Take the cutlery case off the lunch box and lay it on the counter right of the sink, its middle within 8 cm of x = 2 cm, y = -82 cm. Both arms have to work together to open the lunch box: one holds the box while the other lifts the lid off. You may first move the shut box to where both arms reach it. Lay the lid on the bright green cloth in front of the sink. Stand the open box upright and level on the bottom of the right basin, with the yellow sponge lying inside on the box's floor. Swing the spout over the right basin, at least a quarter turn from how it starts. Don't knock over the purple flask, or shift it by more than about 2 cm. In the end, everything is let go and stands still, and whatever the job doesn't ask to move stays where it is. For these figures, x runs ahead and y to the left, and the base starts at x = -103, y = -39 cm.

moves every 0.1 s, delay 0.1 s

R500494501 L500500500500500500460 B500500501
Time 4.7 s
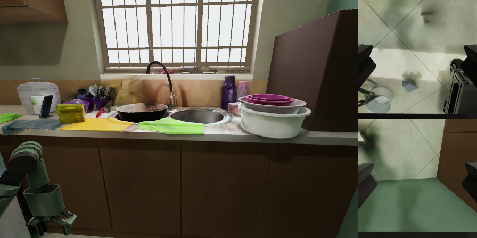C517 R633568302500596529499471596077e697520252 L391641350501600500600499501077e361616315 E500517

R499489502 L502501499500501500460
R499487502 L502501499500501500460e483490498
R499487501 L501501500499500500460e477486498
R500487501 L499501500499500500473
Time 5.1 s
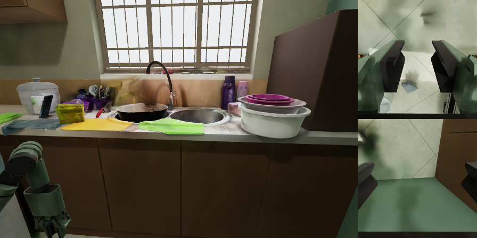C517 R633563303500595530499470595076e695517250 L391640350500600500600500501020e358614315 E500517

R500487502 L500500499500501500488
R499487502 Le483488498
R499488502 Le478485498
R499489502
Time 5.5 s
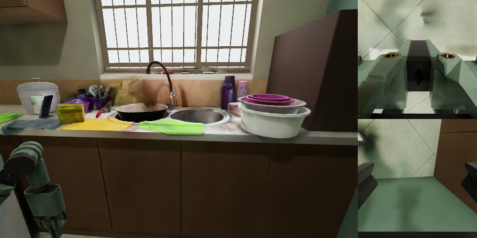C517 R633557304500595530499470595076e693512249 L391640350500600500600500500000e354612315 E500517

R499488501
R499487501
R499487502 Le484488498
R500487502 Le484487498
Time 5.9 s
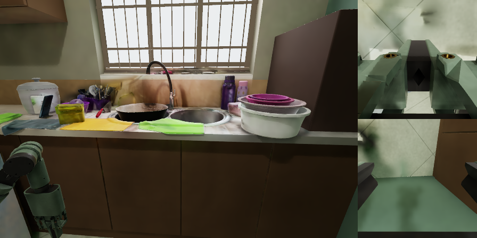C517 R633552305500595530499470595076e691509248 L392641350500600500600500500000e352610315 E500517

R500487502
R499488502
R499488502
R499494502
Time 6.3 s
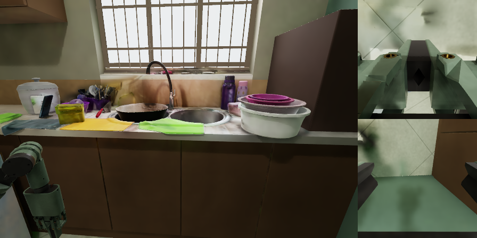C517 R633546305500595530499470595076e689505247 L391641350500600500600500500000e349608314 E500517

R499495502 Le491493499
R499492502 Le492493499
R499491501
R499492501
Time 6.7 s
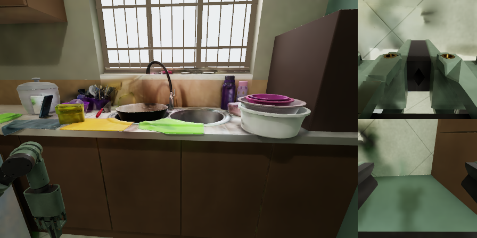C517 R633542306500595530499470595076e688502247 L391641350500600500600500500000e347606314 E500517

R500493502
R500494502
R499495501
R499495501
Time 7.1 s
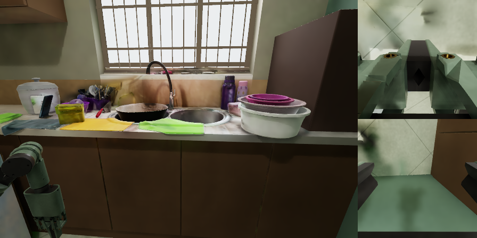C517 R633539306500595530499470595076e686500247 L391641350500600499600500500000e347606314 E500517

R499495501
R499496501
R500497501
R500497502 Le496496499
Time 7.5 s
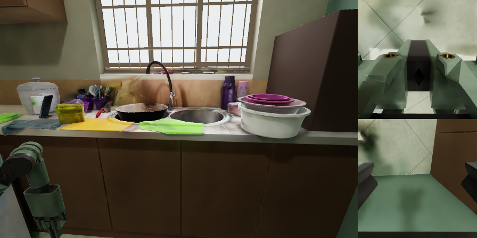C517 R633537306500595530499470595076e685499246 L391641350500600499600500500000e347606314 E500517

R499497502 Le495496499
R499498501
R499498501
R499498501
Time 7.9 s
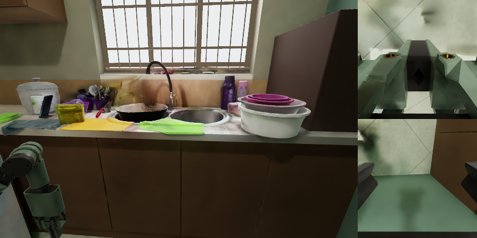C517 R633536307500595530499470595076e685498246 L391641350500600499600500500000e346605314 E500517

R499499501
R500499501
R500498501
R499498501
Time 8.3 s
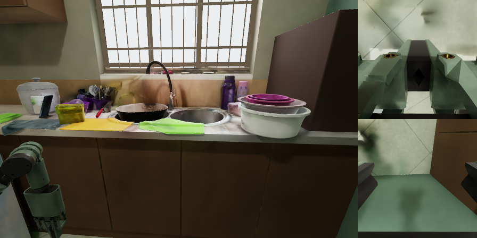C517 R633535307500596530499470596076e685497246 L391641350500600499600500500000e346605314 E500517

R499498501
R499498501
R499499501
R500499501
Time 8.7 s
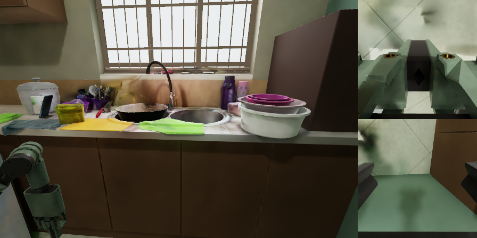C517 R633534307500595530499470595076e684497246 L391641350500600499600500500000e346605314 E500517

R500498501
hold
hold
hold
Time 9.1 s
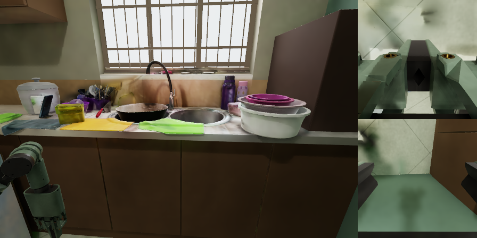C517 R633533307500596530499470596076e683496246 L391641350500600499600500500000e345605314 E500517

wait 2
R498499503500502501500e499498501
R494495509500506503500e496493503
R490490519501511505500e491488505
R486487528502516507500e487483508
R482484537502520509500e483479512
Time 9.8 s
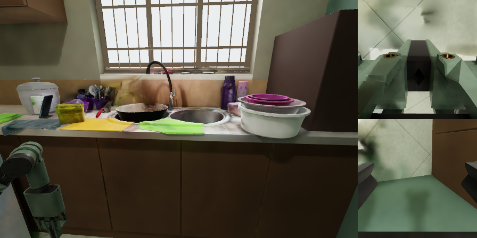C517 R630530313497595530513470594076e681492248 L391641350500600499600500500000e345605314 E500517

R480482546502523511500e479475517
R479482553503526512500e476474521
R478482559503527512500e473474526
R477484565503527512500e470475531
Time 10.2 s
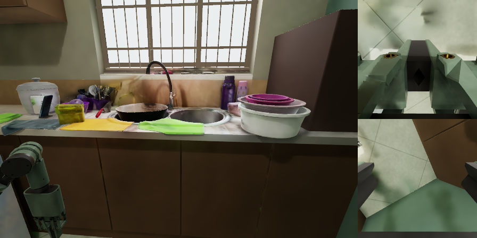C517 R621522333493593536552473581076e671482256 L391641350500600500600500500000e345605314 E500517

R478488569503528512500e469478534
R479491570503527512500e469481537
R479495569504525512500e470486537
R481499565504523511500e471490536
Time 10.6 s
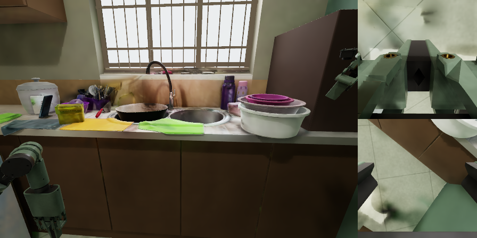C517 R611516363492589545585483549076e658474270 L391641350500600500600500500000e345605314 E500517

R483501560503521510500e473493535
R485503553502518509500e476496532
R488505543502514507500e481499526
R491505531502510505500e487500519
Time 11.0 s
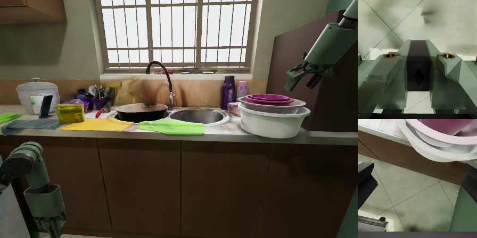C517 R603516388493586551598496521076e648471283 L391641350500600500600500500000e345605314 E500517

R495503518501505503500e493501511
R498502506e498500504
R500501501
hold
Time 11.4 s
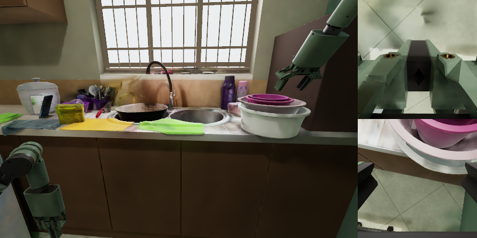C517 R601517394493585553599500514076e645471288 L391641350500600500600500500000e346605314 E500517

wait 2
L502500502e500500501
L509499507501499499500e503498504
L519496514504499497500e506496508
L528494520506500496500e509493512
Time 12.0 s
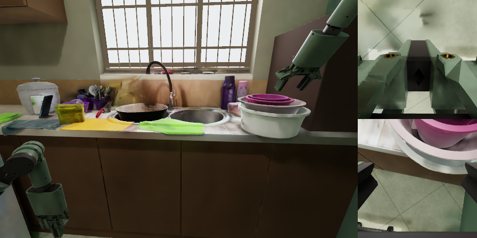C517 R601517394493585553599500514076e645471288 L394640352501600501600499501000e346604315 E500517

L537492526507500496500e513490517
L546488531508500495500e517486522
L554483535509500493500e519483524
L562479537511500492500e522479526
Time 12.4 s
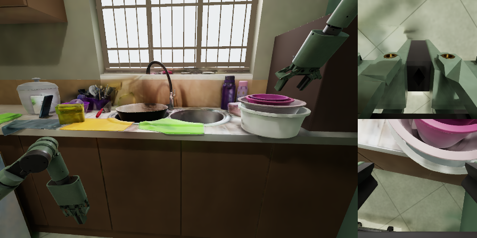C517 R601517394493585553599500514076e645471288 L411636364509599512600491501000e352599323 E500517

L569474539512501492500e525475528
L575469539513501491500e528470529
L580464537514501490500e529467528
L583459535515503490500e532462527
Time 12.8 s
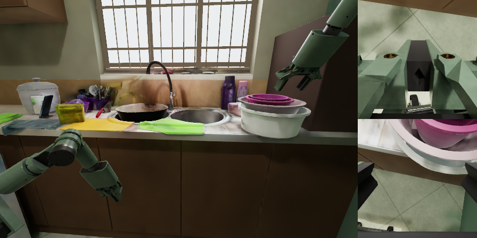C517 R601517394493585553599500514076e645471288 L442625381522593530597478498000e363588335 E500517

L587453531516504489500e534457525
L590449526516505489500e535453523
L589446520515506489500e537449519
L589443514515507489500e537445515
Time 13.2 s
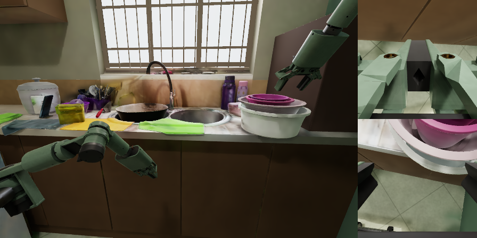C517 R601517394493585553599500514076e645471288 L480605394538579548592464486000e377569345 E500517

L588441507516509489500e537442510
L585441500516510490500e537441504
L581442494515511491500e538439499
L576445488515512492500e536438493
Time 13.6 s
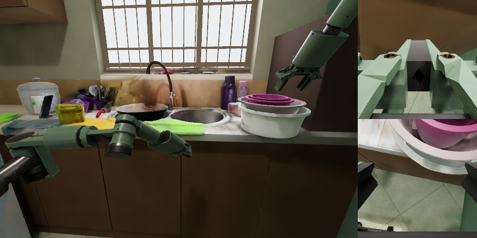C517 R601517394493585553599500514076e645471288 L517581396557559557582455466000e393545348 E500517

L569448483515512494500e535438487
L563452479514513496500e534440482
L556457478513514498500e531442477
L547462477512514500500e529444473
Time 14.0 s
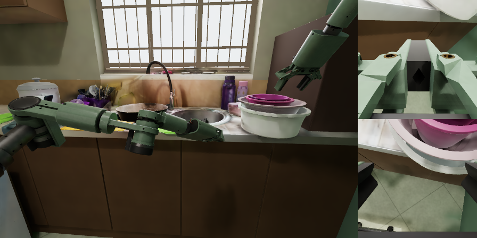C517 R601517394493585553599500514076e645471288 L547561389572542555570457442000e408520342 E500517

L539466477511513501500e527447469
L531470479510512503500e525450465
L523474482510511505500e523455463
L516477485509509506500e521459462
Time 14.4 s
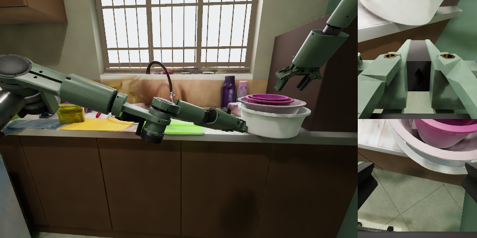C517 R601517394493585553599500514076e645471288 L561549381580537547559467426000e418500331 E500517

L509479489508508507500e519464461
L503480492507506508500e517468461
L498481495507504508500e515472462
L494482497507504508500e512477465
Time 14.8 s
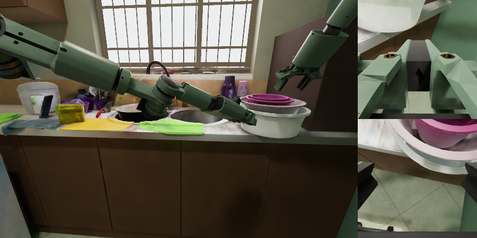C517 R601517394493585553599500514076e645471288 L566540376581541542552483416000e427482313 E500517

L491482499504502507500e510480467
L490482500504500507500e509483469
L489485501505500507500e507486473
L489486501504500505500e505489477
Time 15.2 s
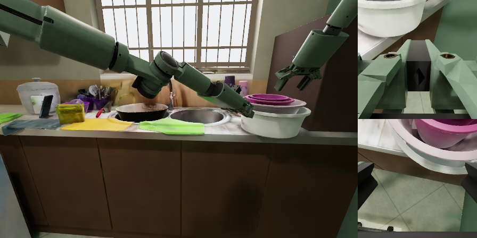C517 R601517394493585553599500514076e645471288 L562533376577547543551494414000e432474300 E500517

L491488501502499504500e504492482
L493491500501499503500e503495487
L496495500e501497493
L499498500e500499497
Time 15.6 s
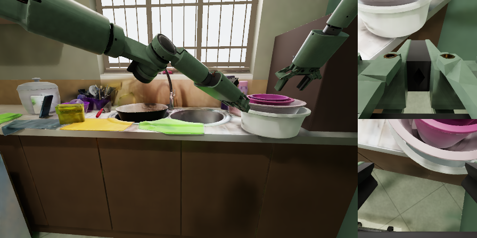C517 R601517394493585553599500514076e645471288 L558528376574550545553499415000e433471293 E500517

hold
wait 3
B505501499
B510502498
B515503498
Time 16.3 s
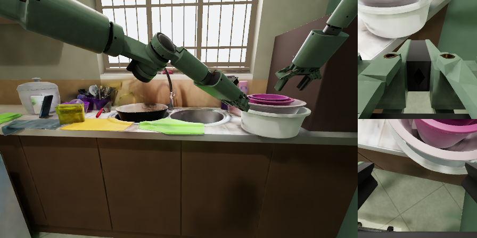C517 R601517394493585553599500514076e645471289 L558528376574550545553500415000e433471293 E500517

B518503497
B519504497
B519504497
B519504496
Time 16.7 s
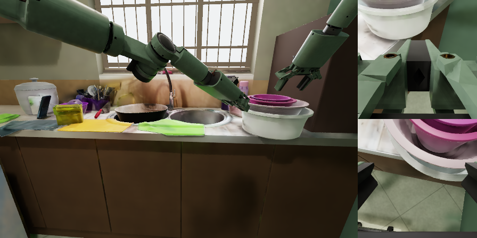C517 R600521395494585553599500513076e642475289 L556532378574550545552500414000e431475295 E500517

B519504496
B519505496
B519505496
B519505496
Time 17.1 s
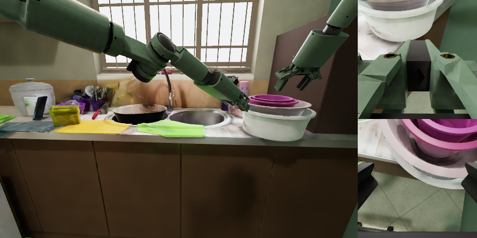C517 R601518396494585553599500513076e643472290 L557529379574550545552500414000e432472296 E500517

B519504497
B519504497
B519504496
B519505496
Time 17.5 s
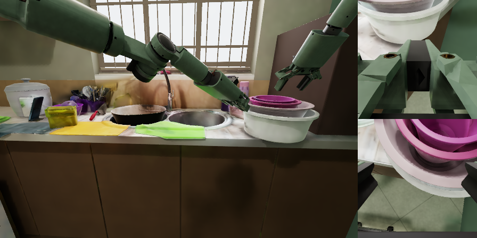C517 R601518393493585553599500513076e644471286 L558528375574550545552500415000e433471291 E500517

B519505496
B519505496
B519504496
B519504496
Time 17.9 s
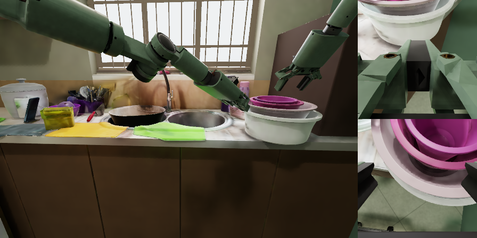C517 R600517396493585553599500513076e643471289 L557528378574550545552500415000e432471294 E500517

B519504496
B519504497
B519505497
B520505496
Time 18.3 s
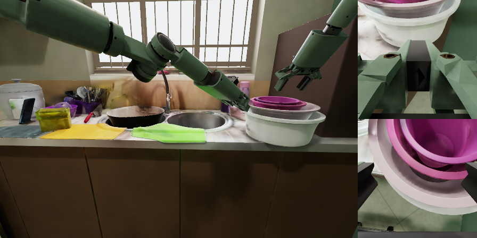C517 R599521397494585553599500513076e642475291 L556532379574550545552500414000e431475297 E500517

B520505496
B520505496
B519504496
B519504497
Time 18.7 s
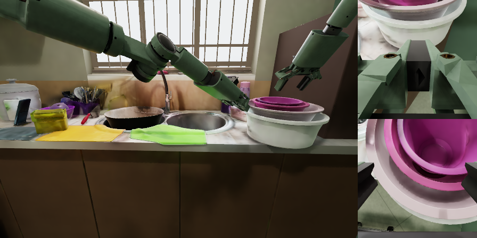C517 R596518395494585553599500513076e638472288 L552529377574550545552500414000e427472294 E500517

B519504496
B519504496
B519505496
B519505496
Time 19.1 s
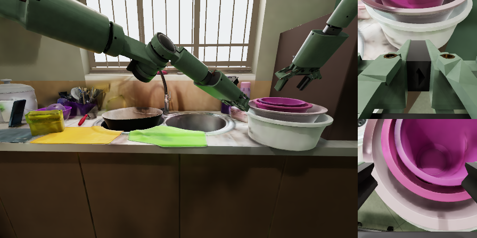C518 R600521393494585553599500512076e641475286 L556532376575550544551500414000e430475294 E500517

B519505497
B519505497
B519504496
B519504496
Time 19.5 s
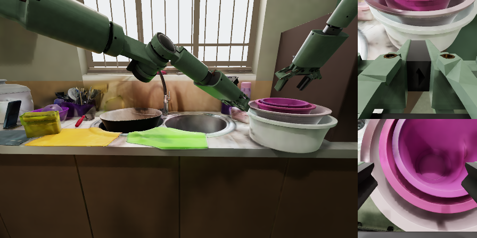C517 R596518396494585553599500513076e638471290 L552528379574550545552500414000e427471296 E500517

B519504496
B519504496
B519505496
B519505496
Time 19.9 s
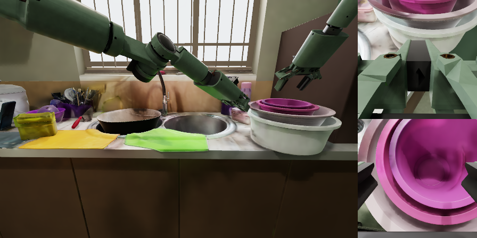C518 R599523398493585553599500514076e643476292 L556533380574550546553500415000e432476296 E500517

B519505497
B519505497
B519504497
B519504496
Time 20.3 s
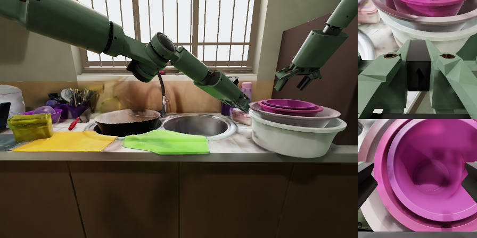C518 R599524397494585553599500513076e641478290 L555535379574550545552500414000e430478297 E500517

B519504496
B519504496
B519505496
B519505496
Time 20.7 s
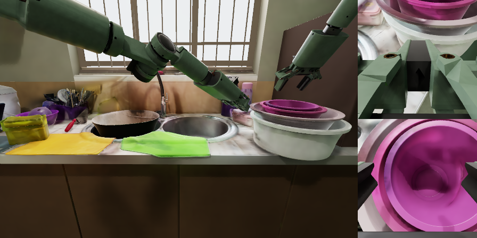C517 R600519397493585553599500514076e644473291 L557530379574550546553500415000e433473295 E500517

B519505496
B519505496
B519504496
B519504497
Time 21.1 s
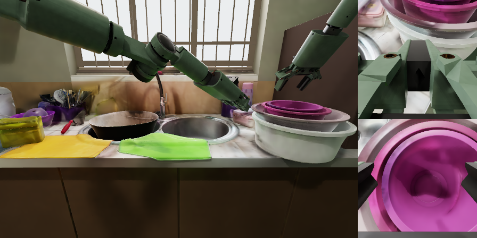C517 R599520399493585553599500513076e642474292 L556531381574550545552500415000e431474297 E500517

B519504497
B519505496
B519505496
B519505496
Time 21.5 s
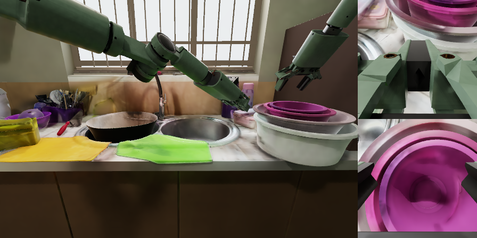C517 R599520401493585553599500513076e642474294 L555531383574550545552500415000e431474299 E500517

B520504496
B520504496
B519504497
B519505497
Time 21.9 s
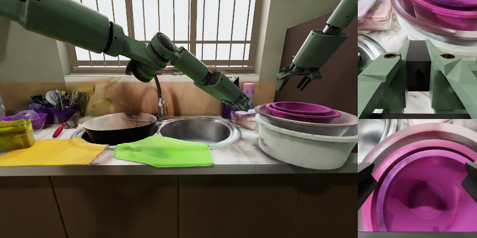C517 R600517398493585553599500515076e644471293 L557528380574550546553500415000e433471295 E500517

B519505496
B519505496
B519505496
B519504496
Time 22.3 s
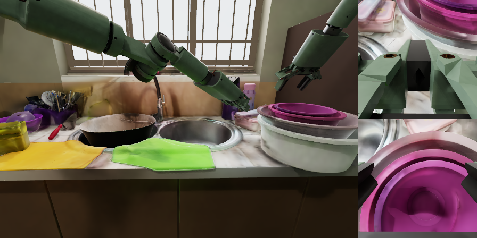C517 R599518396494585553599500512076e641472289 L555529378575550544551500414000e430472296 E500517

B519504496
B519504496
B519505496
B519505496
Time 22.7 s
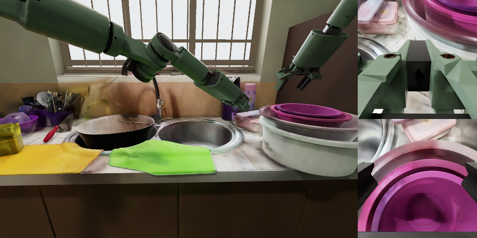C517 R601519393494585553599500512076e643472286 L557530375575550544551500414000e432473293 E500517

B519505497
B519505497
B519504497
B519504496
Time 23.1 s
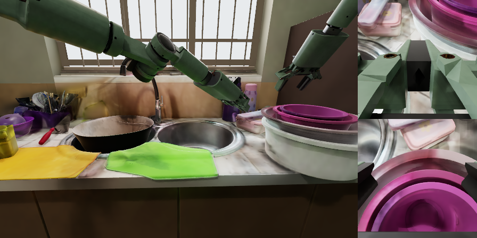C517 R597518396494585553599500513076e639472290 L553529378574550545552500414000e428472295 E500517

B519504496
B519505496
B519505496
B519505496
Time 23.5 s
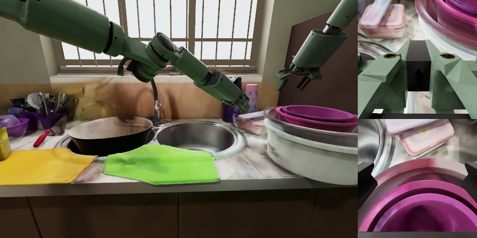C517 R600520396493585553599500513076e643473290 L557531379574550545552500415000e432473295 E500517

B519504496
B519504496
B519504497
B519505496
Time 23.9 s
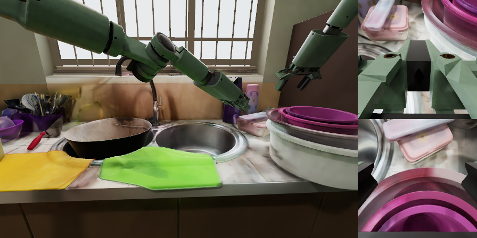C517 R601517398493585553599500513076e644471292 L558528380574550545552500415000e433471296 E500517

B519505496
B519505496
B519505496
B519504497
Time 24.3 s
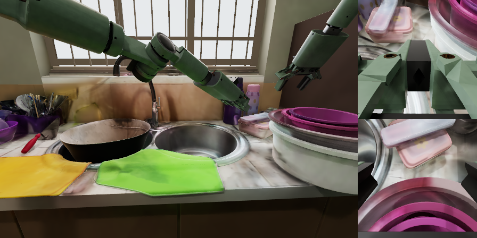C517 R600518397494585553599500513076e643472291 L557529379574550545552500414000e432472296 E500517

B519504497
B519504496
B519505496
B519505496
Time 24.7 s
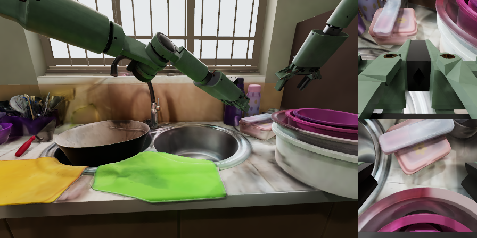C517 R600520394493585553599500514076e644474288 L557531376574550545552500415000e433474292 E500517

B519505496
B519505496
B519504496
B519504496
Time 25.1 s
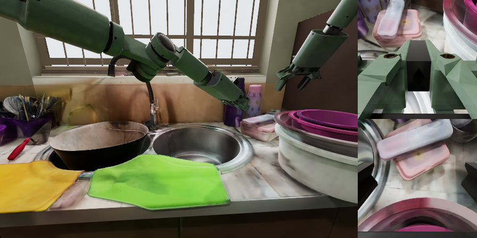C517 R596523393493585553599500513076e639476287 L553534376574550545552500415000e428476292 E500517

B519504497
B519505497
B519505496
B519505496
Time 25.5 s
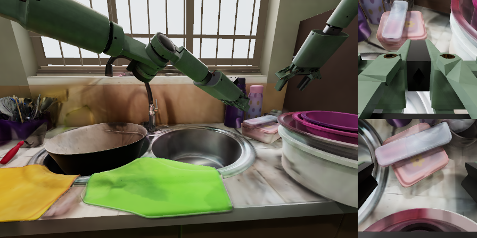C517 R600519394494585553599500513076e642473288 L556530377574550545552500414000e431473294 E500517

B519505496
B519504496
B519504496
B514503497
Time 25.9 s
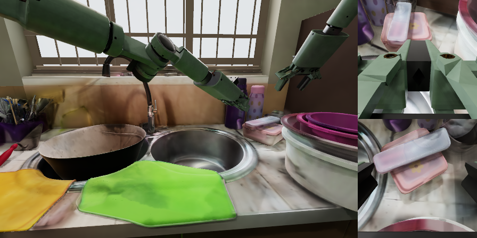C517 R599517393493585553599500513076e642470287 L556528376574550545552500415000e431470292 E500517

B509503498
B505502499
hold
hold
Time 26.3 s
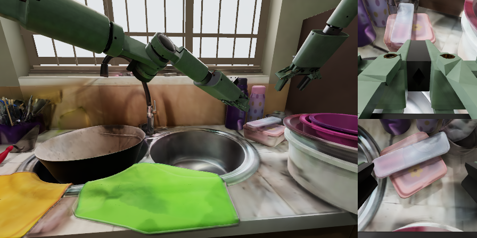C517 R600519394494585553599500512076e642473288 L556530377575550544551500414000e431472295 E500517

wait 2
R501501501e500501502
R503504505498498499500e498502508
R506508511496495497500e495505517
R509514515494493497500e494508523
R511519517493492497500e492511528
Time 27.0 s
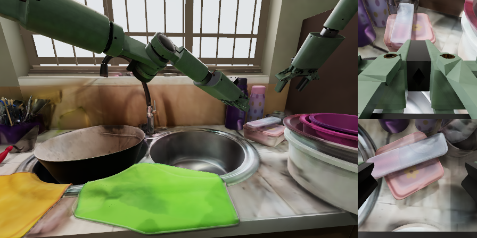C517 R602521398493587549598497518076e640474293 L556530377575550544551500414000e431472295 E500517

R514524520492491496500e492514532
R515527520492490496500e491517535
R516530519492489497500e492520535
R517532517491489498500e492522534
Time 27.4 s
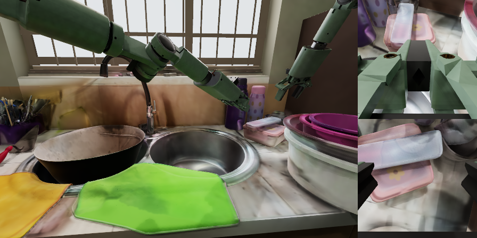C517 R608531406492592538594494534076e637480306 L556530377575550544551500414000e431472295 E500517

R517532514492489499500e492524533
R516530512493490500500e495524528
R514529509494491500500e495523526
R512525506495492500500e497520520
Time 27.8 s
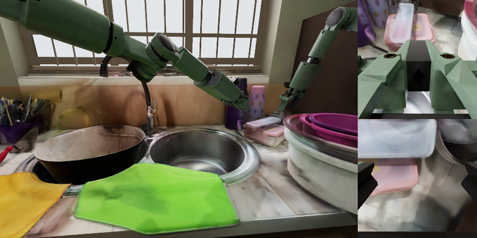C517 R615544412488596526587497550076e634490319 L556530377575550544551500414000e431472295 E500517

R510519504496495500500e497515515
R506511502498497499500e499508507
R500500500500500500500 B500500500
R500500500500500500500
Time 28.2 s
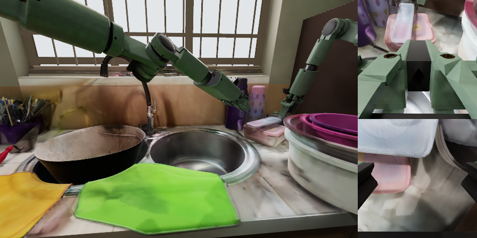C517 R616548413486597522583499556076e633495325 L556530377575550544551500414000e431472295 E500517

R496503497498497500500
R497498499
R498499500
hold
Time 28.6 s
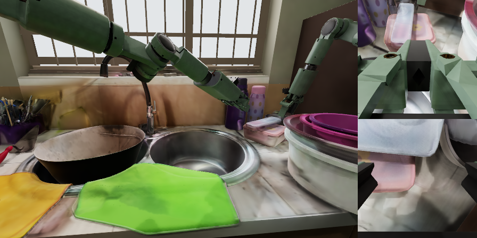C517 R616549412486597520582500557076e632495325 L556530377575550544551500414000e431473295 E500517

hold
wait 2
L503500500501501500500e500501502
L511500499502502498500e502504507
L521501499503503496500e504509514
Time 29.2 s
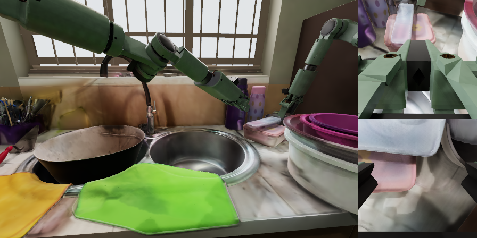C517 R616549412486597519582500558076e632495325 L557530377575549544550501414000e431473296 E500517

L529502499504503494500e506514520
L532503501505502493500e507518525
L531506503504501493500e508523529
L527511507503499494500e508527532
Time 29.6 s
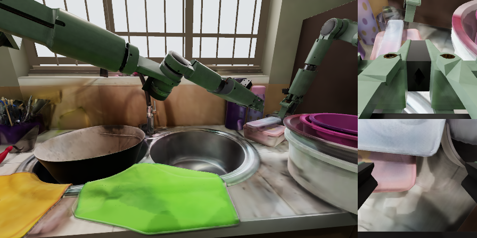C517 R616549412486597519582500558076e632495325 L570530377581539544547503412000e433479304 E500517

L521517511501496495500e508530531
L514524514501495498500e507533532
L505533516495492499500e505535532
L499539515495492502500e504534529
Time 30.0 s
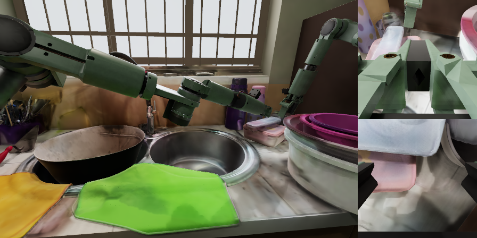C517 R616549412486597519582500558076e632495325 L578537382580533550552504414000e437492317 E500517

L495542512494493504500e504532525
L492543508493494505500e503529520
L491539505494495506500e502525516
L493531502495497505500e502519512
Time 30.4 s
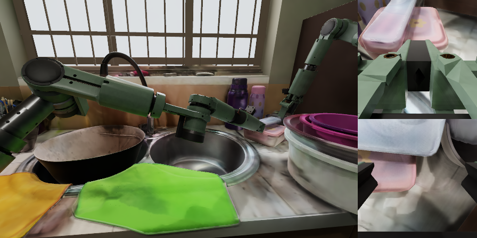C517 R616549412486597519582500558076e632495325 L575553386573542555560502420000e438504327 E500517

L496518500496498503500e501511507
L498507500e500504502
hold
hold
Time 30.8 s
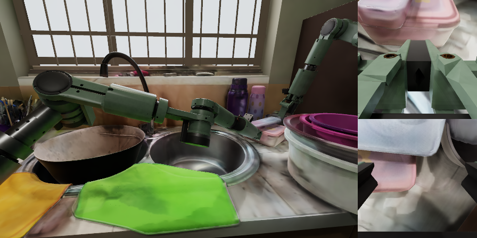C517 R616549412486597519582500558076e632495325 L574560387569547555561501421000e439509330 E500517

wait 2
R503505502500500498460 L505503503
R506509503500500495460 L509506505
R507511503500501495460 L510508505
R507511503500501495460 L510508505
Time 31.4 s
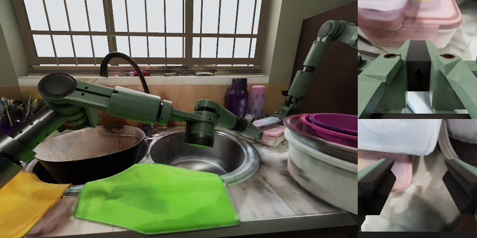C517 R617551413490598520582497558037e632495325 L576561388569547555562501421000e441511329 E500517

R506510503500501496472 L510507504
R503510501500500498488 L507505503
R501510500 L504503502
R501509500 L503502502
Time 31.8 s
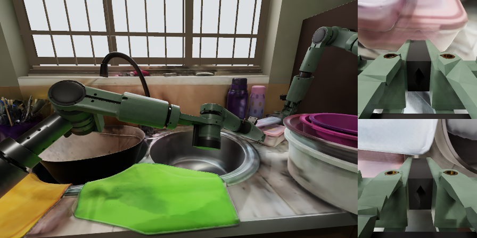C517 R618556413495598519582493557000e632495325 L580564390569547555562501421000e445514329 E500517

R500508500 L503502502
R500507500 L503502502
R500507500 L502502502
R501506500 L502502502
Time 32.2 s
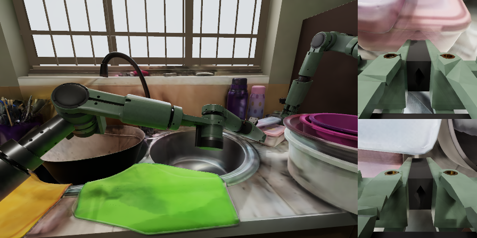C517 R618560413495598519582493557000e634495324 L581564391569547555562500421000e446515329 E500517

R501505500 L502501501
R500505500 L502501501
R500504500 L502501501
R499502499 L502501501
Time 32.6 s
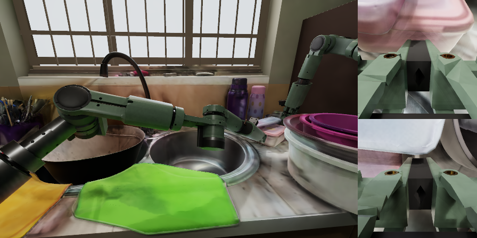C517 R618562413495598519582493557000e635495324 L581565392569547555562500421000e447516328 E500517

R498500498 L502500501
R498499498 L502500501
R498500498
R498500498 L501500501
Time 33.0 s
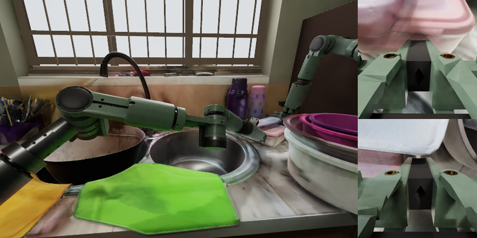C517 R618562413495598520582492557000e636495323 L582565392569547555562501421000e448517328 E500517

R498500499 L502500501
R497500499
R497500498 L501500500
R497500498 L501500501
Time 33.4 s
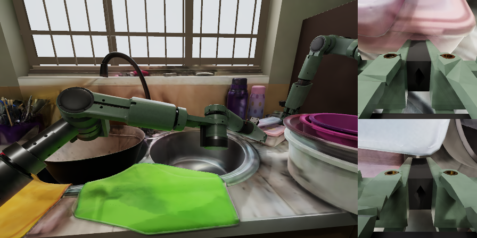C517 R618562413496598520582491557000e636494322 L583565393569547555562501422000e449517328 E500517

R496500498 L502500501
R496500497 L502500501
R495500497
R494500497 L502500500
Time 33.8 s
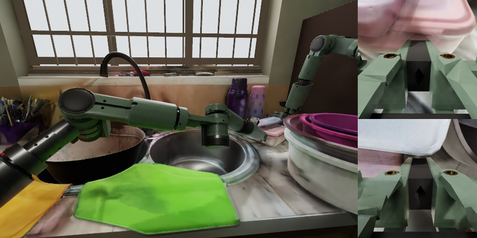C517 R619562413497598521582490556000e637494322 L583565393569547555562500422000e449518328 E500517

R494500497 L502500500
R493500497 L502501500
R493499497
R494500497
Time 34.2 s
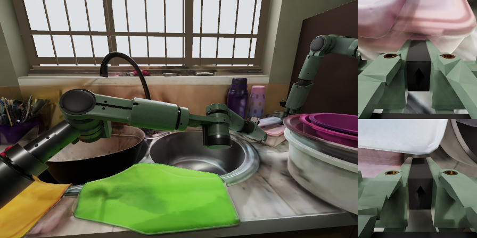C517 R620562413498598522583489555000e637493321 L583565393569547555562500422000e450518328 E500517

R494500497
R493499497
R493500497
R494500497
R494500497
R493500497
R493500497
R494500498
R495500498 L500500499
R496500498
R496499499 L500500499
R496500499
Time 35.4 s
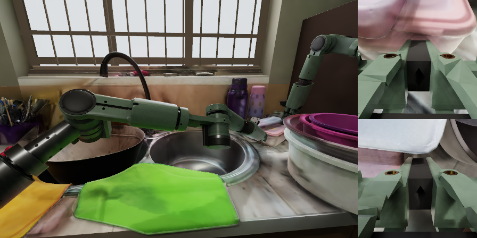C517 R620562413498598522583490555000e637493321 L583565393569547555562500422000e450518328 E500517

R496500499 L500500499
R496500499
R495500499
R495500499
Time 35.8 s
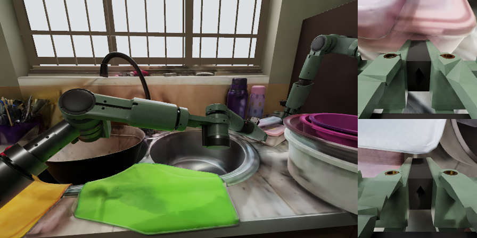C517 R619562413497598521583490556000e637494322 L583565393569547555562501422000e450518328 E500517

R496500498
R496500498
R496499499
R496500498
R496500498
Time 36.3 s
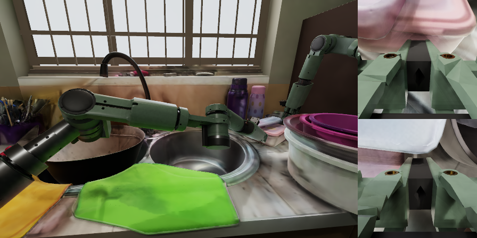C517 R619562413497598521582490556000e637494322 L583565393569547555562501422000e450518328 E500517

R496500499
R496500498
R490478494 L494478496
R484456491 L488456492
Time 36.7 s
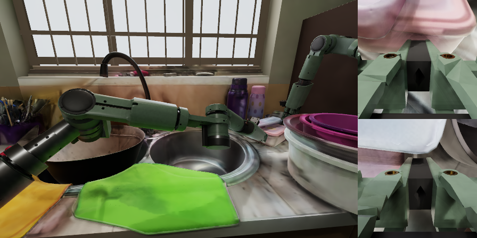C517 R619560412497598521582491556000e636493322 L583565392569548555562501421000e449517328 E500517

R488470495 L494470494
R495493498 L499490499
R497501498
R497500499
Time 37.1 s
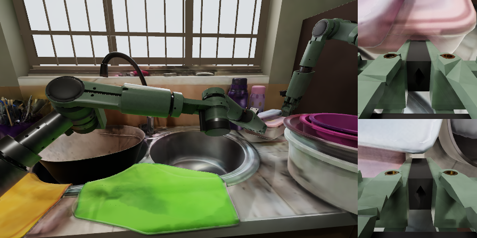C517 R616551411497598521583491556000e631491322 L580556391568548555562501422000e446512327 E500517

R497500499
R497500499
R497499499
R497500499
R497500499
R497500499
R496500498
R495500497 L502499500
R495500497 L502499501
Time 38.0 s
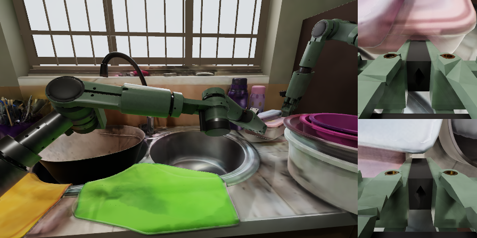C517 R616551411497598521582491556000e631491322 L580556391568548555562501422000e446512327 E500517

R495499497 L502498501
R495499498 L501498500
R495500498 L501498500
R495500498 L501498500
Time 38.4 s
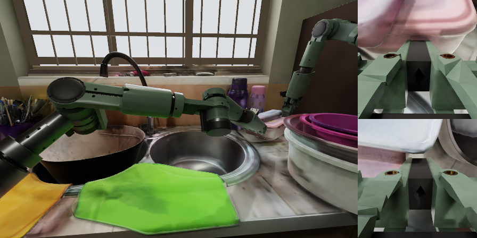C517 R616551411497598521583490555000e632491321 L580557391568549555562501422000e447512327 E500517

R495500498 L501498500
R495500498 L501498500
R495500498 L502498500
R495500498 L501497500
R495500498 L501498500
R495500497 L501498500
R495499498 L501498500
R495500498 L501498500
R495500498 L501498500
R495500498 L501498500
R495500498 L502498499 B496501506
R495500498 L502498499 B492502512
R495500498 L501498500 B488502517
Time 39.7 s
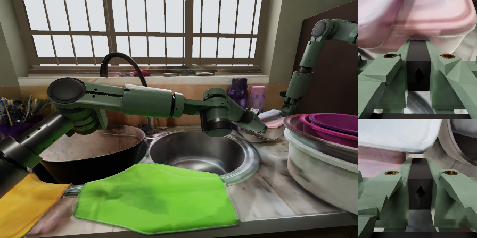C517 R616551410497598521583490555000e631491321 L580557391568549555562501422000e447512326 E500517

R495499498 L501497500 B486503518
R495500498 L501497500 B485504521
R495500498 L501498500 B485504522
R495500498 L501498500 B485504522
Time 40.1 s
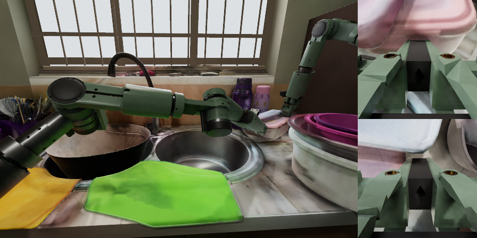C517 R614549409497598521582490557000e631489320 L579555389567549555563501422000e446510323 E500517

R495500498 L501497500 B484504522
R495500498 L501498500 B484504522
R495500498 L501498500 B484504522
R495500498 L501498500 B484504522
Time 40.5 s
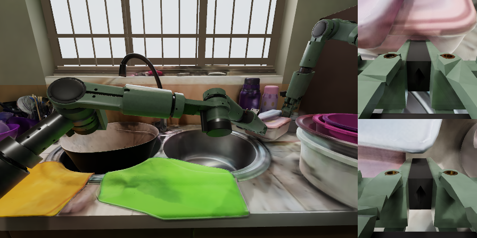C517 R614550414497598521582490557000e632490325 L579556393567549556563501423000e447511327 E500517

R495500498 L501498500 B485504522
R495500498 L501497500 B485504522
R495500498 L502498500 B485504522
R495499498 L502498500 B485503522
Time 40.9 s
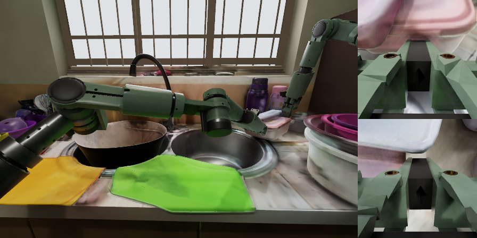C517 R615554412497598521582490556000e631493322 L579560392568549555563501422000e446515326 E500517

R495499498 L501498499 B485503522
R495500498 L501498500 B485504522
R495500498 L501498500 B485504522
R495500498 L501497500 B484504522
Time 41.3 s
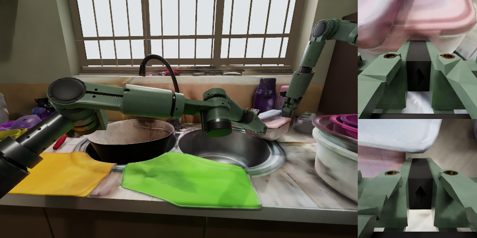C517 R616551411497598521582490556000e633491322 L581557391568549555563501422000e448513326 E500517

R495500498 L501497500 B484504522
R495499498 L501498500 B484504522
R495500498 L501498500 B485504522
R495500498 L501497499 B485504522
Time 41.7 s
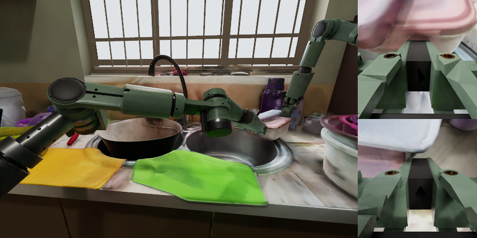C517 R614552411497598521582490557000e631491321 L578558390567549556563501423000e446513324 E500517

R495500498 L502498500 B485504522
R495500498 L502498500 B485504522
R495499498 L501498500 B485504522
R495500498 L501498500 B485504522
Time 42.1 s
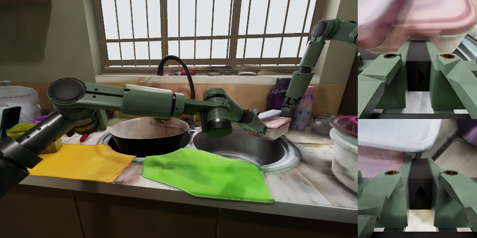C517 R615554411497598521582490556000e632494322 L579560391567549555563501422000e447516325 E500517

R495500498 L501497500 B485504522
R495500498 L501498500 B485504522
R495500498 L501498499 B485504522
R495500498 L501498499 B485504522
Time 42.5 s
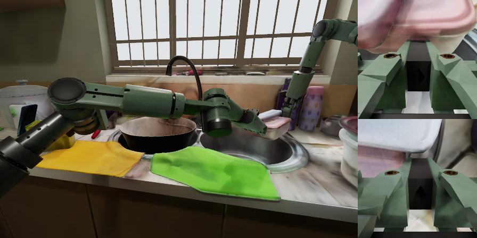C517 R614550412497598521582490557000e631489322 L579556391567549556563501423000e447511325 E500517

R495500498 L502498500 B485504522
R495499498 L501497500 B485504522
R495500498 L501497500 B485504522
R495500498 L502498500 B489503516
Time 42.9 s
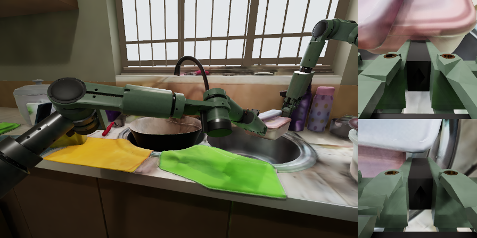C517 R616551410497598521582490556000e632490320 L580557390568549555562501422000e447512326 E500517

R495500498 L501498500 B493503510
R495500498 L501498499 B496502506
R495500498 L501498499
R495500498 L501497500
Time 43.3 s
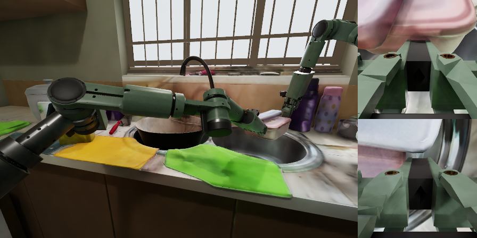C517 R615551413497598521582490557000e632490324 L580557393568549555563501422000e447512327 E500517

R495499498 L502497500
R495499498 L502498500
R495500498 L501498500
R495500498 L501498500
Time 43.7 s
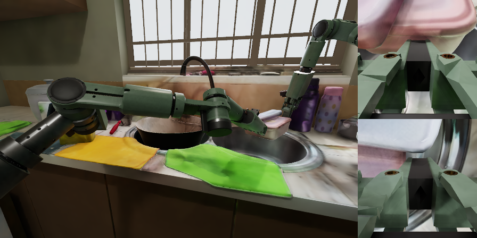C517 R615551413497598521582490556000e632490323 L580557393568549555563501422000e447512328 E500517

R495500498 L501498500
R495500498 L501497500
R492500493500501501500 L497498497500502498500
R488500488500503501500 L492499494501504499500
R487499487499504501500 L490497495501504499500
R487500487499504501500 L491497494500504499500
R487500487500503501500 L491497494500504500500
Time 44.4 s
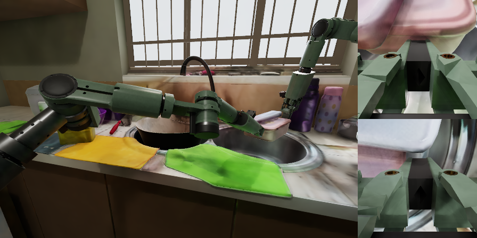C517 R613551409499598521585490552000e634488320 L576557391570548552559501419000e441510330 E500517

R488499487500503502500 L490497494500504499500
R487499487499503502500 L491498493500504499500
R487500487499503501500 L491498494500504499500
R491500492 L494497496
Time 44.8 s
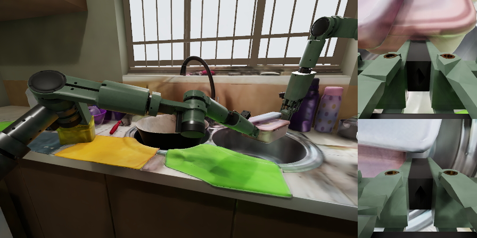C517 R609551404499598521588490547000e635485316 L572557388573548548554501416000e434509333 E500517

R490499492500502501500 L494497497500502500500
R488500488500503501500 L493498494500503500500
R487499487500503501500 L492499493500504499500
R487499487499503501500 L491498494500504499500
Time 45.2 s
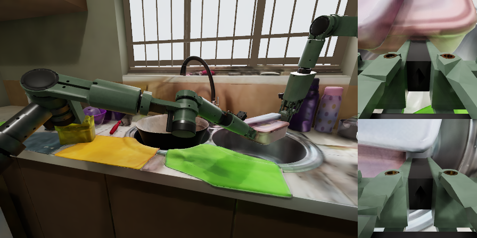C517 R607551400501598521590490543000e636483313 L568558386575548545551501414000e429508335 E500517

R487500488499503502500 L491497494500504499500
R487500488500503502500 L491497494500504499500
R487500487500503501500 L490498494500504499500
R486499487500503501500 L491498494500504499500
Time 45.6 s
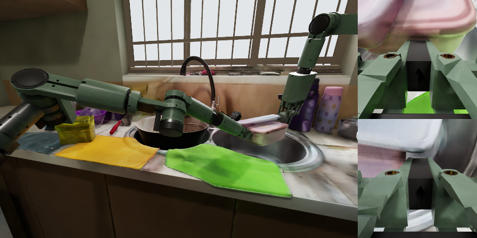C517 R603552395502598521592490537000e636481310 L564557383578548540545501411000e422508337 E500517

R489499491 L494498496
R490499491499501501500 L494499496500502500500
R488500488499503501500 L493499494500503500500
R487500487500503501500 L492498494500504499500
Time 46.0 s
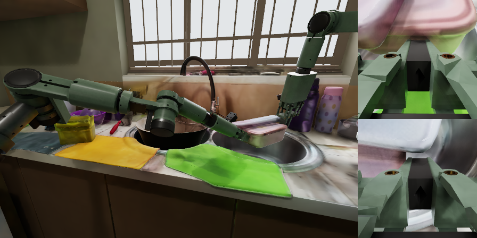C517 R600552391503598521594490533000e636479308 L561558381579548537542501409000e417507338 E500517

R487500488500502501500 L491497494500504499500
R490500492 L494498496
R490500491499502501500 L495498496499502499500
R488499489499503501500 L493498494499504499500
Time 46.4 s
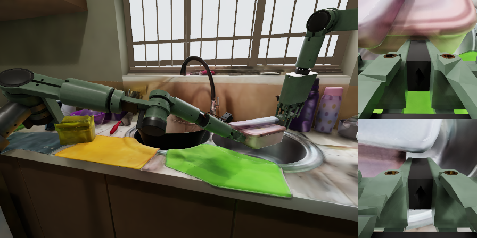C517 R597552387504598521595490529000e635477306 L557558379581548533537501407000e412507339 E500517

R487499488500503501500 L491498494500504499500
R487500487500503501500 L491498494500503499500
R490500492 L495498496
R490500492500501501500 L495498496500503500500
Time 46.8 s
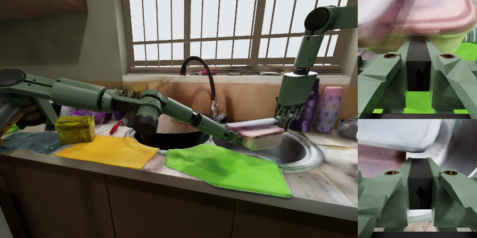C517 R593552383505598521597491523000e634475303 L553558377583548529533501406000e407508340 E500517

R488500489499502501500 L493499494500504500500
R487499488499502501500 L492498494499503499500
R487500488500503501500 L492498494499504499500
R490500492 L495498496
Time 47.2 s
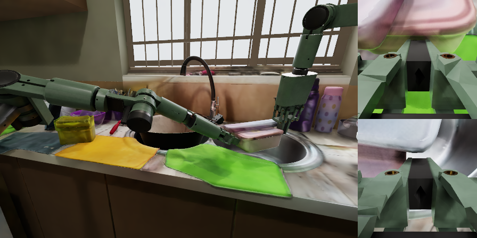C517 R590552379505598520598491519000e632473302 L550558375584548525527502404000e403508341 E500517

R490499492500501501500 L495499496499502499500
R488500489500503501500 L493498494500503499500
R487500488499503501500 L491498494500503499500
R487500488499503501500 L491498494500504499500
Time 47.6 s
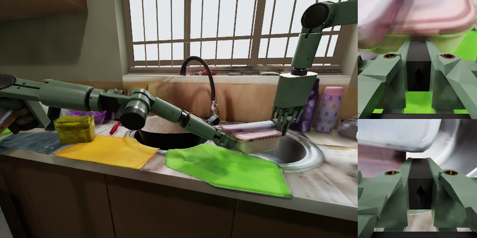C517 R587552375506598520598491515000e631472300 L546558373585548521523501403000e398511342 E500517

R490500492 L495498496
R490499492500501501500 L495499496499502500500
R488500489500502501500 L493498494499503500500
R487500488500503500500 L492498494499503499500
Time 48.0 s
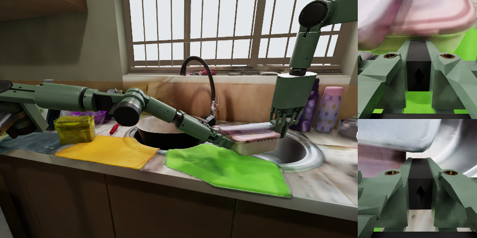C517 R584552371507598520599491511000e629470298 L543559370586548517518502402000e394514344 E500517

R487499489500503500500 L492498494499503499500
R490499492 L495498496499502499500
R490500492500502501500 L495498496500503499500
R488500490500503501500 L493499495500504499500
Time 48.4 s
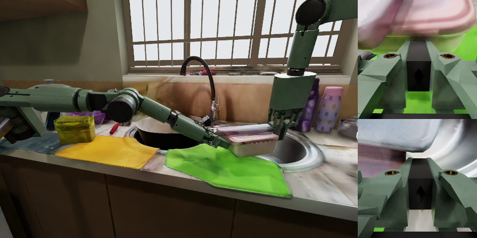C517 R581552367509598520599490506000e626469296 L540559368587548513514501401000e390518345 E500517

R487500489500503501500 L492499495499503499500
R487500489500503501500 L492498494499503499500
R490500492e500500501 L495498496
R490500492500502501500e500501502 L495499496500502500500
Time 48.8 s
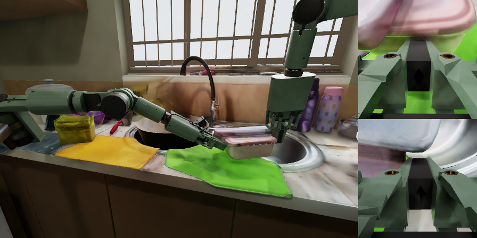C517 R577552363509598519600490501000e624467294 L536559366587548509509502400000e386522346 E500517

R489500490499502501500 L494498495500503500500
R488500489499503501500 L493498495499504499500
R487500489500503501500 L492499494500504499500
R490499492 L495499496
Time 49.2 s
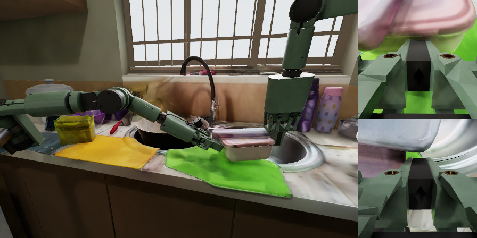C517 R574553359510598518599490496000e623467294 L533559365587548504504502400000e383526347 E500517

R490500492500501501500 L495498497499502499500
R488500490500503501500 L493498495499503499500
R487500489500503501500 L492499495499503500500
R487500489500503501500e497501503 L492499494500503500500
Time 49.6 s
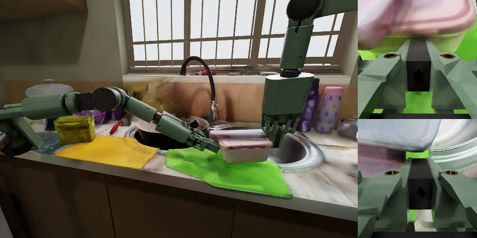C517 R570553355511598518599491492000e620466292 L530559362588548500500502400000e381529348 E500517

R490500493e500502505 L495498496
R490500493500501500500 L495498497500502499500
R489500490500503500500 L494498495500504499500
R488500489499503501500 L493499495499504499500
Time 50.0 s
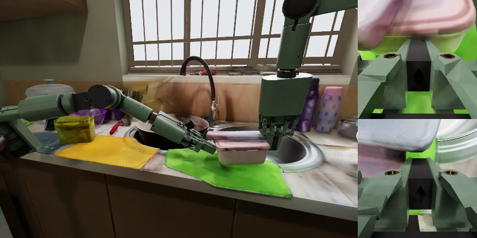C517 R567553352512598518599490487000e619466292 L527559361588548497495502400000e378531348 E500517

R487500490500503501500e496500502 L493499494499503499500
R490500493e499502504 L495499496
R490500493500501501500 L495499496500502500500
R488500491500502501500 L494499495500504500500
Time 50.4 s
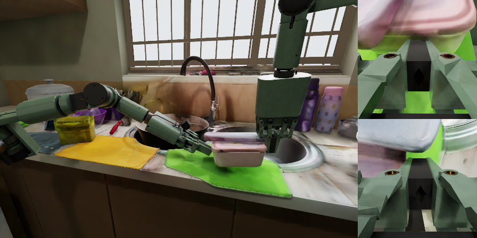C517 R563553348512598517598491482000e617465292 L524559359588548493491502400000e376535348 E500517

R488500490500502501500 L494499495499503500500
R489500491500502501500 L494499495499502500500
R490500493500502500500e497501504 L494498496500503499500
R493500496e500503507 L497499497
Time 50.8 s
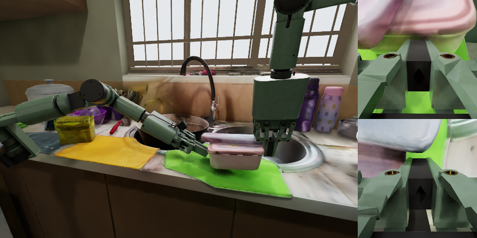C517 R559553344513598517597491478000e614465291 L521559357587548489486502401000e375537348 E500517

R494503497 L498502497
R494505497 L498503496
R494505497 L497504496
R494504497 L497504496
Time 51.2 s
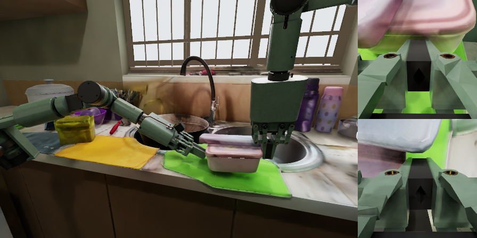C517 R558554342514598517597490477000e614465292 L520560356587548488485503401000e373538348 E500517

R494504497 L498503497
R494504497e502503507 L498502498
R494503497e503503508 L498502498
R495503498 L499502497
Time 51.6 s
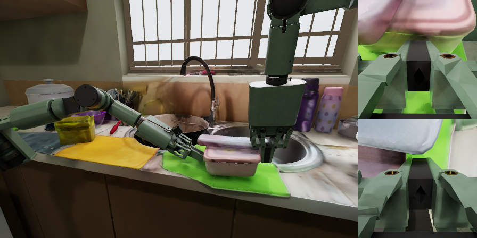C517 R557556341514598517597490477000e613465293 L518562355587548488485503401000e371539348 E500517

R495502499 L499502497
R495502499 L499501498
R495502499 L499501498
R496502499 L499501498
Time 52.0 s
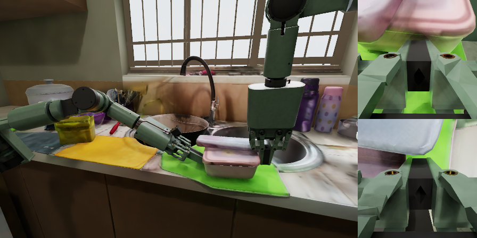C517 R556557340514598517597490477000e613466294 L517563354587548488485503401000e370540347 E500517

R496502498 L500501499
R495502498 L500501498
R495501499 L499501498
R496501499e502503505 L499501498
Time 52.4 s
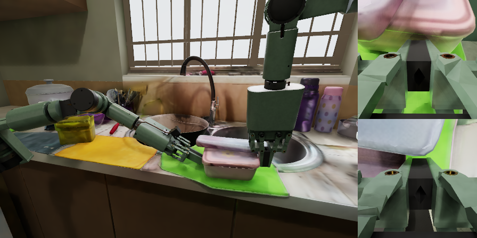C517 R556558340514598517597490477000e613466294 L517563353587547488485503401000e369540347 E500517

R495501499e503503506 L500501498
R495502499 L500501498
R496502499 L500501498
R496501500 L500501498
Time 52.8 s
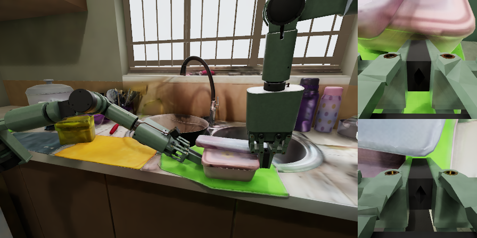C517 R555559339514598517597490477000e613466296 L517563353588547489485503401000e369540347 E500517

R495501500 L499502498
R495502499 L499502498
R495501499
R496500500
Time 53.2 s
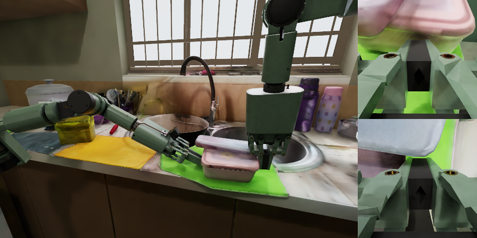C517 R555559339514598517597490477000e613466296 L516563353588546489485503401000e368540347 E500517

R496500500
R496500500
R496500501
R496499501
R496499500
R496500500
R496500500
R501498498 L498500499
R506496496 L495500500
R509496495 L494500501
R508497496 L496500501
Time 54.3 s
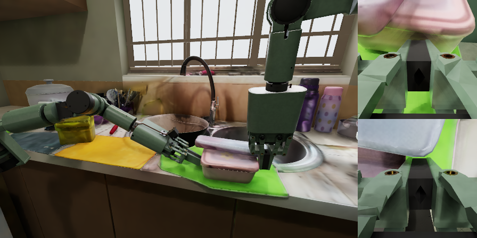C517 R555559338512598517597492478000e615466295 L516564352588546488485502401000e367541347 E500517

R503494499 L494498504506501498540
R500490500 L490495507512501496540
R500492499 L492496506509501497535
R500492499 L492496506510501496515
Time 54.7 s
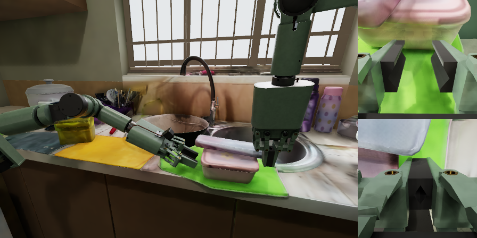C517 R556556337512598517597492478000e617466293 L512563353589545491484512402033e363542345 E500517

R500490500 L490496507513502495500
R500492500 L492497506510501497500
R500492499 L492497505509501497500
R500491499 L491495506511502496500
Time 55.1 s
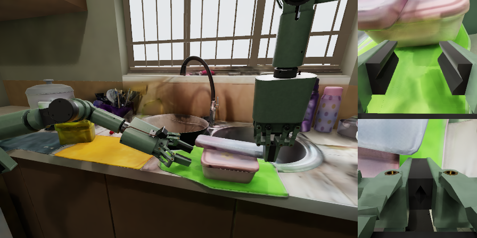C517 R556552337512598517597492478000e617466293 L509561356591541496482529406041e358545344 E500517

R500492500e502501503 L492496507509501496500
R500492500500500500540e502502503 L496498504505500498500
R500491500500500501540
R500492500500500500540
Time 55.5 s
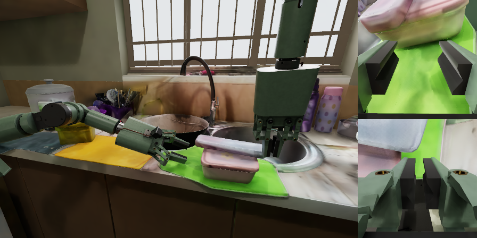C517 R556548336511598517597492478017e617466293 L507560358593537499483540410041e355547342 E500517

R500493500500500500540
R500494500500500500531
R500494500500500500519
R500494500500500500506
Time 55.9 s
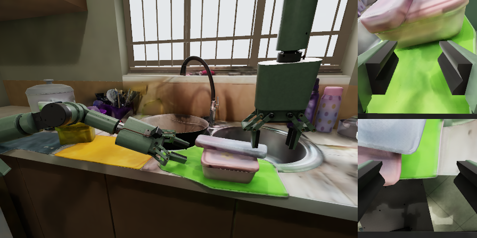C517 R556545337511598517597493478068e617466292 L507560358593537499483540410041e355547342 E500517

R500495500
R500496500
R500496500
R500496500
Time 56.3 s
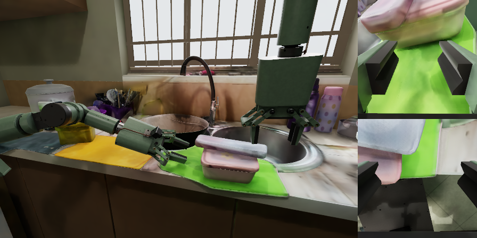C517 R556543337511598517597493478071e617465292 L507560358593537499483540410041e355547342 E500517

R500497500
R500498500
R500497500
R500497500
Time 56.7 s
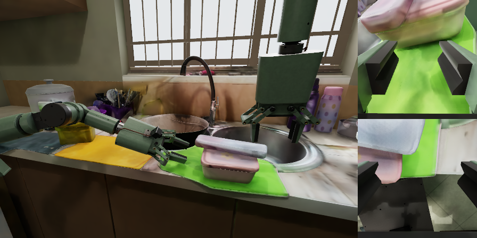C517 R556542337511598517597493478071e616465292 L507560358593537499483540410041e355547342 E500517

R500498500
R500498500e502502504
R500497500e502502504
R500498500
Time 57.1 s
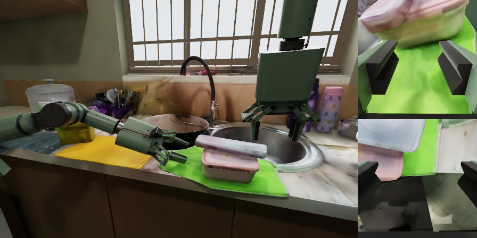C517 R556541336511598517597493479071e616466292 L507560358593537499483540410041e355547342 E500517

R500498500
R501498500
R500497500
R500497500
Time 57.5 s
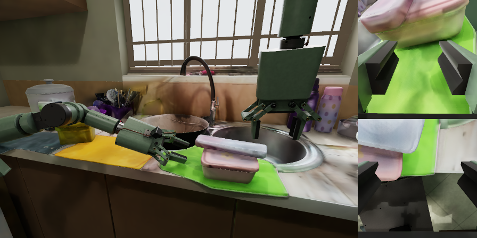C517 R556540336511598517597493478071e617466293 L507560358593537499483540410041e355547342 E500517

hold
hold
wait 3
R499500501500499500500e500500501
R498500502499497500500e499501502
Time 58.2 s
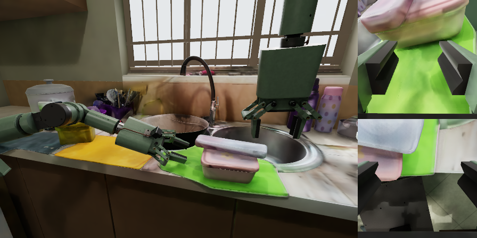C517 R556539337511598517597493479071e616466293 L507560358593537499483540410041e355547342 E500517

R497500503498493499500e497501504
R495500504498490499500e496502506
R493500506498488499500e496503508
R492500508498485499500e494503509
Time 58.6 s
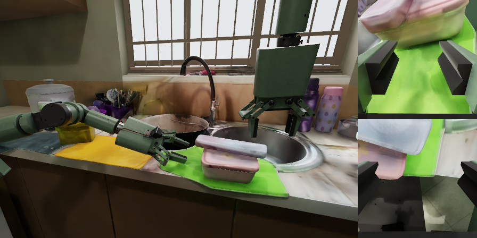C517 R555539338510598516599491491071e615466295 L507560358593537499483540410041e355547342 E500517

R491501509497483499500e493504510
R490501509496482498500e492505512
R490502510497480498500e491505513
R490502511497478499500e493506513
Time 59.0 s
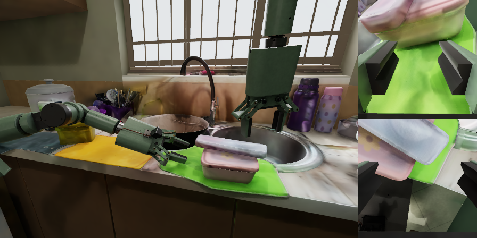C517 R551539342509599514597489519071e612468299 L507560358593537499483540410041e355547342 E500517

R489502511496478499500e492506513
R489503511496478499500e490507514
R489503511496478499500e491507514
R489504511496478499500e491508514
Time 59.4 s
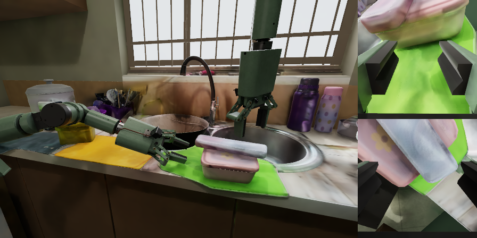C517 R546540347506599511584489553071e608471305 L507560358593537499483540410041e355547342 E500517

R489505511497478500500e492508513
R490504511497479500500e493508512
R491504510497480500500e492508512
R492505509497481500500e493507511
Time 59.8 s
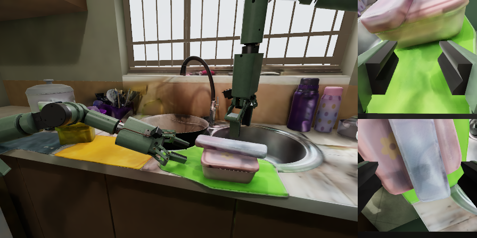C517 R542542351503600508561492578071e605474310 L507560358593537499483540410041e355547342 E500517

R493504508498483500500e494507510
R493504507498485500500e495507509
R494504507498487501500e495506507
R496503505499490501500e497504506
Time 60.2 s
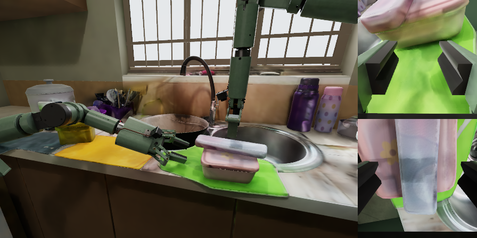C517 R539543355502600505539495592071e602477314 L507560358593537499483540410041e355547342 E500517

R497502503499493500500e497503504
R498501502499496500500e497502503
Re499501501
hold
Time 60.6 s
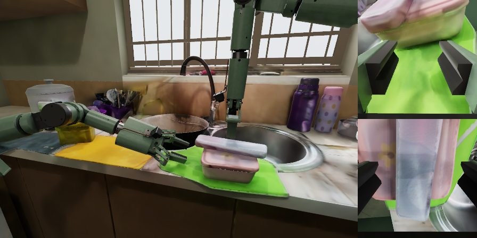C517 R538544356501600504531496595071e601478316 L507560358593537499483540410041e355547342 E500517

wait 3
R500505500500501500500
R501509499500502500500
R501509499
R501507499500502500500
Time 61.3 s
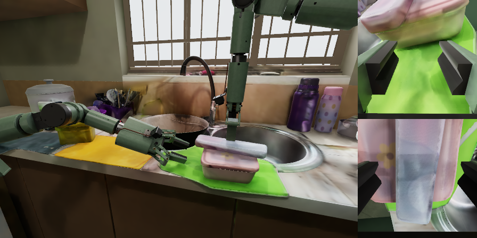C517 R538546356501600504532496595071e601478316 L507560358593537499483540410041e355547342 E500517

R500506499
R500506500500502500500
R500506500
R501505499
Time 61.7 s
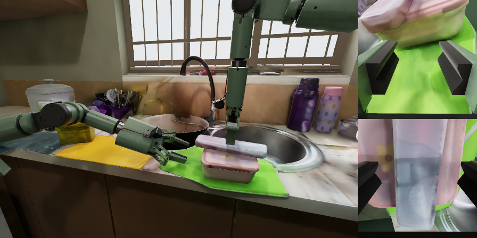C517 R538549355501600504534496594071e602478316 L507560358593537499483540410041e355547342 E500517

R501505499500501500500
R500504500
R500503500
R500503499500501500500
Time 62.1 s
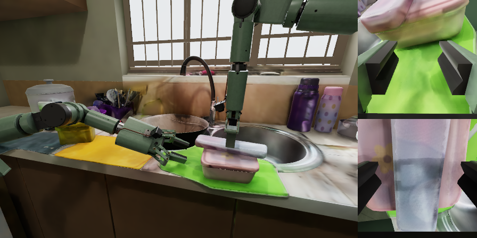C517 R538551355501600504535496593071e603479317 L507560358593537499483540410041e355547342 E500517

R500503500
R500503500500501500500
R500503500
R501502500
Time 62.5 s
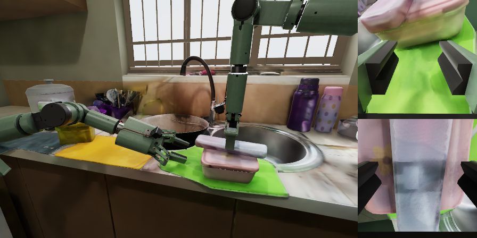C517 R538552355501600504537496593071e604479317 L507560358593537499483540410041e355547342 E500517

R500502499
R500502499500501500500
R500502500
R500503500
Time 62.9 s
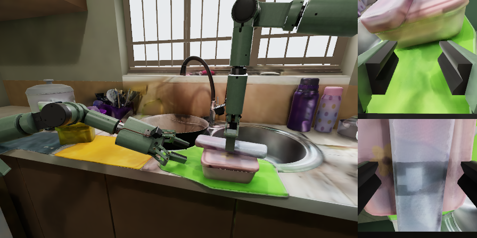C517 R538553355501600504537496593071e604479317 L507560358593537499483540410041e355547342 E500517

R500503500500501500500
R501502500
R501502500
R500502500
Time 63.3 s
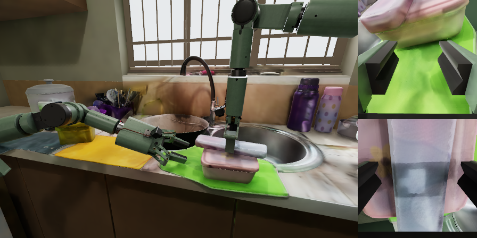C517 R538554355502600504538496592071e604479317 L507560358593537499483540410041e355547342 E500517

hold
hold
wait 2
R500500500500501501466
R500500500500501501466
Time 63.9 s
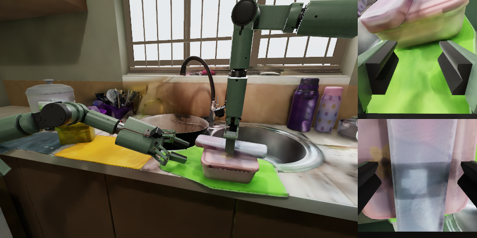C517 R538555355501600504538496592067e604479317 L507560358593537499483540410041e355547342 E500517

R500500500500500500476
R500500500500500500487
R500500500500500500487
R500500500500500500487
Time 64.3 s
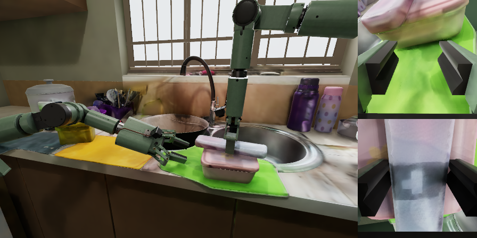C517 R538555355501600504539496592051e604479317 L507560358593537499483540410041e355547342 E500517

R500476500
R500451500
R509449510
R519454520
R513475513
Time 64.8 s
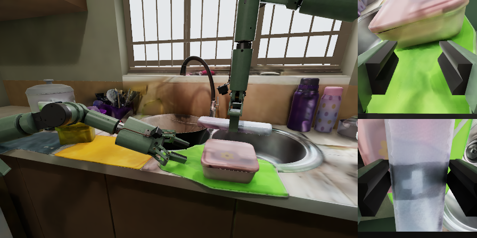C517 R541536358500600504538496592051e600477315 L507560358593537499483540410041e355547342 E500517

R502495503
R500501500
hold
hold
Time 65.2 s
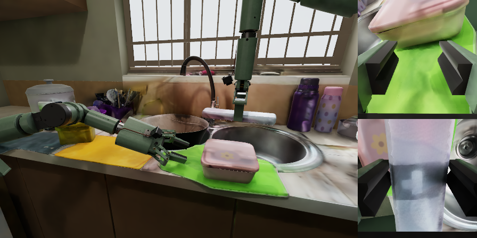C517 R544533360501600504539496592051e599477315 L507560358593537499483540410041e355547342 E500517

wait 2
R506500505e503500501
R524501519500503501490e514502503
R550504535500506503490e530504506
R575508546500507503490e543506506
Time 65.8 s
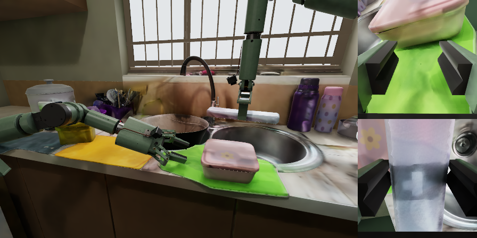C517 R551533366500600504541497591051e603478316 L506560358593537499483540410041e355547342 E500517

R597514550500509503490e551509506
R616520547500511503490e558513503
R629526537499512502490e559516500
R635531524499511500490e557517497
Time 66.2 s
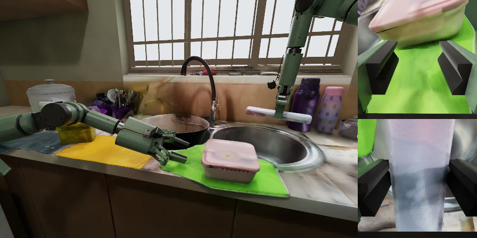C517 R595540386496600504552499585051e625482317 L506560358593537499483540410041e355547342 E500517

R633534509498510499490e554518493
R622534495498510499490e548518490
R603531486498508498490e541515488
R578524484498505498490e529512491
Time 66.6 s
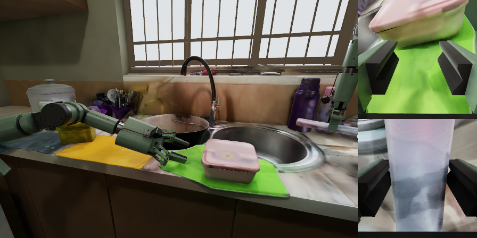C517 R649554389499600502564500577051e647489314 L506560358593537499483540410041e355547342 E500517

R545513489499504499490e516507495
R516505495e506503499
R502501499
hold
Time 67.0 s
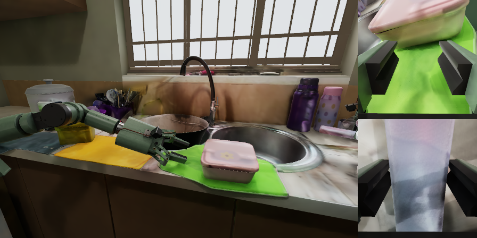C517 R666559385500600500567500574051e654492312 L506560358593537499483540410041e355547342 E500517

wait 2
R500505500 L503502499
R500509500 L507503499500501500500
R500510500 L507503499
R500509500 L506503499499501500500
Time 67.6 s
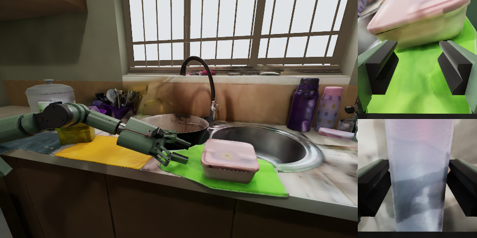C517 R666562385500600500567500574051e655492311 L508560357593537498482541410041e356548343 E500517

R500508500 L506502500
R500507500 L505502500500501500500
R500506500 L505502499
R500505500 L505502499
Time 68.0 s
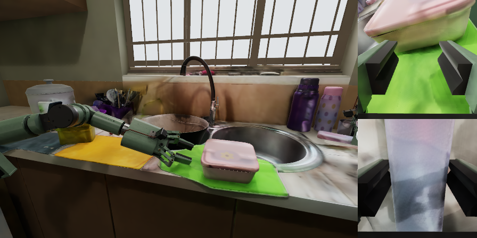C517 R666565385500600500567500574051e656493311 L510561357593537497481540410041e358548344 E500517

R500505500 L504502500
R500505499499499500490 L503501500500501500500
R500504500 L503501499
R500504500 L503502499
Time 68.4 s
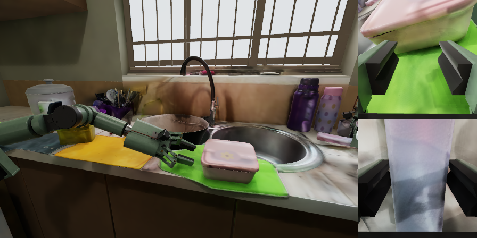C517 R666567385500600500566500575051e656493310 L512562357593537497481540411041e360549345 E500517

R500503500 L502501500
R500503500 L502501500
R500503500 L502501500
R500502500 L502501500500501500500
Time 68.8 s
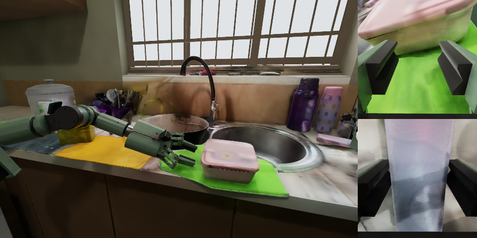C517 R666568385500600500566500575051e657493311 L513562357593537496480540411041e361549345 E500517

R500502500
R500503500 L502501500
R500503500 L502501499
R500502499 L502501499
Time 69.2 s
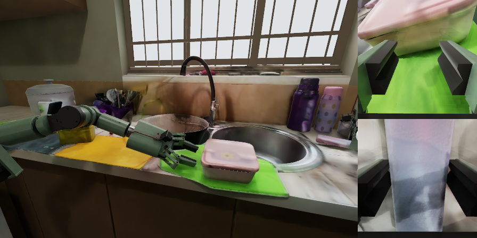C517 R666569385500600500566500575051e657493310 L514563357593537495480540411041e361549345 E500517

R500502500
R501502500 L501501500
R500503500 L502501500
R500503500 L502501500
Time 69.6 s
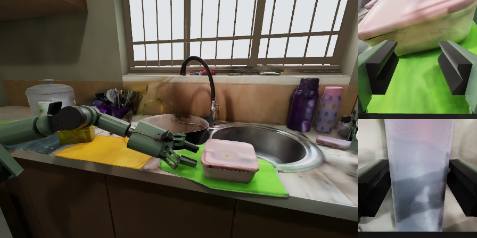C517 R666570385500600500566500575051e657493310 L514563357593537495479540411041e362549346 E500517

L502500500500501500500
hold
hold
hold
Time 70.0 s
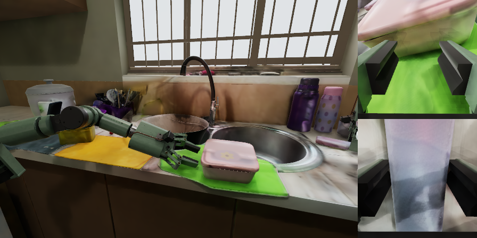C517 R666571385500600500566500575051e658494310 L515563357593537495479540411041e363550346 E500517

hold
R500501500500500500514
R500501500500500500510
R500500500500500500508
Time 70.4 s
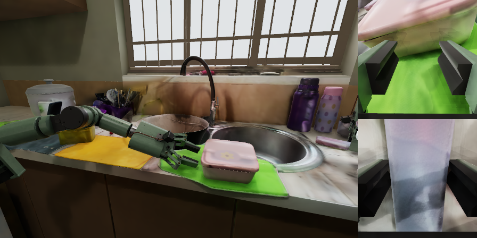C517 R666571385500600500566500575056e658494310 L515563357593537495479540411041e363550346 E500517

hold
hold
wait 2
R500478500
R500455500
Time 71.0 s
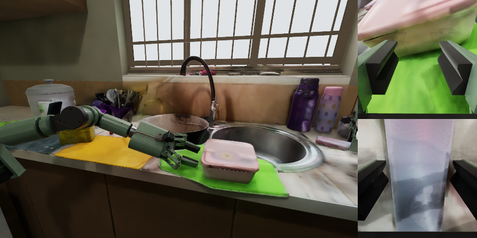C517 R666570385500600499566500575060e657493310 L515563357593537495479540411041e363550346 E500517

R479457502504500499491
R459466503508500498491
R473481501505499499494
R494494500
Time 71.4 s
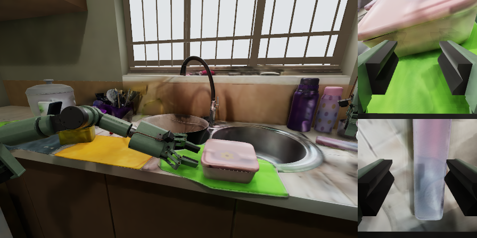C517 R656554386501600506566495575050e652487307 L515563357593537495479540411041e363550346 E500517

hold
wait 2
R498502501501498500500e502500498
R491506502501493501500e504500496
R480510503502487503500e507502495
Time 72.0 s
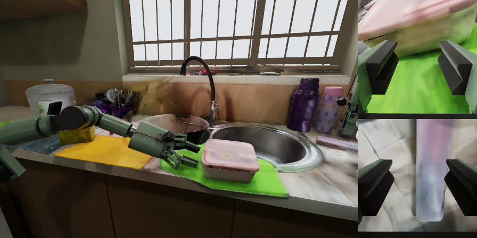C517 R655554386501600507564494577050e653486306 L515563357593537495479540411041e363550346 E500517

R469514504504481505500e511503492
R458516503506475506500e513503490
R448515501507470507500e515505489
R438512498510467508500e516506488
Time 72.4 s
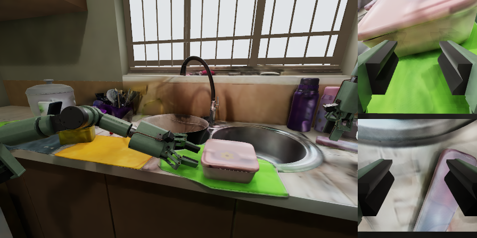C517 R640561387491599512536492593050e657487302 L515563357593537495479540411041e363550346 E500517

R429509493512465508500e518507486
R422502486514463508500e518509487
R419496478517462508500e518510486
R419491470519462507500e518510485
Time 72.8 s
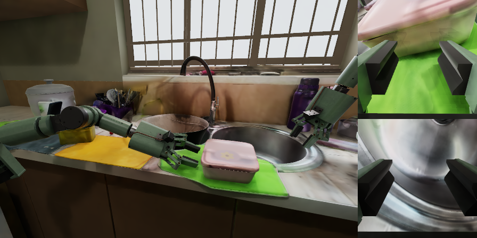C517 R608564383470593520482474595050e664491297 L515563357593537495479540411041e363550346 E500517

R420487462520463507500e517511487
R427484457520465507500e516511488
R434483453520468507500e514511489
R444483453519472506500e513510490
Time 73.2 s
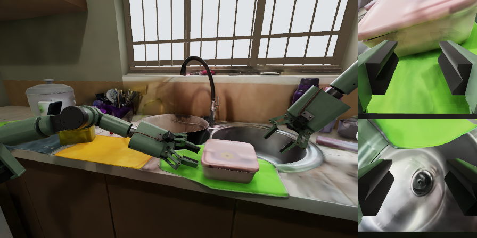C517 R574558366448582524441446560050e672495292 L515563357593537495479540411041e363550346 E500517

R454485455517476505500e511509492
R465488460515481504500e509508493
R477492470511487503500e507506495
R487495483506493502500e503503498
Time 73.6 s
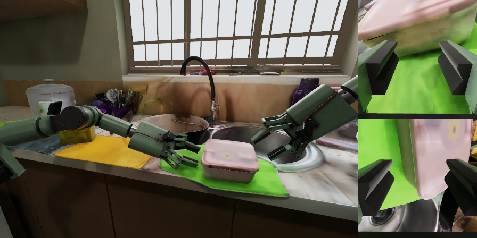C517 R556553348435572523431431523050e676499288 L515563357593537495479540411041e363550346 E500517

R495498494502497501500e501501500
hold
hold
hold
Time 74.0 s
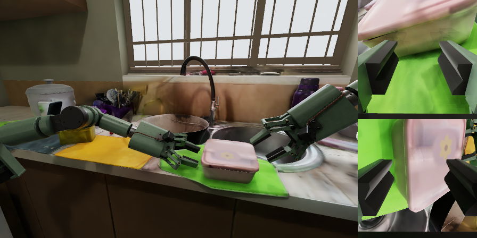C517 R554552345433571522431429516050e677500288 L515563357593537495479540411041e363550346 E500517

hold
R500500501
R499501501
R498502501 L500501500
R498502501 L501501499
hold
R499501501
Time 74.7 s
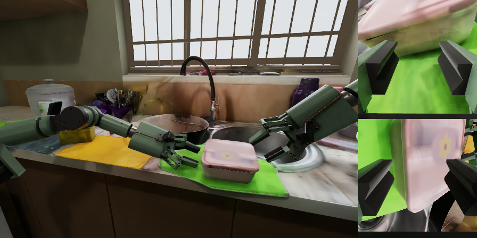C517 R553552345433570522431429516050e676499288 L515563357593537495479540411041e363550346 E500517

R498502501500501499500 L501500500
R498502501
R499502501 L501501499
R499501501e501503504
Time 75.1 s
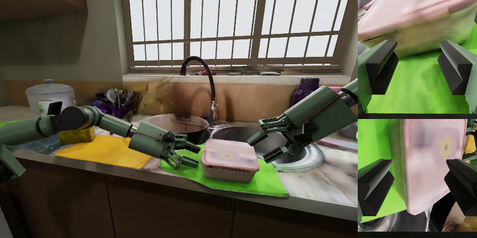C517 R552553345433571523431430517050e676499288 L515564357593537495479540411041e363550346 E500517

R498501501
R499502501 L501500500
R499502501
R498502501
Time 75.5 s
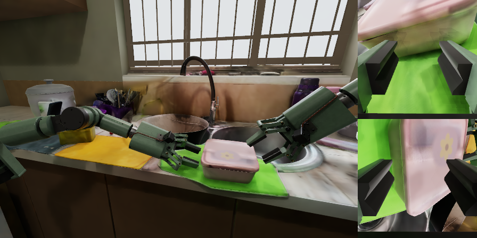C517 R552553346433571523431430517050e675499289 L516564357593537495479540411041e363550346 E500517

R498502501 L501500500
R499502501
R499502501 L501501500
R498501501 L501501499500500499500
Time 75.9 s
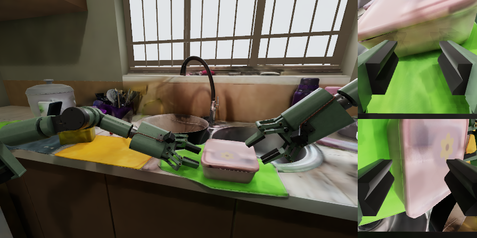C517 R551554346433571523431430517050e675499290 L516564357593537495479540411041e363550346 E500517

R498502501 L501500499
R499502501
R499502501 L501500500
R498502501
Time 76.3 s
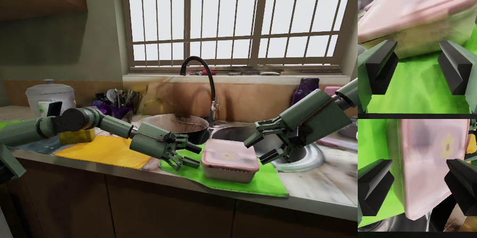C517 R550554346433571523431430517050e675498290 L516564356593536495479540411041e363550346 E500517

R498502501 L501500500
R499502501499501500500
R499501501 L501501500
R498501501
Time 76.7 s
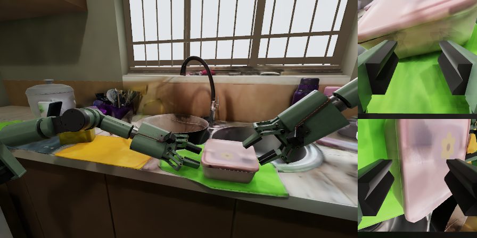C517 R550555347433571523431430518050e674498291 L516564356593536495479540411041e364550346 E500517

R498502501 L501500500
R499502501 L501500500
R499502501 L501500499
R498502501 L502500499
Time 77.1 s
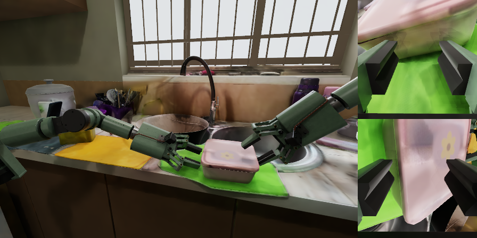C517 R549556347433571523431430518050e673498292 L517564356593536495479540411041e364550346 E500517

R498502501
hold
R499500501
R498500501 L501500500
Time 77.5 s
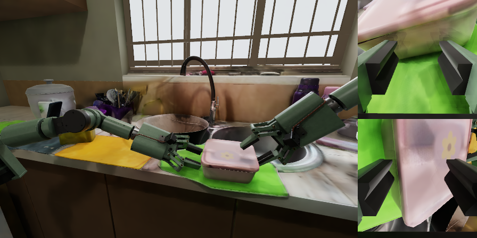C517 R548556347433571523431430518050e673497292 L517564356593536495479540411041e364550346 E500517

R498501500 L502500500
R498500501 L502500499
R498500501
R498500500 L502500499
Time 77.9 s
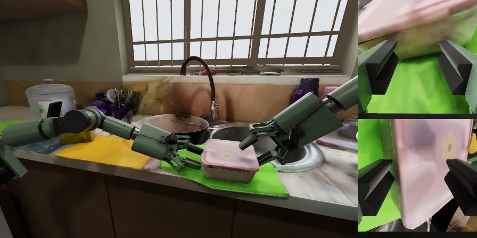C517 R548557348434571523431430518050e672497292 L518564356593536495479540411041e364550347 E500517

R498500500
hold
R499500501 L501500500
L502500500
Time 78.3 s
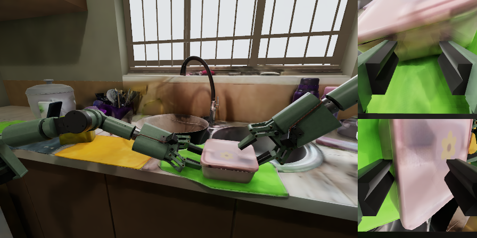C517 R547557348434571523431430518050e672496293 L518564356593536495479540411041e365550347 E500517

R499500501
R500500500 L500500500
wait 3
R499500501 L501500500
R498500501 L502500499
L502500499
hold
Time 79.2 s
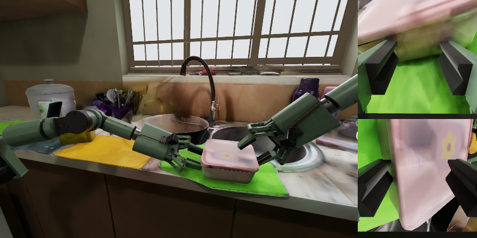C517 R547557348434571523431430518053e671496293 L518565356593536495479541411041e365550347 E500517

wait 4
R499499501 L501500500500501500500
R498499501
hold
hold
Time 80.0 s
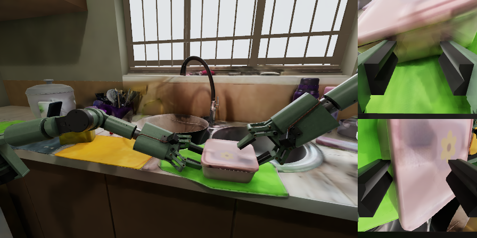C517 R547557348434572523430430518053e671496293 L519565356593537494478542412042e366550347 E500517

hold
hold
L502499500
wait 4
L500500499499501500500
hold
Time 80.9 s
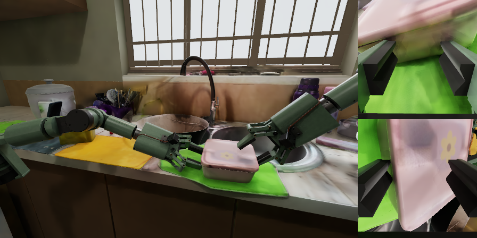C517 R547557348434572523430430518053e671496293 L519565356593537494478541412043e366550347 E500517

hold
hold
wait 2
L501498499505500498500
L502498499509500497500
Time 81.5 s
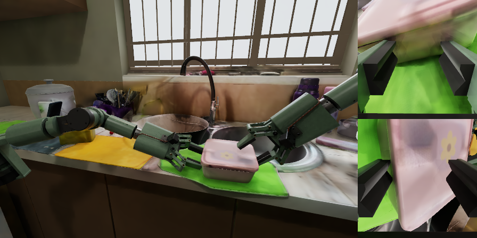C517 R547557348434572523430430518053e671496293 L519564356593537494478543412043e366551347 E500517

L502497499510500497500
L501498500506501498500
R498500500 L500498500506501498500
L501498499509500497500
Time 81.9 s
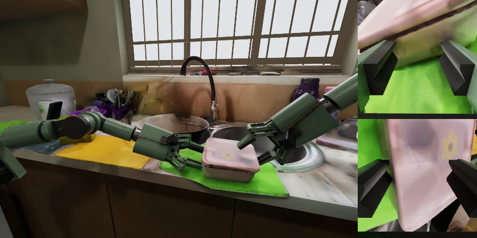C517 R547557348434572523430431518054e671496293 L519564356594534498479552417043e364550346 E500517

L501498499510500497500
L501497499510500497500
L500497499509500497500
L500498499509501497500
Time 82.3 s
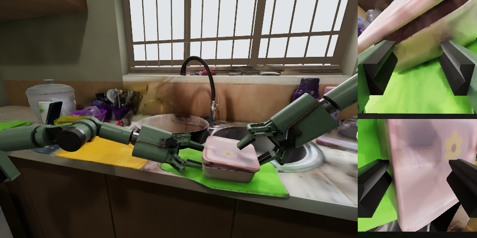C517 R547557349434572523430431517054e671496293 L519563356595530503482565426043e362550345 E500517

L501498499509500497500
L501498498509500497500
L500498499507501498500
hold
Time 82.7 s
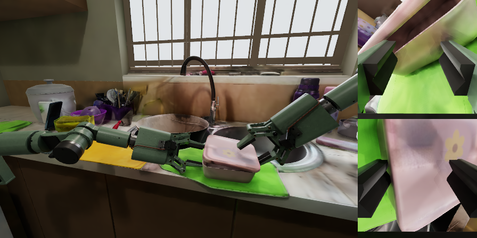C517 R547557349434572523430431518055e671496293 L519562356596526506484574435043e360551345 E500517

Le502505501
R498499500 Le502505501
hold
hold
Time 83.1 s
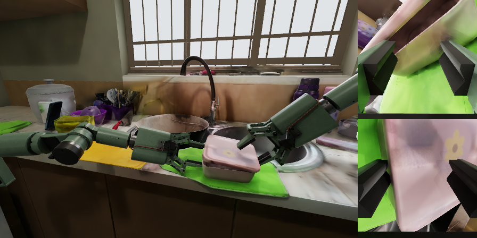C517 R547557349434572523430431517055e671496293 L519561356597525506484575436043e360552345 E500517

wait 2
R504501498 L498500500
R509502497 L495500501
R510503497 L494500501
R510503498 L494501502
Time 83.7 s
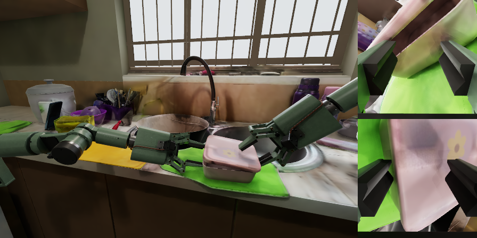C517 R548558348433571523431430518052e673497292 L518561355597524505484575436043e360552345 E500517

R506502499 L496501501
R502501499 L499497501506504501495
L500494501513509501495
L500492500514510501500
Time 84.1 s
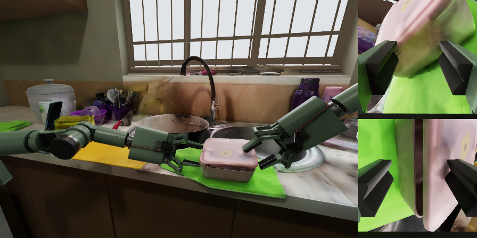C517 R550558347433571523431430518052e675499291 L517561356597525502480580444040e359552344 E500517

L501493499513510501500
L501497500507506500500
R500500501500500500490 L500498500505505500500
R500500500500500500490 L500496500509507501500
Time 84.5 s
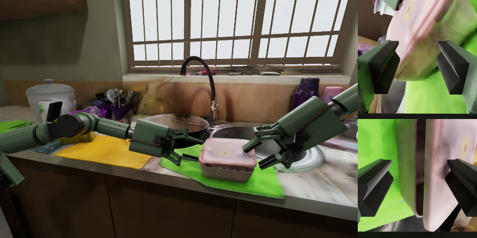C517 R550558347433571523431430518050e675499291 L516558356596527495474588461038e362556346 E500517

R500500500500500500493 L501495500509507501500
L501495500509506500500
L500497500506504500500
L500498500505504500500
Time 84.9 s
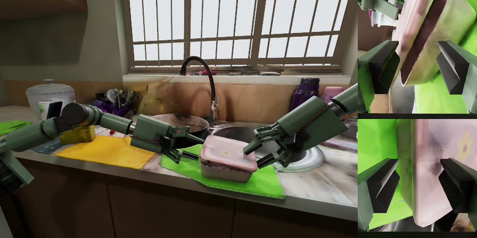C517 R550558347433571523431430518040e675499291 L517557356595528490470592476038e365559347 E500517

L500497500507505500500
L500497500506504501500
R500500500500500500490 L501498500506504501492
R500500500500499500490 L501497500506504500492
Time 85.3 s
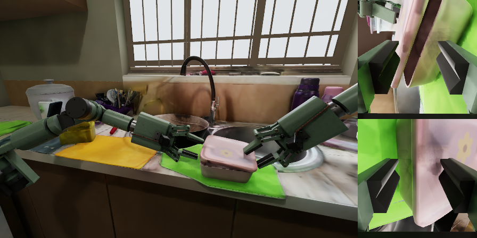C517 R550558347433571523431430518039e675499291 L516556356594530486468594487037e368560348 E500517

R500499500500500501492 L500497500505504500494
L500498500505504500500
L500498499504503500500
L500498500504503500500
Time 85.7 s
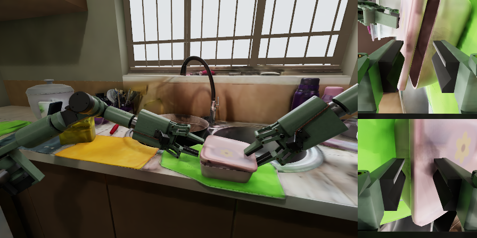C517 R550558347433570523432429518028e675499291 L516555356593532483467594496029e371560349 E500517

L501498500505503501500
L501497500505503501500
L500497500505504500500
L500498500505504500500
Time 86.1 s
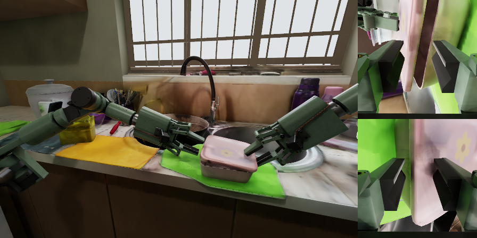C517 R550558347433570523432429518028e675499291 L516554357592534481466594505029e373559349 E500517

L500498500505503500500
L500498500504503500500
L500498500503503500500
hold
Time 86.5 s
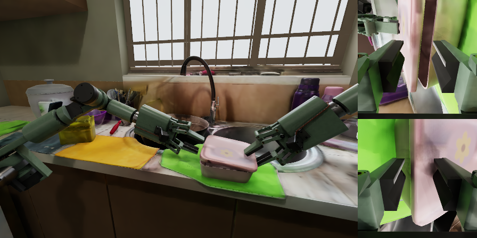C517 R550558347433570523432429518028e675499291 L516553357591535479467594512029e375559350 E500517

hold
hold
hold
L504502499
L508504498
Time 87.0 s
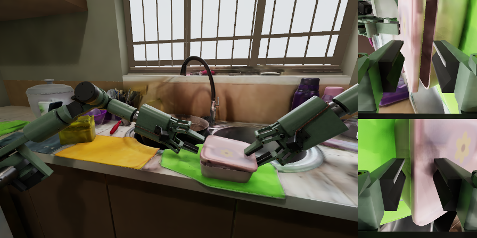C517 R550558347433570523432429518028e675499291 L517553356591535478467593513029e375558350 E500517

L505503498
L505501498
L508500498
L508500497
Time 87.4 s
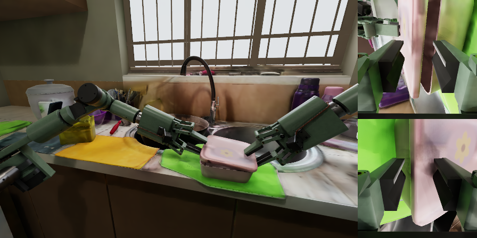C517 R550558347433570523432429518028e675499291 L519554356591535478467593514029e377559351 E500517

L506500498
R500501500500500499507 L504497499
R500501500500500499507 L501495500
R500500500500500500505 L500495500
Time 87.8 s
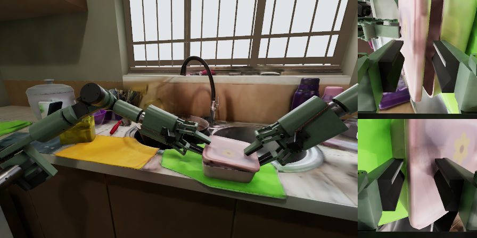C517 R550558347433571523432429518032e675499291 L521553355591535478467593514029e379558351 E500517

L500495499500500499500
L500495500
L500497500
L502499500499500497500
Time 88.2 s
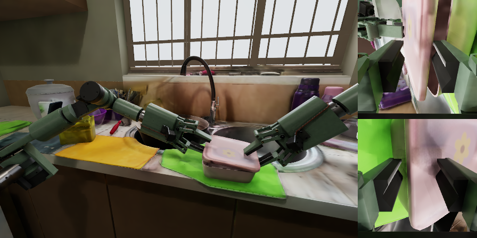C517 R550558347433571523431429518034e675499291 L521552355591535478468594514029e379558351 E500517

L503499499499500496500
L503501499499500496500
L503500499499500496500
L502500500499500497500
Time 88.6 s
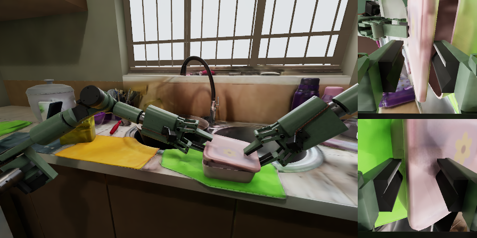C517 R550558347433571523431429518034e675499291 L523551355593530478473595513029e379561351 E500517

L502500500499500497500
L502500499
L502500499499500498500
L502500500499500497500
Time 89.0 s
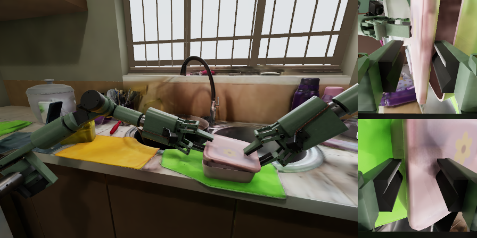C517 R550558347433571523431429518034e675499291 L523551355594526478476596511029e379564350 E500517

L502500500500500497500
L502500499500501497500
L502500499499501497500
L503500499498500497500
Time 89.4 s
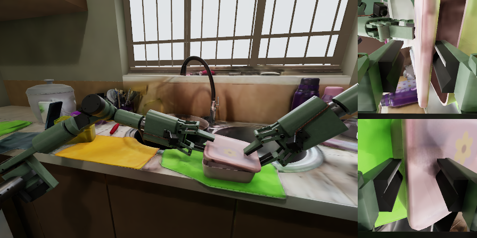C517 R550558347433571523431429518034e675499291 L524551354595521477481598511029e379568350 E500517

L503500499
L502500499500500498500
hold
hold
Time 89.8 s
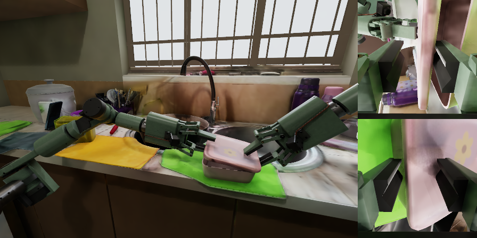C517 R550558347433571523431429518034e675499291 L525551354596518477484598510029e379570350 E500517

hold
hold
L500500500500500500471
L500500500500500500471
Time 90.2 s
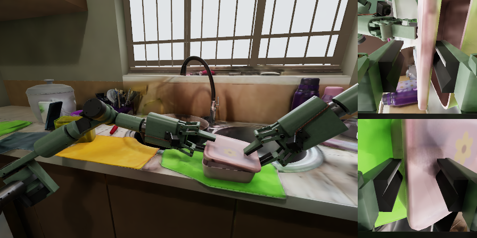C517 R550558347433571523432429518034e675499291 L525551354596518477484598510023e379571350 E500517

L500500500500500500483
L500500500500500500490
L500500500500500500490
L500500500500500500490
R500499500500500500517 L494499502
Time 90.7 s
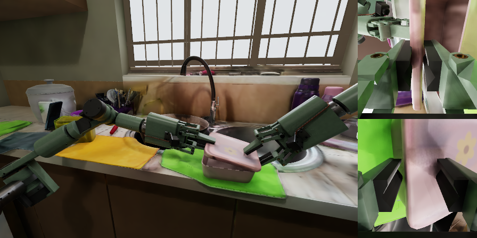C517 R550558347433571523432429518034e675499291 L525551354596518477484598510011e379571350 E500517

R500500500500499500517 L488499504
R500500500500500500512 L487500504
L487500504
L487499504
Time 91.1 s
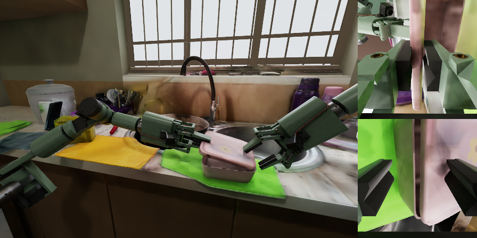C517 R550559347433571523431430518051e675499291 L521550355596517477485598510011e377571349 E500517

L487499504
L487500504
L490500503
R501502500498500493481 L492500503
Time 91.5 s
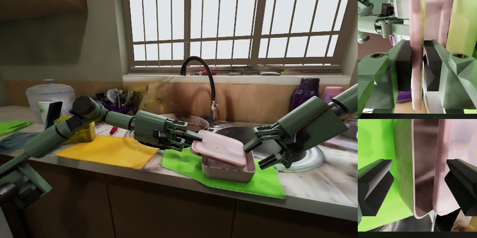C517 R550559347433571523431430518051e674498292 L516550356596517476485598510011e373572348 E500517

R501504499496500486481 L493500503
R500504498495500484488 L492501502
R501505499495500483500 L492501502
R500506499495500483500 L495501502
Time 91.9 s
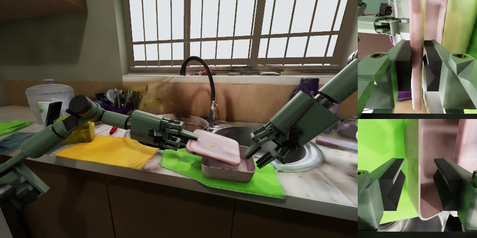C517 R551560347449584518419446522030e662488295 L513550357596517477485598510011e371572347 E500517

R499507499495500483500
R499507500495500482500
R499507500495501482500
R499505499497501490469
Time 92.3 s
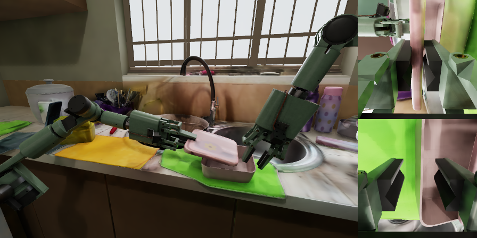C517 R551563347473595512408470526031e644478300 L512550357596517477485598510011e371573347 E500517

R500502499499500498469e495501505
R500500500500500500481
hold
hold
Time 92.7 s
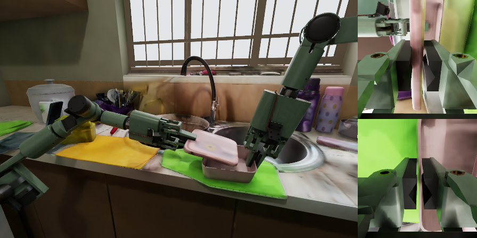C517 R551563347478597510407476527004e637476302 L512550357596517477485598510011e371572347 E500517

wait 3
L499494500
L497488501
L496486501
L497486501
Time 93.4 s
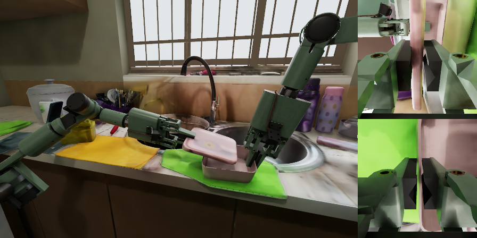C517 R551563347478597510407476527004e637476302 L511547358596518476484598510010e370571347 E500517

L497486501
L496486501
Re503504505 L496487501
Re503505505 L498491501
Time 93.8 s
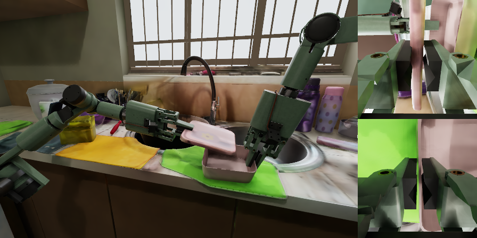C517 R551563347478597511407476527004e638476301 L509542358596517477485598510010e370567348 E500517

R511480497 L495477502
R521460493 L490461503
R516470497 L493472501
R509487501 L498491499
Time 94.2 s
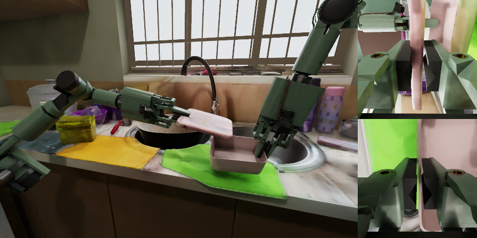C517 R556554345478597511407476527004e641476299 L507530359596517477485598510010e371561349 E500517

R507493502 L499498500
R506495502 L500498500
R505495502 L500498500
R504495502 L499498501
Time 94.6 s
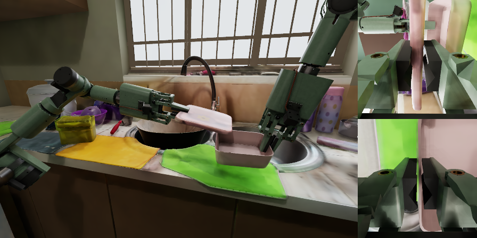C517 R559551346478597510407476527004e643476298 L506529359596517476485598510010e371560349 E500517

R504495501e505506506 L499498500
R504496501e505506506
R504497502 L500499500
R504497502 L500499501
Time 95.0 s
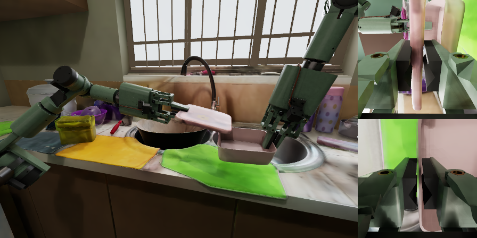C517 R561549346478597510407476527004e644478299 L506529359596517477485598510010e371559349 E500517

R503497501 L500499501
R503497501 L500498500
R503498501
R502498501
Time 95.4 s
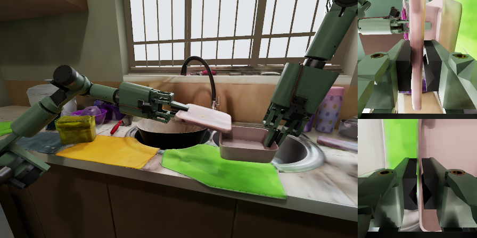C517 R562548346478597510407476527004e645478299 L506528360596517477485598510010e371559349 E500517

R502498501 L499500500
R502498501 L499499500
R502498501
R502498501
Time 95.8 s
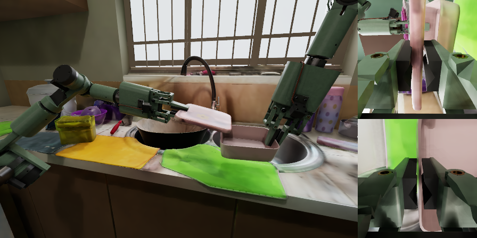C517 R563547347478597510407476527004e645478298 L506528360596517477485598510010e371559349 E500517

R502499501
R502499501 L500499500
R502498501 L500499500
R502498501 L499499500
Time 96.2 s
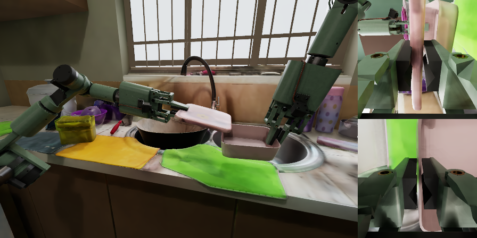C517 R563547347478597510407476527004e645478298 L506528360596517477485598510010e371559349 E500517

R503498501 L499499500
R503498500
hold
Re502504506
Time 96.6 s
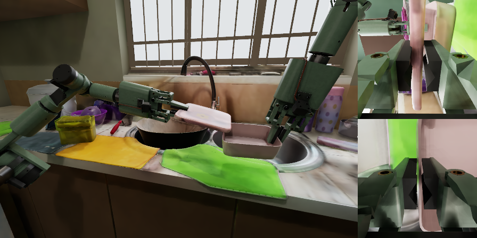C517 R564546347478597510407476527004e646478298 L506528360596517477485598510010e371559349 E500517

Re502504506
hold
hold
hold
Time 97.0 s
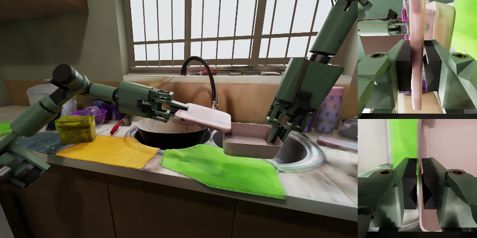C517 R564546347478597510407476527004e646479299 L506528359596517477485598510010e371559349 E500517

R502502507499503500496e499501504
R505507523498513501496e496502507
R512513542498525501496e494502510
R521519557497533501496e491503514
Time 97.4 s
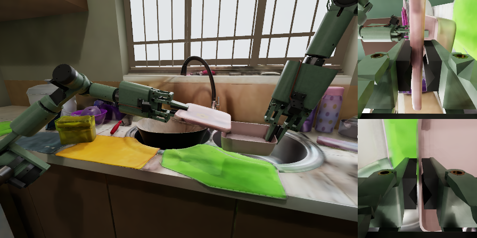C517 R566547354478597512412476541004e645479301 L506528359596517477485598510010e371559349 E500517

R529523564498537501496e489504516
R535524563499537499496e489504516
R537521556500533499496e489504515
R533517544501526499496e493504512
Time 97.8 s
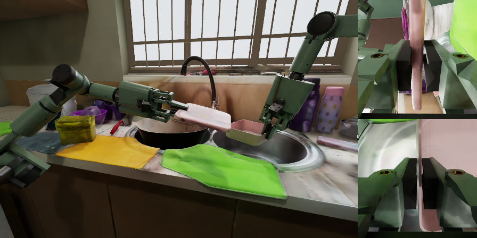C517 R579556381486597519447476582004e641481307 L506528359596517477485598510010e371559349 E500517

R521511526501516499496e495503508
R507505509500506500496e498501503
hold
hold
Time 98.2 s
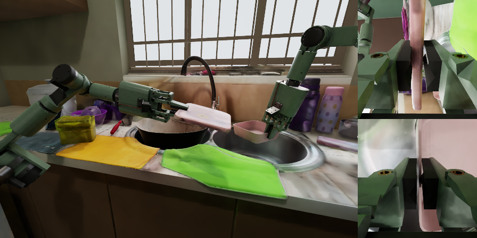C517 R587561390492597522465476591004e639482310 L506528359596517477485598510010e371559349 E500517

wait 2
R500504500 L504505500
R500509500 L507510501499499501490
R500511500 L507512501499499502490
R500511500 L507512501500499502490
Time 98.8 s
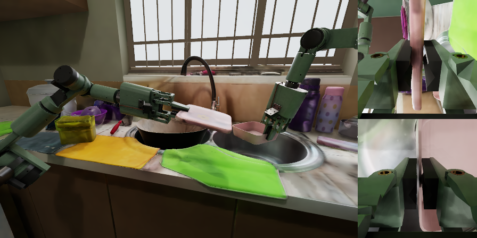C517 R586562390491597523465476590004e639482310 L507529360596518477484598509010e371559349 E500517

R500510500 L507512500
R500510500 L507512500500499502490
R500511500 L507512501
R500507500 L505507501
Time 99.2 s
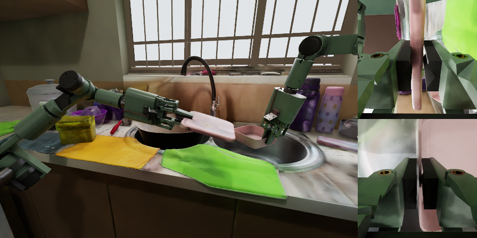C517 R586567390491597523465476590004e640483311 L510535360595521479481598509010e372560349 E500517

R501507500 L505508500500499501490
R500509500 L506511501500499502490
R500510500 L507512501
R500510500 L508512501499499502490
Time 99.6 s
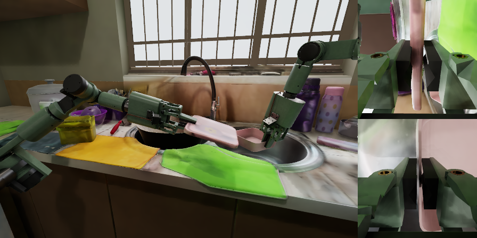C517 R586571390491597523465476590004e641483311 L512538360595522479479597509010e373561349 E500517

R500511500500499499496 L507512501
R500511500 L507512501500499501490
R500511500 L508512500500499502490
R501506500 L505508500
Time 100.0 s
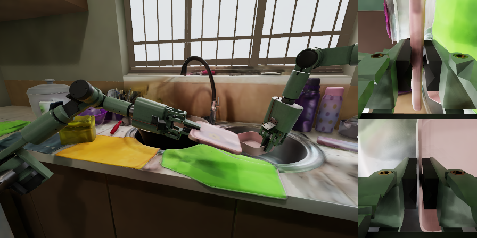C517 R586575390492597523464476590004e641484312 L515544361595524481477597507010e374562350 E500517

R501506500 L504507500
R500510500 L506511501500499501490
R500510500 L507513501
R500511500 L507512501500499502490
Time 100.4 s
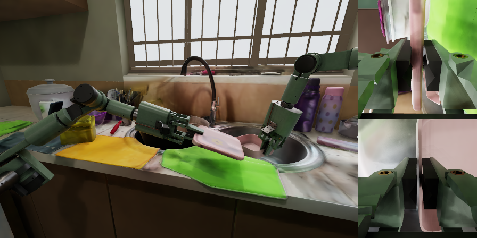C517 R586579390492597523464476590004e641485313 L518548361595526482475597507010e375562350 E500517

R500511500 L507512501
R500510500 L507511500500499502490
R501511500 L508511500
R501507500 L505508501
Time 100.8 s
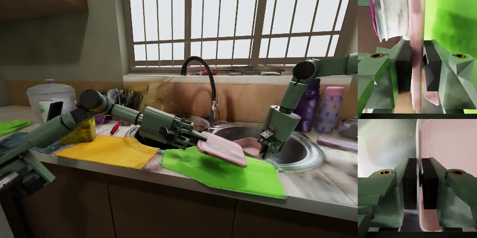C517 R586583390492597523464476590004e642486314 L521553361594529483472596506010e377563350 E500517

R500508500 L502506500
R500512500 L500506500
R500514500 L500506500
R500514500 L500506500
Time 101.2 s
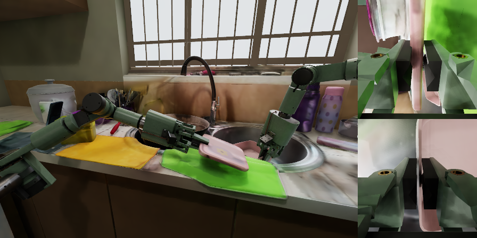C517 R586588391492597523464476590004e642487315 L522556361594529483472596506010e377565350 E500517

R501513499 L500506500
R501512499 L500506500
R500511500 L500505500
R500510500 L500505501
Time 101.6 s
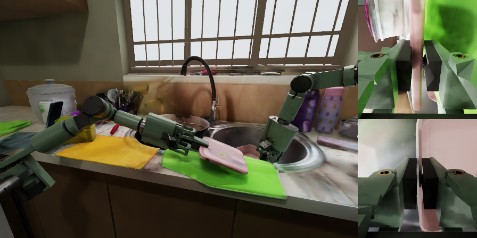C517 R586593390492597523464476590004e642489317 L522558361594529483472596506010e377566350 E500517

R500509500 L500504501
R500508500 L500503500
R500504500 L500502499
R500504500 L501503500500500503518
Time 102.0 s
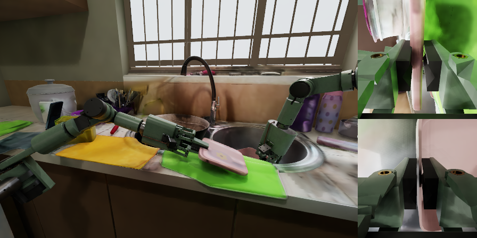C517 R586597390492597522464476590004e642490318 L522559362594528483472596506010e377567350 E500517

R500505500 L502503500501500505518
R500506500 L501503499501500504516
R500505500 L501502500501500504505
R501505500 L502503500501500504500
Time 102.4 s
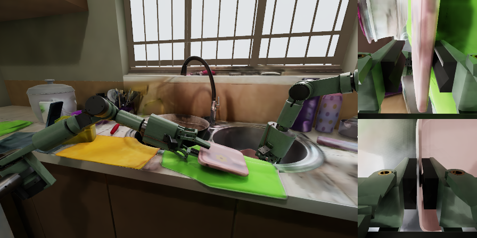C517 R586599390492597523464476590004e642490318 L522561361593534483467594507026e378564350 E500517

R500504500 L502502500501500503500
R500503500
R500503500 L500501500500500502500
R500503500 L501502500
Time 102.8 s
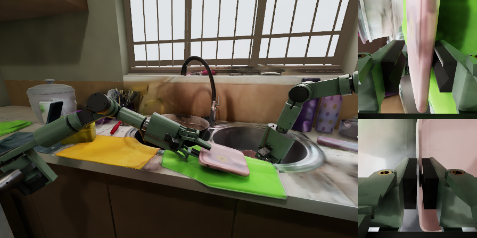C517 R586600390492597523464476590004e642491319 L523562361591538484463593507026e379561351 E500517

R500503500 L501501499501500502500
R500503500 L501501499501500503500
R500502500 L501501500
R500502500 L501501500500500502500
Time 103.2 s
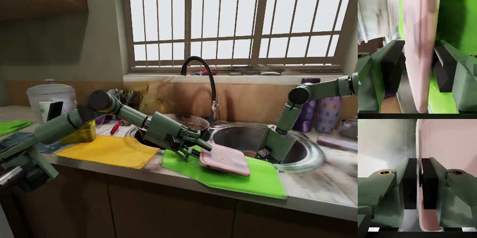C517 R586601390492597523464476590004e642491319 L523562361590541484460591508026e381558351 E500517

R500503500 L500502500
R500502500 L501501500501500501500
R500502500 L501501500501500502500
R500502500 L501501500
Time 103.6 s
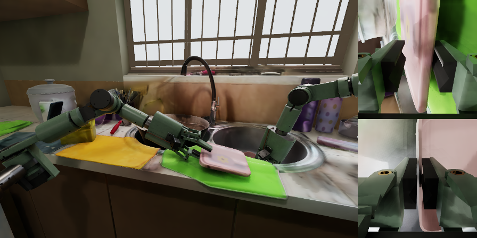C517 R586602391492597523464476590004e642491319 L524563361589543484458590508026e381557351 E500517

R501502500 L501501500500500502500
R501503500 L500502500
R500503500 L500501500501500502500
hold
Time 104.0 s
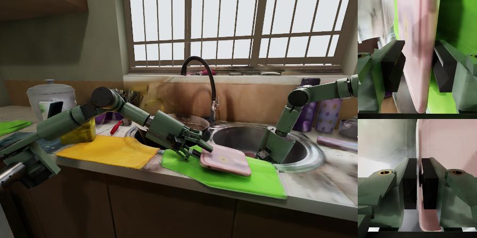C517 R586603391491597523464476590004e642491320 L524563361588546484455589509026e382555352 E500517

hold
hold
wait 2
R501500500500500500520
R500500500500500500520
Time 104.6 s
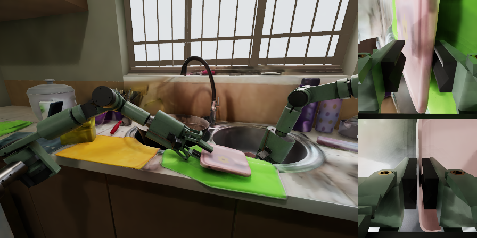C517 R586603391491597523464476590005e642491320 L524563361587546485454589509026e383555352 E500517

R500501500500500500517
hold
hold
hold
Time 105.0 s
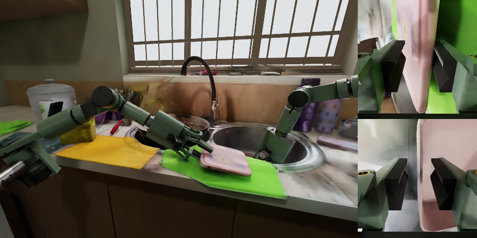C517 R586604391491597523464476590023e642491320 L524564361587546485454589509026e382555352 E500517

hold
R501494498 L495500501
R501488497 L490500502
R501486497 L488499502
R501487497 L488499502
R501486497 L488499502
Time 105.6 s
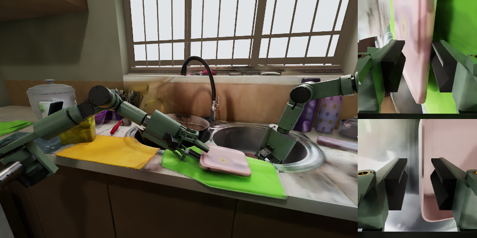C517 R587600389492597523464476590023e643490318 L520564362587547485454588509026e380555351 E500517

R501486497 L488499502
R500486498 L488500503
R500488498 L490500502
R500471498500500500533 L490482502500500500540
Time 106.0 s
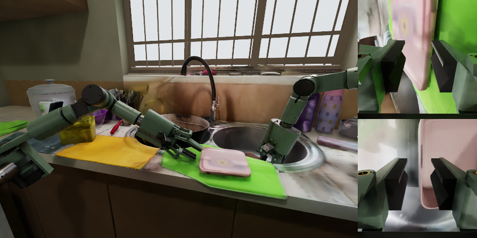C517 R587594388492597523464476590023e643488315 L515563363587547485454588509026e376555350 E500517

R500451500500500500533 L488464502500500500540
R499445500500500500522 L487458502500500500537
R499445500501500500505 L487459502500500500518
R499446500 L488458502500500499507
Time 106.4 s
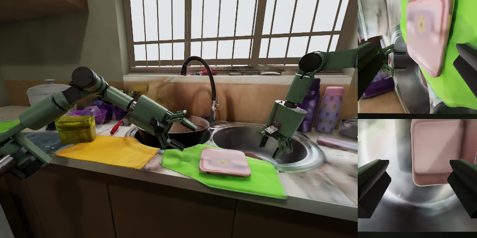C517 R588574388492597523464476590056e643484310 L510550364587547484453588509070e375548350 E500517

R499446500 L487458502
R499446500 L487459502
R499445500 L487458502
R499446500 L487458502
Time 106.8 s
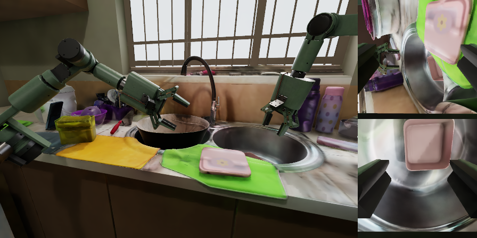C517 R588551388492597523464476590056e638479307 L504533365587547485454588509073e376538349 E500517

R498446499 L488458501
R498446499 L488459501
R499447500 L488458501
R499447500 L487458501
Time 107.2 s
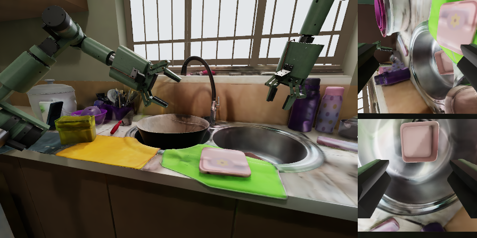C517 R588527388492597523464475590056e628476307 L498515366587547485454588508073e378527347 E500517

R498447500 L487458501
R497471499 L494476500
R497496500 L500494499
hold
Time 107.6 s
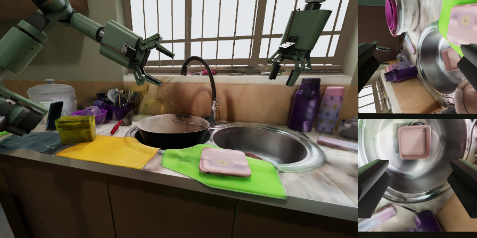C517 R586510387492597523464475590056e614475311 L494501366588546485455589508073e381517344 E500517

hold
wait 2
L497503503499499502500e500498499
L490510513497494506500e497496498
L479519525493487510500e493494496
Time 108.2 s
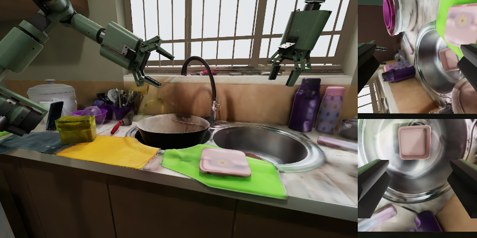C517 R586510387492597523464475590056e614475311 L493503368586548486452588506073e381517344 E500517

L466526535490481513500e489492494
L453531543487476516500e487490492
L440534547485471518500e487488490
L427533546484467518500e484487489
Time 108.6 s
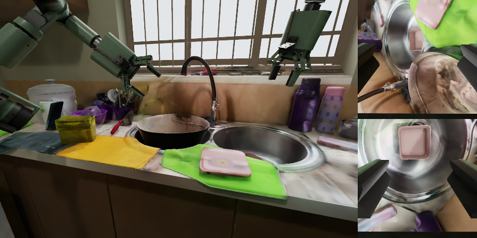C517 R586510387492597523464475590056e614475311 L477515384576565501437573473073e377513341 E500517

L416531542483463517500e483488488
L409527535483461516500e483489488
L405523527484460514500e484489488
L404519518485459513500e484491488
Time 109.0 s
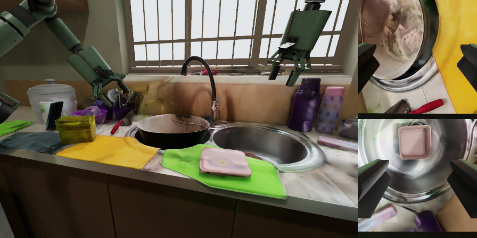C517 R586510387492597523464475590056e614475312 L440529401550585518453544424073e370508336 E500517

L410514509486462511500e486491489
L421510501488467508500e488493490
L435507496491472506500e488496492
L452505495494479505500e491497494
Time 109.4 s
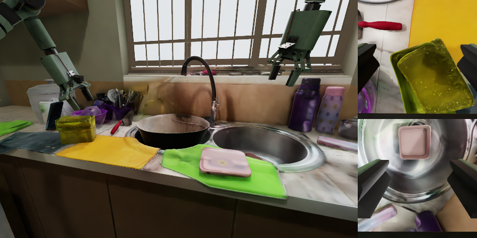C517 R586510387492597523464475590056e614475312 L403535404525594521498522402073e365505332 E500517

L472502497497488503500e495498496
L490500499499496501500e499499499
hold
hold
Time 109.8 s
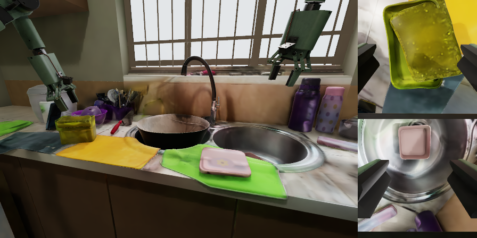C517 R586510387492597523464475590056e614475312 L393536403519596520512518402073e362504330 E500517

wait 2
R500501502e499501501
R501505511502500497500e498501502
R502510522506499493500e497501502
R501513531509497489500e496501501
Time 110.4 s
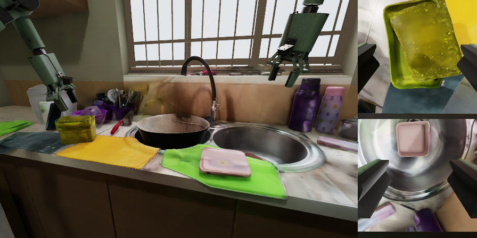C517 R587512391495597526463474589056e613475312 L393536403519596520512518402073e362504330 E500517

R500512539512496486500e492502503
R498510547515494483500e491502504
R492505552517490481500e490502504
R484499555519486479500e489503505
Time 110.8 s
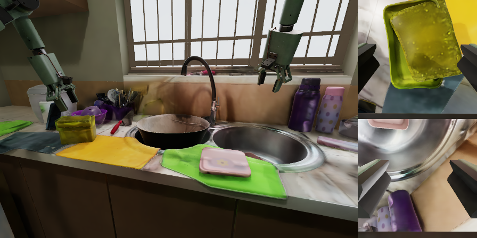C517 R587516409513588545450467580056e611476313 L393536403519596520512518402073e362504330 E500517

R473492554521483479500e490503504
R459484550522479479500e491502503
R444479543522476478500e490503504
R429476534522474479500e490503504
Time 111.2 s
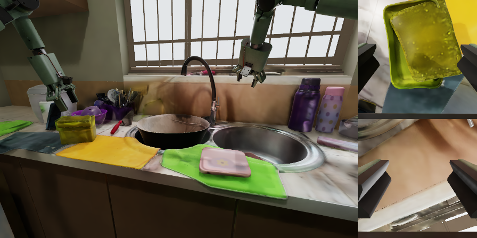C517 R572511432521562575420467550056e606477315 L393536403519596520512518402073e362504330 E500517

R419475522521472481500e491502503
R413477508520472483500e493502502
R413481496518473485500e493502502
R419486487515476487500e494501501
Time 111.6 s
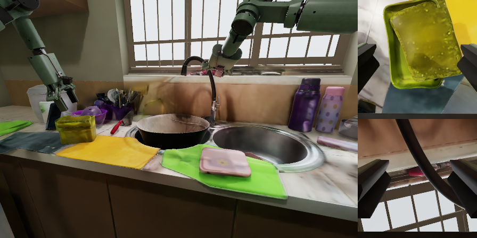C517 R536501440498531595401484503056e602478316 L393536403519596520512518402073e362504330 E500517

R433490483512480490500e494501501
R450494483509485493500e497501501
R471497489505491496500e499501501
R489499496502497499500e500500500
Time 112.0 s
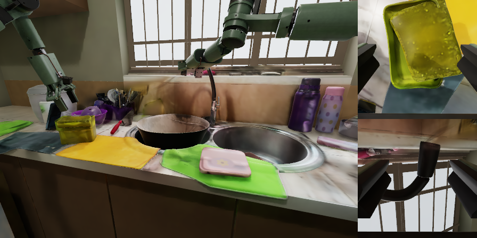C517 R510497433475517595403499475056e600479317 L393536403519596520512518402073e362504330 E500517

hold
hold
hold
hold
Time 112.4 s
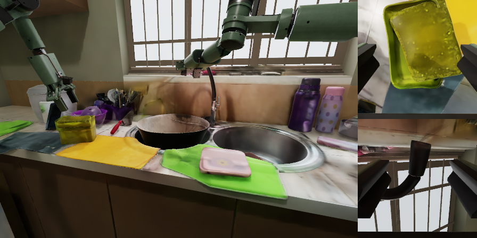C517 R509497433474516595404500473056e600479317 L393536403519596520512518402073e362504330 E500517

R499501506499500500494
R497502511499499500494
R496503511500500500495
R497503510
R497502509
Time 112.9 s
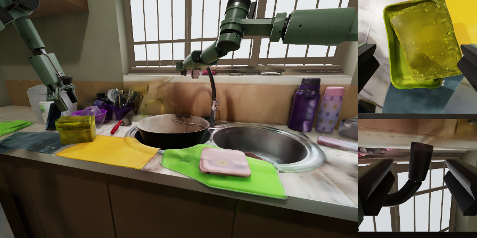C517 R508498437474517595404500473049e598481319 L393536403519596520512518402073e362504330 E500517

R497502509
R497502507
R498501506
R498501506
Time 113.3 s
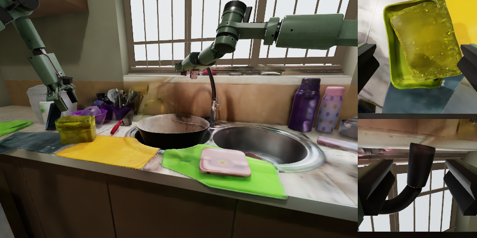C517 R507498440474517595404501474049e596483321 L393536403519596520512518402073e362504330 E500517

R498502505
R498502505
R498501505
R499501504
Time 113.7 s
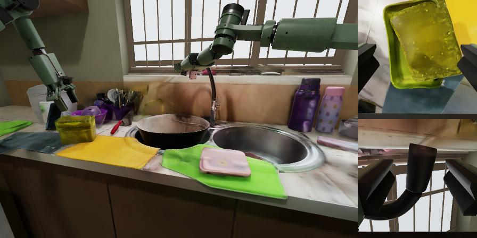C517 R506499443474517595404501474049e595484322 L393536403519596520512518402073e362504330 E500517

R499501504
R499501504
R499501503
R499501502
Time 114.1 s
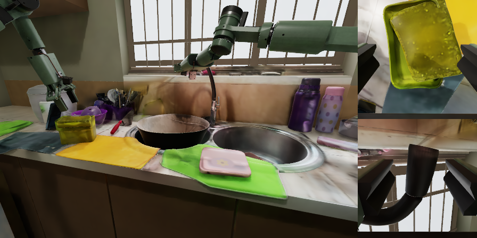C517 R506499444474517595404501474049e594485323 L393536403519596520512518402073e362504330 E500517

R499501502
R499501502
R499500502
R499500502
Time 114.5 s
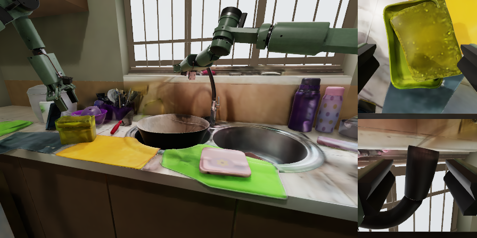C517 R505499445474517595404501474049e593485324 L393536403519596520512518402073e362504330 E500517

R499501502
R499501502
R499500502
R499500503
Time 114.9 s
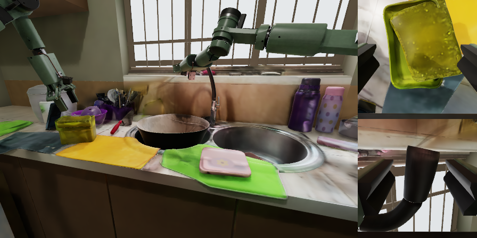C517 R505499446474517595404501474049e593486324 L393536403519596520512518402073e362504330 E500517

R499501502
R499501502
R499500502
hold
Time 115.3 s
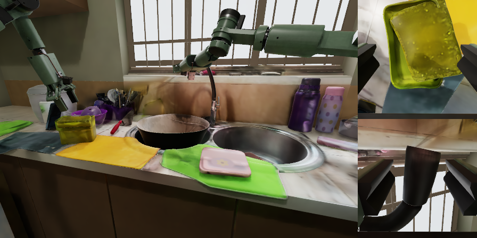C517 R505499447474517595404501474049e592487325 L393536403519596520512518402073e362504330 E500517

hold
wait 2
R500501500500499500495
R500500500500499500495
R501500500500500500495
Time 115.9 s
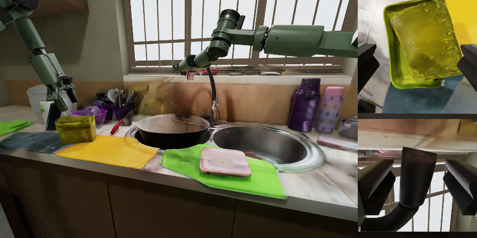C517 R504500447473517595404501473046e592487325 L393536403519596520512518402073e362504330 E500517

R500500500500500500495
R500500500500500500495
R500500500500500500495
R500500500500500500495
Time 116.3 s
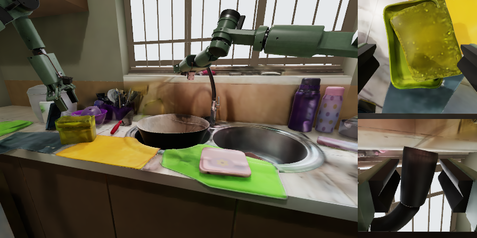C517 R504500447473517595404501473038e592487325 L393536403519596520512518402073e362504330 E500517

R500500500500500500495
R500500500500500500495
R500500500500500500495
R500500500500500500495
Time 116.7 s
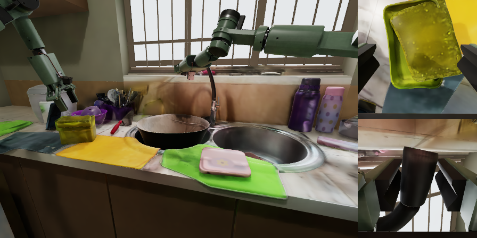C517 R504500447473517595404501473031e592487325 L393536403519596520512518402073e362504330 E500517

R500500500499500500495
R500500500500500500495
R500500500500500500495
R500500500500500499508
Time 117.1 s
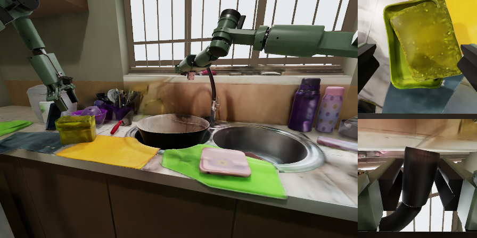C517 R504500447474517595404499473029e592487325 L393536403519596520512518402073e362504330 E500517

R503501495
R505500489
R507499488
R507499488500501500500
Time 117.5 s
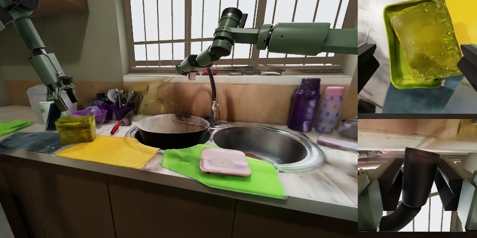C517 R506500444473517595404500473029e594485323 L393536403519596520512518402073e362504330 E500517

R507499488
R507499488
R507500489
R508499490500501501500
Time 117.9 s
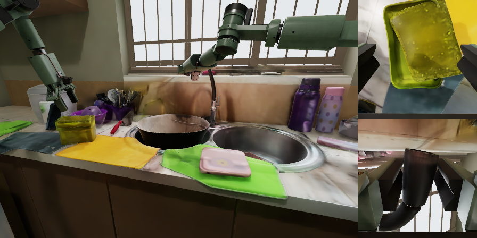C517 R508500439474517595404501473029e598482320 L393536403519596520512518402073e362504330 E500517

R509499490
R510499490500501500500
R510499490
R510500490
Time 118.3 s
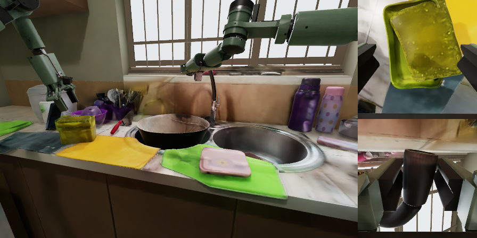C517 R511500434474517595403500474029e601479318 L393536403519596520512518402073e362504330 E500517

R510500490500502500500
R510499491
R510499492
R512499492
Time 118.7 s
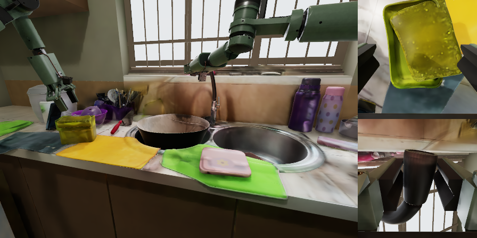C517 R515500430476518595403500475029e605477315 L393536403519596520512518402073e362504330 E500517

R513499493
R513499493500501500500
R513499493
R513499493500502500500
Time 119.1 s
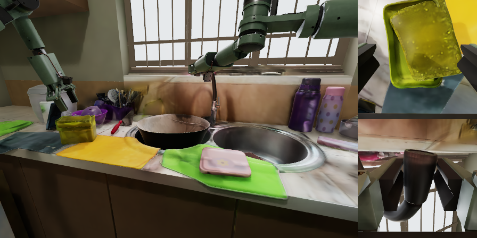C517 R519500426476518595403501475028e609476312 L393536403519596520512518402073e362504330 E500517

R513499493
R513499494500501501514
R515499496
R515499496
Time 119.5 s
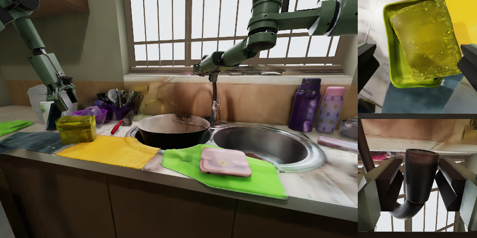C517 R524500423477518596403501477036e613474310 L393536403519596520512518402073e362504330 E500517

R514499495500502500495
R514499495500502500495
R514499495500501500495
R514499496
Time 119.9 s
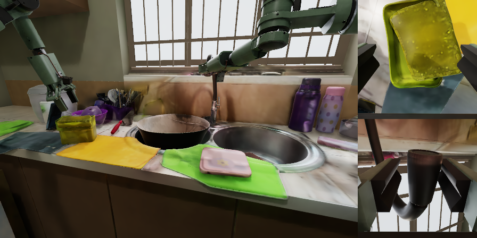C517 R530500421479518596402501478036e618474308 L393536403519596520512518402073e362504330 E500517

R513500497
R514500498
R515499498500502501500
R515500498
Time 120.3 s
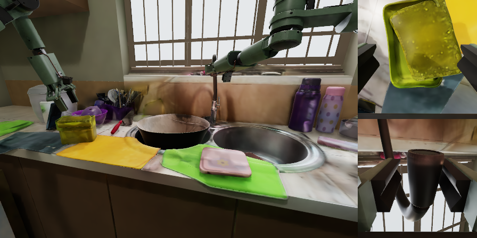C517 R536500420480518596402501479036e623473306 L393536403519596520512518402073e362504330 E500517

R514500498
R515499498
R514499498
R514499500
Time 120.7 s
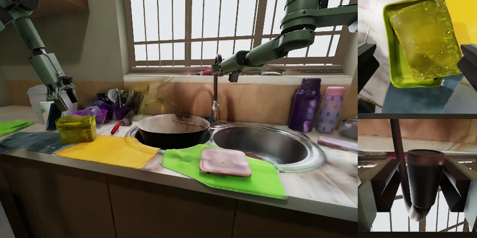C517 R542500419480518596402501480036e628474304 L393536403519596520512518402073e362504330 E500517

R514499501500502501500
R515500501
R514500501
R515499502
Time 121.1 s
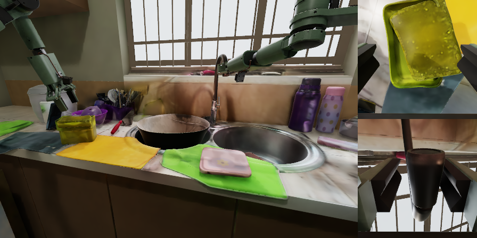C517 R548500419482517597402501481036e632474303 L393536403519596520512518402073e362504330 E500517

R515500501
R514500501500501501500
R514500503
R514499504500501500500
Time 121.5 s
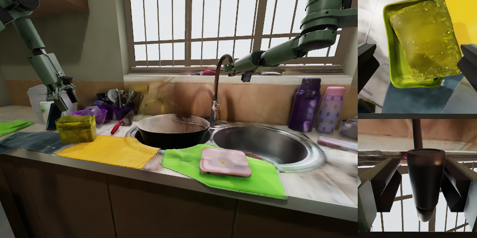C517 R554500420482517597402500482036e637475301 L393536403519596520512518402073e362504330 E500517

R514499504
R514500504500501501500
R514500504
R513500504500501501500
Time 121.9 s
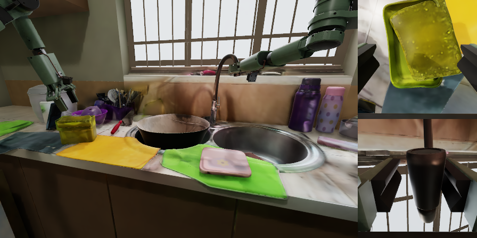C517 R559500421483517597401501483036e641477301 L393536403519596520512518402073e362504330 E500517

R512500504
R508499503
R507499503499501500500
R508500504
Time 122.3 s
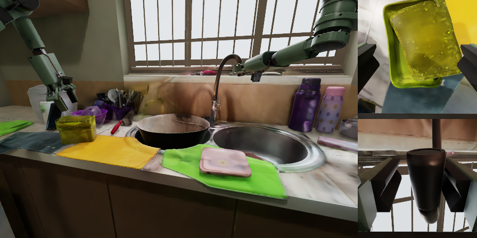C517 R564500423484517597401501484036e644478300 L393536403519596520512518402073e362504330 E500517

R508500504
R507500504
R506500504500501501500
R506500503
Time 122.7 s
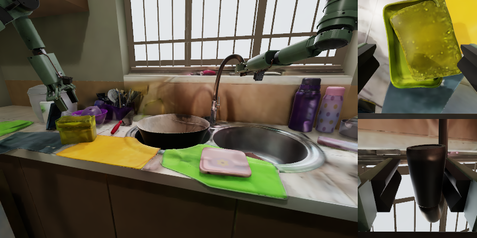C517 R567499424485517597401501484036e645479300 L393536403519596520512518402073e362504330 E500517

R506501503
R505500503
R504500503
R504500502
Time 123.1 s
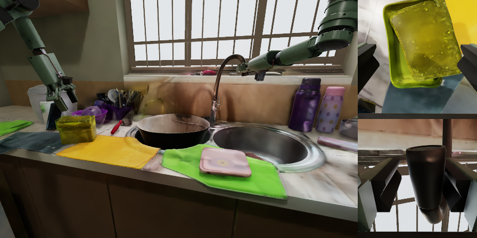C517 R568499425485517597401501485036e646479300 L393536403519596520512518402073e362504330 E500517

R504500502
R504500502
R503500502
R503500502500501501500
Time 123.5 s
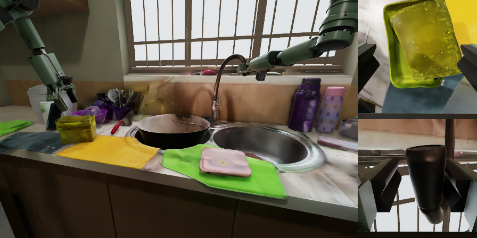C517 R570499426485517597401501485036e647480300 L393536403519596520512518402073e362504330 E500517

R503500501
R503500501
R503500501
R503500501
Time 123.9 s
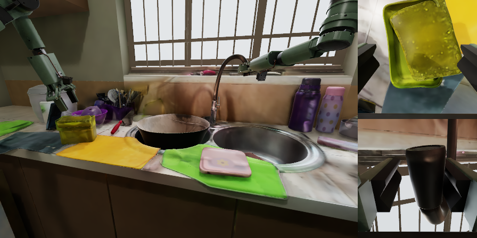C517 R571499426485517597401501485036e647480300 L393536403519596520512518402073e362504330 E500517

R503500502
R502500502
R502500501
R503500501
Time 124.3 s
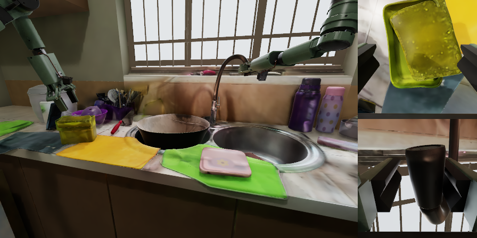C517 R571499427485517597401501485036e648480300 L393536403519596520512518402073e362504330 E500517

R503500502
R502500501
hold
hold
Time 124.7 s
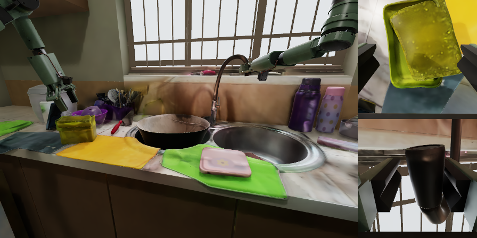C517 R572499427485517597401501485036e648481300 L393536403519596520512518402073e362504330 E500517

hold
hold
R501500500500501500510
R501500501500501500510
R500500500500500500507
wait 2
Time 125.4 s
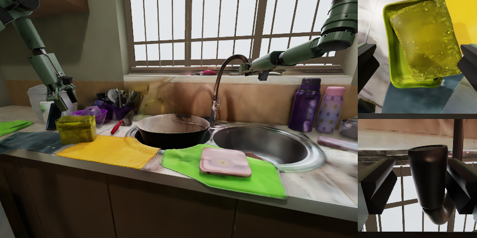C517 R573499428486517598401500486045e649480299 L393536403519596520512518402073e362504330 E500517

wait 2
R503487480
R505475459
R506469452
R507469452
R518470464
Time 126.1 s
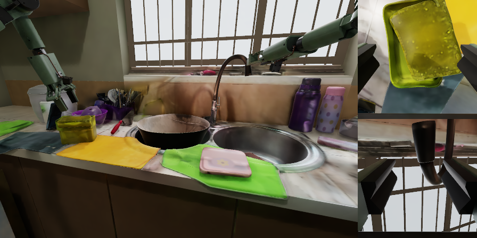C517 R575490412487518598401501486045e654479290 L393536403519596520512518402073e362504330 E500517

R528471476
R532472479
R532472479
R533472479
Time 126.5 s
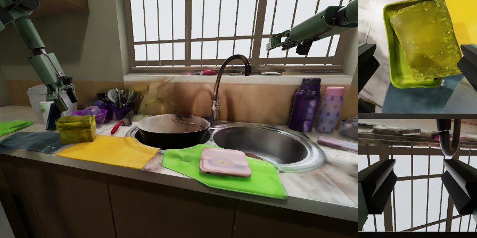C517 R587478400487518598401502486045e663483281 L393536403519596520512518402073e362504330 E500517

R533473479
R518484488
R503496497
hold
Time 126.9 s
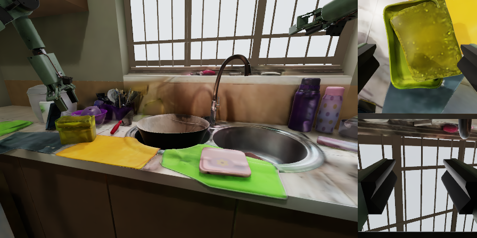C517 R597469394487517598401501486045e670487276 L393536403519596520512518402073e362504330 E500517

hold
hold
L501502499499497500500e500501501
L501508498496491499500e501505504
L500513498494485498500e501510507
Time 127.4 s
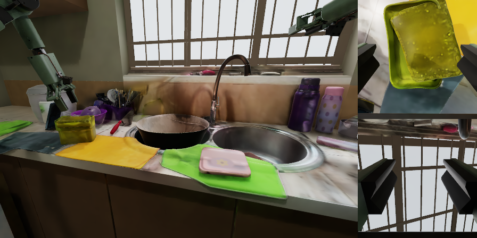C517 R597469394487517598401501486045e670487276 L392536403518596519517516403073e362505331 E500517

L500517498492482497500e500513508
L500518497492481497500e500514508
L500516497493483498500e499513507
L500511498496490499500e500508505
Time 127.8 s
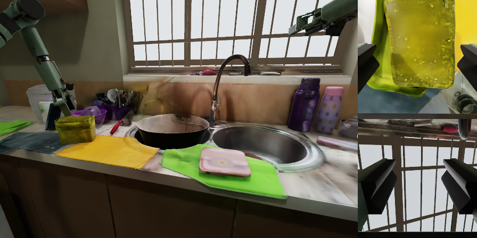C517 R597469394487517598401501486045e670487276 L392543401518597514544505410073e362509334 E500517

L500504499499497500500e500503502
hold
hold
hold
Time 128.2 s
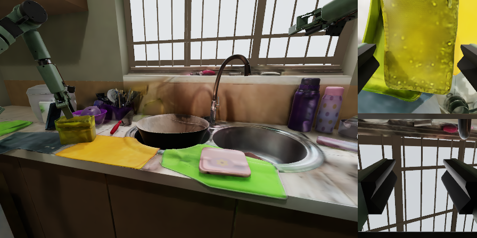C517 R597469394487517598401501486045e670487276 L393545401518598513549502413073e362511335 E500517

hold
L501503501
L501505501
L501505500
L501505500
L500505501
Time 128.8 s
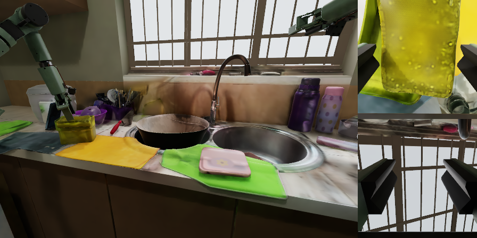C517 R597469394487517598401501486045e670487276 L393546401517598512549503413073e361513335 E500517

L500504501
L501503500
L501503500
L500503501
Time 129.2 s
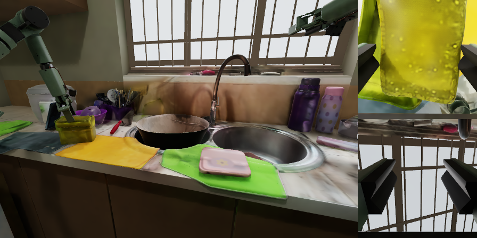C517 R597469394487517598401501486045e670487276 L393548401517598512549503413073e360514335 E500517

L500503500
L501502500
L501502501
L500502500
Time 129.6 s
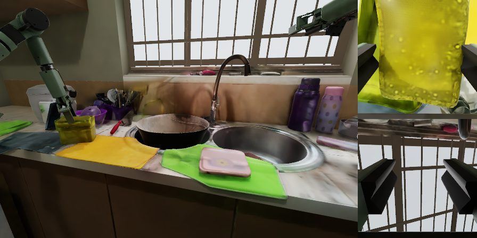C517 R597469394487517598401501486045e670487276 L393549401517598512549503413073e360514335 E500517

L500503500
L501503501
L501502500
L500502500
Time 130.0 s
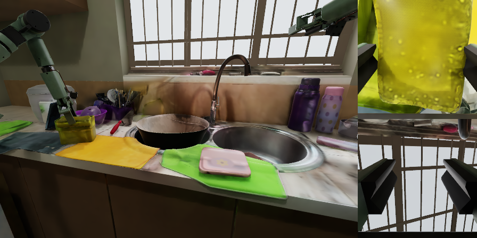C517 R597469394487517598401501486045e670487276 L393550401517598512549503413073e359515335 E500517

L500502501
L501502500
L500502500
hold
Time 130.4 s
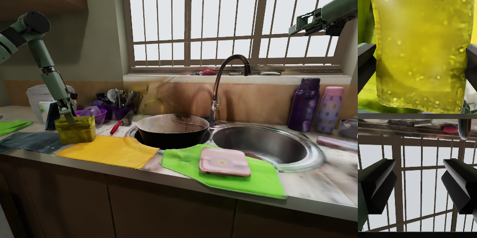C517 R597469394487517598401501486045e670487276 L393551401517598512549503413073e359516335 E500517

hold
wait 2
L501500499
L502499497
L501499498499500500495
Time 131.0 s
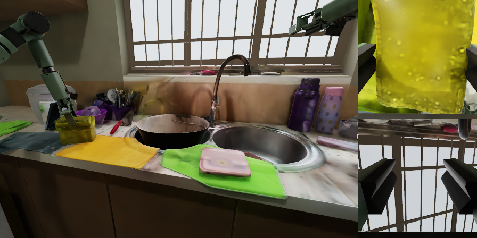C517 R597469394487517598401501486045e670487276 L394551401517598512549503413073e359516335 E500517

L500499499499500500495
L500500500500500500495
L500500500500500501493
L500499500500500500493
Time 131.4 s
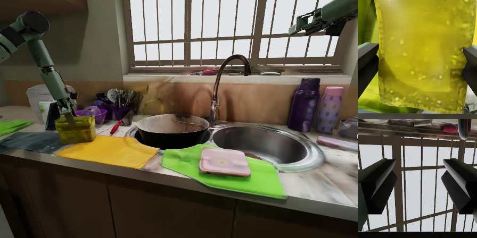C517 R597469394487517598401501486045e670487276 L394551401517598512549502413069e359516335 E500517

L500500500500500500493
L500500500500500500493
L500500500500500500495
L500500500500500500495
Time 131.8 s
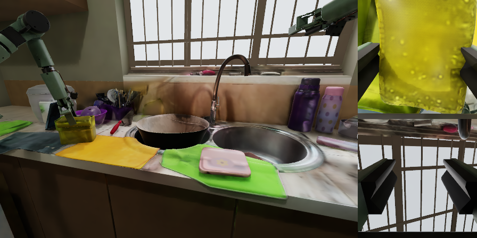C517 R597469394487517598401501486045e670487276 L394551401517598512549502413067e359515335 E500517

L500488500500500500507
L500475500
L506462490503500502500
L511454481506500503500
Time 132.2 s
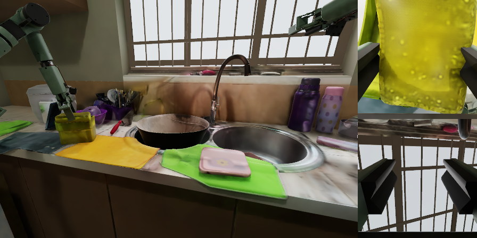C517 R597469394487517598401501486045e670487276 L394544400517598512549503413067e363511335 E500517

L507472488504501501500
L502493497
hold
hold
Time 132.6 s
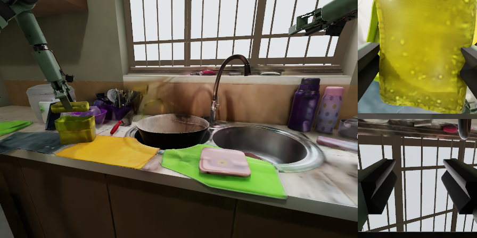C517 R597469394487517598401501486045e670487276 L397534396515597517548507413067e365505332 E500517

L507500501e505497501
L528498504500497501500e517492501
L555497505500494501500e533484502
L578498504501493501500e545480500
L591501500501491500500e554477497
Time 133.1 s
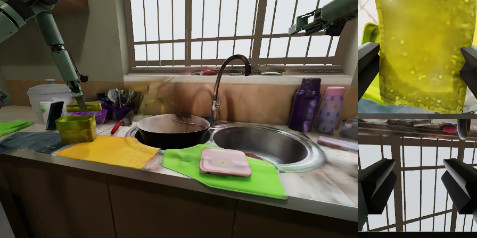C517 R597469394487517598401501486045e670487276 L413534398513598517555507417067e375501333 E500517

L598505495501489500500e560477492
L598509491502487500500e565478488
L592512488502486500500e563482484
L580514487502486499500e559486482
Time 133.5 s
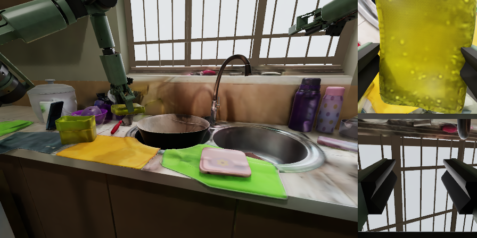C517 R597469394487517598401501486045e670487276 L454537396510597521570508429067e400492329 E500517

L565515489503487499500e547489482
L547512491503490499500e536493484
L527507494502495499500e521496490
L510502498e509499496
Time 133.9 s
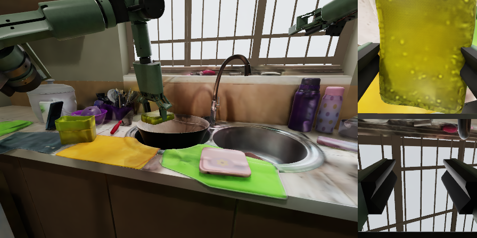C517 R597469394487517598401501486045e670487276 L480543391507596526581509442067e419488323 E500517

hold
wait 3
B501501494
B502502488
B502502483
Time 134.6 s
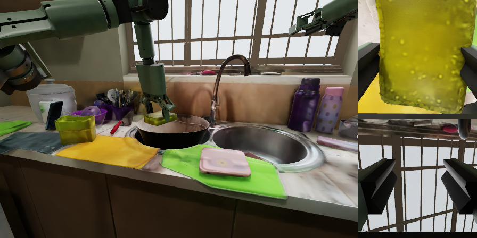C517 R597469393487517598401501486045e670487276 L481543391507596526582509443067e421487322 E500517

B503502481
B504502479
B504502478
B504503478
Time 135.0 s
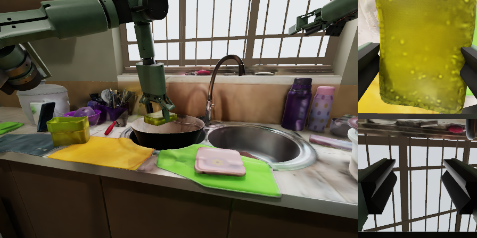C517 R598469393487517598401501487045e670487275 L482543391507596526581509443067e421487323 E500517

B504503478
B504503478
B504503478
B505503478
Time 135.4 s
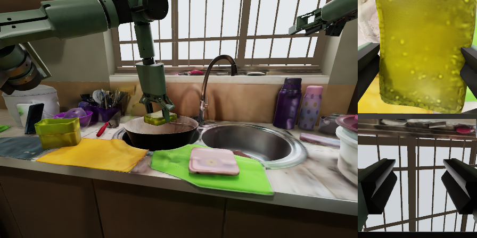C517 R598469393487517598401501487045e670487275 L482543391507596526581509443067e421487323 E500517

B505502478
B505502478
B504502478
B504503478
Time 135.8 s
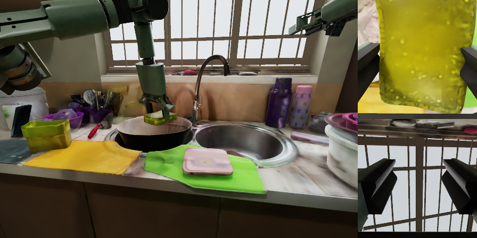C517 R599469390488517598401501488045e669487271 L483543390508596526581509442067e421487322 E500517

B504503478
B504503478
B504503478
B504503477
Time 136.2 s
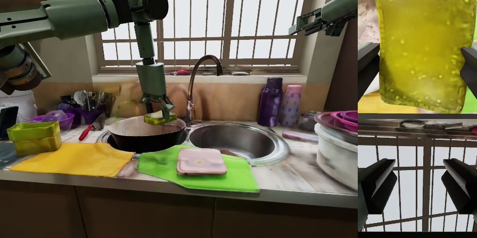C517 R598466393488517598401501487045e669484274 L482541391508596526581509442067e420485323 E500517

B504503478
B504502477
B504502478
B504502478
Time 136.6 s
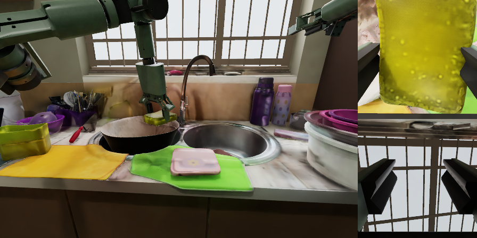C517 R598470389487517598401501487045e670488271 L482544387507596526581509443067e421488318 E500517

B504503477
B504503478
B504503478
B504503478
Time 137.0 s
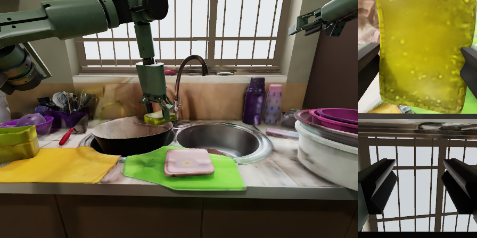C517 R598470389487517598401501487045e670488271 L482544387507596526581509443067e421488318 E500517

B504503478
B504503478
B504503478
B504503478
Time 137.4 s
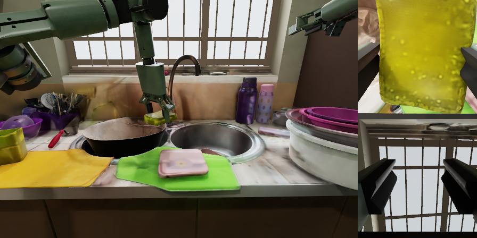C517 R598470389487517598401501487045e670488271 L482544387507596526581509443067e421488318 E500517

B504503478
B504503478
B504503477
B504502477
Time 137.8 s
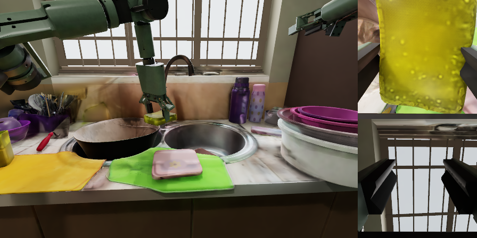C517 R598468392487517598401501487045e670486274 L482543390507596526581509443067e421487321 E500517

B504502477
B504503478
B504503478
B504503478
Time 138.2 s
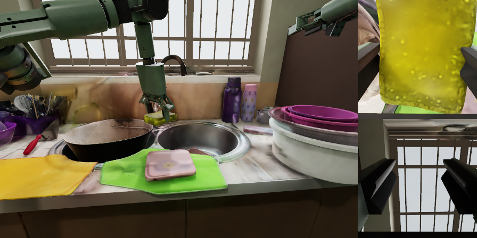C518 R598470391487517598401501487045e670488273 L481545389507596526581509443067e420489320 E500517

B504503478
B504503478
B504503478
B504503478
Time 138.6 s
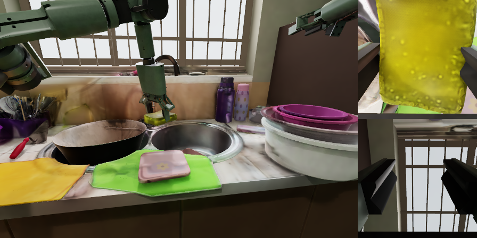C518 R598470391487517598401501487045e670488273 L481545389507596526581509443067e420489320 E500517

B504503478
B504503478
B504503478
B504503478
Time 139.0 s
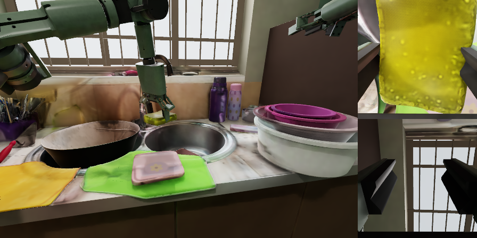C517 R599469392488517598401501487045e670487274 L482543391508596526581509442067e421487322 E500517

B504503477
B503503477
B503503477
B503502478
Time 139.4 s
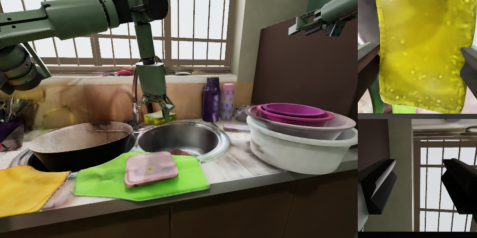C517 R599469392488517598401501488045e670487274 L483543391508596526581509442067e421487322 E500517

B504502478
B504503478
B504503478
B504503478
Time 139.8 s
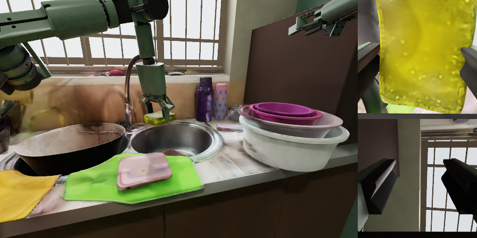C517 R597468393487517598401501487045e669486275 L481543391507596526581509443067e420487322 E500517

B503502484
B502502489
B501502494
hold
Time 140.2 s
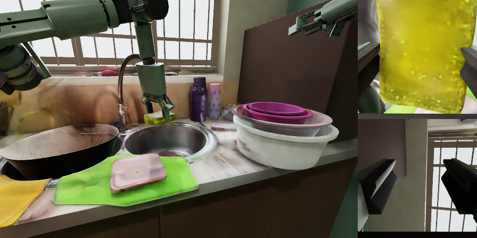C517 R597472393487517598401501487045e668489275 L481546391507596526581509443067e419490322 E500517

hold
hold
hold
L503514508499500500500e504507506
L508550526497500499500e508522518
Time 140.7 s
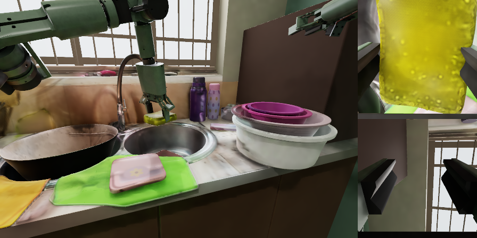C517 R597472393487517598401501487045e668489275 L481546392508596526582509443067e420492324 E500517

L510589542496501499500e509538530
L507611545496501499500e509547534
L502606536496501499500e507545529
L499572521e504531518
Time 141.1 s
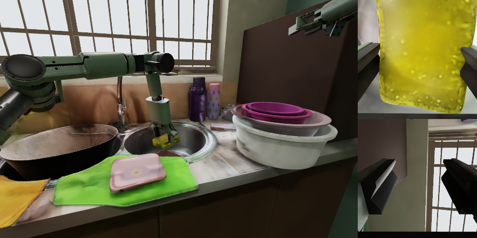C517 R597472393487517598401501487045e668489275 L484583409510597522581505442067e423505334 E500517

L499530507e500512507
L500505501
hold
hold
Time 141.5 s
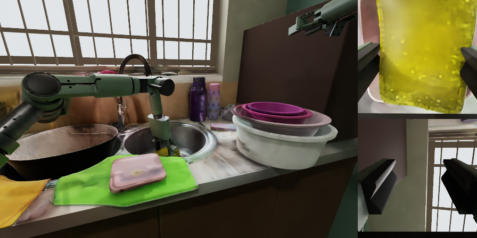C517 R597472393487517598401501487045e668489275 L483597412510597520581504441067e424512338 E500517

hold
L499506500500499500500
L498511500500497500500
L498512500500497500500
L499511500
L499511500
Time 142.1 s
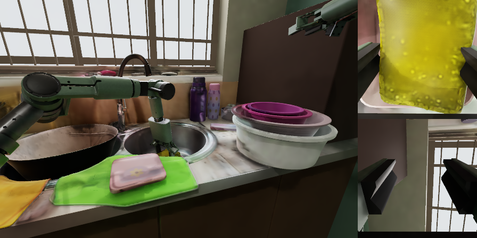C517 R597472393487517598401501487045e668489275 L484600412510597521582504443067e424512338 E500517

L499510500
L500509500
L500508501
L500507500
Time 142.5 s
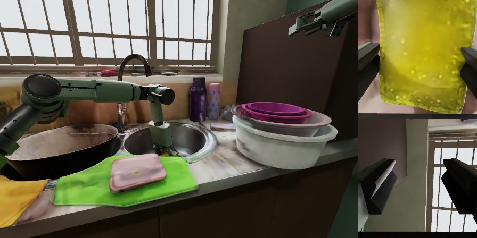C517 R597472393487517598401501487045e668489275 L484604412510597521582504443067e424513339 E500517

L500506500
L500506500
L500506500
L499505500
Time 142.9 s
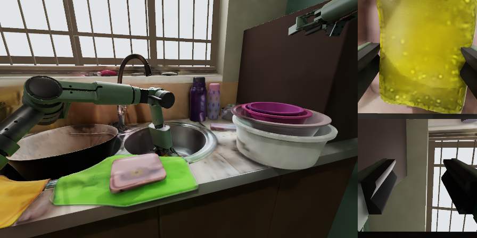C517 R597472393487517598401501487045e668489275 L484607412510597521582504443067e424514339 E500517

L499504500
L500503500
L500503500
L500504500
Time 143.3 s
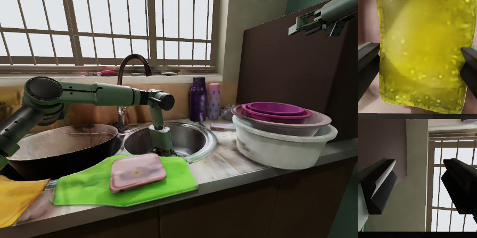C517 R597472393487517598401501487045e668489275 L484608412510597521582504443067e423515340 E500517

L500503501
L500503500
L500502500
L500502500
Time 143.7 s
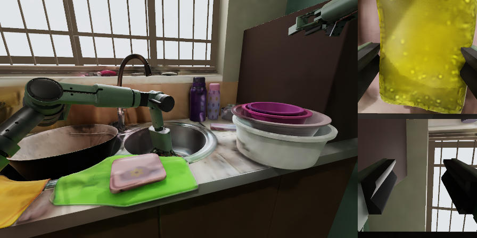C517 R597472393487517598401501487045e668489275 L484610412510597521582504443067e423515340 E500517

L500503500
L499503500
L499503500
L500502500
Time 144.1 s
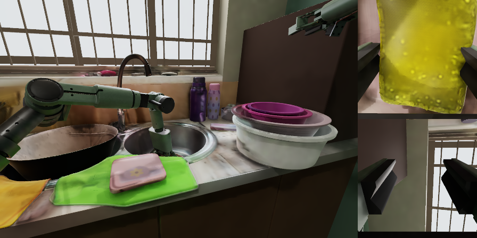C517 R597472393487517598401501487045e668489275 L484611412510597521582504443067e423515340 E500517

L500502500
L500502500
L500503500
hold
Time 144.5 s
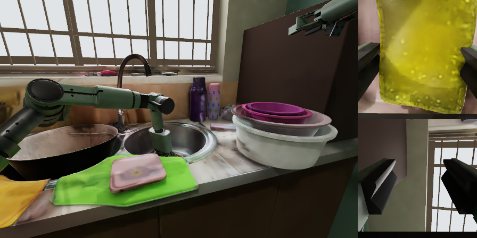C517 R597472393487517598401501487045e668489275 L484612412510597521582504443067e423516340 E500517

hold
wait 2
L500500500500500500514
L500500500500500500506
L500500500500500500505
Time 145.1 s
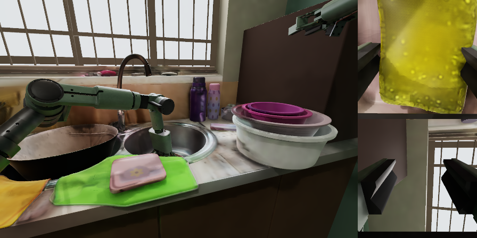C517 R597472393487517598401501487045e668489275 L484612412510597521582504443069e423516340 E500517

hold
hold
hold
L500475500
L500451500
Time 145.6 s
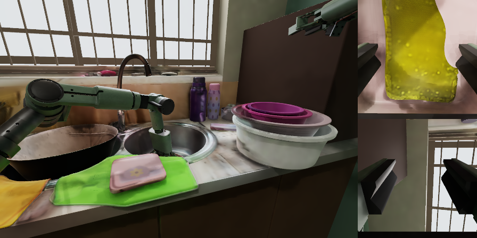C517 R597472393487517598401501487045e668489275 L483611412509598520582504444071e423515340 E500517

L501450492
L500458483
L500460480
L500460480
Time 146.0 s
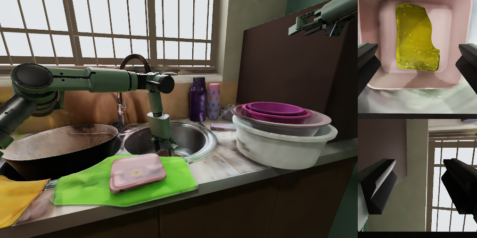C517 R597472393487517598401501487045e668489275 L483591408509597521582504444071e423507335 E500517

L500460480
L500460480
L500459480
L500460480
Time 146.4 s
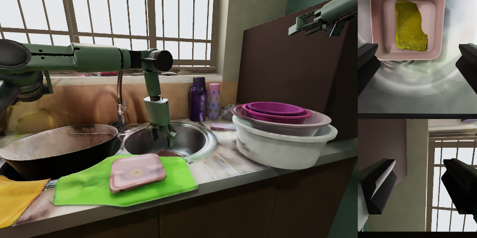C517 R597472393487517598401501487045e668489275 L483574399509597521582505444071e420497329 E500517

L501477489
L500494498
hold
hold
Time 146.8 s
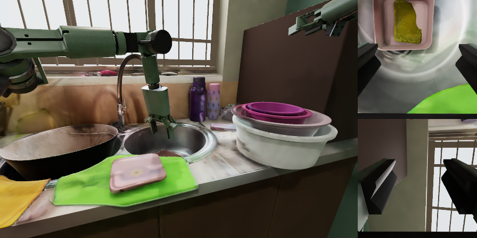C517 R597472393487517598401501487045e668489275 L484566395510597521582504443071e420493325 E500517

hold
hold
hold
hold
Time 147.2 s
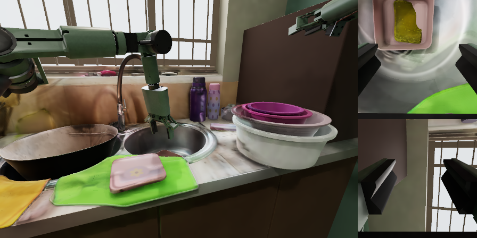C517 R597472393487517598401501487045e668489275 L484566395510597521582504443071e420493325 E500517

hold
hold
hold
hold
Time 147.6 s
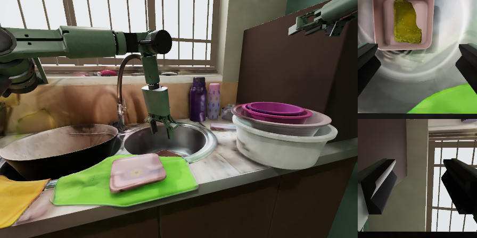C517 R597472393487517598401501487045e668489275 L484566395510597521582504443071e420493325 E500517

hold
hold
hold
hold
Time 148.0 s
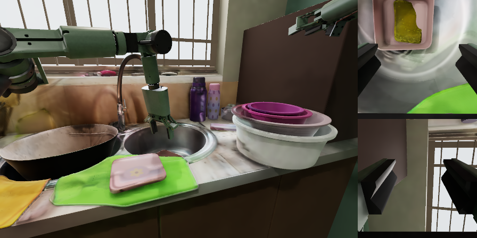C517 R597472393487517598401501487045e668489275 L484566395510597521582504443071e420493325 E500517

done
